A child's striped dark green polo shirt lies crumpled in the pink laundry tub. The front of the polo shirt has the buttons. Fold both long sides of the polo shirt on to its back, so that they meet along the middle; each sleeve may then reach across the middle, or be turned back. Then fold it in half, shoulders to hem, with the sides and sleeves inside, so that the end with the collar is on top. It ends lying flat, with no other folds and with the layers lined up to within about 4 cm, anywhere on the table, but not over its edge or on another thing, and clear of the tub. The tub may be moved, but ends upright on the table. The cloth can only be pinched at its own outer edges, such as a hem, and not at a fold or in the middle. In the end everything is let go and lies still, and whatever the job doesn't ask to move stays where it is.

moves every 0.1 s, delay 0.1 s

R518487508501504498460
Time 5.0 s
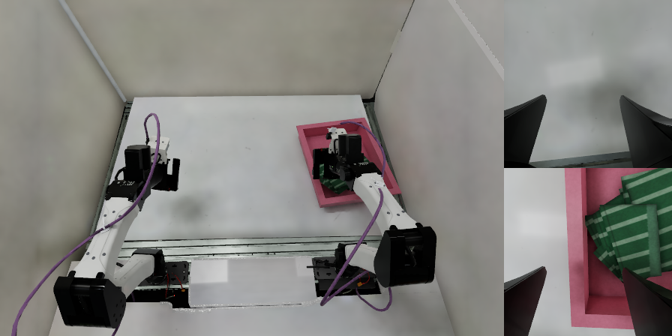C559 R562710373487575564599507512082 L427699361505570572599506487081

R535475517501508497460
R550462525502511495460
R557452531504512494487
R555452529504511494491
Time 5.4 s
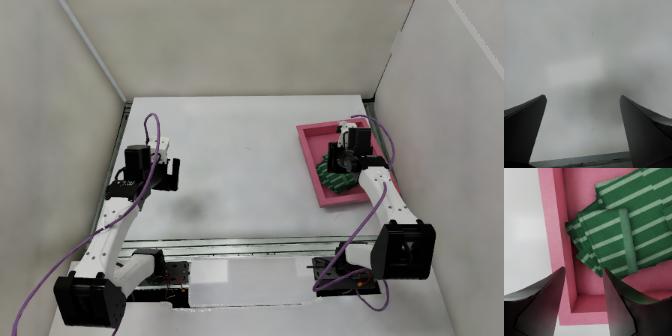C559 R574703380496575566600504501032 L427699361505570572599506487081

R555456525503511493500
R538470516501507495500
R521483508500503496500
R506493501
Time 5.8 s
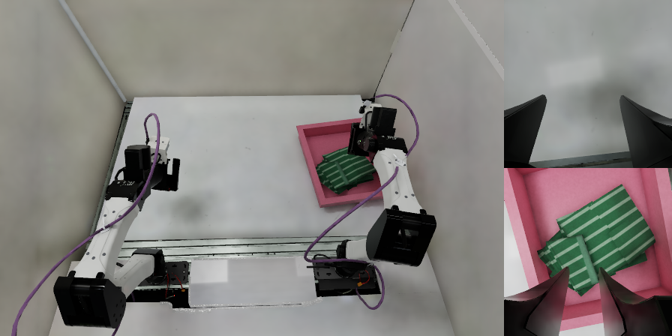C559 R586693386506573568600501491031 L427699361505570572599506487081

R503495500
R503493502
R503493503
R503492504
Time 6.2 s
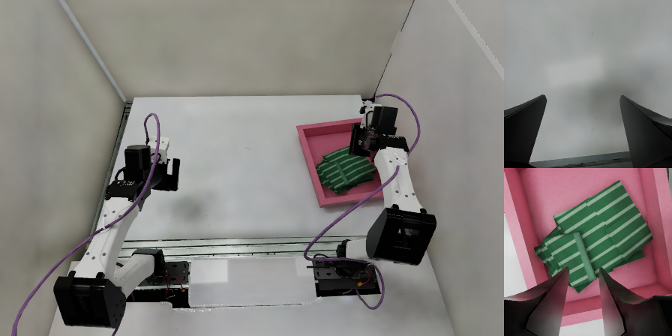C559 R587693385506575566600500491031 L427699361505570572599506487081

R502494503
R502496502
hold
hold
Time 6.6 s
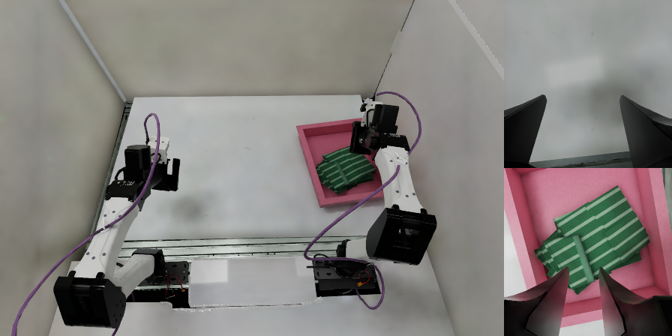C559 R587691386506574567600499492031 L427699361505570572599506487081

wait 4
R504505499501505500495 L485500497500495499500
R507510498502510499495 L470500494499491499500
R511515497503514498500 L457499491499487498500
R509516497503514499500 L466499492499490498500
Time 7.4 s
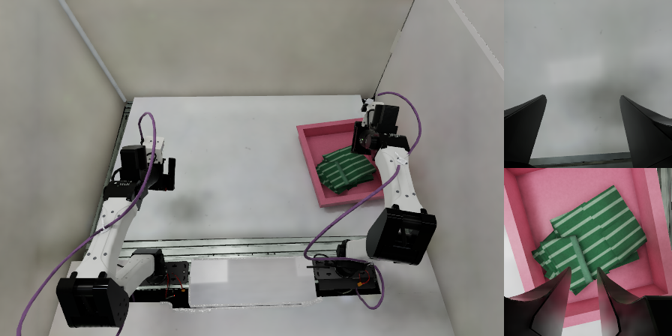C559 R589694386511574567599498487027 L418700361498570571600506498081

R510514497505516499500 L470498491500492498500
R511509499508518498500 L470498492500493498500
R511509498509519498500 L467497492500492498500
R513513497509522497500 L463497492500491498500
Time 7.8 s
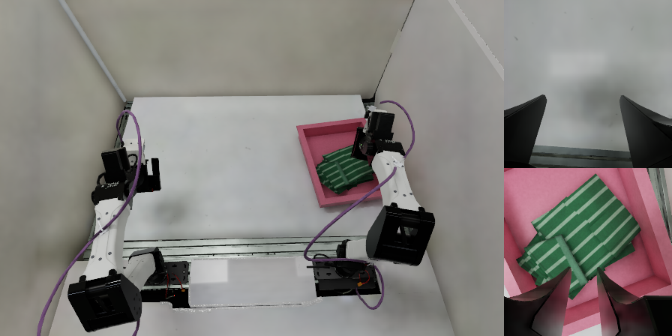C559 R593699385520574564596496474027 L408700358490571569599504510081

R514514498510525496500 L466496493500493498500
R516517497511528496500 L466495495501493497500
R518518497511529495500 L466493496501493498500
R520519497512530495500 L468489499502493498500
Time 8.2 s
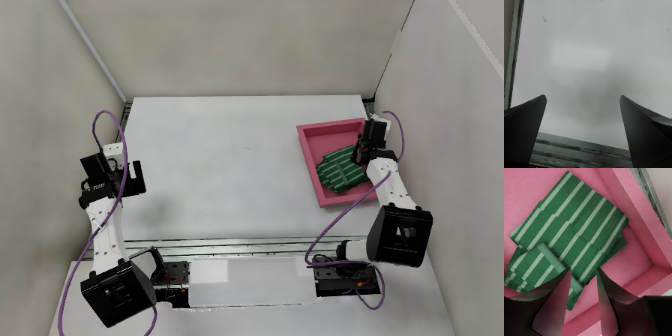C559 R597706383536571560589493454027 L396702354482574565597502524081

R521519497511531495500 L470486501503494499500
R515515498509524496500 L480486503504497500500
R514517497508522497500 L486487504504499500500
R512516496508520497500 L492487505504501501500
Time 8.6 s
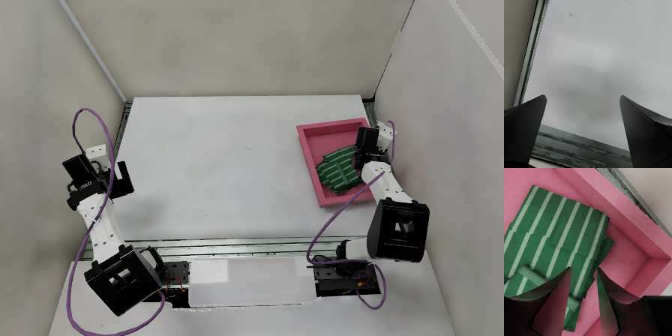C559 R603711382554565554575493434027 L387702352477575562594501534081

R511517495507520497500 L492487506504502501500
R507515496505515497500 L493487507504502501500
R505513496504513497500 L495487507504503501500
R505511495504512497500 L497487507504503501500
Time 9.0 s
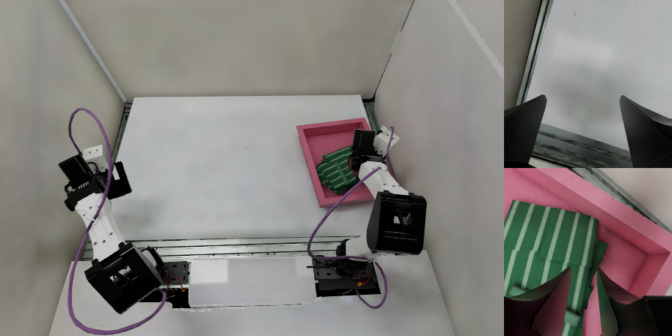C559 R606715382563562547562495422027 L385702351476575562594501535081

R505512494504512497500 L498487507504503501500
R504514493503511498500 L498487507504503501500
R504514493503511498500 L498487507504502501500
R504514493503510498500 L498488506503502501500
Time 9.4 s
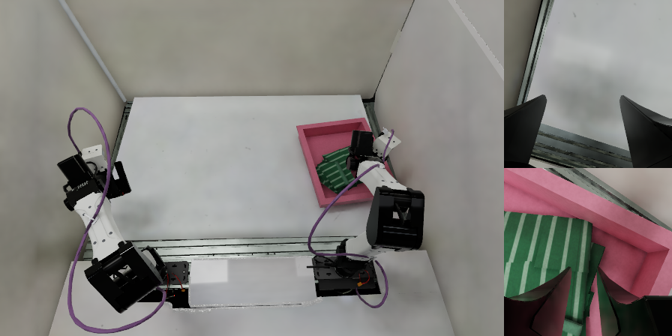C559 R608717382568560542555497416027 L385701352477574563594500534081

R502512493502509498500 L500493504
R501510493501506498500 L500498502
R499507494501504498500
R498506494501503498500 L501502499
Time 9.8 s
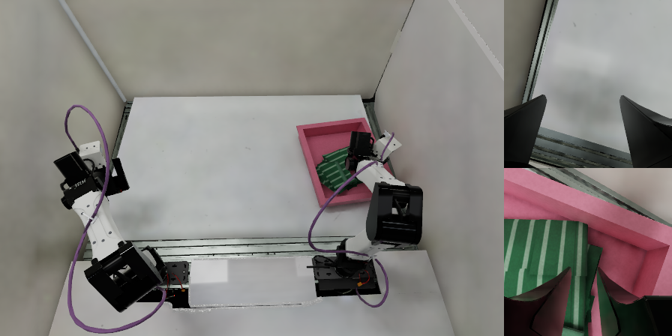C559 R610718382571559540550498414027 L384699353477573565594500533081

R498506494500502498500
R498506494
R498505495
R499503497
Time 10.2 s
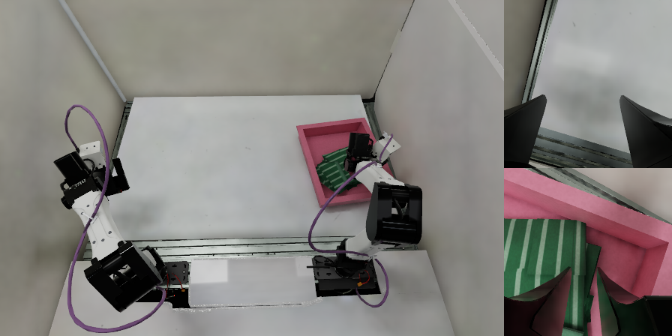C559 R609719381572558539549497413027 L384699353477573565595500533081

hold
hold
hold
hold
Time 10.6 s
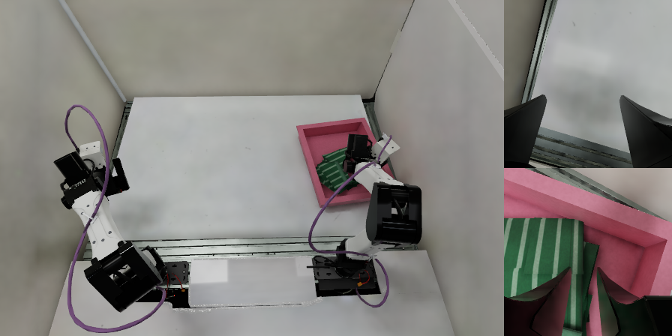C559 R609720380573557538548497413027 L385699353477573565595500533081

hold
R499508501
R498515501
R498519502
R499514502
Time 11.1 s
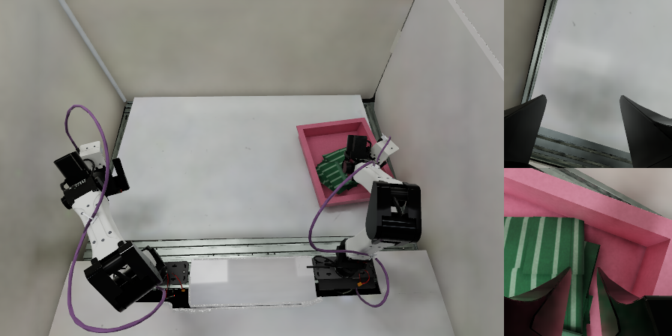C559 R609722380573558538549496413027 L385699353477573565595500533081

R500509504502499500500
R500505505503499500500
R499507504
R499509503
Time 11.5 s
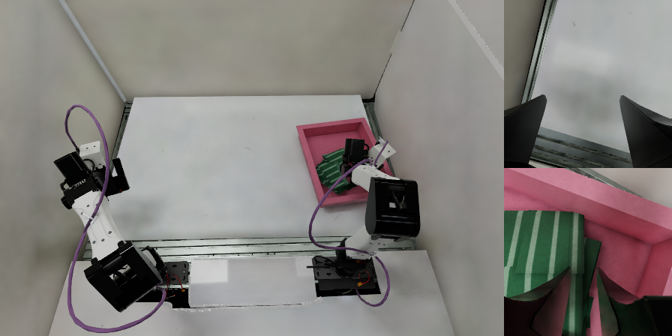C559 R609726380572557538549497413027 L385699353477573565595500533081

R499509503
R499509503500498500500
R499507503
R499504503
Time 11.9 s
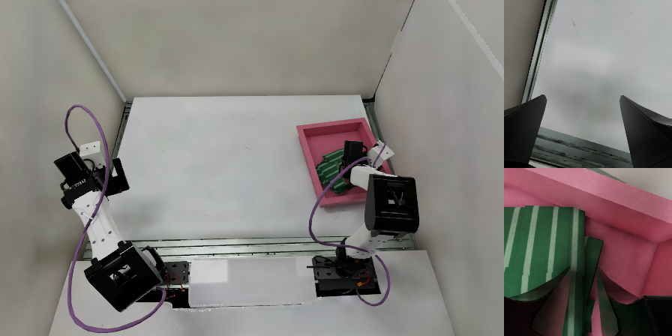C559 R609729381572557538549497413027 L385699353477573565595500533081

R499502502
R499501502
hold
R499502500
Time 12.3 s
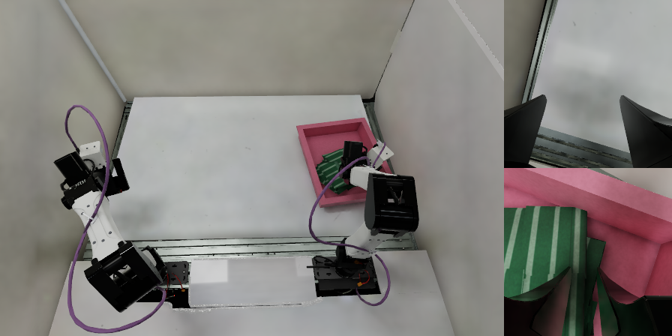C559 R609729381572557539549498413027 L385699353477573565594501533081

R499502500
R498501500
R498501500
hold
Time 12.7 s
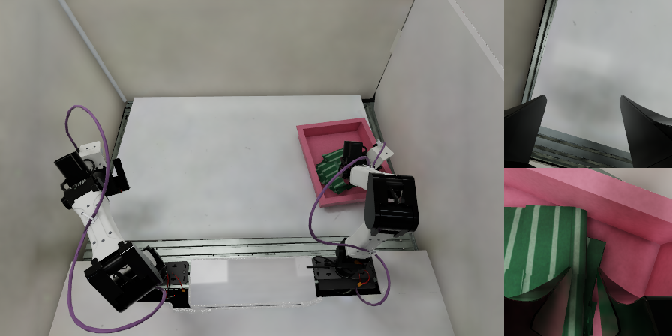C559 R609729381572557539549497413027 L385699353477573565594501533081

hold
hold
R499504500
R499506500
R500506500
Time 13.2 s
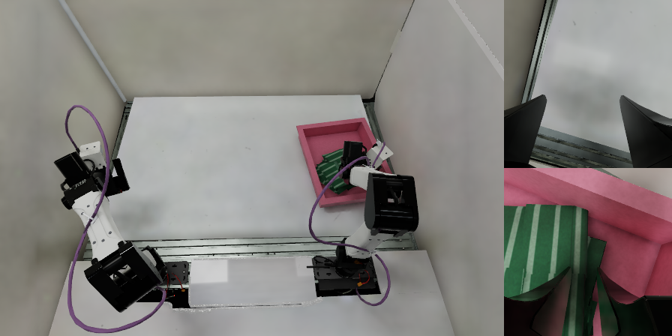C559 R609730381572557539550497413027 L385699353477573565594501533081

R500504500
R500502500
R500502499
R500502499
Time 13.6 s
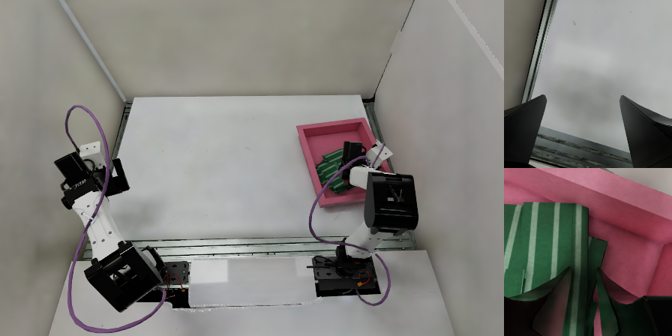C559 R608730382572557540550497413027 L385699353477573565594501533081

R500502499
R500502499
R500502499
R500502499
R500502498
R500502498
R500501498
R500501498
hold
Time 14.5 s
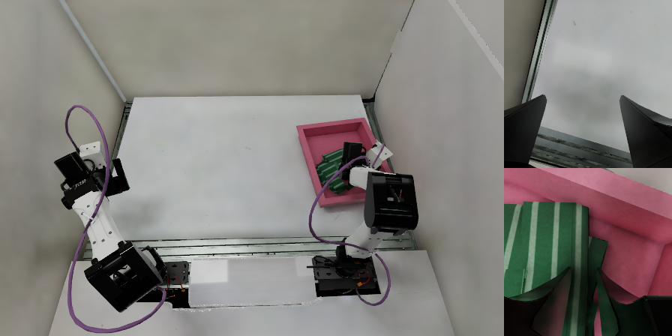C559 R608731381572557540550497413027 L385699353477573565594501533081

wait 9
R499498499
R500496499
R500496499
R500496499
R499496500
R499496500
R500496500
R500496501
R500496502
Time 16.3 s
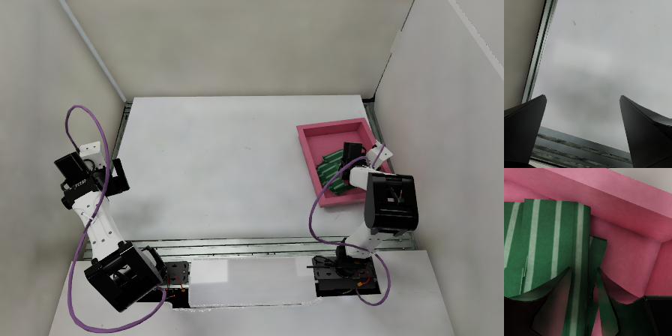C559 R608731380572558539550496414027 L385699353477573565594501533081

R500496504
R501495505
R501495505503500500500
R501495505503500499500
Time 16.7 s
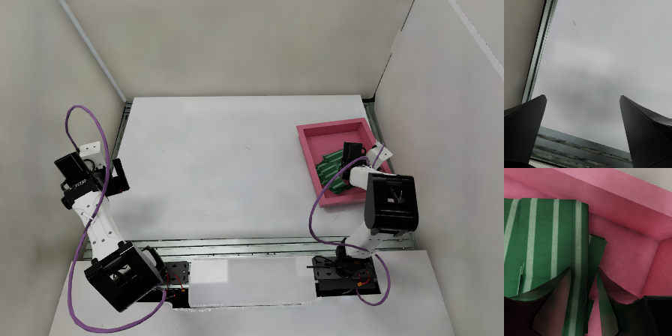C559 R608731380571559538550495414027 L385699353477573565594501533081

R501495505503500499500
R501495505503500499500
R501496505503501499500
R501496505503501499500
R501496504
R501496504
R501496503
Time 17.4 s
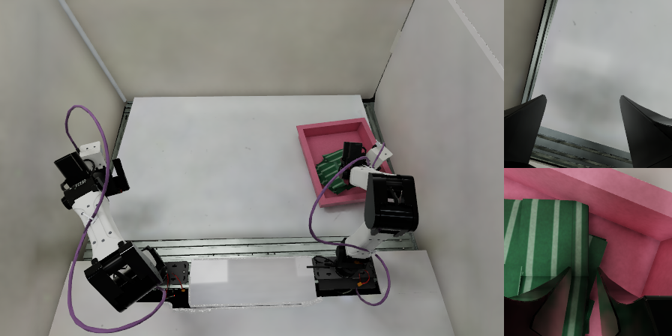C559 R608731380571558539550496414027 L385699353477573565594501533081

R501497503
R501497502
R501498502
R501498501
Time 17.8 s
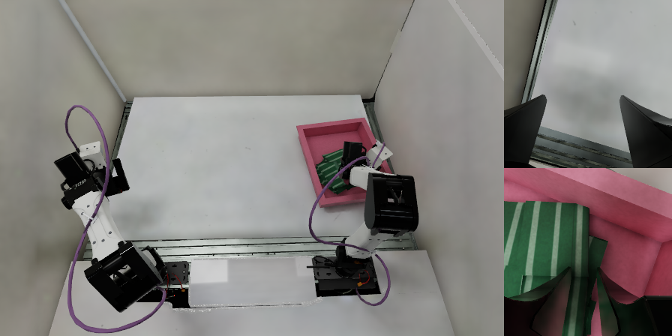C559 R608730381571558539550497414027 L385699353477573565594501533081

hold
hold
R501500499500500500474
R500500499500500500474
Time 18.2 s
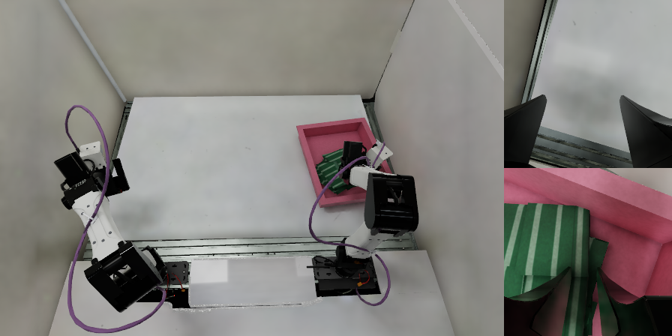C559 R608730381572557540550497414018 L385699353477573565594501533081

R501500499500500500483
R502501498499500500490
R501501498499500500490
R501501498499500500490
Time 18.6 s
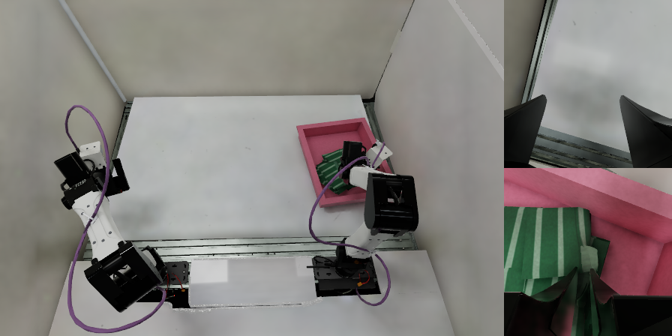C559 R608730382572557540550498414012 L385699353477573565594501533081

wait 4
R496478506
R492456514
R488435521
R485425522
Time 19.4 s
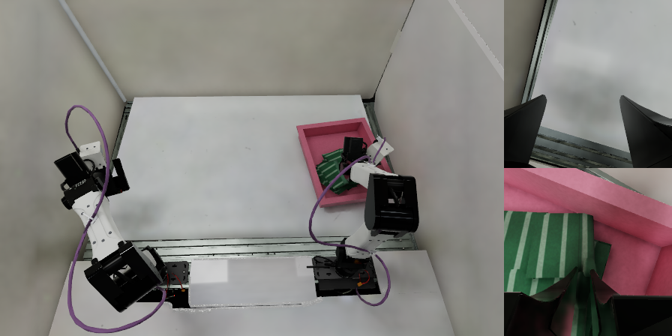C559 R608723385572557540551498414012 L385699353477573565594501533081

R481432515499500502490
R480441509496499503490
R478445508497497505490
R476445510499495506490
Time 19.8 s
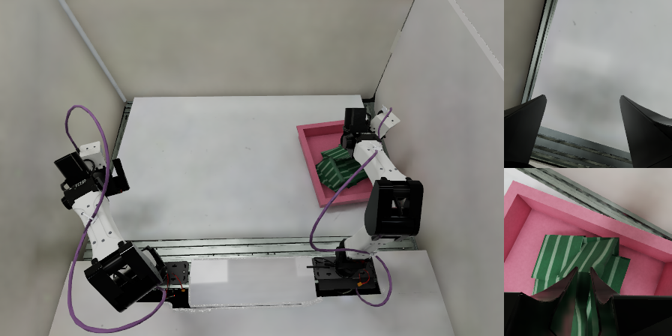C559 R602694396570554546553504415012 L385699353477573565594501533081

R473447513501493507490
R471451515501491508490
R469455515500487508490
R468459514498484507490
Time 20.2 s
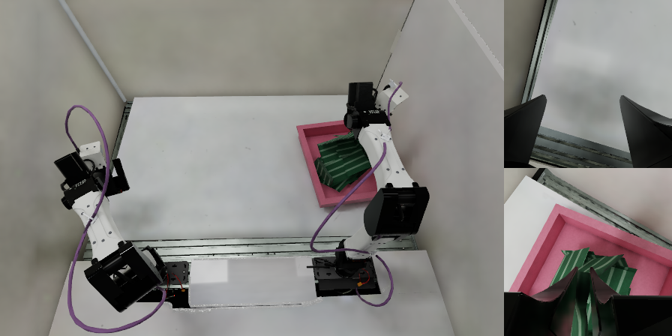C559 R597674401566552554556513418012 L385699353477573565594501533081

R468463508495479506490
R467463504493474504490
R467463500492470502490
R466463499492468501490
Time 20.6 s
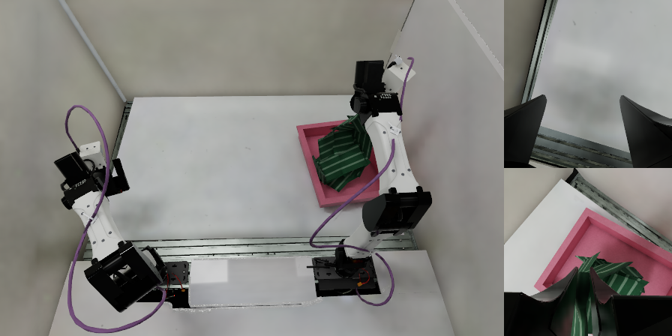C559 R590653403553552567570518431012 L385699353477573565594501533081

R466464499492466501490
R466465500492466501490
R473484501491474501490
R480503500490482501490
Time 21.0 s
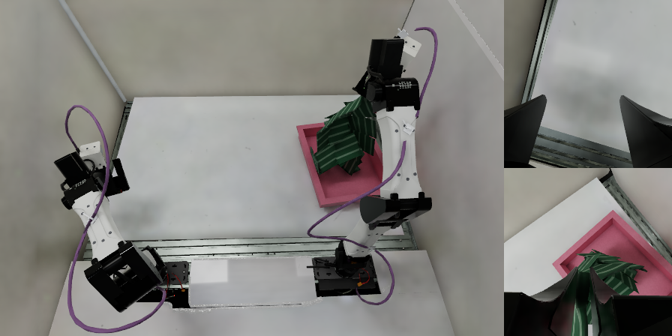C559 R582637402536550579585519450012 L385699353477573565594501533081

R488520500489489501490
R492521502491493502490
R494515505495495502490
R495510507497496502490
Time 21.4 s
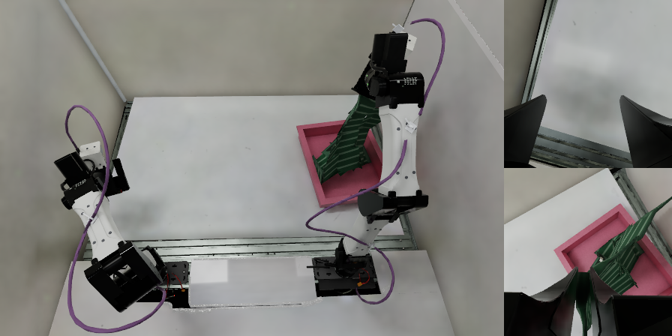C559 R580637400528555579589515458012 L385699353477573565594501533081

R497509507498497502490
R498508506
R499505504
hold
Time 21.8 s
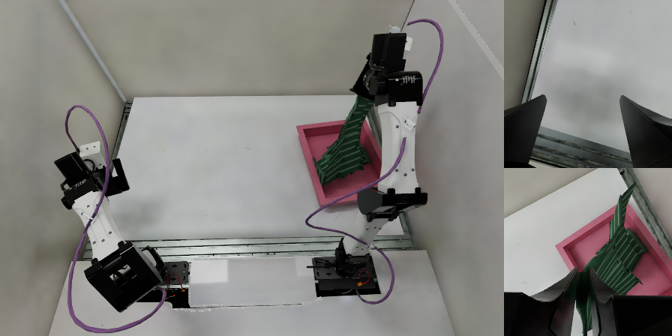C559 R579640402525557578590515460012 L385699353477573565594501533081

hold
R500498501
R501497501
R501496501
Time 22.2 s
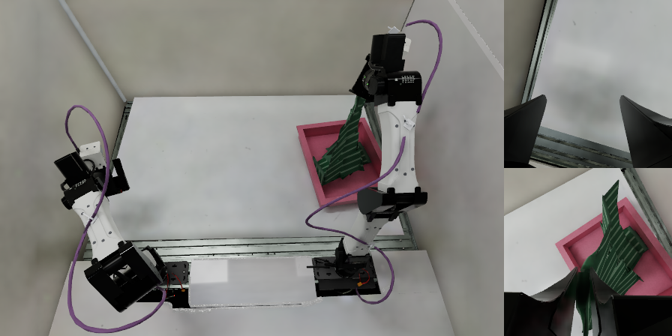C559 R578641402524558577590515460012 L385699353477573565594501533081

R501496501
R500496501
R501496501
R501497501
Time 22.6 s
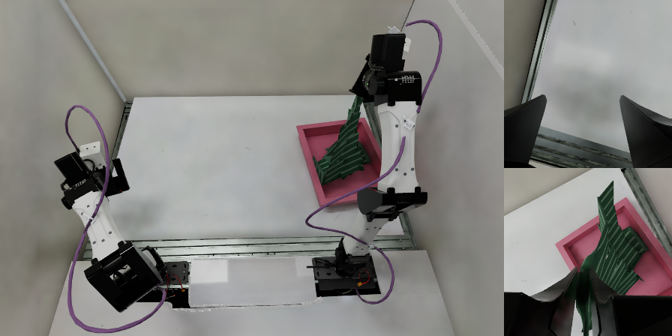C559 R578641402524558578590515460012 L385699353477573565594501533081

R501497500
R500497500
hold
hold
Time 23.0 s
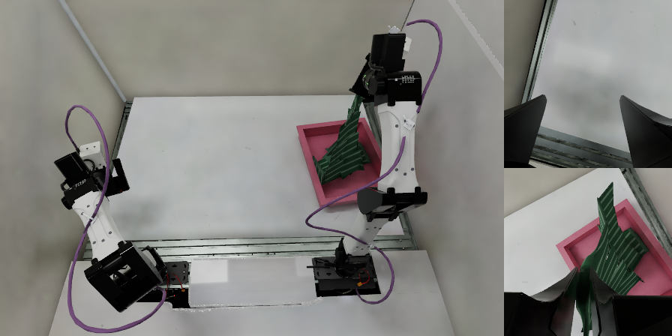C559 R578640402525557578590515460012 L385699353477573565594501533081

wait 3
R490495495502493497490
R479492491504486494490
R470490487506479491490
R462484482508474490490
R458477482511471490490
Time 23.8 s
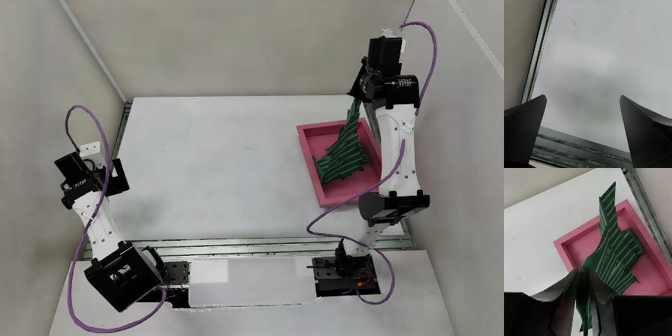C559 R576642400521557580594511468012 L385699353477573565594501533081

R457477483512470490490
R453484485510470490490
R448491485509470490490
R459494490506477493490
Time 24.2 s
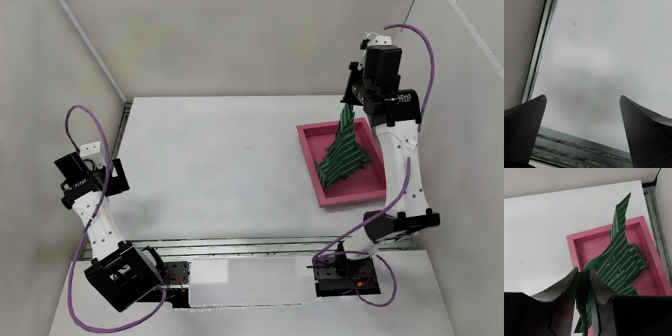C559 R563636394503547588600502495012 L385699353477573565594501533081

R459498489502483495490
R458500489499488497490
R455503487497490498490
R454506485495492499490
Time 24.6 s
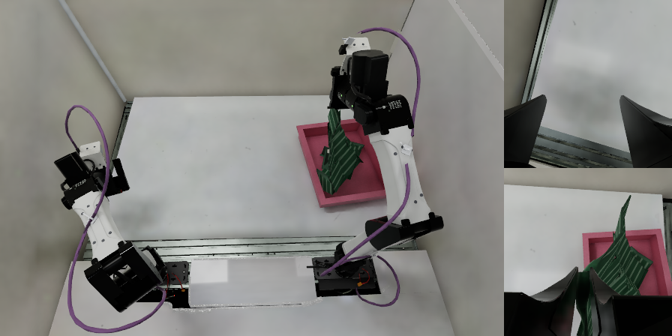C559 R552636392492545589600499510012 L385699353477573565594501533081

R458513486492495498490
R457519485490496498490
R468520488490498498490
R470522487490498498490
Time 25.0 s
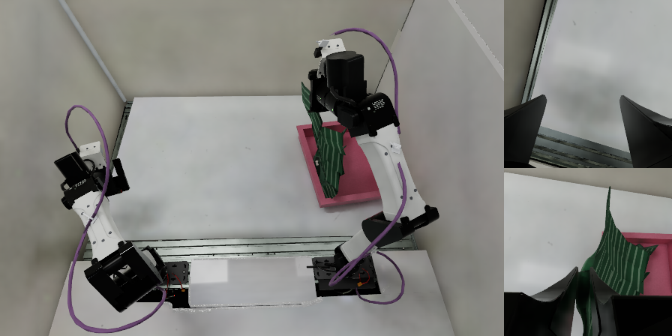C559 R536636388484548586598498519012 L385699353477573565594501533081

R469522486490499498490
R461523483490497498490
R469520486491498498490
R472525487493499497490
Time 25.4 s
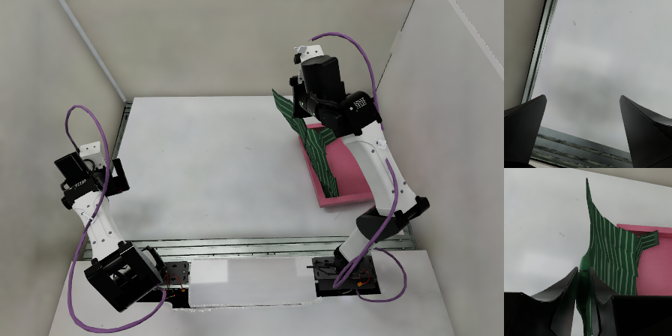C559 R527640385482552583597498522012 L385699353477573565594501533081

R474528487495501497490
R466531484496501497490
R472526488497501497490
R474524491
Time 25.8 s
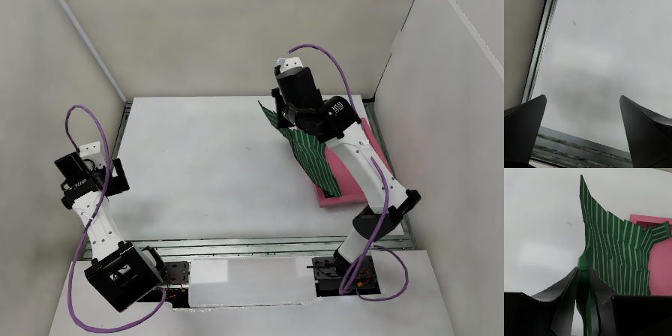C559 R516648380482558580597496525012 L385699353477573565594501533081

R474527494500503498490
R468537492499502497490
R472530492
R472529494
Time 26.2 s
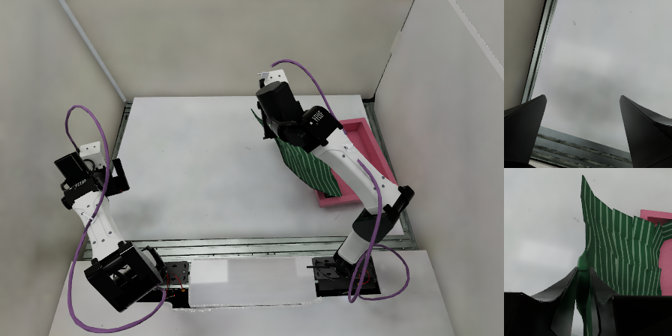C559 R510653378483557580597494524012 L385699353477573565594501533081

R471531495500503498490
R467538492500502497490
R471535493500502497490
R472536493500502496490
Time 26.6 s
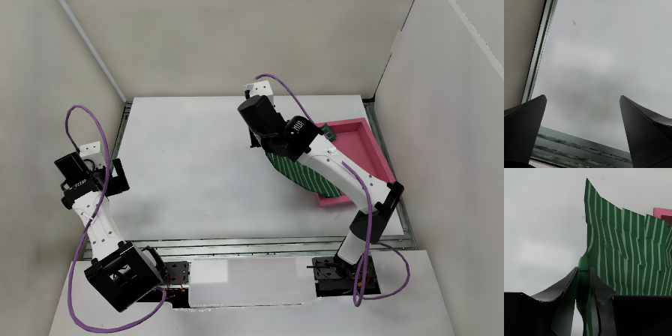C559 R501660376484557581597493524012 L385699353477573565594501533081

R472534493500502497490
R468536491500502497490
R474534491499501497490
R474537491499502496490
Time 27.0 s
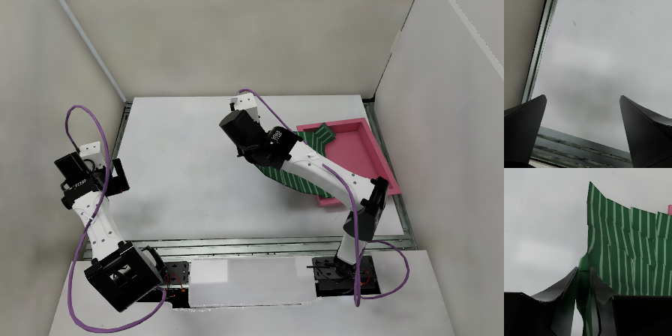C559 R491669373485557581597491524012 L385699353477573565594501533081

R474537491500502496490
R469539489501502496490
R474535489500501496490
R475537489499502496490
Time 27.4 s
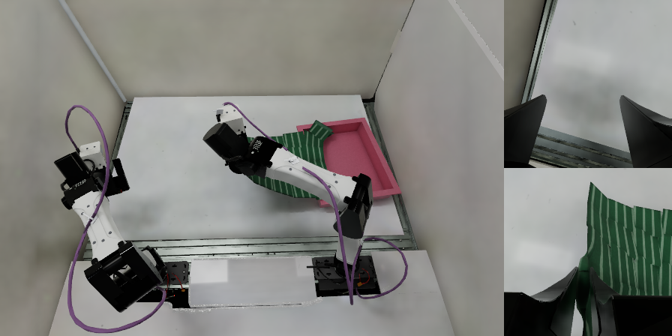C559 R482677371486556581596489524012 L385699353477573565594501533081

R476536489499502497490
R472538488500502497490
R476531489
R475529488
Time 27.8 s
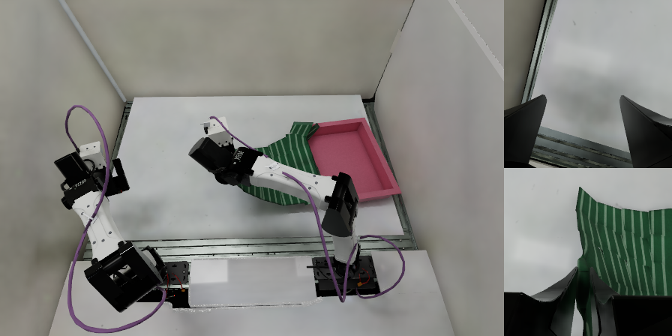C559 R474687368487558581596487524012 L385699353477573565594501533081

R474526489
R469527489
R474524489
R474527489
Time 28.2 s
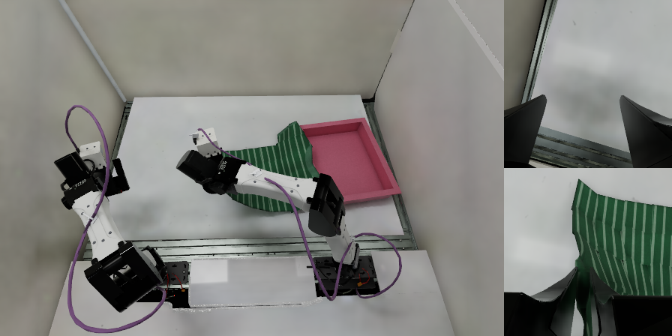C559 R467694366487557581596488524012 L385699353477573565594501533081

R475527489
R471528489
R478526488501502498490
R479530487502501496490
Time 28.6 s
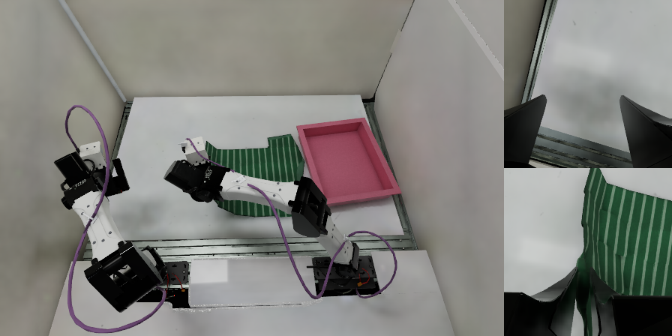C559 R456702364486557581596489524011 L385699353477573565594501533081

R479530487503502496490
R474531488505502496490
R480527489504501496490
R481531488508500494490
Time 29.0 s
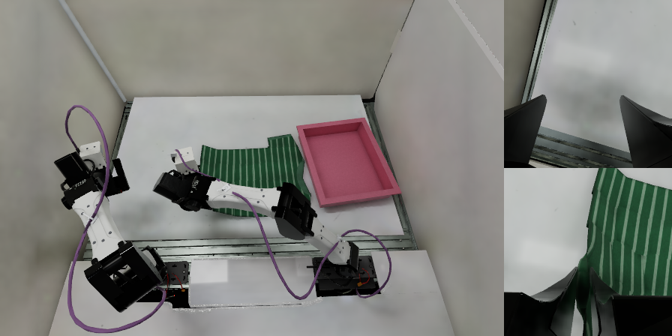C559 R448709361487555582597488523011 L385699353477573565594501533081

R483529490511500493490
R480525492514500494490
R480525492513500493490
R488517493510500493490
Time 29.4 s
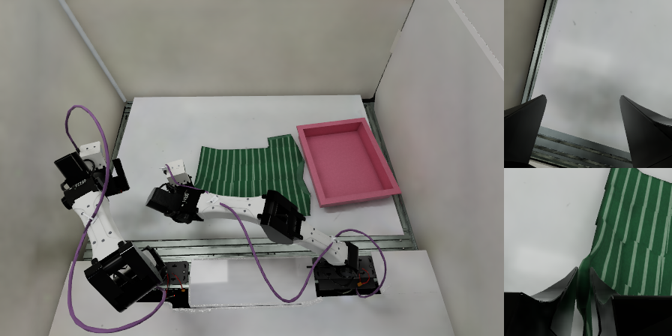C559 R441720359488548587596483523011 L385699353477573565594501533081

R491511495508500495490
R495508496506500496490
R495508496505500496490
R495512494504500496490
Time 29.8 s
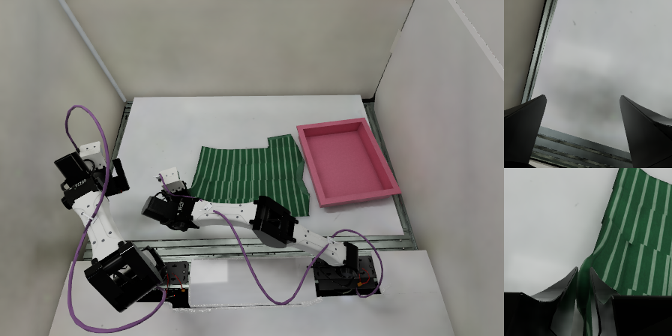C559 R438722359488543589596481522012 L385699353477573565594501533081

R496515492503500495490
R497517491502499494490
R497520491501499494490
R498523491500499493490
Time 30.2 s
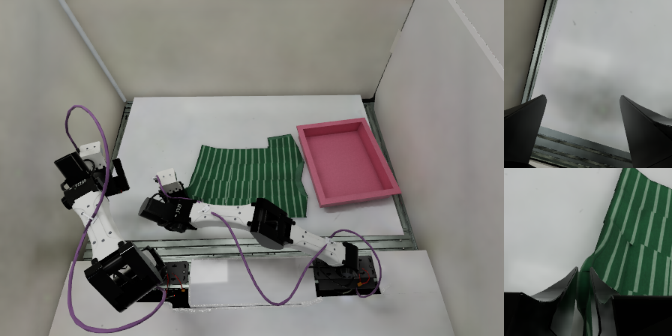C559 R435721359488540591596481521012 L385699353477573565594501533081

R499523491500499493490
R502523490499499493490
R505524489498498492490
R505524489498498492490
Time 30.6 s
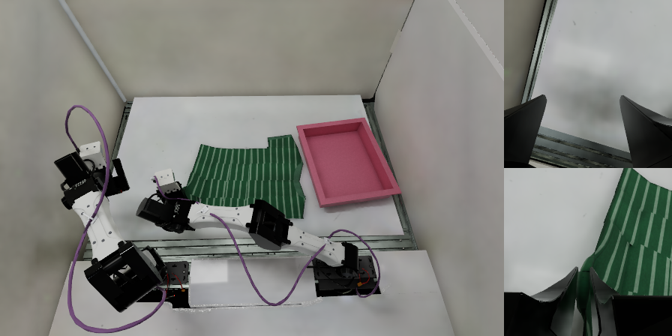C559 R434721360488538592596482520012 L385699353477573565594501533081

R505524489498498492490
R505524489498498492490
R505524490498498492490
R506523492498499492490
R506521495498499493490
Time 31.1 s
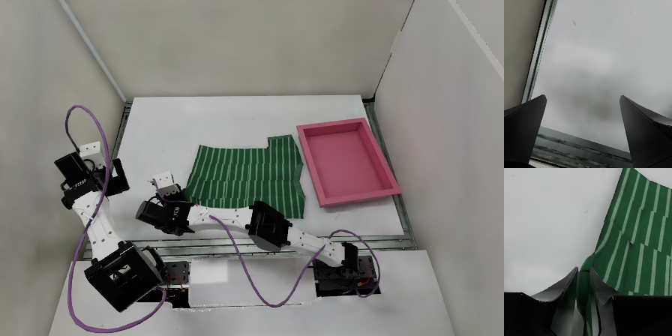C559 R434722357488538592596479521011 L385699353477573565594501533081

R505517498497499495490
R503516499496499497490
R502516499496499498490
R502515499496499498490
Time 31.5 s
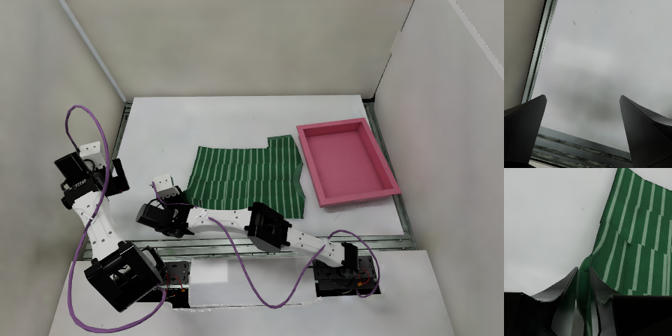C559 R435723357490537592595477520011 L385699353477573565594501533081

R502515499496499498490
R502515499496499498490
R502514499496499498490
R502514499497499499490
R501513499497499499490
R501513499497499499490
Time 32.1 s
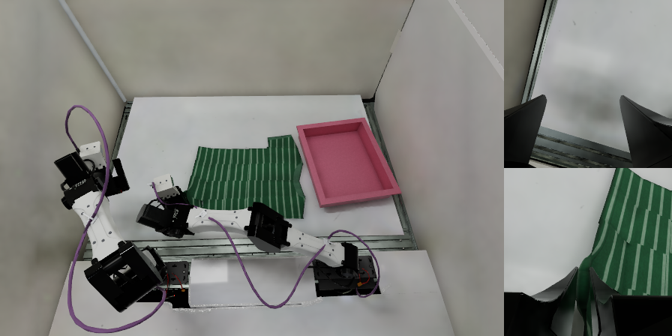C559 R436724357491537592595475520011 L385699353477573565594501533081

R497511499496499501490
R497510499496499502490
R497510498496499502490
R497510498496499502516
R497510498495499502516
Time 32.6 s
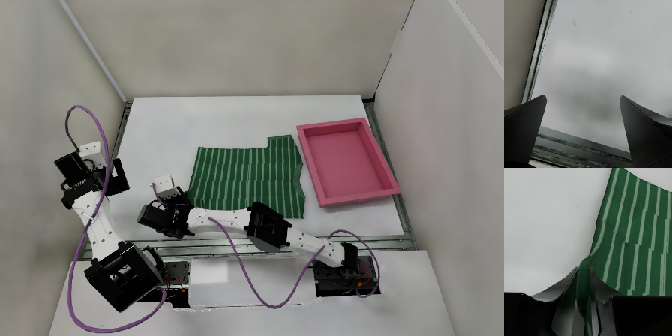C559 R436724357491537593595474519012 L385699353477573565594501533081

R497510499496499502515
R500498501
R499481504
R499475505503501503500
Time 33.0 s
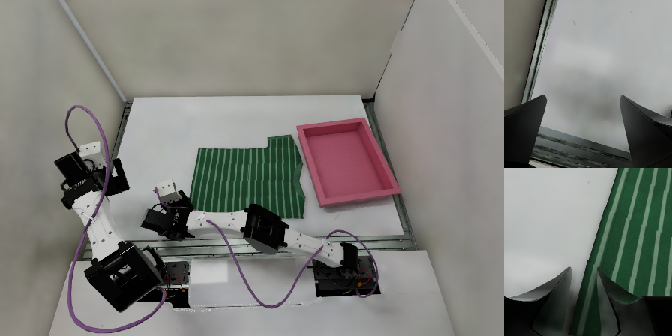C559 R436733356490543590594474523026 L385699353477573565594501533081

R499476505503501503500
R501455506501495503500
R502434508499489502500
R512437516497483502500
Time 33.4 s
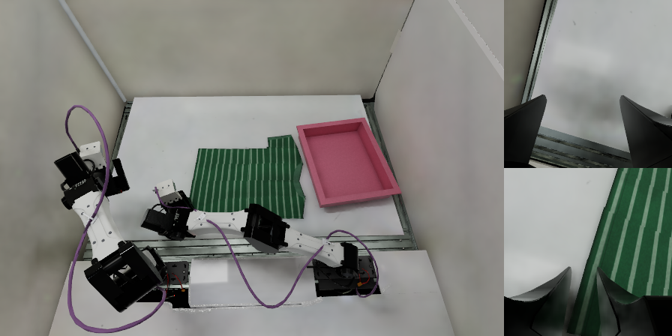C559 R438731355489544589592470526026 L385699353477573565594501533081

R515446525496479505500
R517469529496481505500
R517490534496481504500
R513502531496479503500
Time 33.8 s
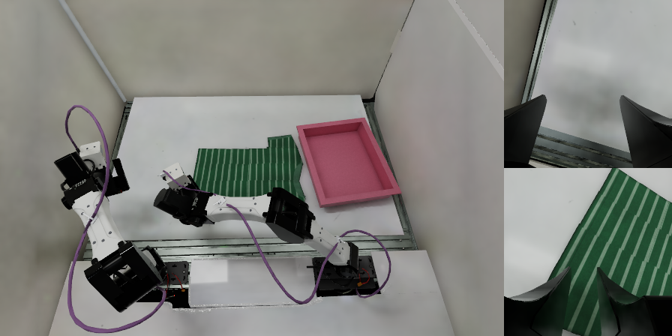C559 R446717362476549584588475540026 L385699353477573565594501533081

R515506526496477502500
R516498527497476504500
R514489530497476507500
R513485530498476508500
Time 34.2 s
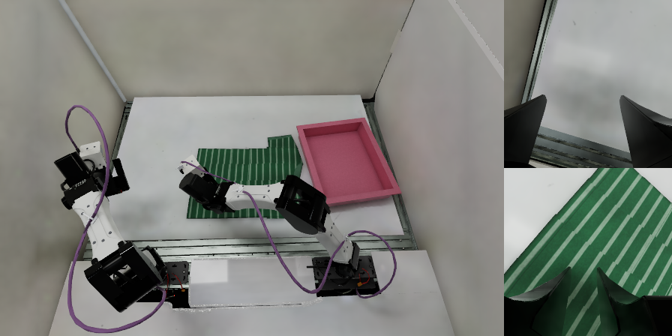C559 R456725369467557575579474555026 L385699353477573565594501533081

R513487529498476507500
R515491528498475506500
R515494525498475505500
R517495525498474505500
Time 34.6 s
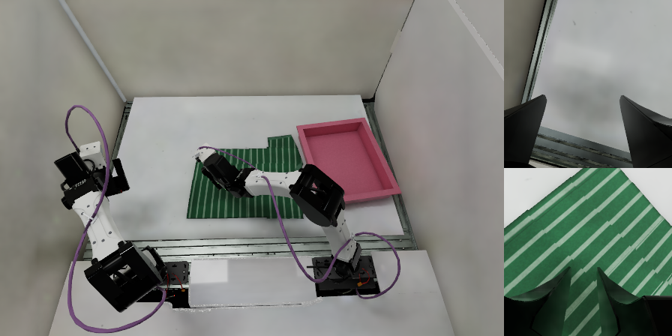C559 R467725380453561563569481570026 L385699353477573565594501533081

R518494525498474505500
R517493524499474505500
R518493524499474505500
R520495522498473504500
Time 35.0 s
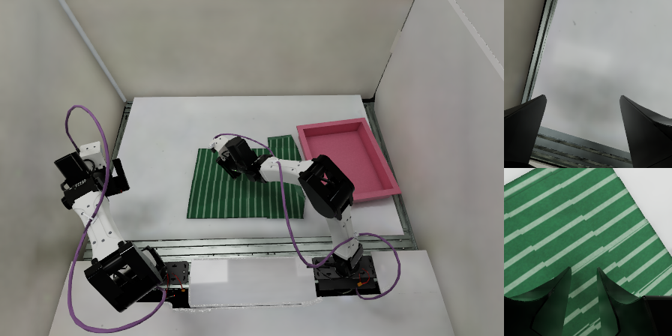C559 R476727388444564553558485580026 L385699353477573565594501533081

R520497520498473503500
R521498521497473502500
R521500523497472502500
R520508521496473502500
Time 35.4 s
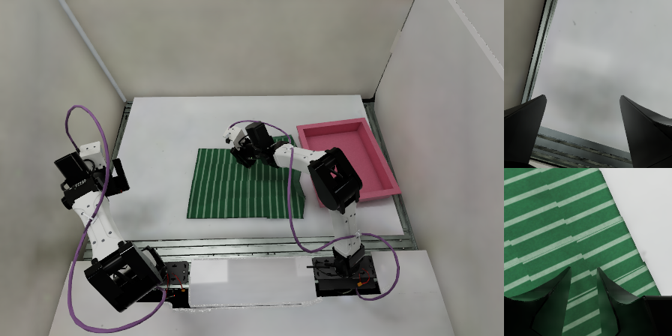C559 R486723399433564539541488590026 L385699353477573565594501533081

R524519518493472500500
R527525514491473499500
R525522511491473500500
R517517503493478501500
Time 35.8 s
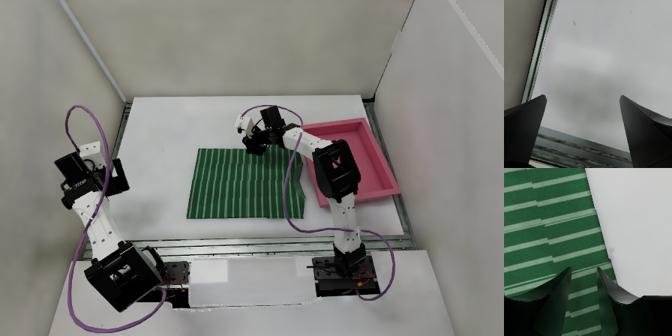C559 R496726409429566524524491597026 L385699353477573565594501533081

R513516499493480501500
R509515496493482502500
R509514500493484502500
R509515498493486503500
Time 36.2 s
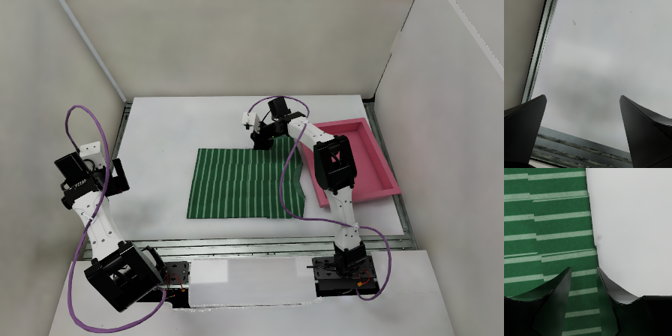C559 R500727412428568514512493599026 L385699353477573565594501533081

R511515498493489503500
R509514497493490503500
R505512497494490503500
R503512497494491504500
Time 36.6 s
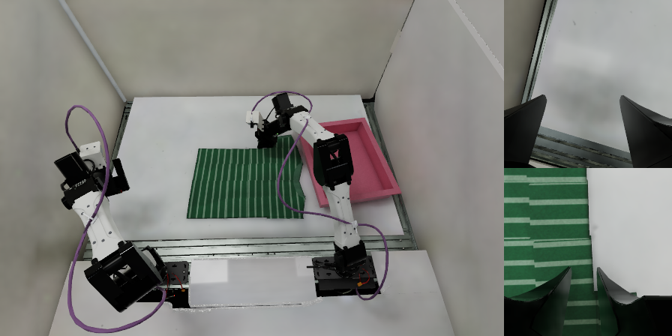C559 R504728415428569507505495600026 L385699353477573565594501533081

R504512496494491504500
R505513496493492504500
R503512495494494504500
R501511493494495504500
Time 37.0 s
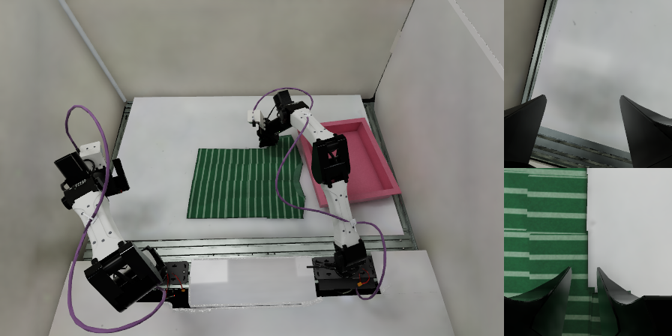C559 R506728416428569503500496600026 L385699353477573565594501533081

R498511491494496505500
R497509493495496505500
R496509494495497505500
R496509495495497505500
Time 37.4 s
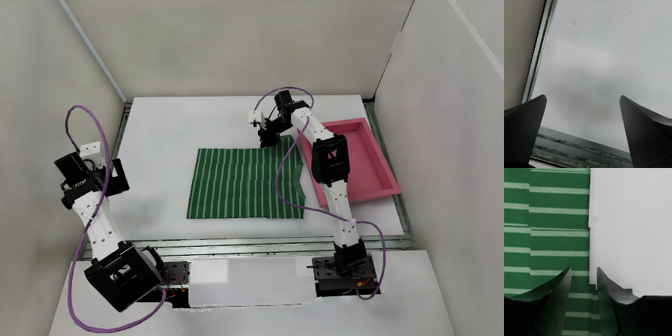C559 R506729415428569501498497600026 L385699353477573565594501533081

R497508496496498505500
R498505497497498504500
hold
hold
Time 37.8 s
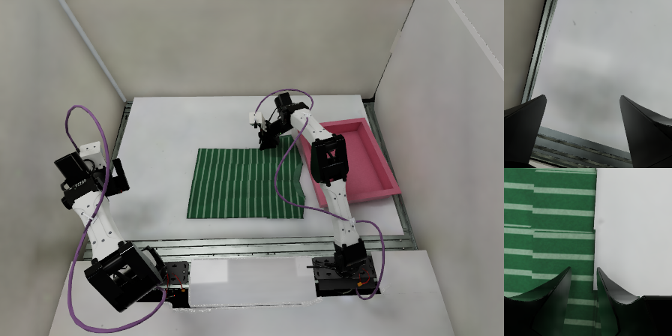C559 R506731414425566497497501600026 L385699353477573565594501533081

hold
hold
hold
hold
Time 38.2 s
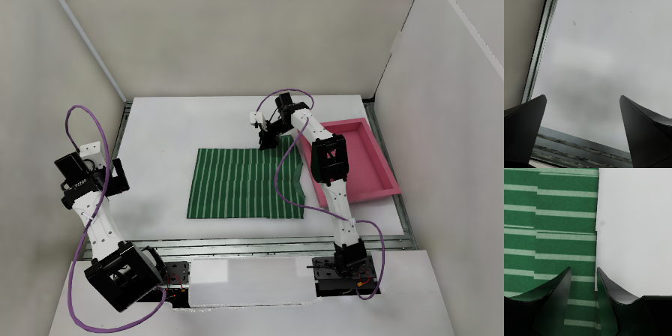C559 R506731414425566496496501600026 L385699353477573565594501533081

R500507503501501499500
R500513504
R499517505
R500517505
R500517505500502499500
R500514505
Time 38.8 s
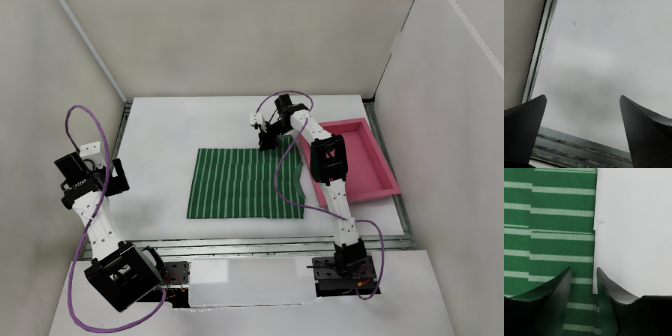C559 R506734414425566496496502600026 L385699353477573565594501533081

R500513505
R501514505
R501516504
R501517503500503499500
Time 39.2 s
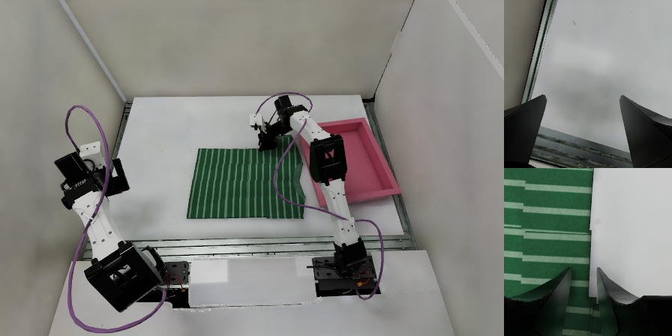C559 R505736416424565497496501600026 L385699353477573565594501533081

R502514503500503499500
R502511502500503499500
R504511501500503497500
R504511501500502496500
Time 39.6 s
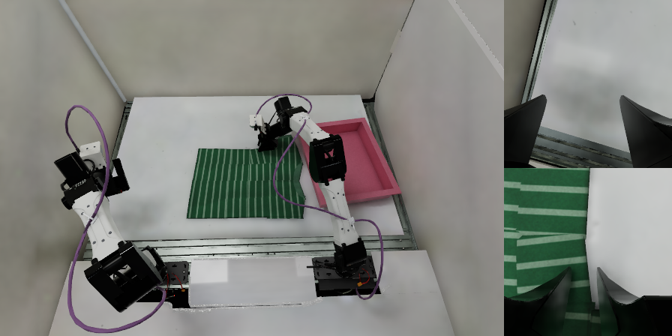C559 R504737416423564497497501600026 L385699353477573565594501533081

R505511501500502496500
R505511501500502496500
R505511501500502496500
R505510501500502496500
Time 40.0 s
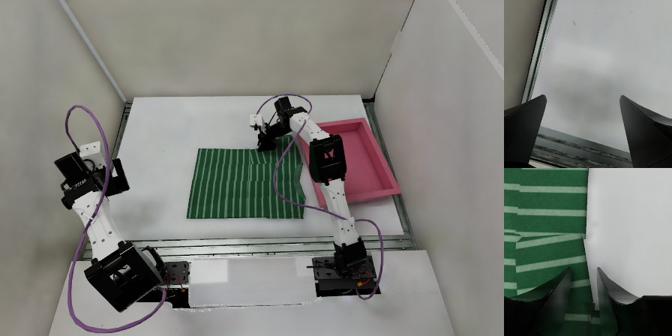C559 R504737416423563497497501600026 L385699353477573565594501533081

R505502500500502496500
R505493500500502496500
R505494500501501496500
R505494501501501496500
R505494500501501496500
R505494500500501496500
R505494500501501496500
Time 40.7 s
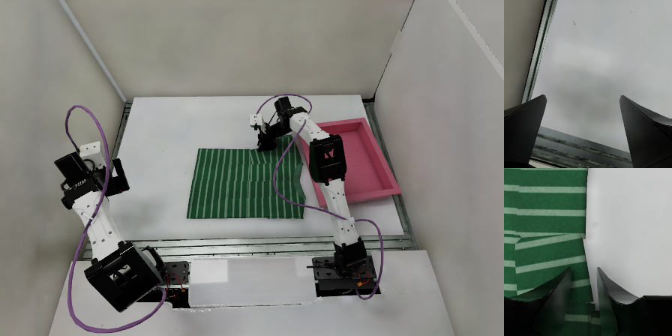C559 R504737416423563497498502600026 L385699353477573565594501533081

R505494500501501496500
R504494501501501497500
R504494501501501497500
R503494501
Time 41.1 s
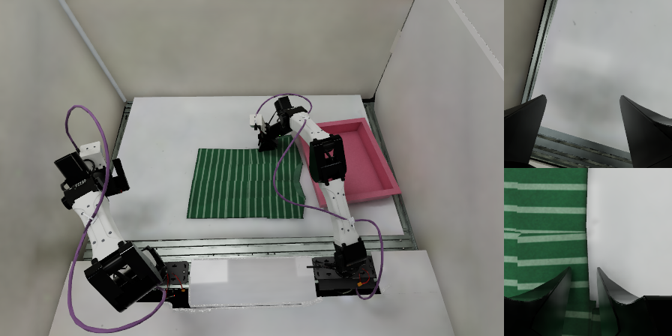C559 R505737416424565497498502600026 L385699353477573565594501533081

R501494501
R500494502
R499494502
R498494502
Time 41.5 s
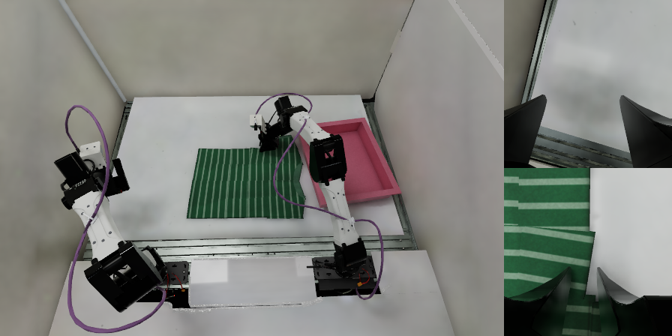C559 R506737416426567498499503600026 L385699353477573565594501533081

R497494502
R497495501
R497495501
R497495501
R497495501
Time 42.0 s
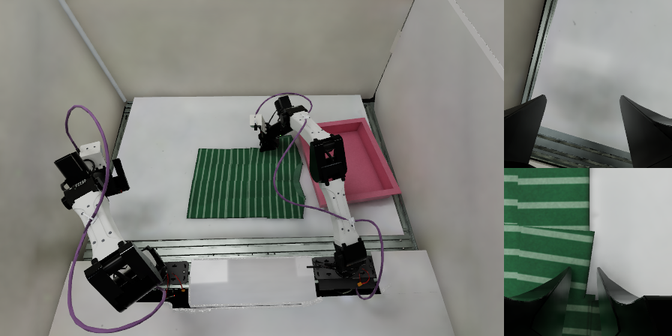C559 R506737416426568498499502600026 L385699353477573565594501533081

R497495501
R497496501
R498496501
R498497501
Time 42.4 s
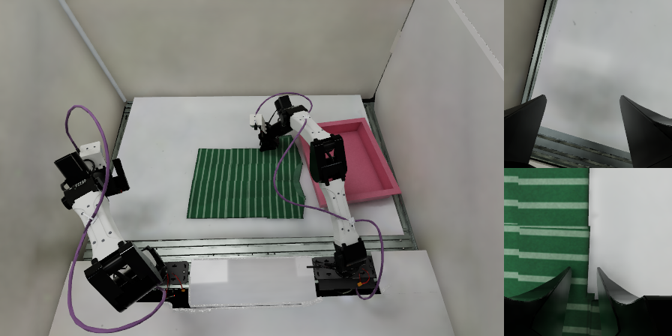C559 R506736416426567499499501600026 L385699353477573565594501533081

R498498500
R498500500
hold
hold
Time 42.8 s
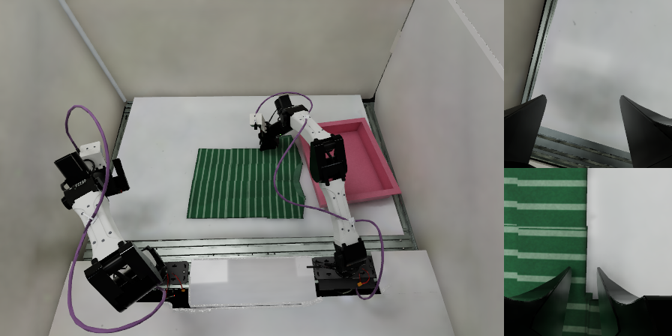C559 R506736416426567499499501600026 L385699353477573565594501533081

R498500499
R498500499499500501474
R499500499499500501474
R500501499499500500483
R500501500500500500490
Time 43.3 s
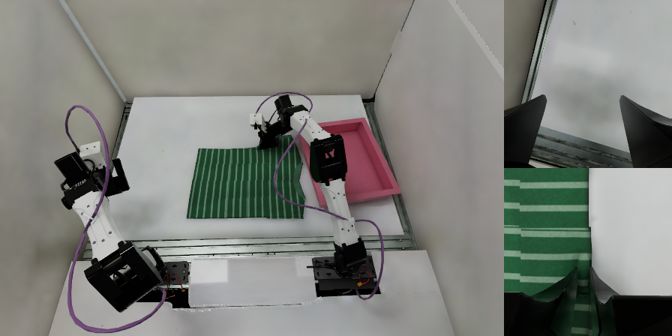C559 R506735416425566499499501600012 L385699353477573565594501533081

R500501500500500500490
R500501500500500500490
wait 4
R498481494507500500490
R495460489515500501490
R493443477522500502490
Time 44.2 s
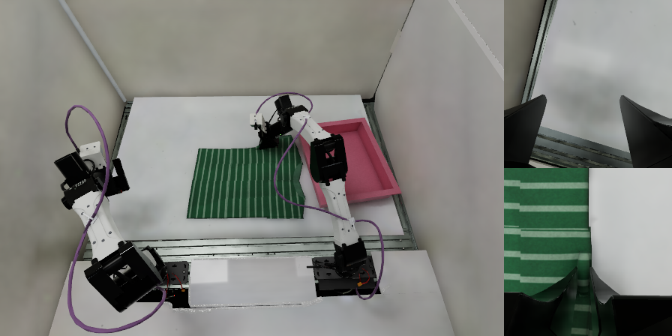C559 R506735415425566499499500600012 L385699353477573565594501533081

R489428476529500502490
R486439474528500502490
R487460474523500500490
R491482476516502499490
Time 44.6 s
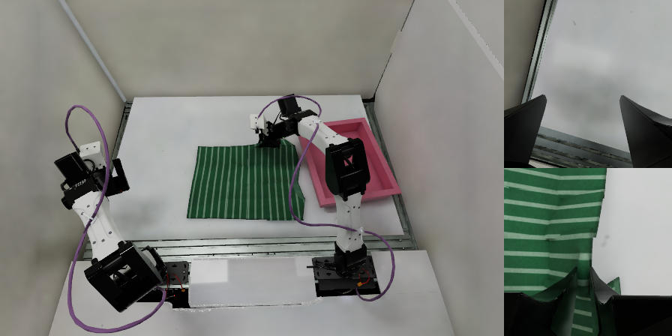C559 R504714403422561511496477597012 L385699353477573565594501533081

R496503473510503497490
R497512469506504497490
R497512468505504497490
R497508480504504498490
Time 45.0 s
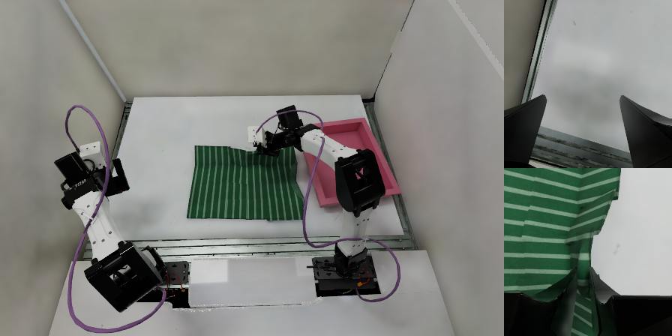C559 R502713390422560515494469595012 L385699353477573565594501533081

R498510488505504498490
R500514493506504499490
R502520491505504498490
R501519491505503498490
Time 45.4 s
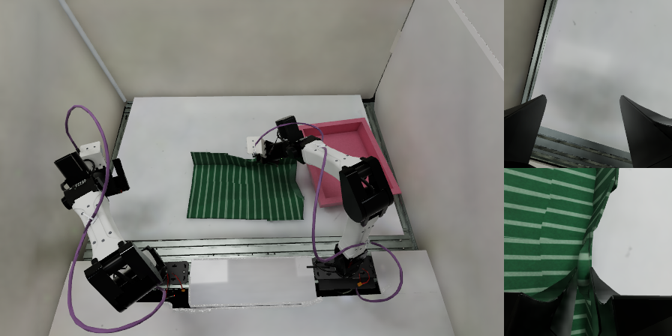C559 R502715383421560517494466594012 L385699353477573565594501533081

R499512496505503498490
R499509499505504499490
R500508500505504498490
R501510499504504498490
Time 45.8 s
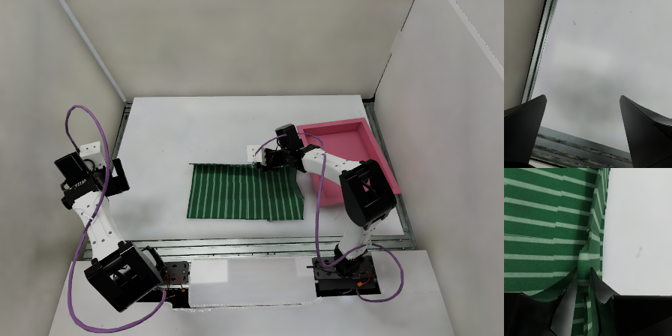C559 R502718381421559519494463593012 L385699353477573565594501533081

R501511498504503498490
R501511498503503498490
R501509499503503498490
R500507502502503498490
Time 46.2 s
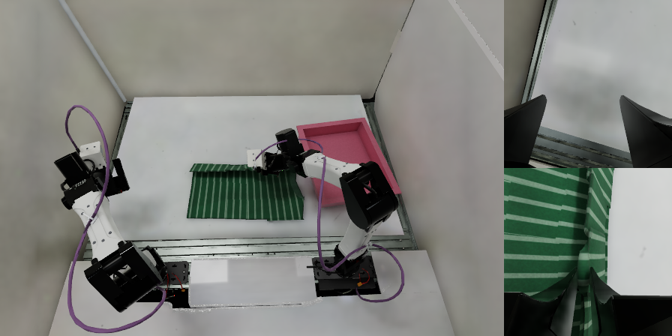C559 R502720379421559519494462592012 L385699353477573565594501533081

R500505504502504498490
R501505504502504498490
R501506503501504498490
R501506502501503498490
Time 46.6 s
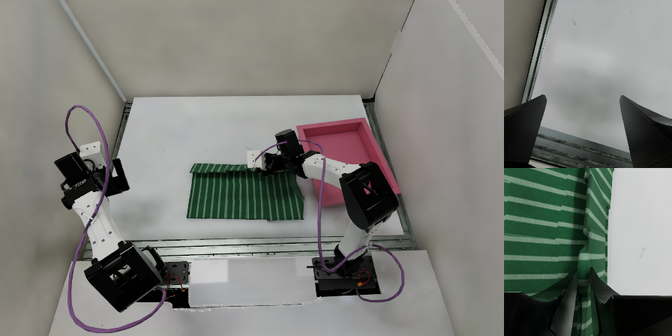C559 R502720379421558520495461592012 L385699353477573565594501533081

R501506502501503498490
R501504502
R502503502
R501502501
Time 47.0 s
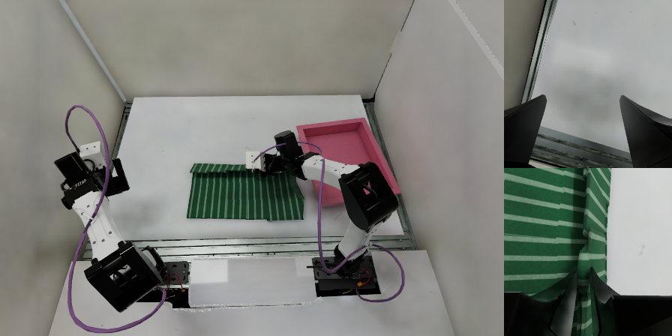C559 R502721380423559523496459591012 L385699353477573565594501533081

hold
hold
hold
hold
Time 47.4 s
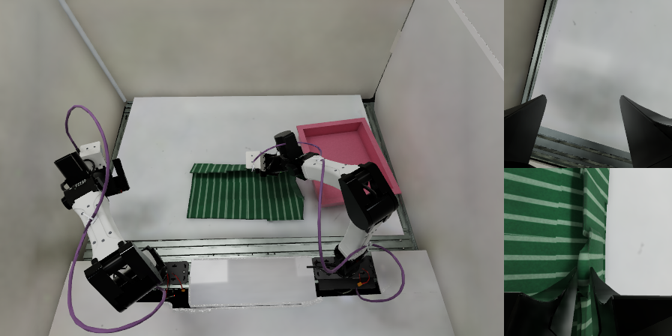C559 R502721380423559524497459591012 L385699353477573565594501533081

hold
hold
hold
hold
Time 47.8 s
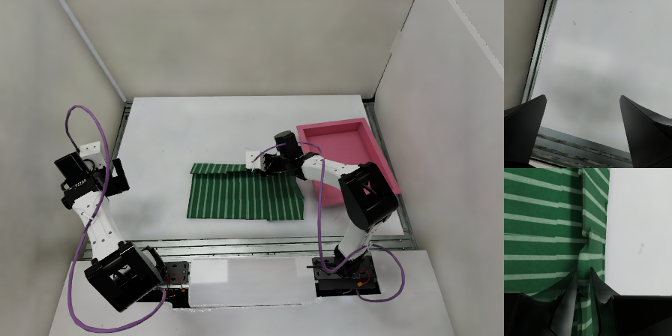C559 R502721380423559524497459591012 L385699353477573565594501533081

R490501499
R482501500
R476501500
R480501504
R482499509
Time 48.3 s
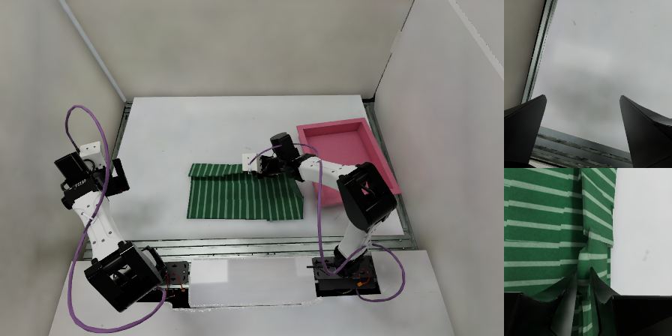C559 R498721377423560522495460592012 L385699353477573565594501533081

R484497511
R483496511
R483496510
R484497509
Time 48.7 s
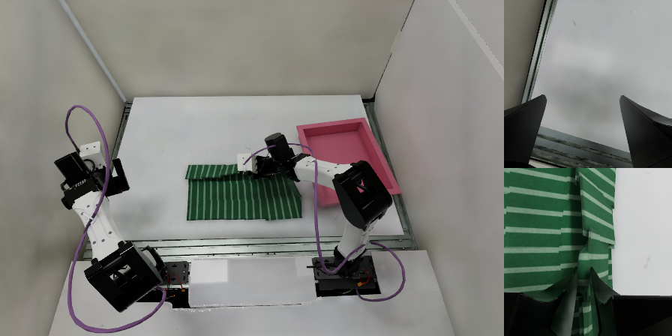C559 R494722378423560522495461592012 L385699353477573565594501533081

R485497509
R484497509
R486497509
R489497509
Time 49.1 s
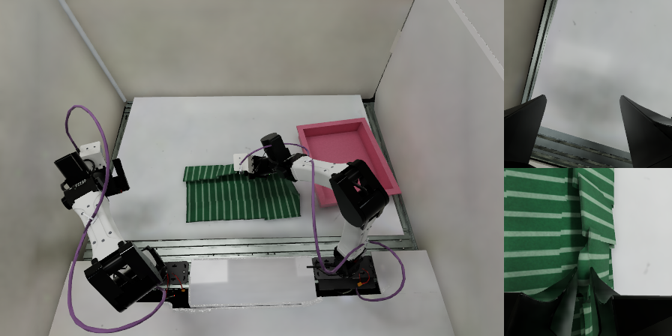C559 R492722378423560522495461592012 L385699353477573565594501533081

R492497509
R493497509
R493497509
R493497509
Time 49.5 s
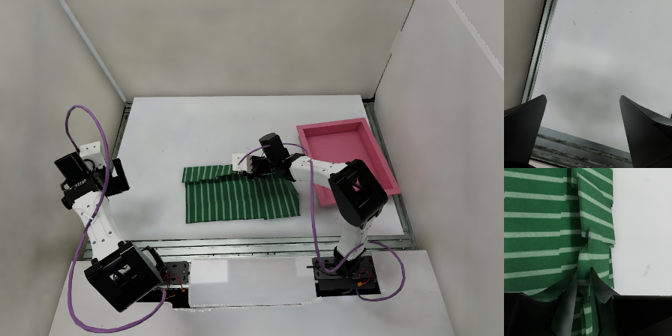C559 R491722378424560522496461592012 L385699353477573565594501533081

R494497508
R496498504
R498499501
hold
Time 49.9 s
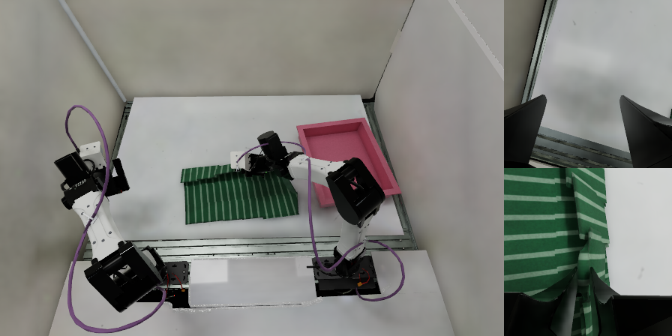C559 R490721380423560523496459591012 L385699353477573565594501533081

hold
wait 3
R501500500499500500516
R500500500499500500516
R500500500499500500515
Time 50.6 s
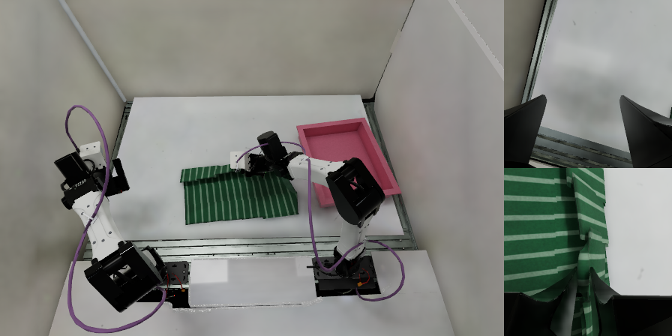C559 R489721380423559524496459591018 L385699353477573565594501533081

hold
R502502499
R502502499
R501502499
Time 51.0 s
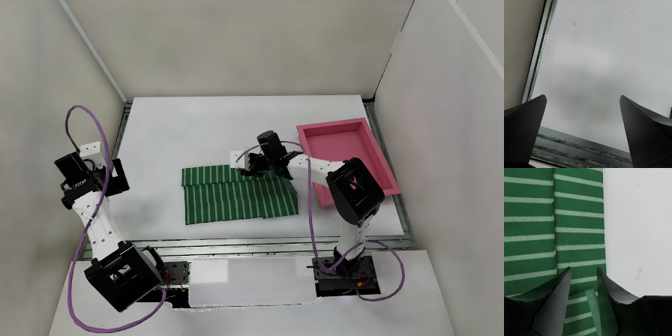C559 R489720380423559524497459591027 L385699353477573565594501533081

R502480498498500499500
R502458496496499498500
R506463482492499496500
R512476466489499494500
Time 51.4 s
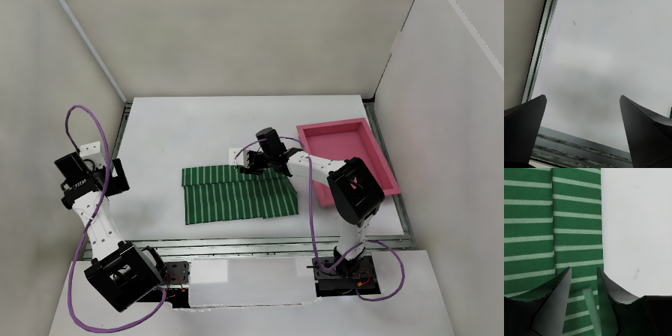C559 R488716381424560523496460592027 L385699353477573565594501533081

R517494458488499494500
R518509451486499492500
R519520449486499492500
R521526446485500491500
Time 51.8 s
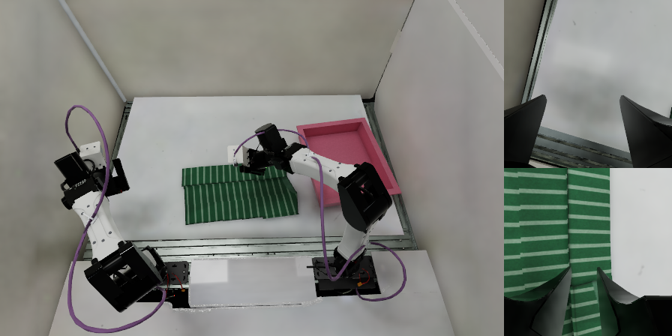C559 R490712374426565517494468595027 L385699353477573565594501533081

R518519456488500493500
R517516459489500494500
R517515460490501494500
R519518455489500494500
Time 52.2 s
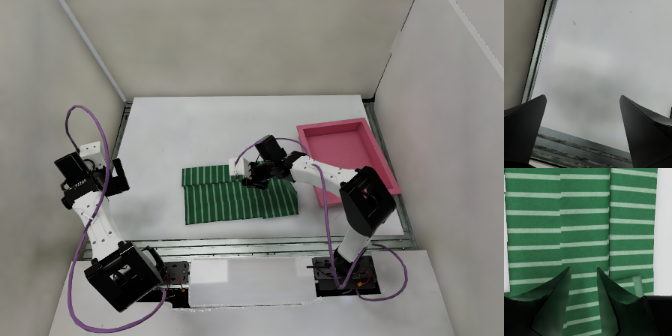C559 R494719362430571508492481598027 L385699353477573565594501533081

R517516459490500494500
R516513464492500495500
R515510469493501495500
R515510470493500496500
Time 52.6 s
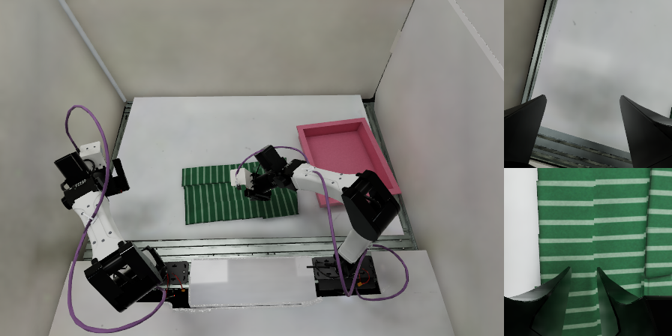C559 R497725351434575501491491599027 L385699353477573565594501533081

R514508474494500496500
R513507477495501496500
R512506479496500497500
R511505480496500497500
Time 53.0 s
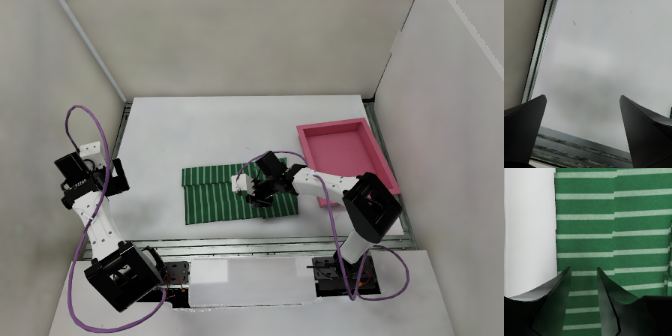C559 R498727347436577498491495599027 L385699353477573565594501533081

R512505482497500497500
R511504483497500497500
R511505482497500497500
R511503484498500497500
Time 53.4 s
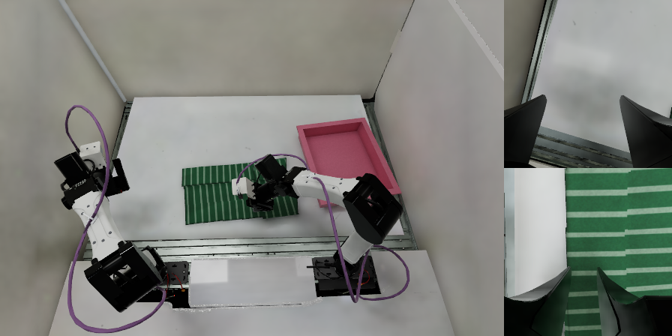C559 R499728344437577496491498600027 L385699353477573565594501533081

R510502487
R510501490
R510500491
R510500492
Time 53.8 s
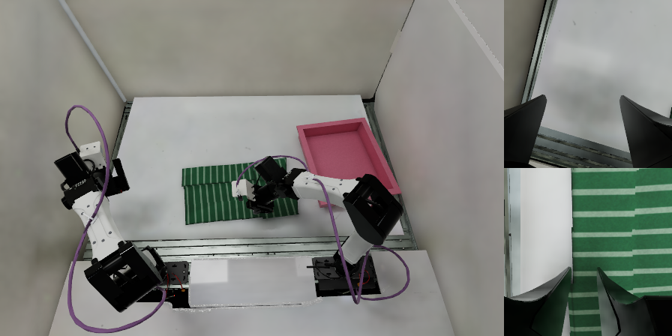C559 R499729342437578495491499600027 L385699353477573565594501533081

R510500492
R508501493
R506501495
R503502497
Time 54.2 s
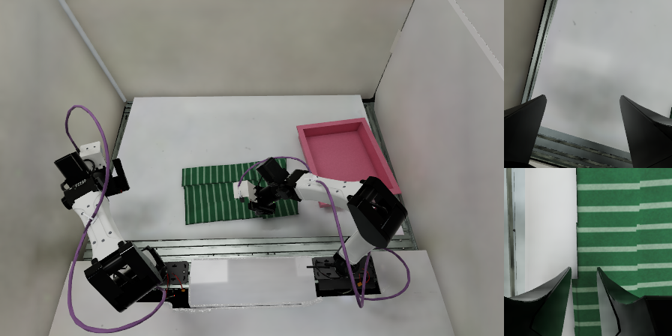C559 R501728341438578495491499600027 L385699353477573565594501533081

R502502499
hold
hold
hold
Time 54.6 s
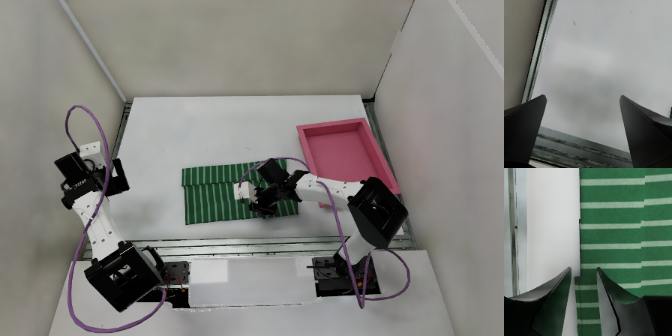C559 R502729340439579495491500600027 L385699353477573565594501533081

R496507499
R493512497
R491516497
R489517499
R490515503
R493515504
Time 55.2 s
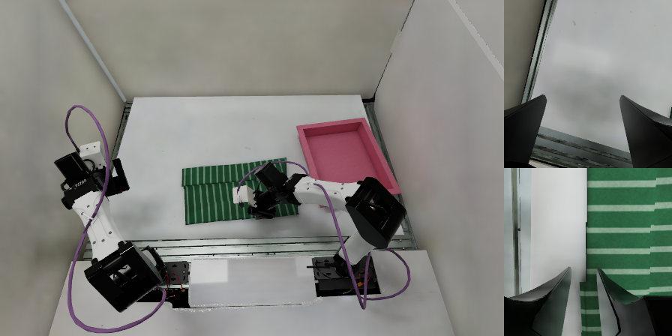C559 R501731338439579494490500599027 L385699353477573565594501533081

R494514504
R495515504
R495516504
R495516503
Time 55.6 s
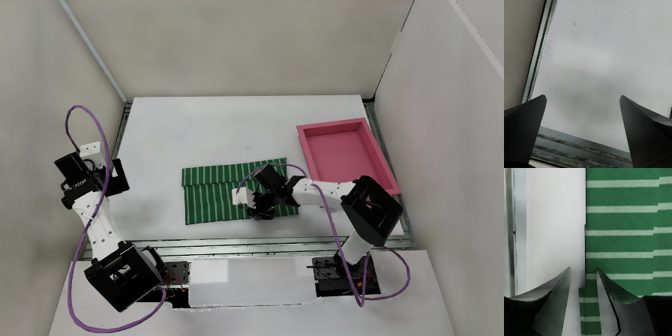C559 R501734338439579494490500600027 L385699353477573565594501533081

R495513503
R495510503
R495507503
R496507503
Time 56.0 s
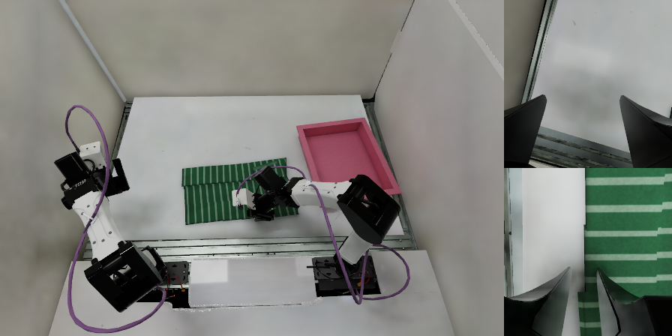C559 R500736338439579494490500600027 L385699353477573565594501533081

R497507503
R497506502
R498504502
R499502501
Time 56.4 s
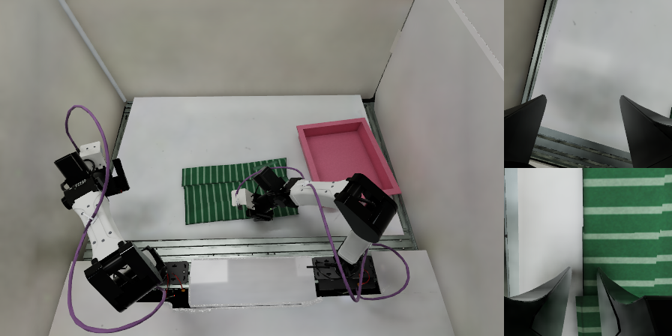C559 R500737338439579495491500600027 L385699353477573565594501533081

hold
hold
hold
hold
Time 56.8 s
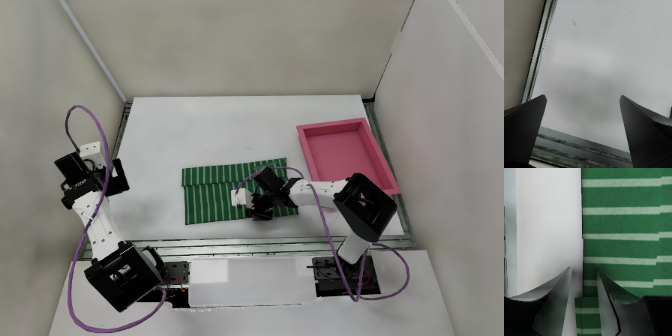C559 R499737339438579495491499600027 L385699353477573565594501533081

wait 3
R501497500
R501493500
R501493500
R501493500
R501493500
R501493499
R501494500
R501494500
R501494500
R500494500
R499494501
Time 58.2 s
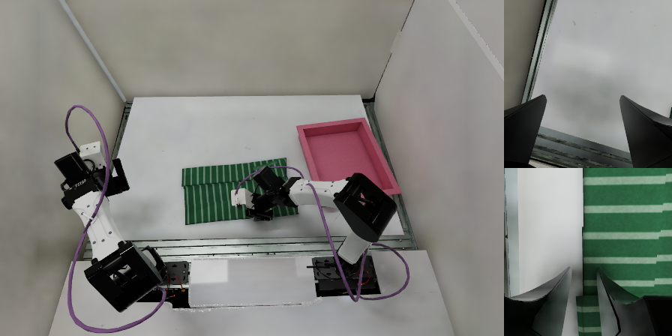C559 R500737338440580494491501600027 L385699353477573565594501533081

R498495502
R498495502
R497495503
R497495503
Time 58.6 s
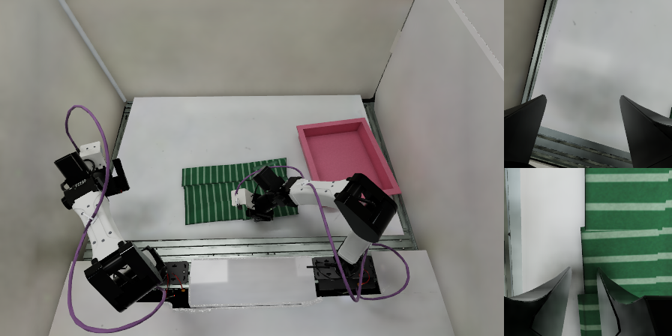C559 R500737338440580493491501600027 L385699353477573565594501533081

R497496503
R497498503
R497499502
R498499502
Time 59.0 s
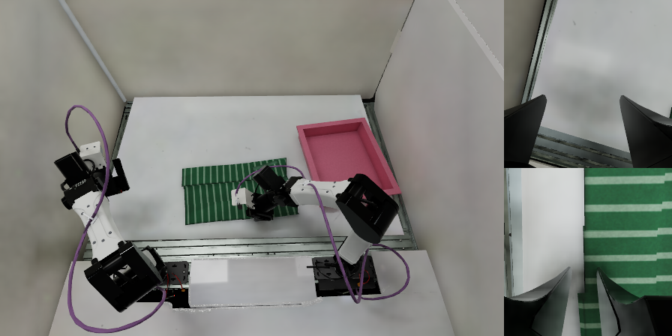C559 R500736338440580494491501600027 L385699353477573565594501533081

R498499502
R498499502
R498499502
R498499502
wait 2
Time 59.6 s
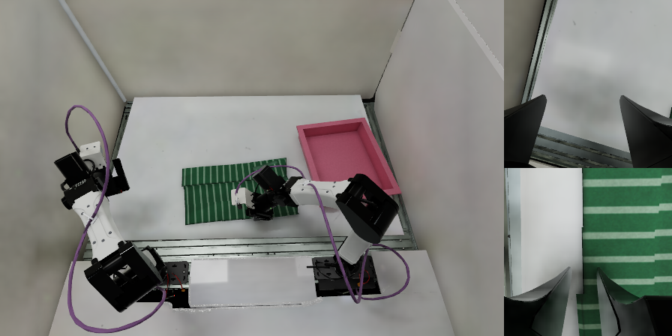C559 R499736339439579494491500600027 L385699353477573565594501533081

hold
R500500500499500500474
R500500500499500500474
R500501500499500500483
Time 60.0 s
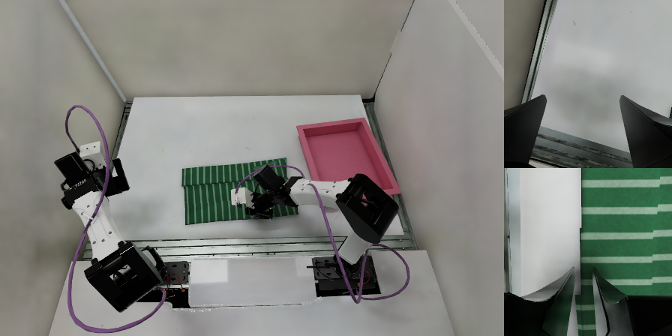C559 R499736339439579495491500600015 L385699353477573565594501533081

R500501498499500500490
R501502498499500500490
R501502498499500500490
R501502499
R501502498
R501502498
R501502498
R501502498
R501502498
R501502497
R501502497
R501502498
R502502498
R502502498
R501502498
R501502498
hold
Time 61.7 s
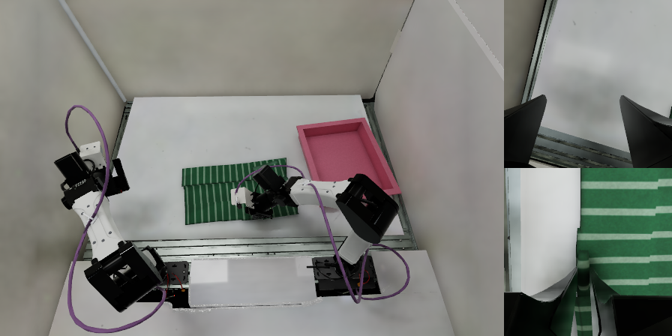C559 R499735339438579494491500600012 L385699353477573565594501533081

hold
R500480505492500499490
R499459510484500498490
R498442523478499498490
R498437530474499497490
R505456527474497495490
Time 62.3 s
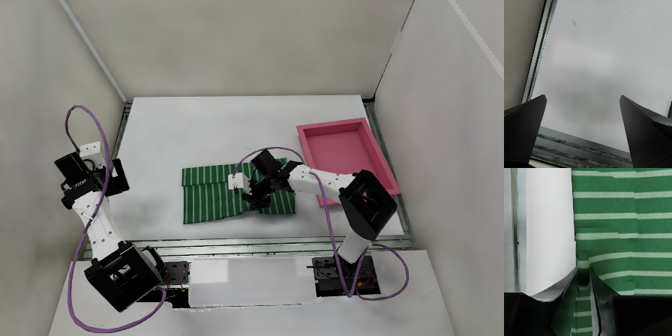C559 R495719349435575488493510599012 L385699353477573565594501533081

R510474519475496493490
R512485513477496493490
R510494516482496494490
R507499523487496496490
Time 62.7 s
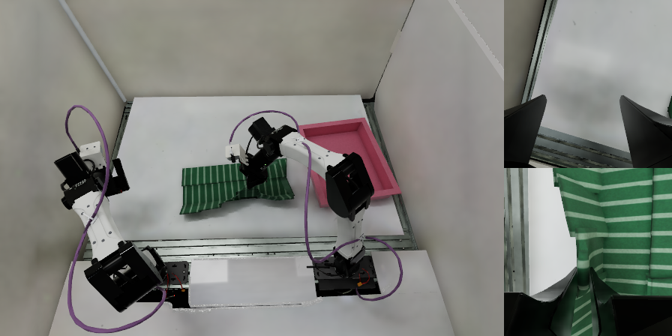C559 R494713359438574475493526596012 L385699353477573565594501533081

R506504526491497497490
R506504516493497497490
R506507511493497498490
R505508507493497498490
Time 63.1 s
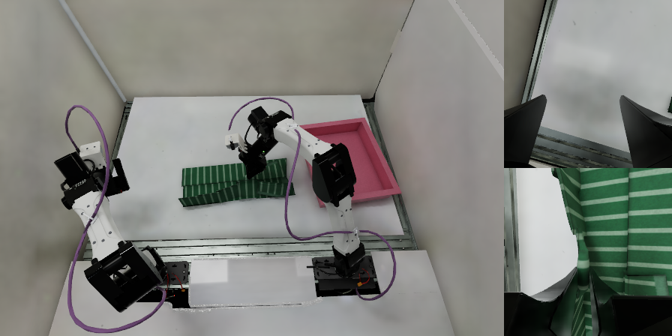C559 R494714368440574470493532594012 L385699353477573565594501533081

R503509509493498499490
R504511509493499499490
R505509506493499499490
R504506504494499499490
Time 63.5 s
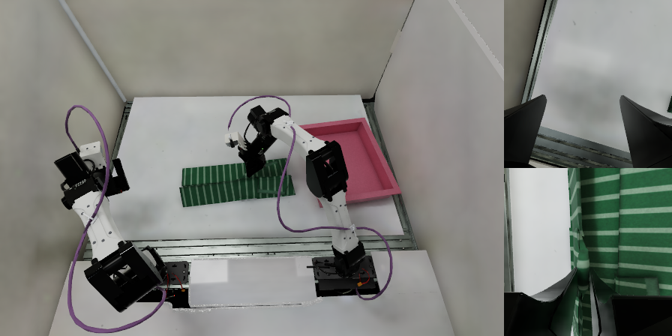C559 R494718372441574467492535593012 L385699353477573565594501533081

R503503504495499500490
R503503503495499500490
R504504503495499500490
R504504503495499499490
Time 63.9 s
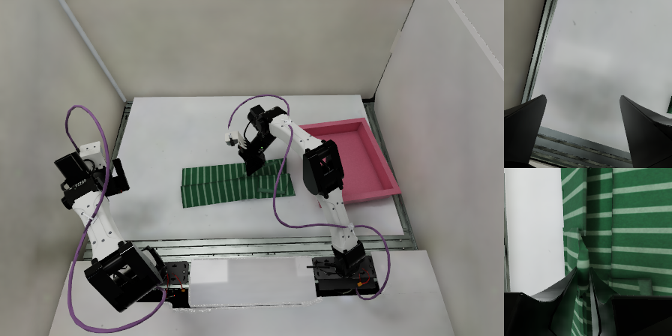C559 R494720375441573466492537593012 L385699353477573565594501533081

R504503501495499499490
R504501499496499499490
R505499496496499499490
R505498496496499500490
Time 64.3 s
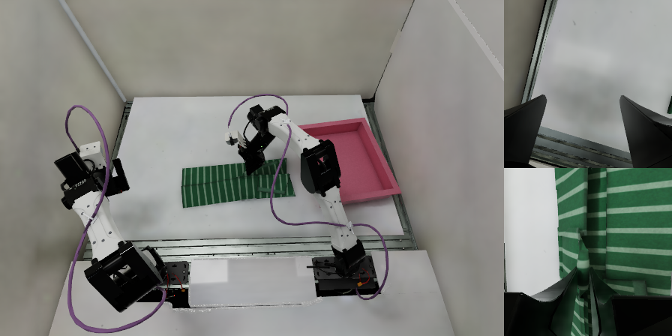C559 R493721376441573465492538592012 L385699353477573565594501533081

R505498497496499500490
R504498497497499500490
R504498497
R503500497
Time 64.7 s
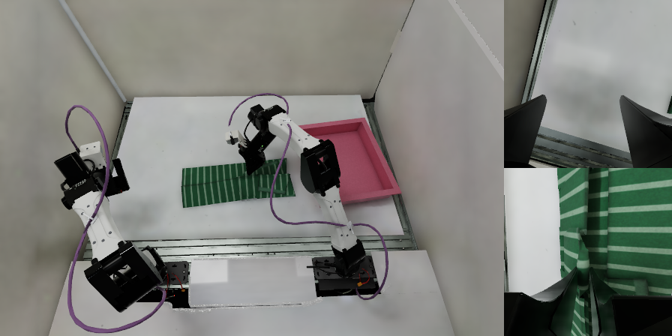C559 R494721376441572464491539592012 L385699353477573565594501533081

R502500497
R500500499
hold
hold
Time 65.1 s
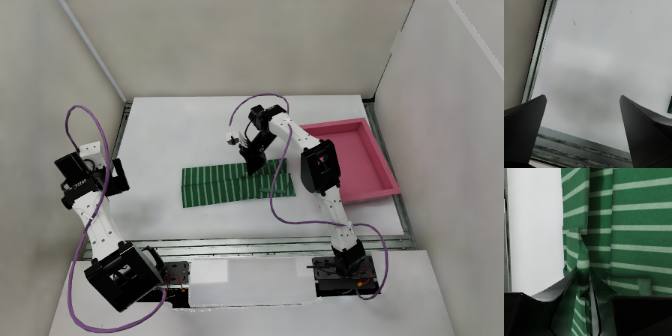C559 R495721375442572462491541591012 L385699353477573565594501533081

hold
hold
R500500501500501500516
R500500501500501500516
R500500500500501500515
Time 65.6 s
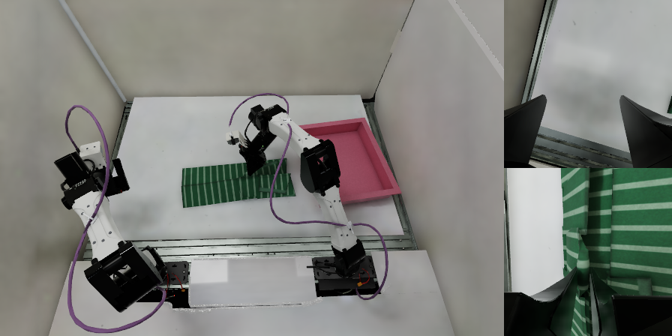C559 R495721375442572462491541591018 L385699353477573565594501533081

hold
hold
hold
hold
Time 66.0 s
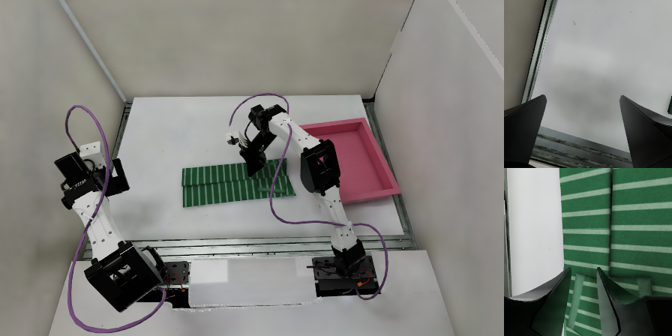C559 R495721375442572462491541591027 L385699353477573565594501533081

R504486498504501502500 L514502504501501500460
R507471497509501504500 L528505507501502499460
R510455496514501507500 L539508509501502499460
R519446500517506507500 L543509510501500499480
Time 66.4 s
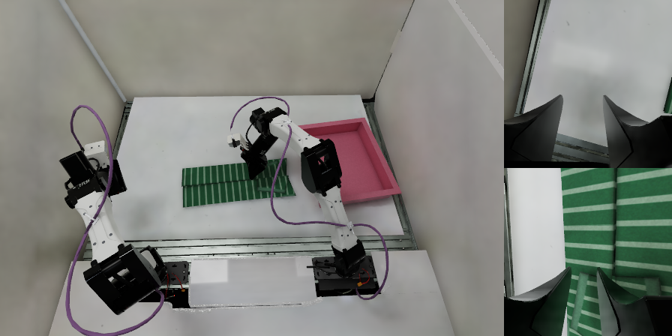C559 R496722373442572461492543590027 L389700354480573565596500529042

R529448502518512505500 L540509509502497499485
R530463502514513503500 L530508508502495499494
R535477504511516500500 L527508507502494500500
R537486506511517498500 L526507508502494500500
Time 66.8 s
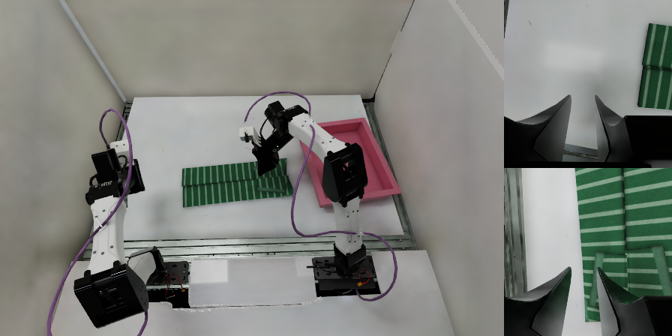C559 R505708371435571475499533595027 L404702357485573567597499523025

R538491504509517496500 L526507509502495500500
R541488505511518496500 L530507510502495500500
R540485507512519496500 L531508510503494500500
R537487506512517496500 L528509510502494500500
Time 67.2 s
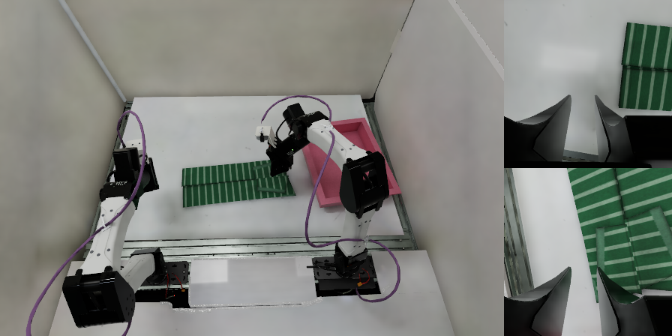C559 R516707369433573488516530594027 L415703360486572568598498521025

R535489506511516496500 L530511510502495499500
R533491507510514496500 L529511511502494499500
R533494506509513496500 L533510512502495500500
R531494505508513495500 L537510513502496500500
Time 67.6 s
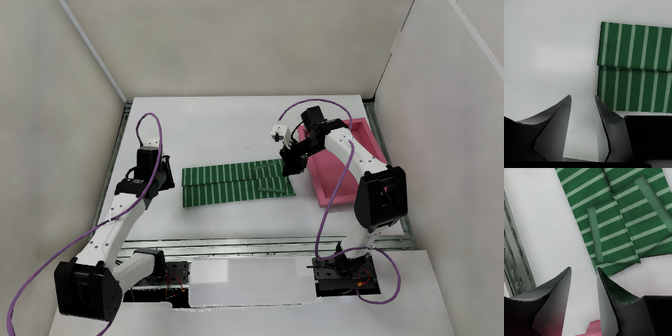C559 R526705368433574502530525592027 L427706363489572568598497519025

R529494504508512495500 L536509514503495500500
R528494504508511495500 L536505517505494499500
R522495505508509496500 L526499516506494499500
R523496505507509496500 L527495519507494498500
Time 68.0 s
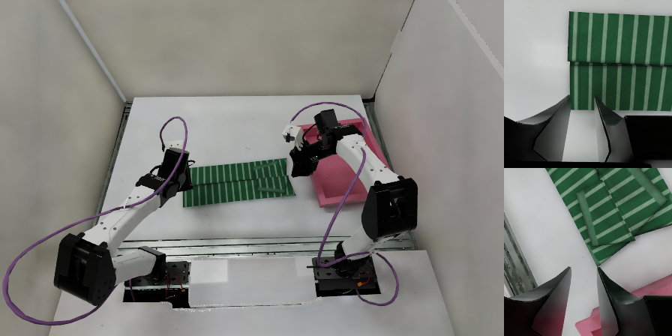C559 R535704367435575512542522588027 L442713364491575566599499516025

R523496505507509496500 L530493520508494498500
R526496504507510495500 L539495522507496498500
R522496505507509495500 L532496518506496499500
R522496505507509495500 L531496518506496499500
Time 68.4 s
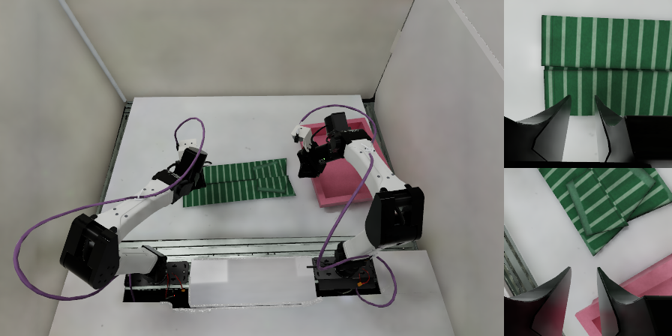C559 R541703366437575518549520585027 L453714368492574567599497515025

R524496505507509495500 L532496519507495499500
R528497504507510495500 L540496520507497498500
R524496504507509495500 L533497517506497498500
R523496504507508495500 L531497517506497498500
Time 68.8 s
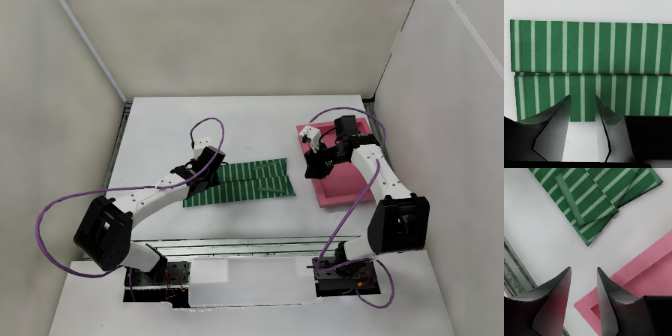C559 R546703366439576524555518581027 L462716371493573568599497513025

R523496504507509495500 L532497518506496498500
R528497504507510495500 L541498519506497499500
R524498504506509495500 L534498516505497499500
R524497504506509494500 L533499515505497499500
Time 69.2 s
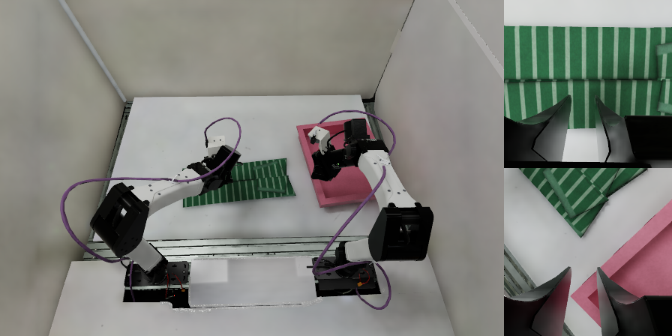C559 R553703365442575532563516576027 L475718375496572569599495511025

R524497504506509494500 L532498516505497499500
R528498503506510494500 L539499519506497499500
R525497503506509494500 L533500515505498499500
R525498503506509494500 L533501514505498499500
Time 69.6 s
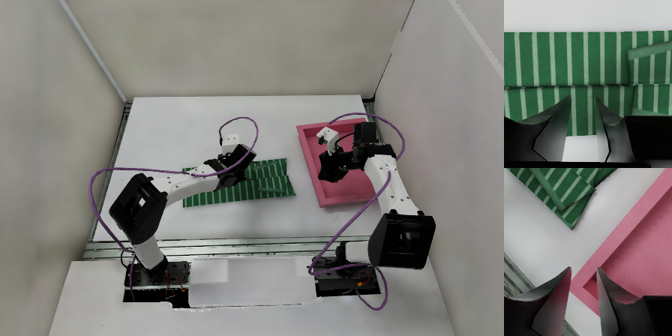C559 R557703364445575537568514572027 L485719378497571570599494510025

R526499503506509494500 L533500514505498499500
R530499502506510494500 L541499517505498499500
R526499503506508494500 L533500513505498500500
R527499503506508494500 L532502512504498500500
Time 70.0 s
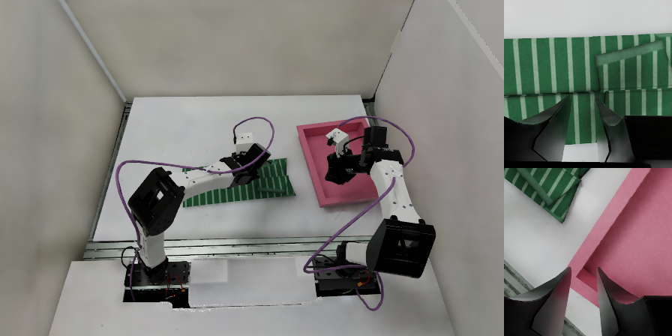C559 R564703363449575543574513566027 L497721381500570571599492508025

R528500503506509493500 L530503512503498501500
R533501502506511493500 L537503515504498501500
R527500503506508493500 L530504511503498501500
R528499503506508493500 L528506508502498502500
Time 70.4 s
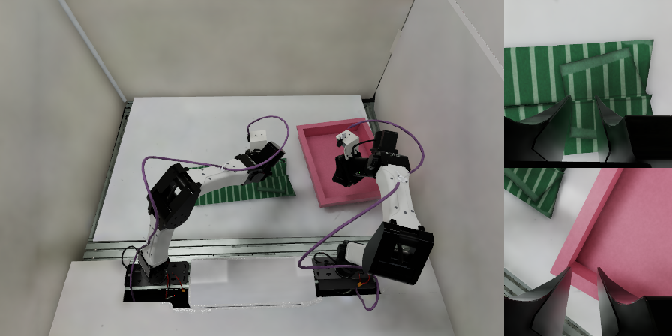C559 R571703362455575549582511557027 L511722386504568573599489505025

R530500503506508492500 L528507508502498503500
R533501502506510492500 L534505512503498502500
R529501502506508492500 L527505509502498503500
R526500503506507492500 L521507505502498503500
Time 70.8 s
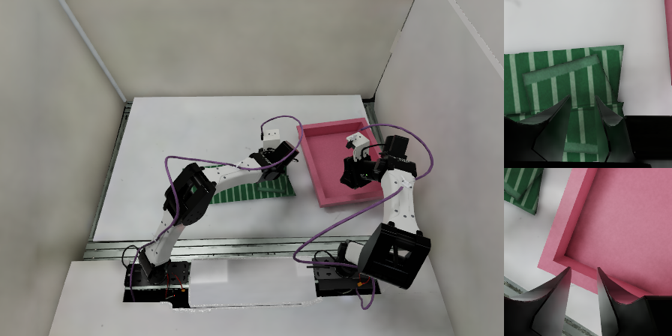C559 R578704362461574555587510549027 L522724389506567574599488503025

R523499504506506492500 L515505505501498504500
R523499503505505493500 L514503506502497503500
R521499503505505493500 L513503506502497503500
R518498504504504493500 L509505503502497503500
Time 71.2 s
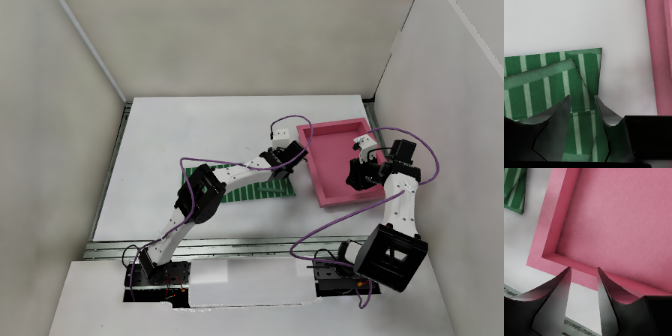C559 R583705361466574558590508543027 L529725391507567574599487502025

R515498504504503493500 L506504502501498504500
R514498504504502493500 L504504502501498504500
R515498503504502493500 L504502503502497503500
R515498503504502493500 L504502502502497503500
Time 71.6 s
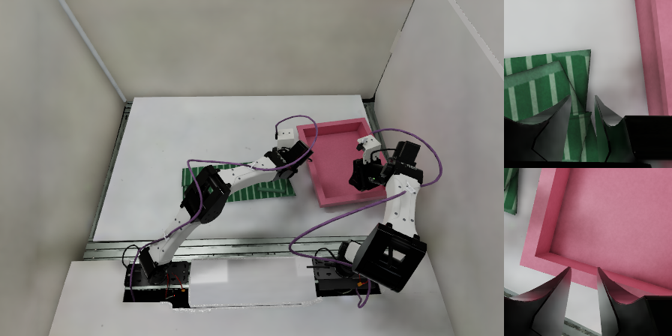C559 R585705361468573560591507541027 L532726392507567574599487502025

R514498503504502493500 L504503501502498503500
R512498504504502494500 L503503501502498503500
R510498504504501494500 L499502501501497503500
R509497504503501494500 L497501501501497504500
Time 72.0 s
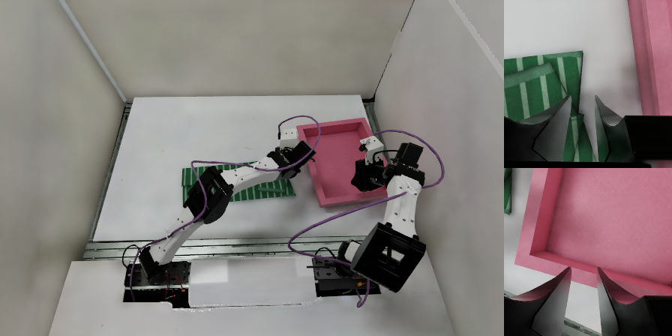C559 R586706361469573561592506539027 L534727392508567574599487501025

R507497504503500494500 L496501501502497503500
R507496504503500494500 L495501500502497503500
R507496504503500494500 L495502500502497503500
R507497504503500494500 L495502500501497503500
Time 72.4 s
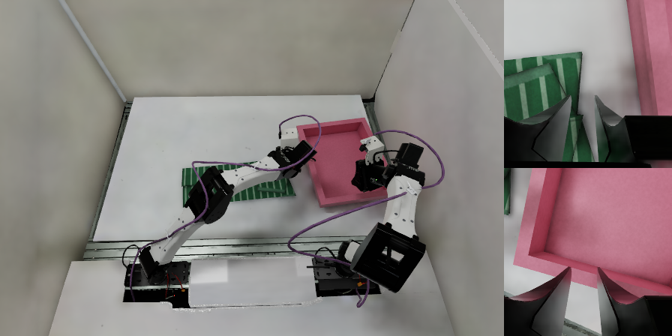C559 R587705361470573561592505539027 L534726392507567574599488502025

R506498503502500495500 L496503500501498502500
R504500502501500497500 L498503500
R502501501
hold
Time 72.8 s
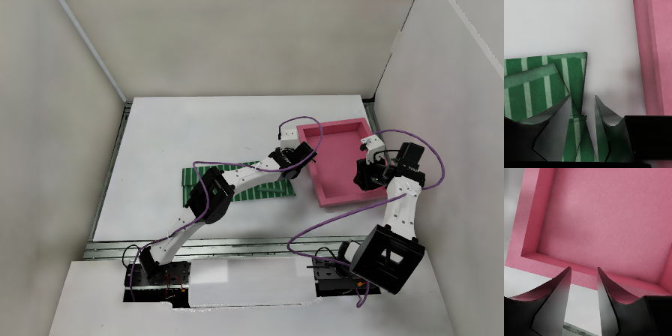C559 R588705362473572563592500539027 L533727392504566575599490504025

hold
R499501499
R499501499
R499501499
R499501499
R499501499
R499501499
R499501499
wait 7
L500507501499503500500
L501513502499505501500
L501518502499506501500
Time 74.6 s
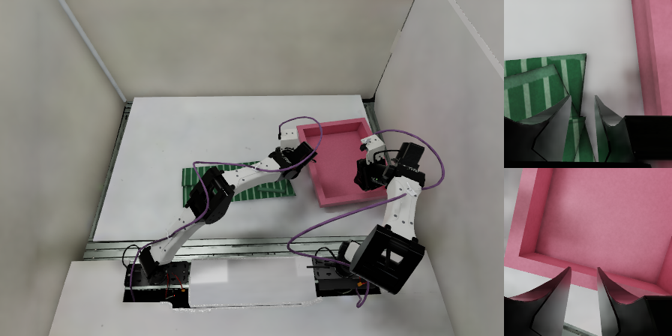C559 R589705362473573563592499539027 L534727392504565576599489504025

L499515502499505501500
L499514503499505501500
L499511504500505501500
L500511504500505501500
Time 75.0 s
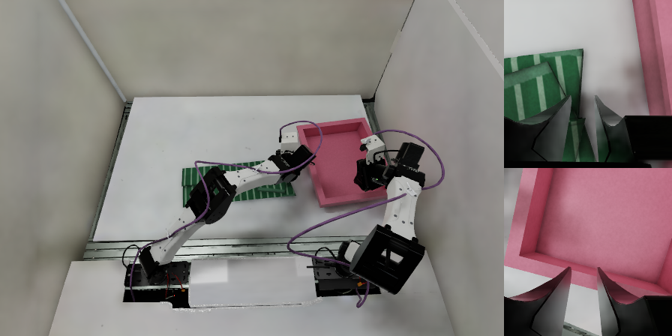C559 R589705362473573563592500539027 L535731392508566575599489500025

L499512503499505501500
L498512504499505501500
L497513504499505501500
L496511505499504501500
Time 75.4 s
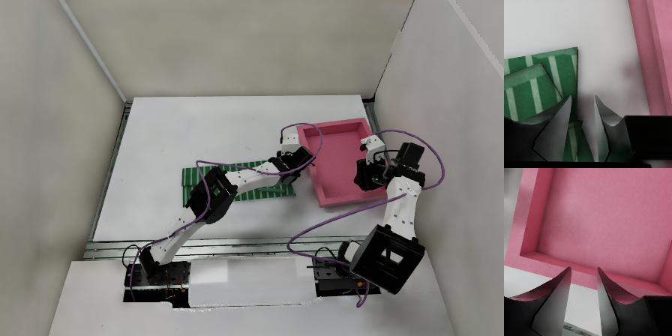C559 R588705362473573563592500539027 L536734392511565575599489495025

L495508505499503501500
L494506505
L493506504
L493506503
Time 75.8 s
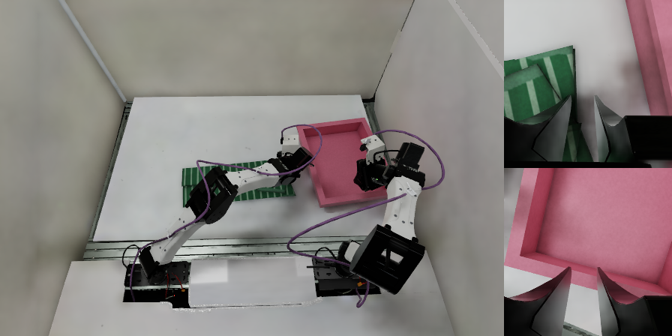C559 R588705362473573563592500539027 L537734392513565575599488493025

L493506503
L493506503
L493506501498500502500
L493506500498500503500
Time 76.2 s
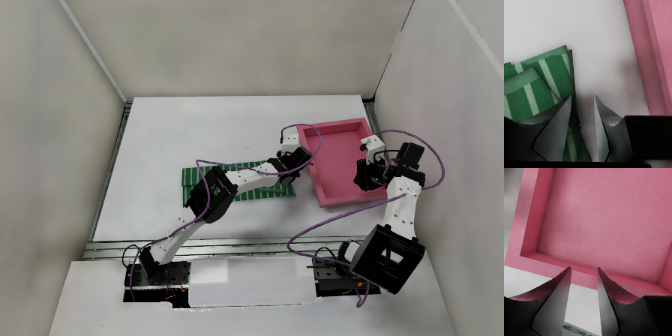C559 R588705362473573563592500539027 L537734393514564575599487492025

L493506499498500503500
L493505498498500503500
L493505498498499503500
L494505498498499503500
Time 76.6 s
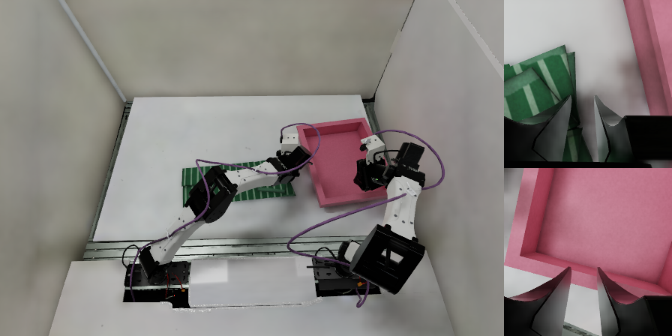C559 R588705362473573563592500539027 L536734394514565575599487492025

L495505497498500503500
L495505497498500503500
L496504498
L496499498499500502495
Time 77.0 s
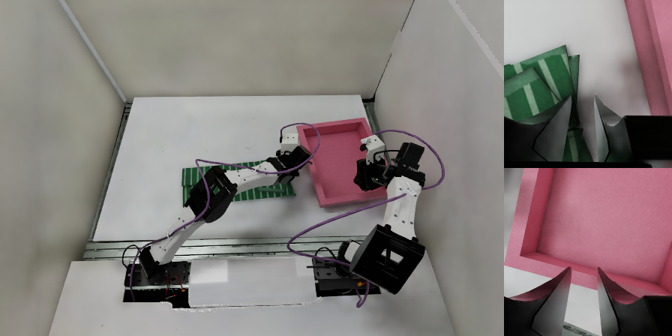C559 R588705362473573563592500539027 L536735394514565575599487492025

L497495498499500502495
L497495498
L499494498
L499494498
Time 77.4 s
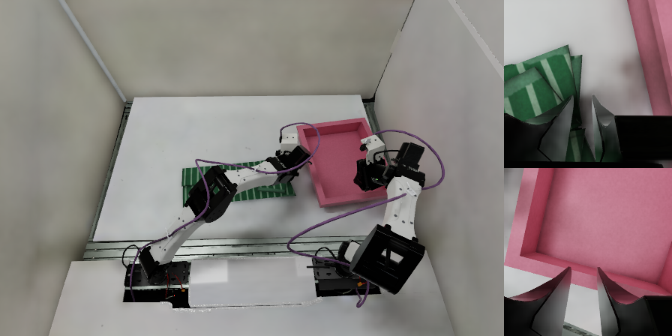C559 R588705362473573563592500539027 L536735394514565575599488492020

L499494498
L499494498
L499494498
L499494498
L499494498
L499494498
L499494498
L499494498500500501480
L499495498499500501480
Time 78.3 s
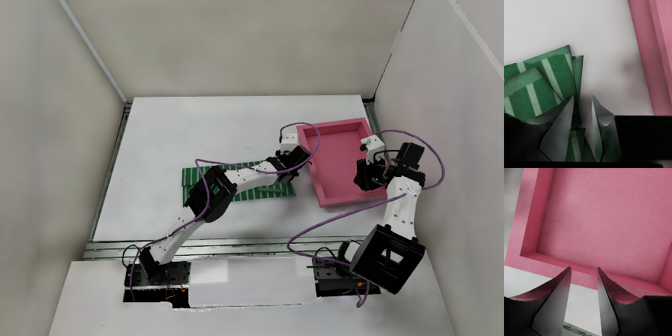C559 R588705362473573563592500539027 L535735394513565575599489493016

L501494498500500500488
L502494498500500500488
L502494497500500500488
L502494498
L502494498
L502494498
L502494498
L502494498
L502494498
L502494498
L502494498
L502492498500500500514
L502489498500500500512
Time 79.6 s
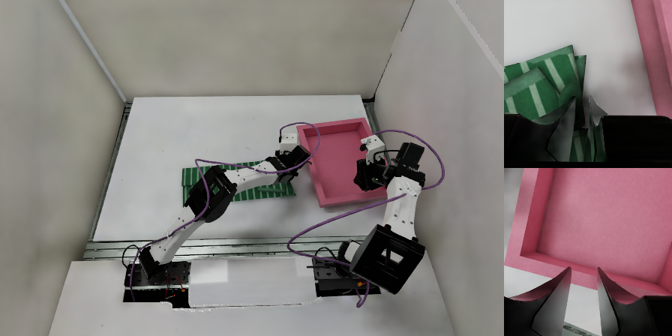C559 R588705362473573563592500539027 L535735394512565575599489493013

L502489498500500500511
L501490498
L502490498
L502490498
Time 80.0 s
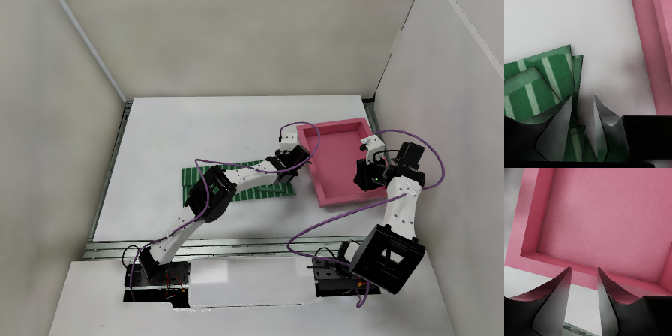C559 R588705362473573563592500539027 L535735394512566574599490493023

L502490498
L502490498
L502490498
L502490499
L502490498
L502490498
L502484498
L502479498
L502479498
L503479499
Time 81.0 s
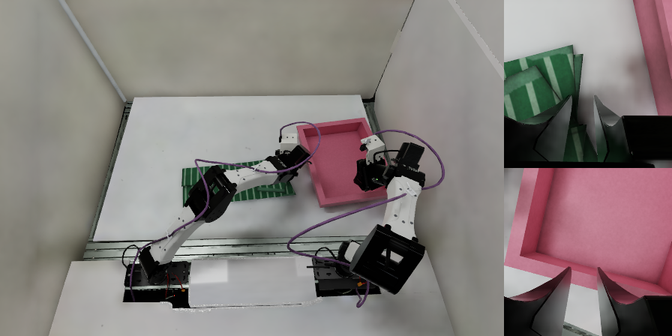C559 R588705362473573563592500539027 L534735393511567573599491493023

L505479500502500497500
L506479501502500497500
L507479501502500496500
L507479501502500496500
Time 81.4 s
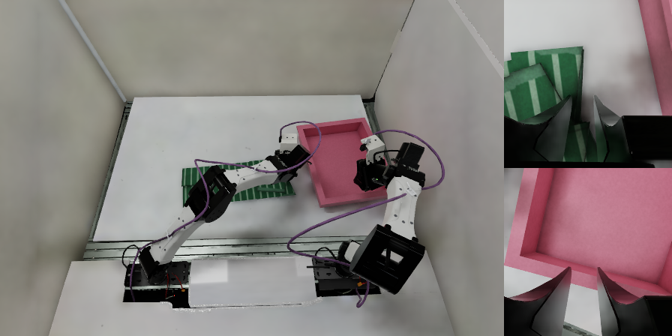C559 R588705362473573563592500539027 L533735393510568573599492493023

L507479502503500496500
L508480502503500496500
L509481503503500495500
L510481504504500495500
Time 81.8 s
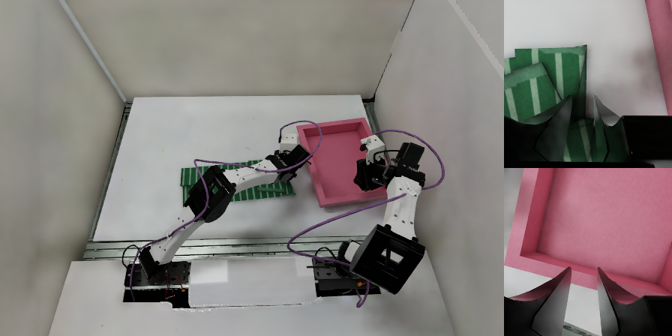C559 R588705362473573563592500539027 L532735392508569572600495493023

L510482505504500494500
L511482505504500494500
L510484505504500494500
L509488504503500495500
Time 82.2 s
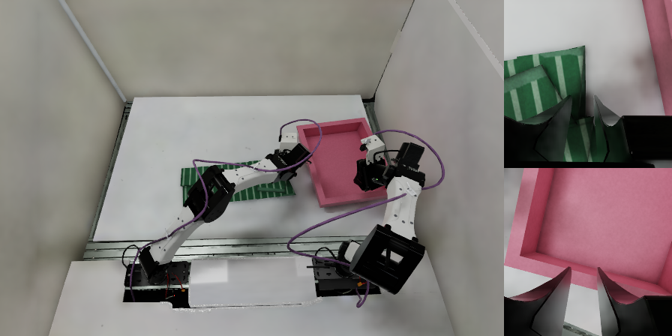C559 R588705362473573563592500539027 L533732392509569572600494493023

L506494503502500496500
L504500502
L502503500
L501504499
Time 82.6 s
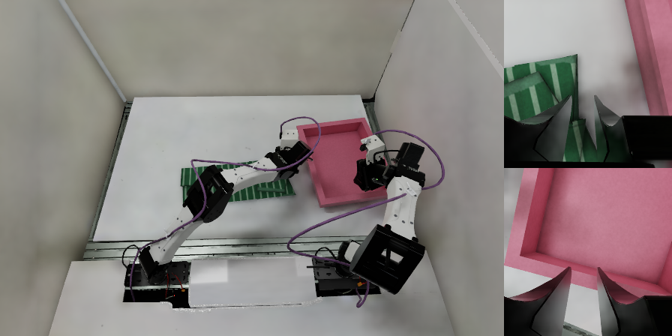C559 R588705362473573563592500539027 L535729394512566574599490493023

L500504499
L499505499
L499505499
L499505499
L499505499
L499505499
L499504499
L499504499
L498504499
L497507499
L495510499
L494512499
L493515499
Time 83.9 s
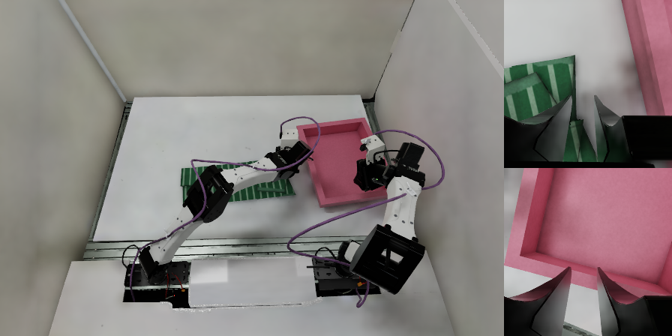C559 R588705362473573563592500539027 L535730393513566574599489493023

L492514500
L493511501
L493507502
L494504502
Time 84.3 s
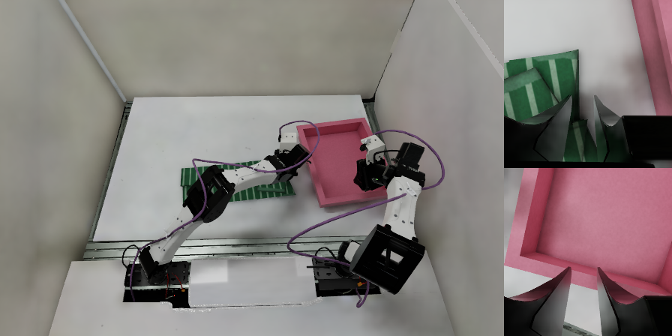C559 R588705362473573563592500539027 L534733393513567573599489493023

L495501503
L494501503
L494501502
L494501502
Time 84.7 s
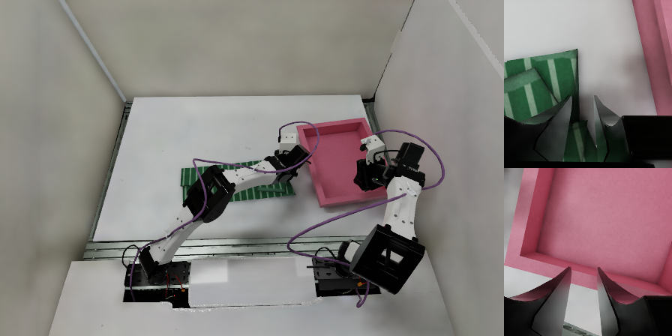C559 R588705362473573563592500539027 L534734393513566574599489493023

L494500502
L496498502
L496498501
L497498501
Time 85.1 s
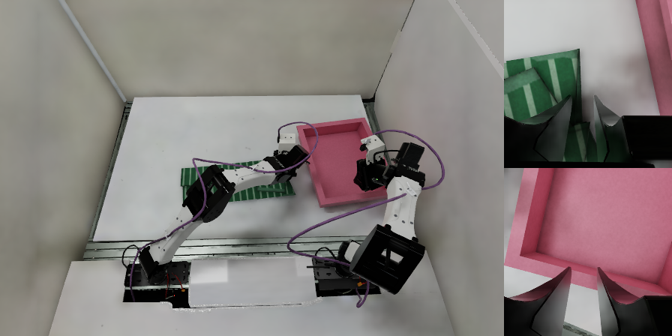C559 R588705362473573563592500539027 L533734393513566574599489493023

L498498500
hold
hold
L500499499500501501476
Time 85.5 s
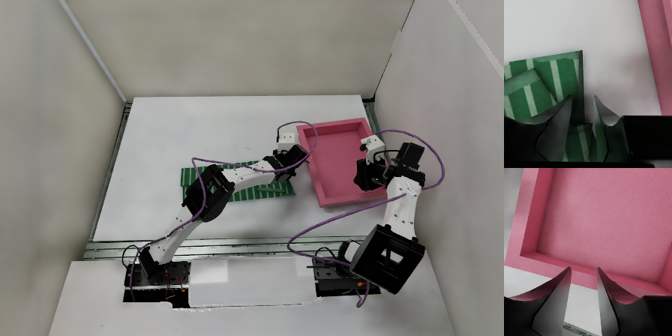C559 R588705362473573563592500539027 L533734393513566574599489493023

L500499499500501501476
L500500499500500501485
L500500499500500501489
L500500499500500500489
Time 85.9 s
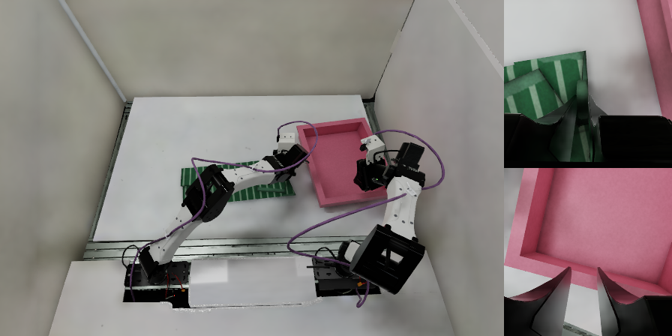C559 R588705362473573563592500539027 L533734393513566574599490492011

L500500499500500500489
hold
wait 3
L494477499502500493490
L487454498504499486490
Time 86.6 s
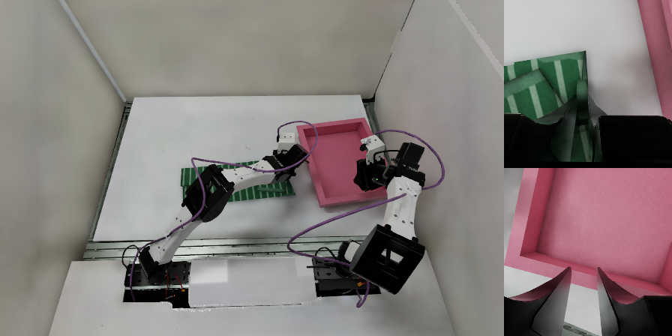C559 R588705362473573563592500539027 L532734393512567574599490492011

L480433498507499479490
L480415505510498473490
L477416508511497472490
L474426506510497475490
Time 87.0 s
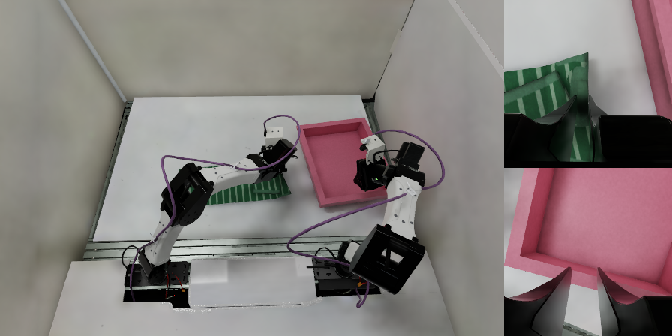C559 R588705362473573563592500539027 L521713390521559578597475493011

L469440502508497478490
L464448500507497479490
L464459500506497480490
L467465502505497481490
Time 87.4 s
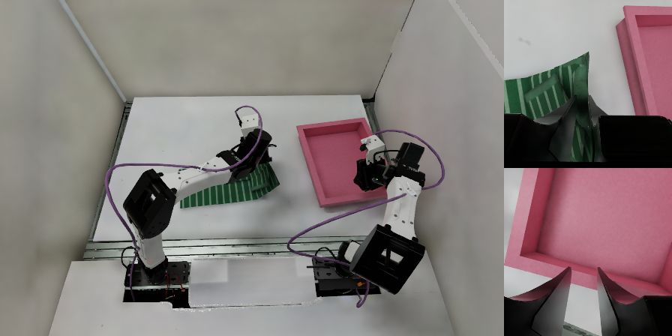C559 R588705362473573563592500539027 L508698389525551582592462495011

L471471502505498482490
L486482503504499485490
L484486502503499486490
L481486502503499485490
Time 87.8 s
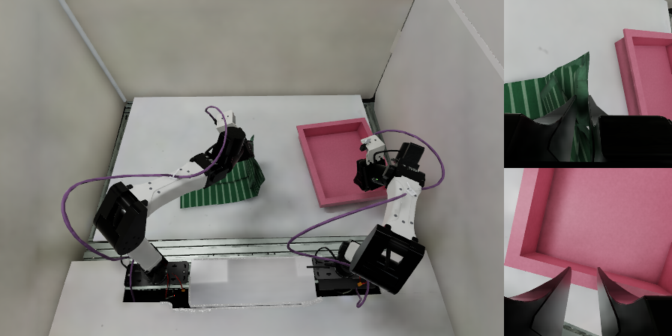C559 R588705362473573563592500539027 L496690388527544586588452497011

L471486501503498484490
L476484503504499486490
L478482503505499487490
L478486501504499488490
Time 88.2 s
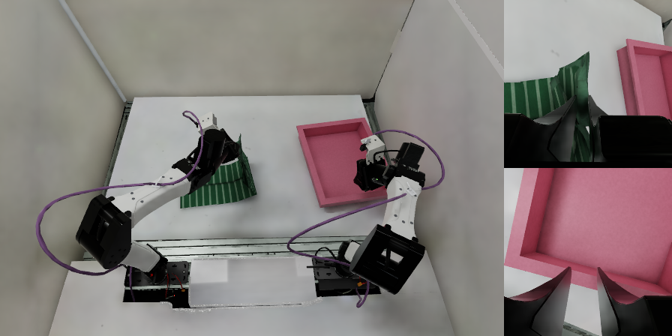C559 R588705362473573563592500539027 L484686387527539588582443500011

L470493499502498489490
L477494500502498490490
L477494500502498492490
L477499498501498493490
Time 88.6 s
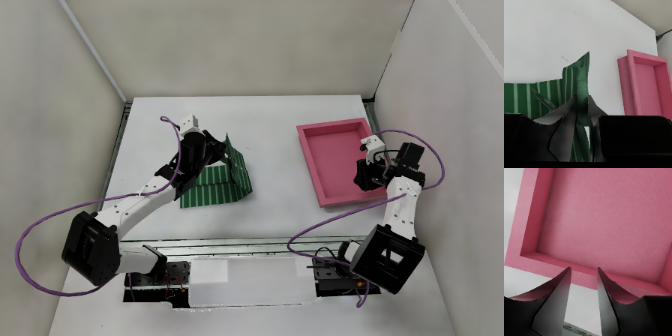C559 R588705362473573563592500539027 L473685385525537589579439503011

L468505497500497495490
L475504499500497495490
L477507497499498495490
L478514494497499496490
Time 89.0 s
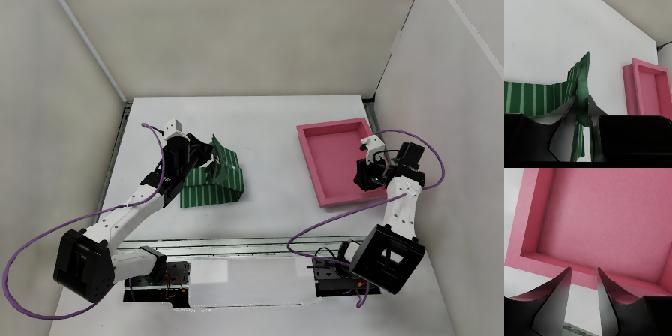C559 R588705362473573563592500539027 L462685383521535591577437507011

L471522491496498496490
L478518494496499497490
L482521495497500497490
L484526496496501497490
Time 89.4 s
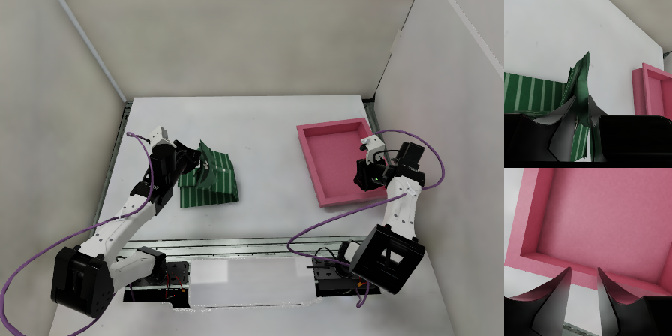C559 R588705362473573563592500539027 L451689379517537592575435512011

L478536494495501497490
L484526497497501497490
L486522502500503494490
L487520505502504492490
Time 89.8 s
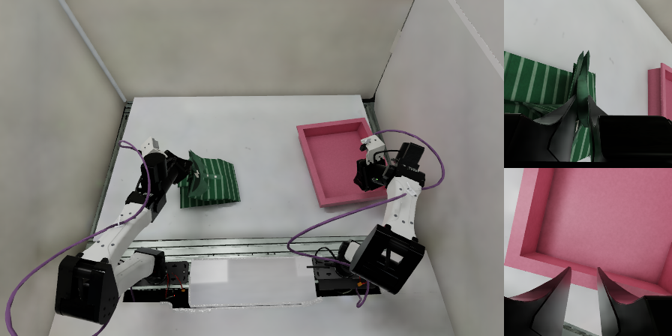C559 R588705362473573563592500539027 L443699376514543589574436520011

L481525506502503491490
L486522506502504492490
L495518510503506492490
L500514513505507493490
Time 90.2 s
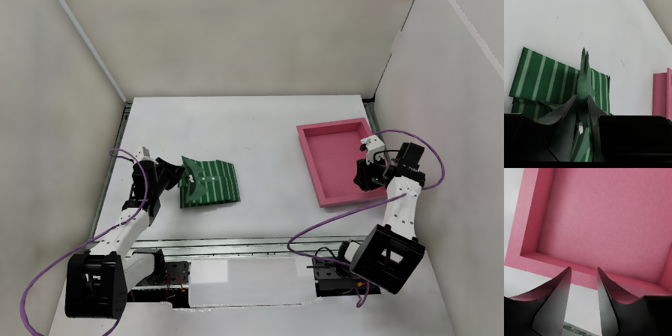C559 R588705362473573563592500539027 L435707375514543589569431523011

L500513514505506493490
L500512513504505494490
L500507512505504494490
L501504512505504495490
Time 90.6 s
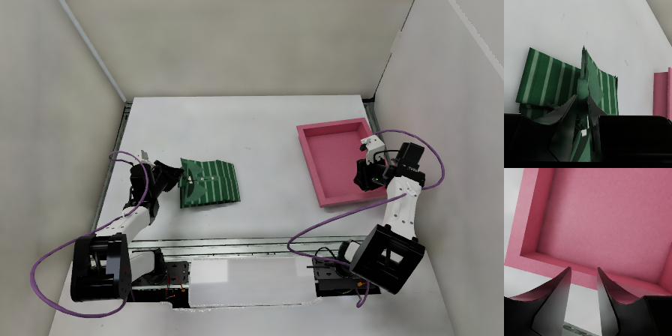C559 R588705362473573563592500539027 L433713377517542589566428521011

L501504510504504495490
L501505509503504495490
L501506508503503495490
L501508507502503495490
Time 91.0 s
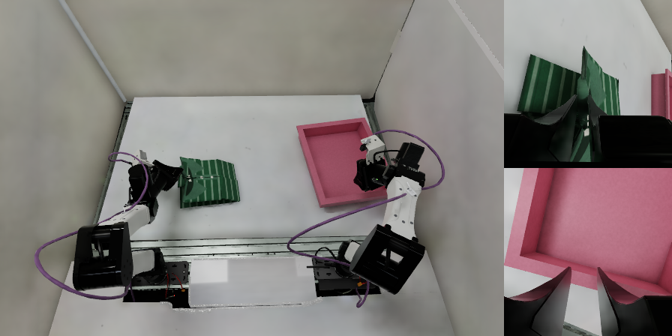C559 R588705362473573563592500539027 L432715378519540590565427519011

L502507506502503496490
L503504505501503496490
L504502505501503497490
L504502504501502497490
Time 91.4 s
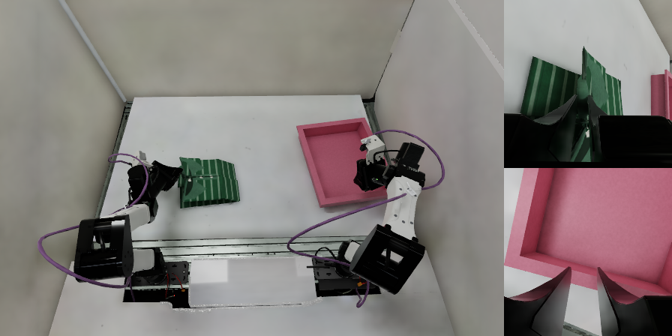C559 R588705362473573563592500539027 L431716379520538590564426518011

L504503504501502497490
L504503504500502497490
L503503503500502497490
L502501501
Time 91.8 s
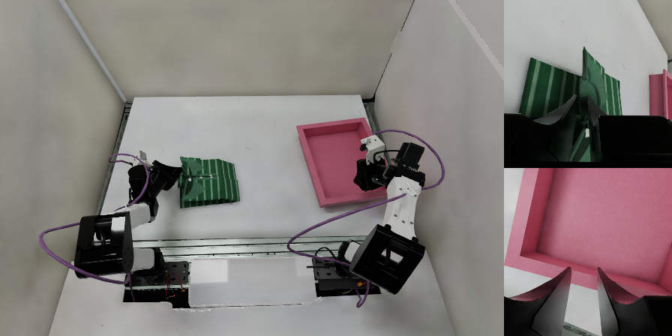C559 R588705362473573563592500539027 L432717380521538590563425517011

L501498501
hold
hold
hold
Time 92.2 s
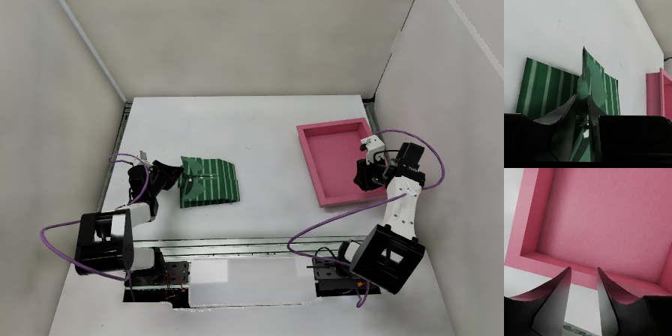C559 R588705362473573563592500539027 L432716380523537590562423516011

hold
L495507505
L492512509
L489515511
L491508511
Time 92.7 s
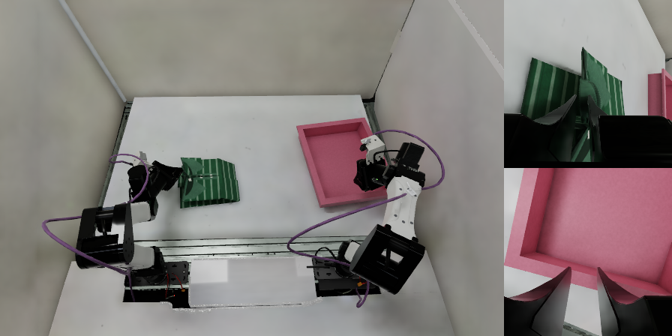C559 R588705362473573563592500539027 L431720381522538590561423518011

L494500506503501502490
L496500502502501502490
L496502498
L496505495
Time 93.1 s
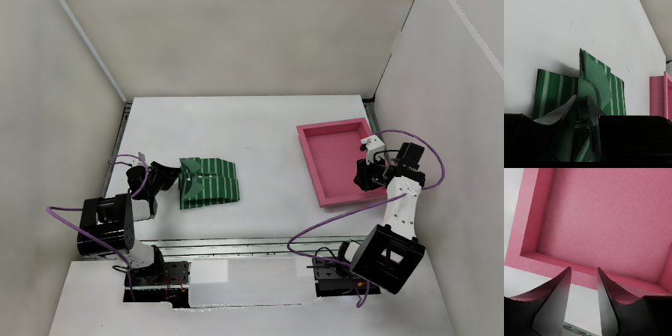C559 R588705362473573563592500539027 L429721382523537590561422517011

L497508493
L497510491
L498509492
L498508494499501503490
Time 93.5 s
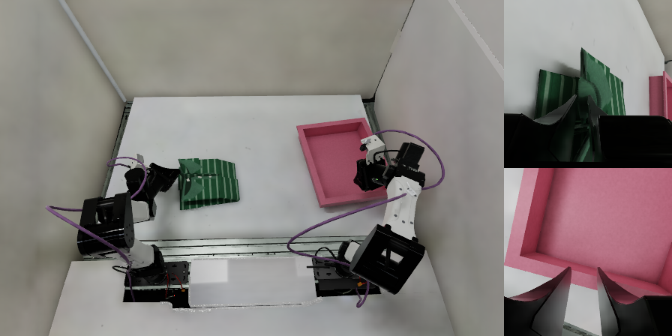C559 R588705362473573563592500539027 L428722381523536591560422516011

L499507496499501503490
L500506497499501503490
L500507497499501503490
L500507496499501503490
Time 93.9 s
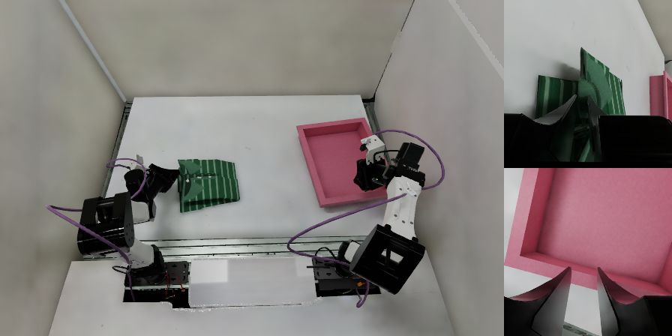C559 R588705362473573563592500539027 L428722380523536591560422516011

L500506497
L500504498
hold
hold
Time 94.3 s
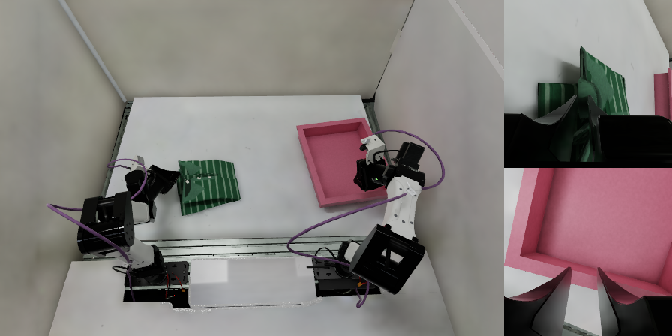C559 R588705362473573563592500539027 L428723379523537590563424515011

hold
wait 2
L507486501
L514472501
L520457503
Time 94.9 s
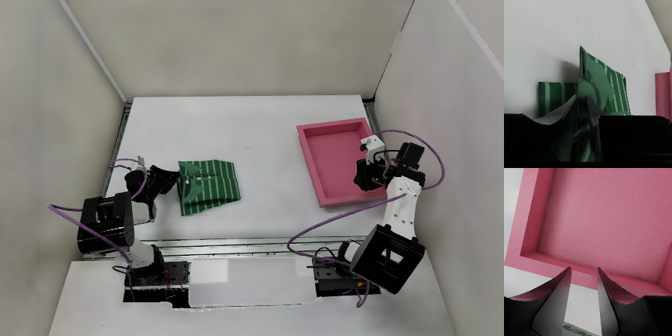C559 R588705362473573563592500539027 L429723379522539590563424517011

L524446507
L525448510
L525456509497496497490
L526462509495495497490
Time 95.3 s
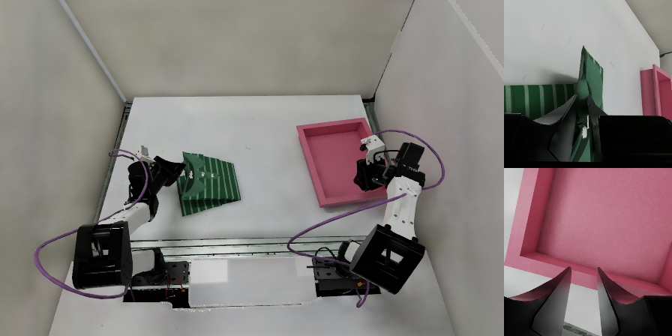C559 R588705362473573563592500539027 L438707381525535590565425511011

L527461510496495497490
L517470508497495498490
L506478506499494498490
L497487503500494498490
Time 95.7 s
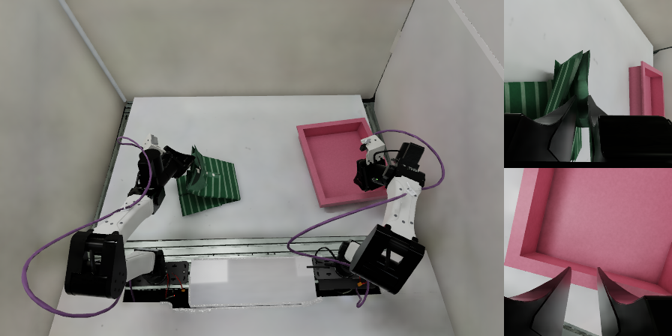C559 R588705362473573563592500539027 L446700382526538589565425513011

L497488503501495498490
L498484504503496498490
L498483504503497498490
L499482505504497498490
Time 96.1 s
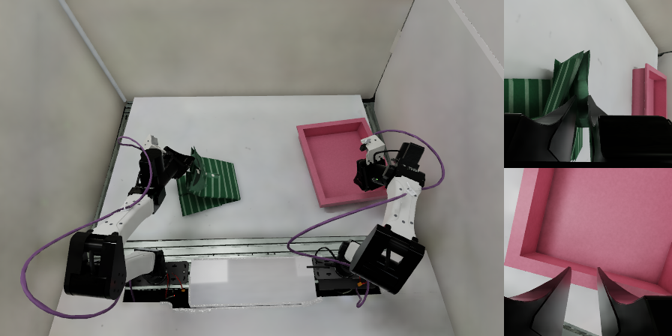C559 R588705362473573563592500539027 L445701382523541588564426517011

L500485504503498498490
L500491503
L501497501
hold
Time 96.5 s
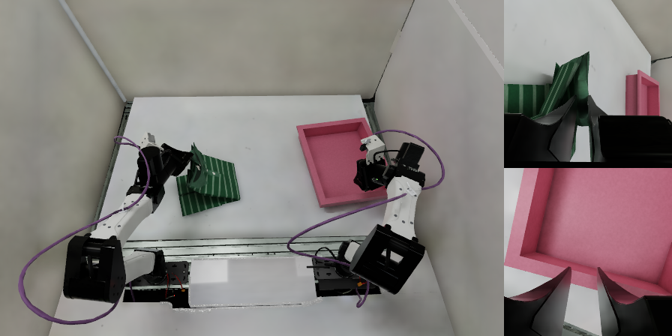C559 R588705362473573563592500539027 L444697383521538590563424517011

hold
hold
hold
hold
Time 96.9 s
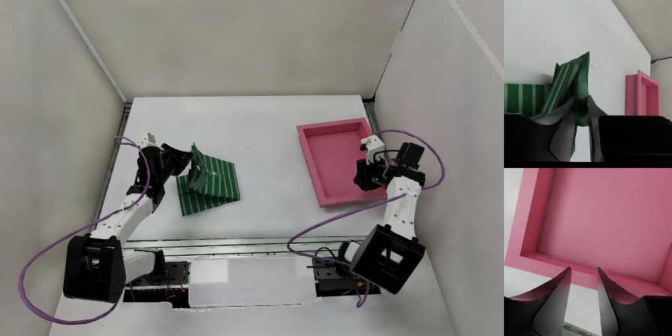C559 R588705362473573563592500539027 L444697383521538590562424517011

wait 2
L507493506
L513485512
L503495510
L489515504499498500490
L474537493497495500490
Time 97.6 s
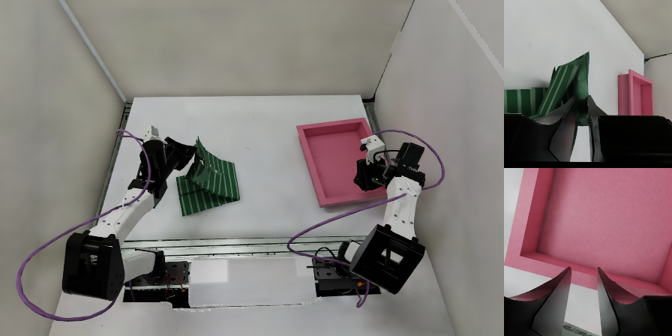C559 R588705362473573563592500539027 L448692386524535591563423514011

L468547487498494500490
L477539487498497500490
L481533484501498500490
L482527483503498500490
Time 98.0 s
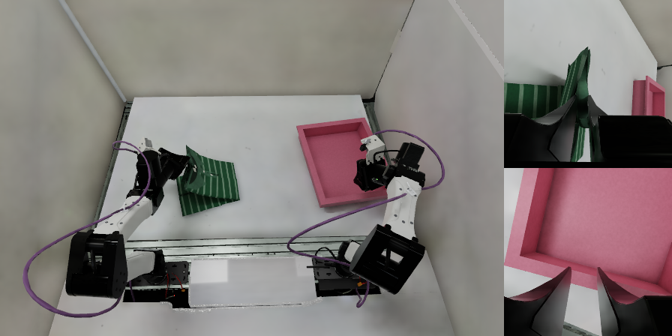C559 R588705362473573563592500539027 L439704383517539590561424522011

L485525483503498500490
L485527481502497501490
L488522483503498501490
L487523482503497501490
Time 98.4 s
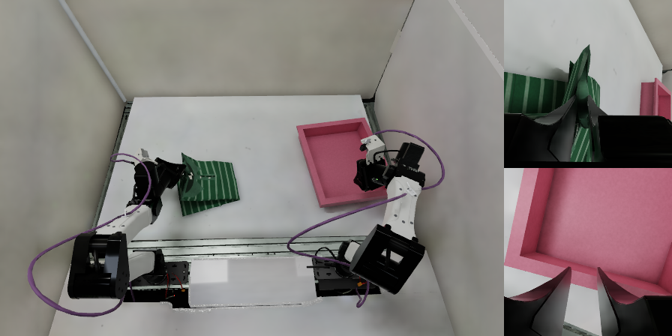C559 R588705362473573563592500539027 L435710378514539591560424524011

L489520485
L492518487
L494517488
L493520487
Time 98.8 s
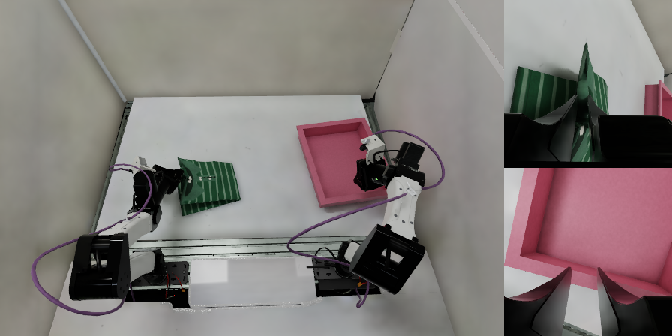C559 R588705362473573563592500539027 L432714375511536593559423523011

L495522486499500501490
L496522486
L497521486
L496521487
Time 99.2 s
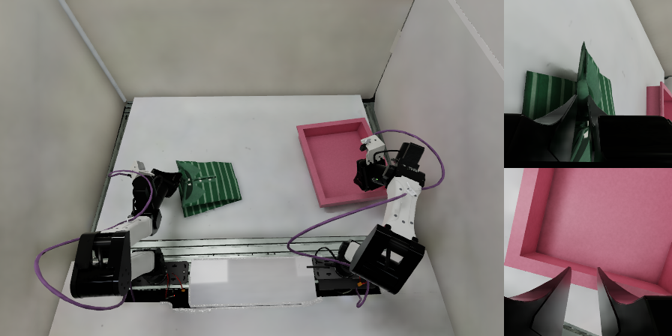C559 R588705362473573563592500539027 L431717374509535593559423523011

L496521487
L498520487497501501490
L499517488497501501490
L500514489498502501490
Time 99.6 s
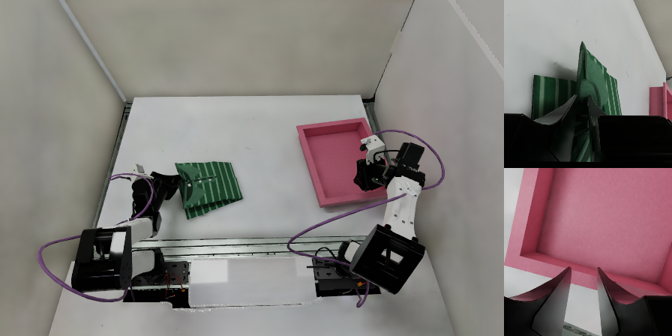C559 R588705362473573563592500539027 L430719373509535593559423524011

L500513490498502501490
L500514490497502501490
L500514490497501501490
L500513491497501501490
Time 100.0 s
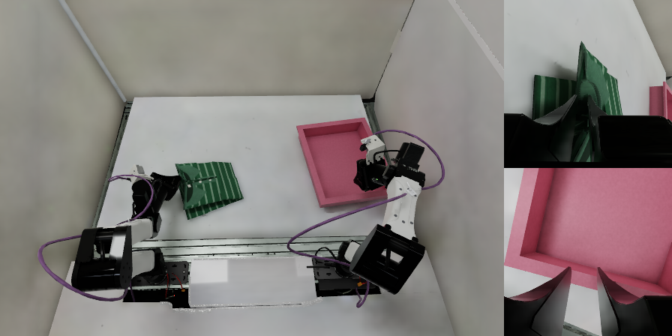C559 R588705362473573563592500539027 L430720372509535593559423524011

L501509494
L500505497
L500505497
L501505497
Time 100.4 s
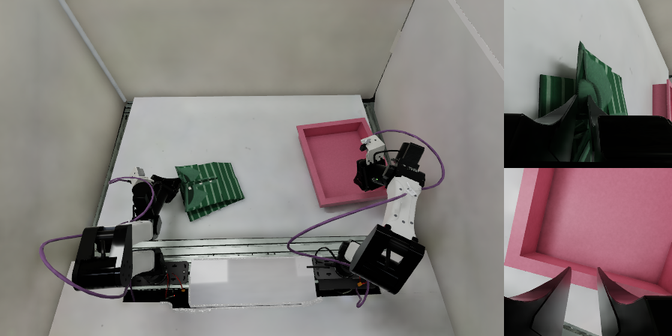C559 R588705362473573563592500539027 L430721371509535593560423523011

L501505497
L501504498
L501504498
L501503499
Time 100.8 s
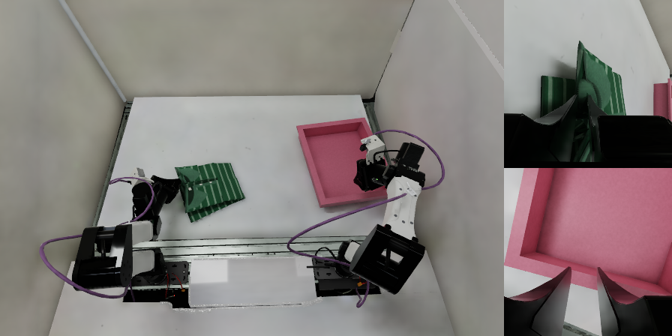C559 R588705362473573563592500539027 L430722370509536593560423524011

hold
hold
hold
hold
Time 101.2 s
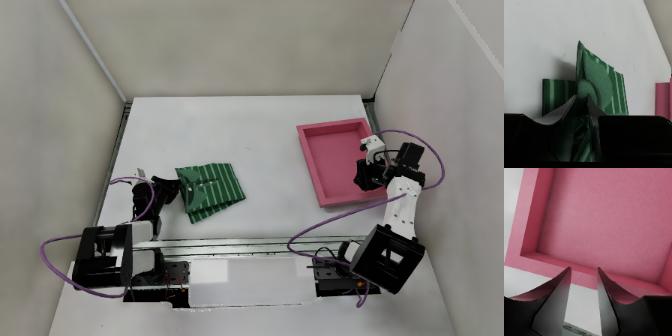C559 R588705362473573563592500539027 L430723370509537592560424525011

hold
L499498501
L499498501
L499498501
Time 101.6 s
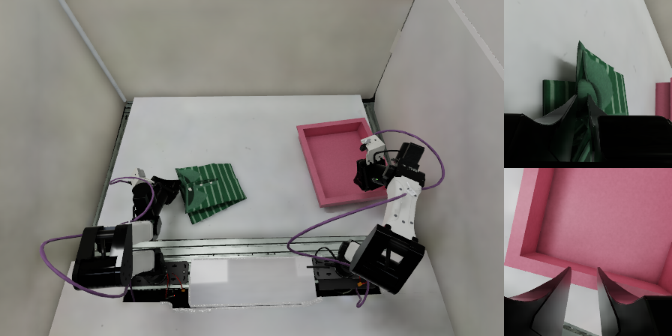C559 R588705362473573563592500539027 L430723370509538592560424525011

L500498501
L500497501
L500497501
L499497501
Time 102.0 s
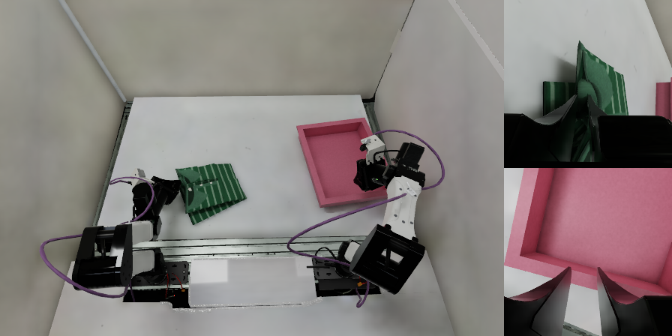C559 R588705362473573563592500539027 L430723370509538592560424525011

L500497501
L500497502
L500497502
L499497502
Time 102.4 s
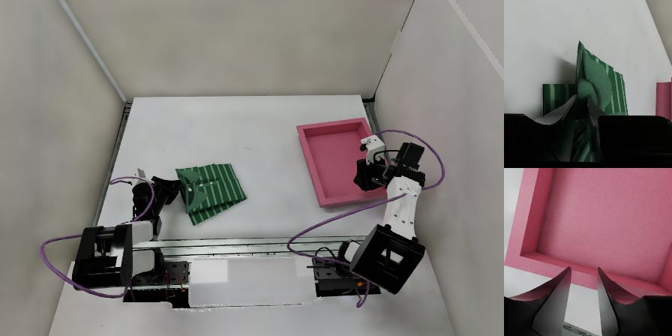C559 R588705362473573563592500539027 L430723370509538592560424526011

L499497502
L500497502
L500497502
L500497502
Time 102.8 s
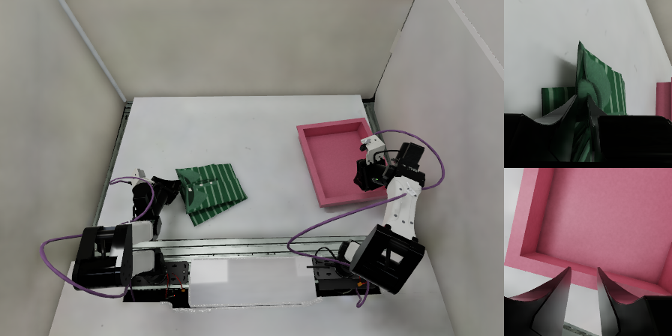C559 R588705362473573563592500539027 L430723370509538592560424526011

L499497502
L500497501
L500497502
L500497501
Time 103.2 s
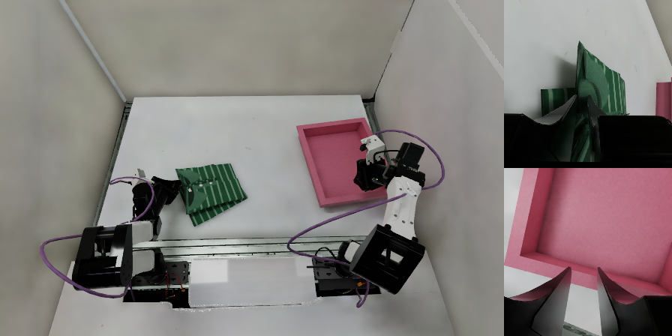C559 R588705362473573563592500539027 L430723370509538592560424525011

L500498501
L500498501
L500498501
L500498501
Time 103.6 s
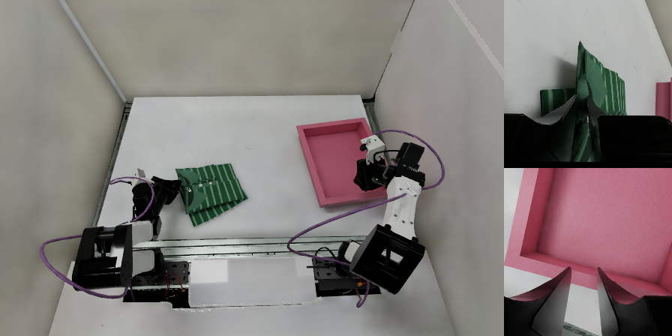C559 R588705362473573563592500539027 L430723370509538592560424525011

L499498501
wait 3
L511482508500501502490
L521465516499501504490
L531451521499501506490
L534452519496500507490
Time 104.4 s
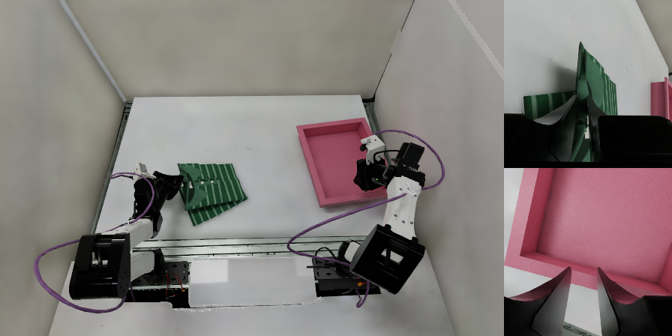C559 R588705362473573563592500539027 L434714374512533594562424520011

L531469511491498508490
L529480507489497509490
L532482506491498510490
L535481508493498510490
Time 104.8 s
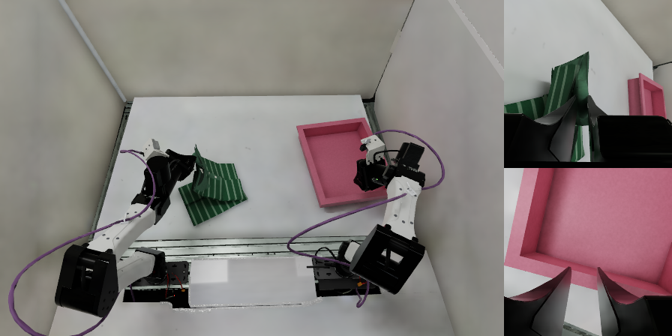C559 R588705362473573563592500539027 L450693380516531594568428513011

L535488510494499509490
L533494510495500508490
L528499510496501507490
L530501510497502506490
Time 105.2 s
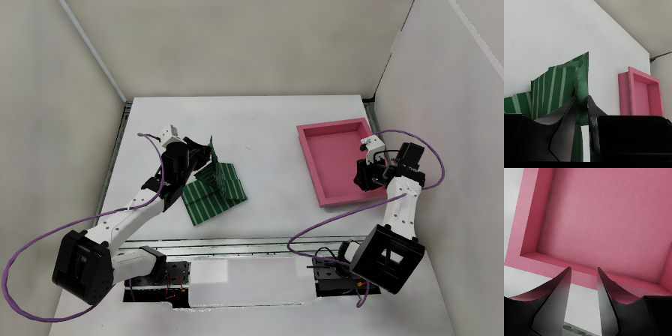C559 R588705362473573563592500539027 L464686383518534592572432511011

L535500511499503505490
L537499510500504504490
L540501510500505504490
L540501511501505504490
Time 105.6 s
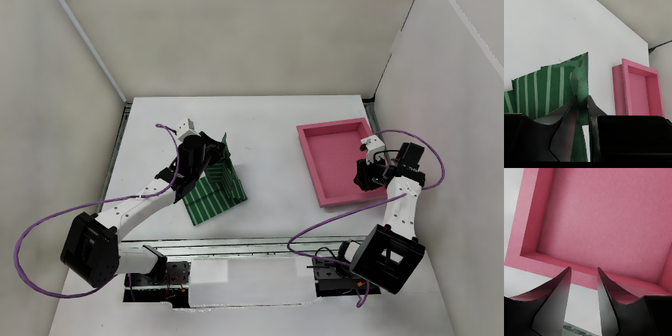C559 R588705362473573563592500539027 L474685385523535591574433507011

L539501512501505504490
L541504511500505504490
L542506511500505504490
L542508511500504504490
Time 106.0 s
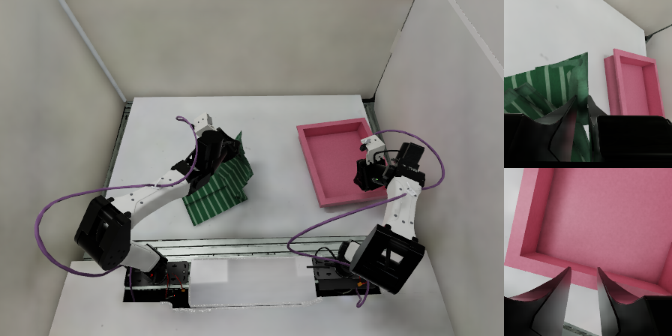C559 R588705362473573563592500539027 L487685388528536589576435502010

L543513509499505505490
L542516509499504505490
L541516508499505505490
L541517507498504506490
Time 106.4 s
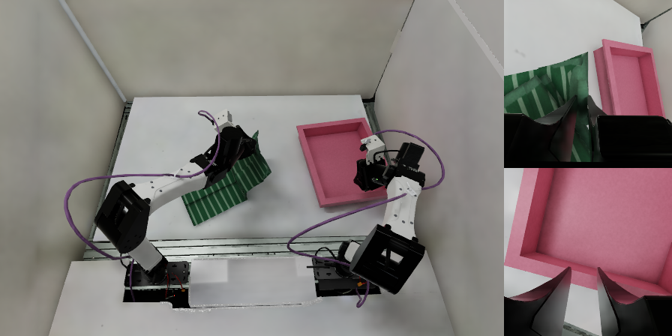C559 R588705362473573563592500539027 L501688391533538586578437497010

L542519506498504507490
L541519505498504507490
L541523503497503509490
L540525503497502510490
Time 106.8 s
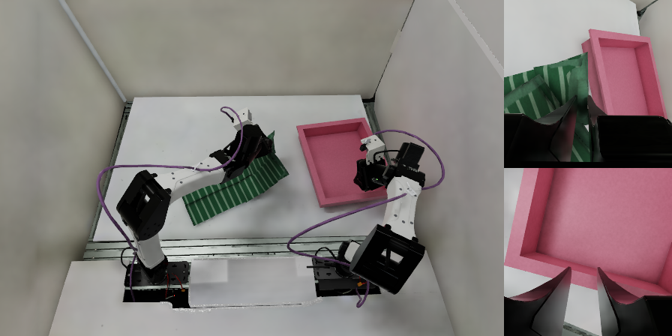C559 R588705362473573563592500539027 L515691393537540584580440493010

L539524503497501511490
L539526502497501512490
L537527501497501513490
L533527501497501512490
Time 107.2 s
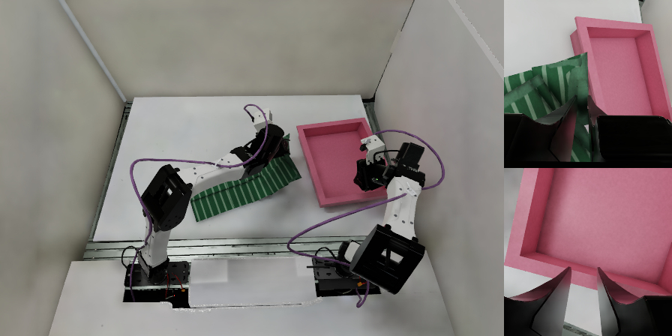C559 R588705362473573563592500539027 L530695394538544582583445491010

L521525500497500511490
L516524499497499510490
L513521500498499510490
L514518501499499508490
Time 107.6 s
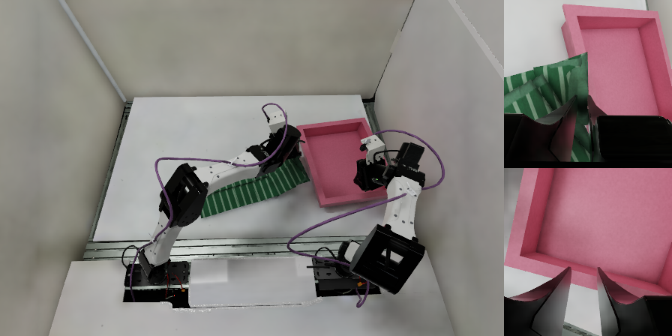C559 R588705362473573563592500539027 L539699395537548580586451490010

L513519499499500508490
L510520498498500508490
L508518499498499507490
L507516499498499507490
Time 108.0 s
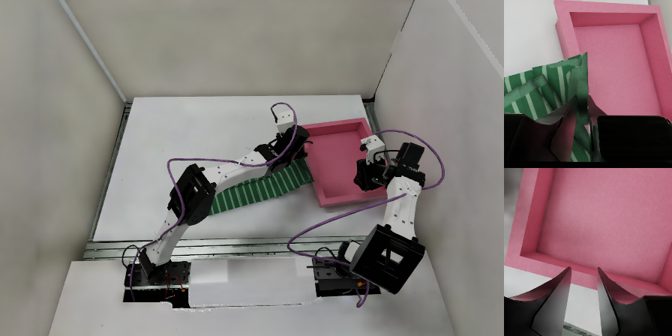C559 R588705362473573563592500539027 L544701395536549579588453489010

L506516499499499507490
L506516498499499506490
L505517498499499506490
L502516498499499506490
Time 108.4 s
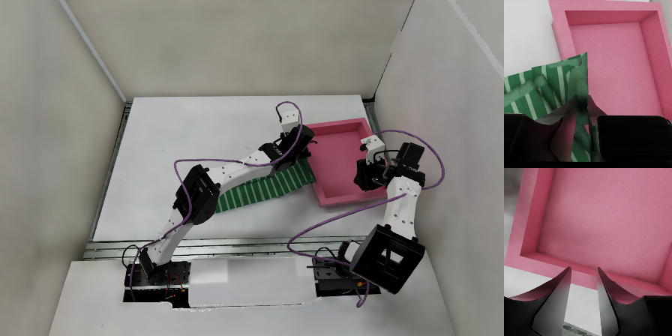C559 R588705362473573563592500539027 L547702395536550579589455489010

L500514499499499505490
L499513499499499505490
L499512499499499504490
L499511499500499504490
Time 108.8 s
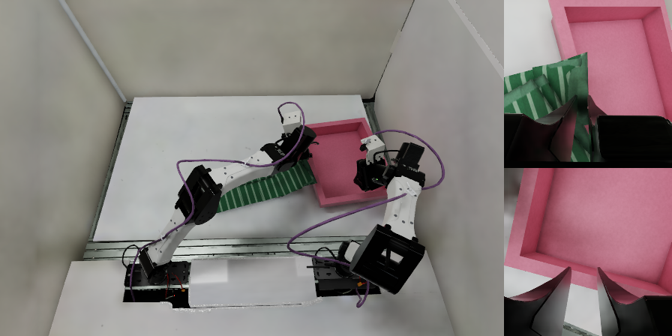C559 R588705362473573563592500539027 L547702395535551578589456489010

L499512499500498504490
L499512499500499504490
L499509499
L499504500
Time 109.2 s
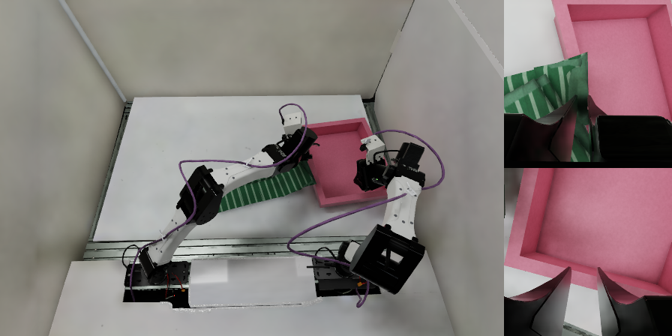C559 R588705362473573563592500539027 L547705395533552579590458490010

L499499501
L499497501
L500497501
L500497501
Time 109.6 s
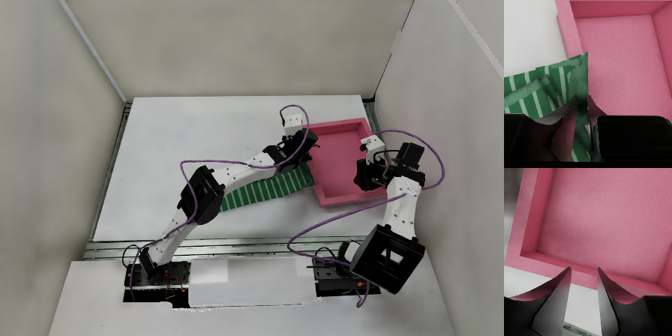C559 R588705362473573563592500539027 L547706394532553579591460490010

L500497501
L500498500
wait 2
L480486500501495494490
L460473501503491488490
L448465500504488485490
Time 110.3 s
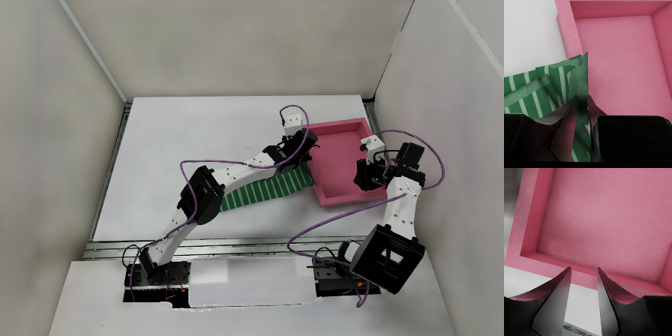C559 R588705362473573563592500539027 L544709393531554578592461491010

L449446503507487480490
L456434510510486476490
L469449509508489480490
L467465504506490485490
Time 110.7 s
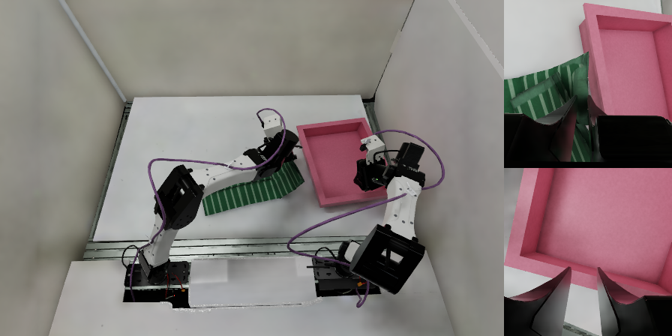C559 R588705362473573563592500539027 L530696392529546584586449498010

L464475500505491488490
L455479496504490490490
L462476498504491491490
L462469499505491489490
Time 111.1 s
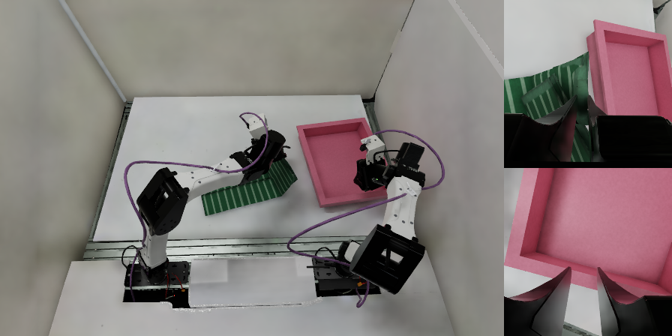C559 R588705362473573563592500539027 L521695391526544586584446502010

L460471497506491490490
L452480493504490491490
L460483496504492492490
L460484496504491492490
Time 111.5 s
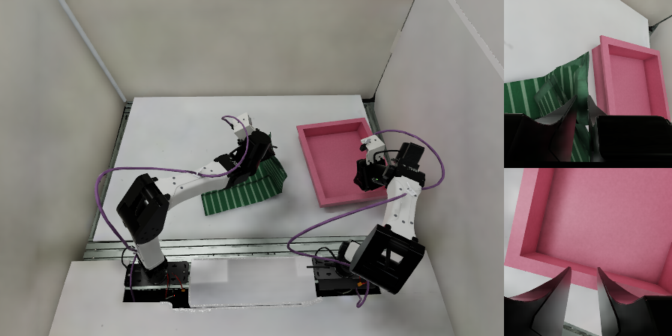C559 R588705362473573563592500539027 L509688388522539589581441506010

L458488494503490493490
L451493490502489494490
L459493493502491495490
L459495493501490495490
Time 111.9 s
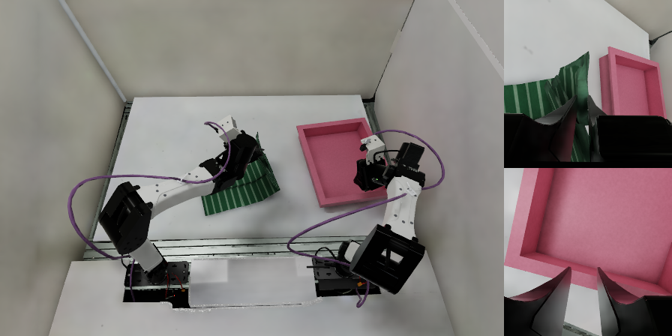C559 R588705362473573563592500539027 L500686386517537591579439510010

L457502492500490495490
L453510489499490496490
L458509490499491497490
L464507492500492496490
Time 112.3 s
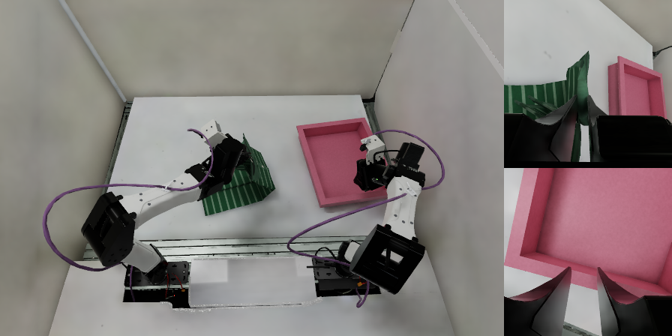C559 R588705362473573563592500539027 L489686383511536593576437515010

L470508493499494497490
L471514493498495497490
L474513494498495497490
L478511494499496497490
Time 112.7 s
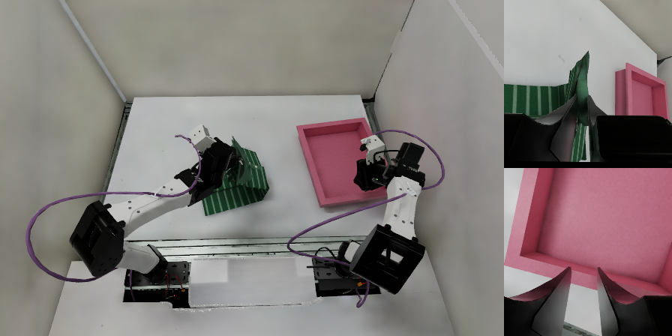C559 R588705362473573563592500539027 L481687382507536593575436519010

L483509495499497497490
L485509495499498497490
L486508496499498497490
L486508495499498497490
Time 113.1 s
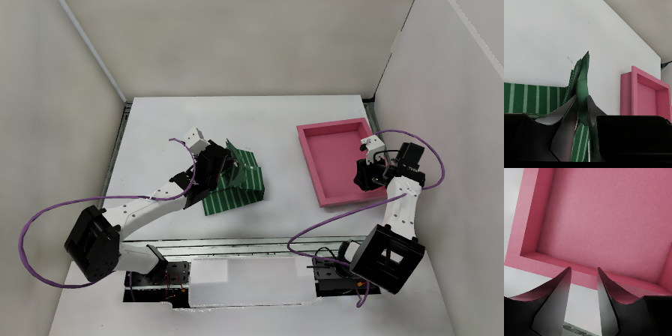C559 R588705362473573563592500539027 L477688380505537593574436521010

L487508495499499497490
L490507496499499497490
L492507497499499497490
L495507497499500497490
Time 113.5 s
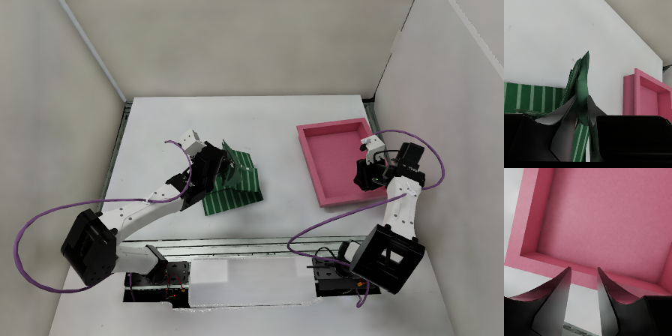C559 R588705362473573563592500539027 L474689380503537593574436522010

L496507497499500497490
L496507497
L496507498499500497491
L497505498
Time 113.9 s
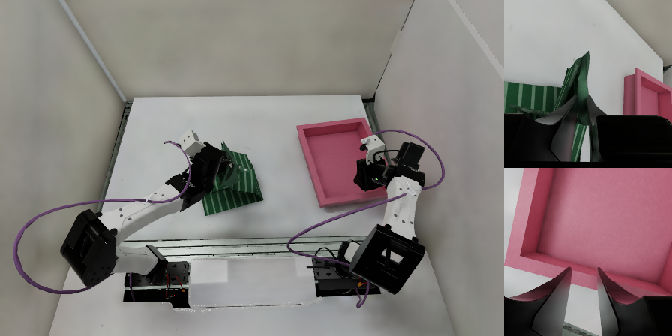C559 R588705362473573563592500539027 L473690379503537593573436523010

L499502499
hold
hold
hold
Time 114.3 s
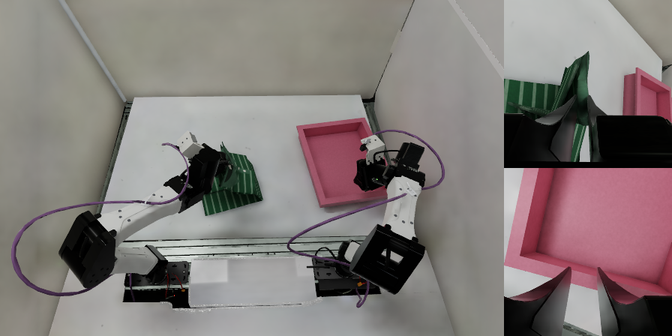C559 R588705362473573563592500539027 L473691379504538593572435523010

hold
hold
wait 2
L489511503499499500491
L478521506498499500491
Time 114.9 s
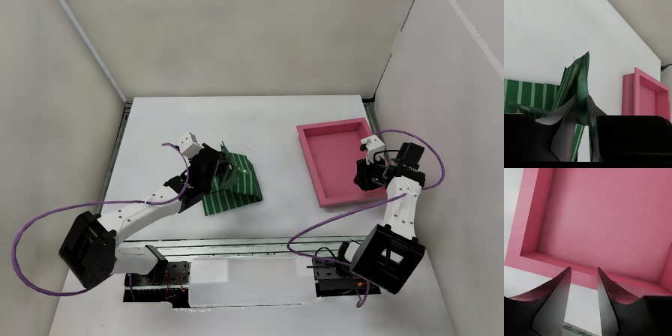C559 R588705362473573563592500539027 L473691379505537593572434523010

L476522506
L476523505498500498491
L480521503500502496491
L484517502501502496491
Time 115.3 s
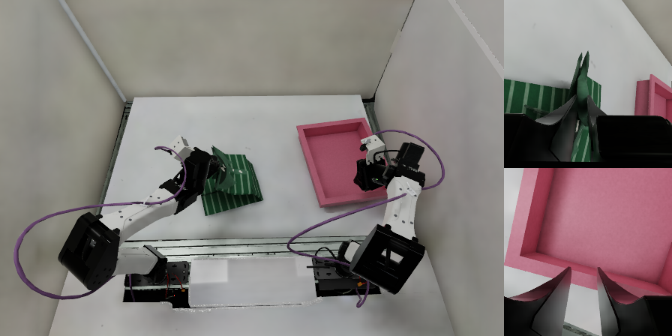C559 R588705362473573563592500539027 L464699381501541591570434529010

L484521498502502495491
L486521496503503493491
L489518496504503493491
L489519493504502492491
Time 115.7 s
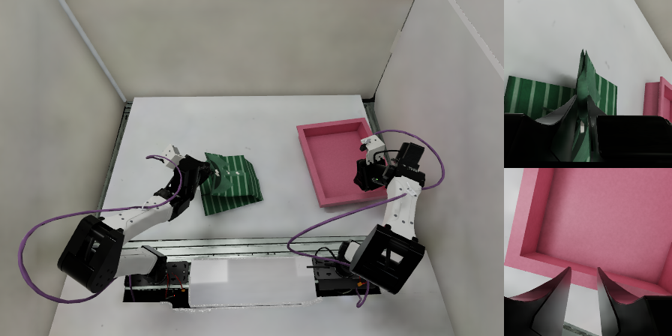C559 R588705362473573563592500539027 L456709379502543590566432531010

L495514493506503492491
L495515492506503492491
L498509496505502493491
L500506498505502495491
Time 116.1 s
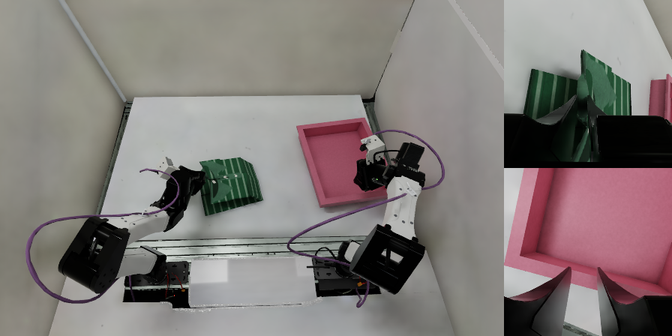C559 R588705362473573563592500539027 L451717374506540591562427529010

L502506498503501497491
L500510496
L499511496
L499511496
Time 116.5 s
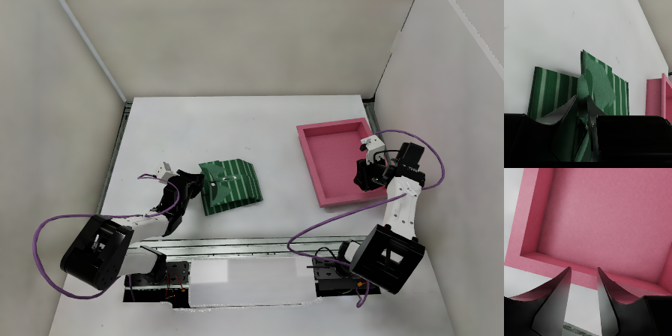C559 R588705362473573563592500539027 L451719373507537592560425526010

L499511496
L498511496
L498511497
L499510497
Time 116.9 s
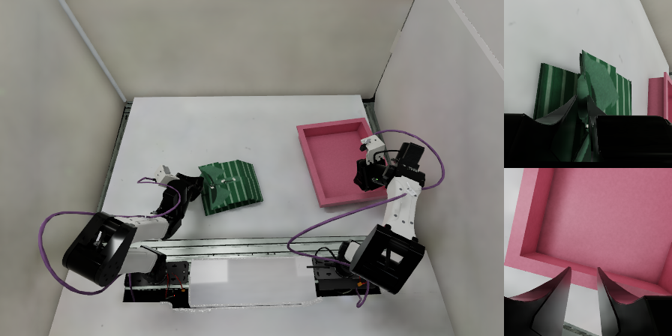C559 R588705362473573563592500539027 L450721372507537593560424526010

L499508498
L500506499
L501505500
L500505500
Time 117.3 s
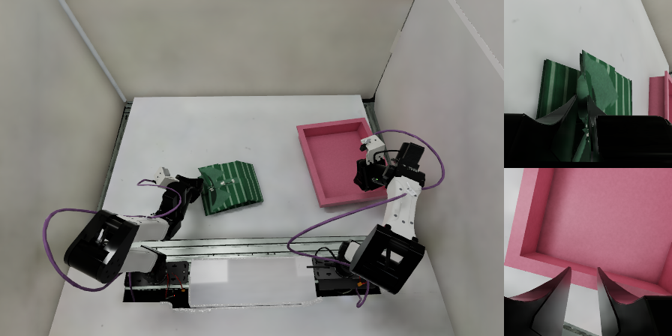C559 R588705362473573563592500539027 L450722371507537593560424525010

L500506500
L500505500
L500505500
L500502500
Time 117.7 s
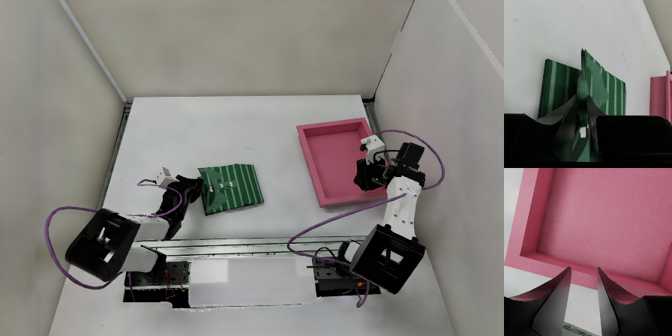C559 R588705362473573563592500539027 L450723371507537592560424526010

hold
hold
hold
hold
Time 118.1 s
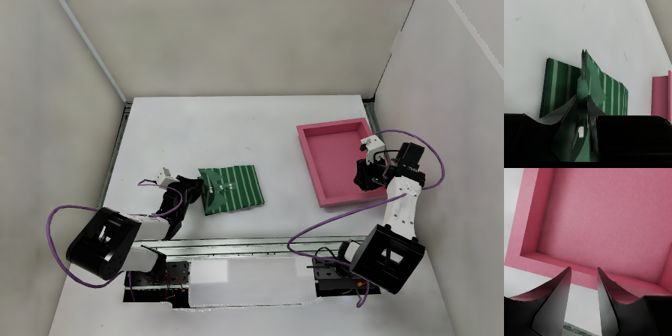C559 R588705362473573563592500539027 L450723371507538592560425526010

hold
hold
hold
hold
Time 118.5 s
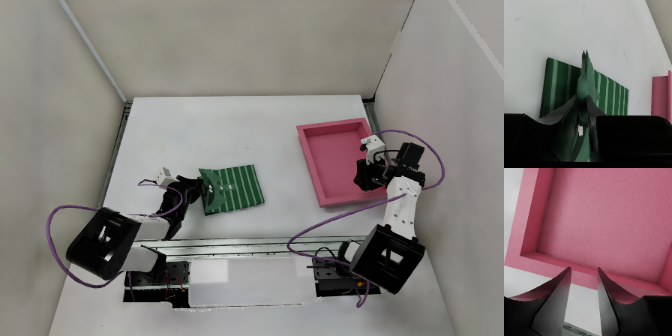C559 R588705362473573563592500539027 L450723371507538592560425526010

hold
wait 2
L500500500501501500519
L500500501501500500519
L500500500501500500517
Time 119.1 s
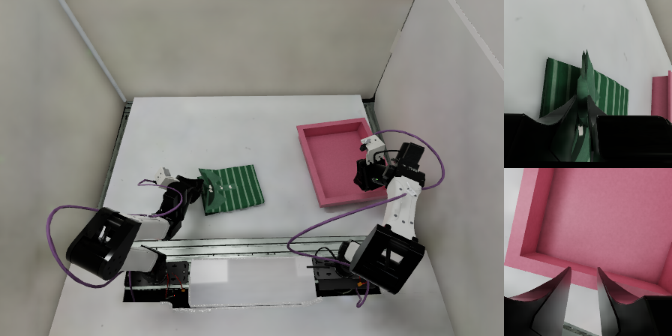C559 R588705362473573563592500539027 L450723371507538592560424526018

L501501499
L501503499
L501503498
L501503498
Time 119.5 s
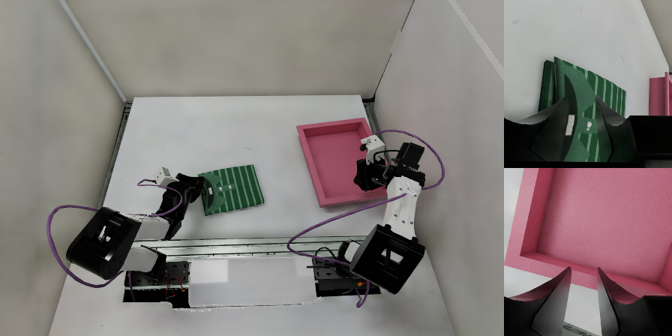C559 R588705362473573563592500539027 L450722372507537593560424525027

L490485496497502504500
L479466495495502508500
L477449494493503514500
L481442496490504520500
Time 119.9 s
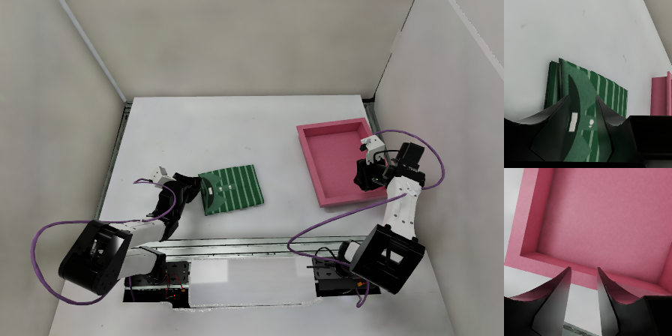C559 R588705362473573563592500539027 L446716371506536593561425525027

L491475491485506519500
L493510487481504515500
L493530485482503511500
L495525488487502507500
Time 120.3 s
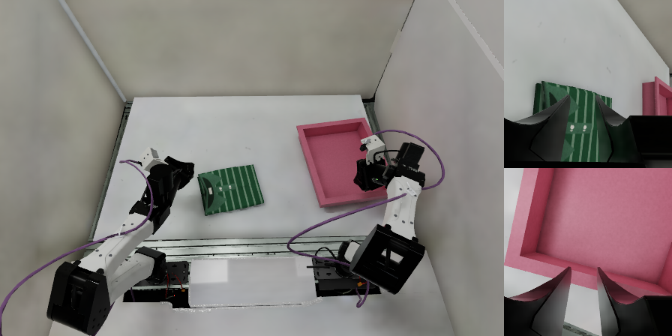C559 R588705362473573563592500539027 L444703371503542591571435527027

L497510493493501504500
L498503497497501502500
L498499499
L499495501
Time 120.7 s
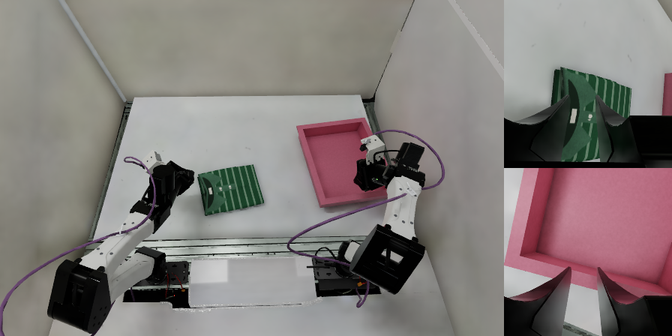C559 R588705362473573563592500539027 L443707369503548588573439530027

L500493502
L502492503
L502492503
L501494502
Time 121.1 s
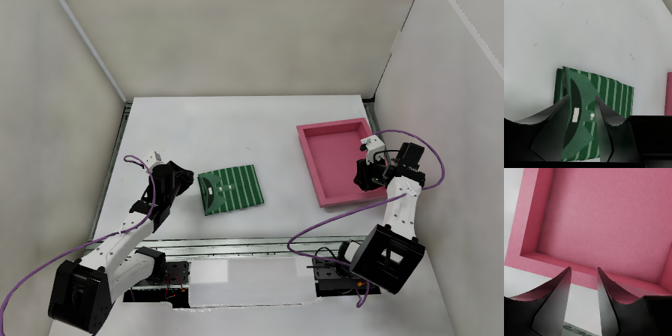C559 R588705362473573563592500539027 L443707369503548588574440531027

L501496501
L501497501
L501498501
hold
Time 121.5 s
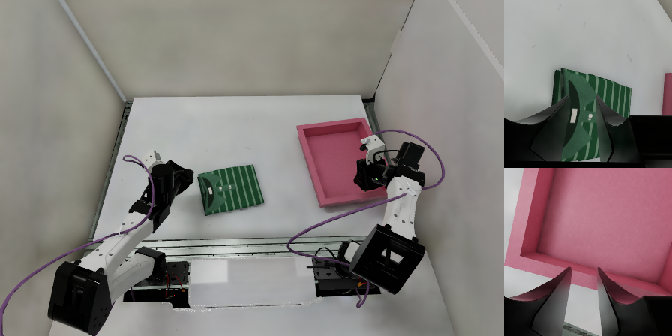C559 R588705362473573563592500539027 L443706369503547588574439530027

hold
hold
hold
hold
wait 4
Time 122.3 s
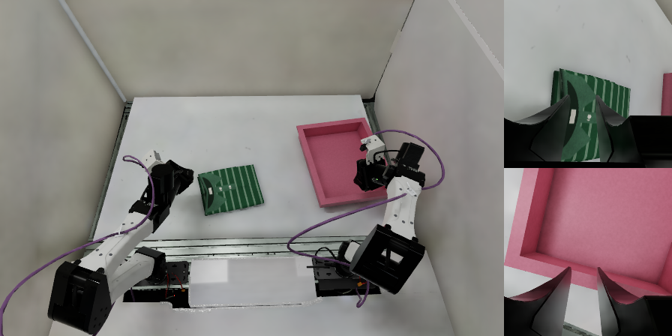C559 R588705362473573563592500539027 L443706370503547588573439530027

hold
hold
hold
hold
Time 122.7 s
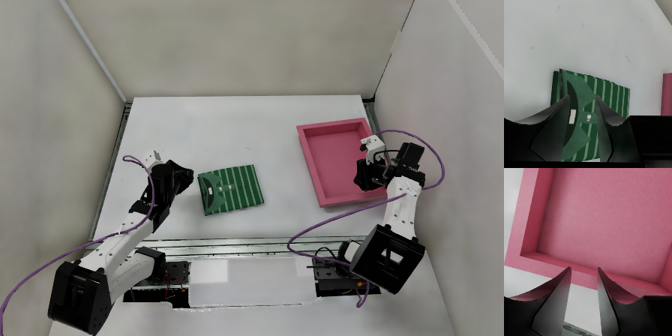C559 R588705362473573563592500539027 L443706370503547588573439529027

hold
hold
hold
hold
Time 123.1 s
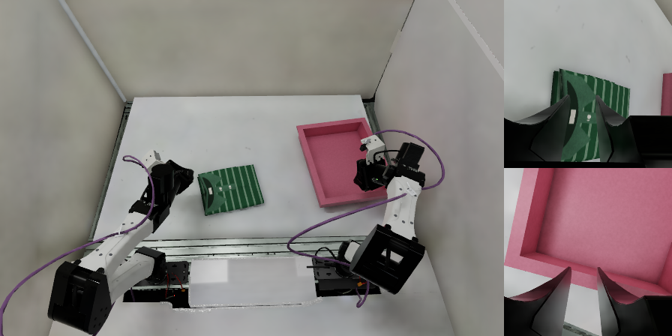C559 R588705362473573563592500539027 L443706370503547588573439529027

done
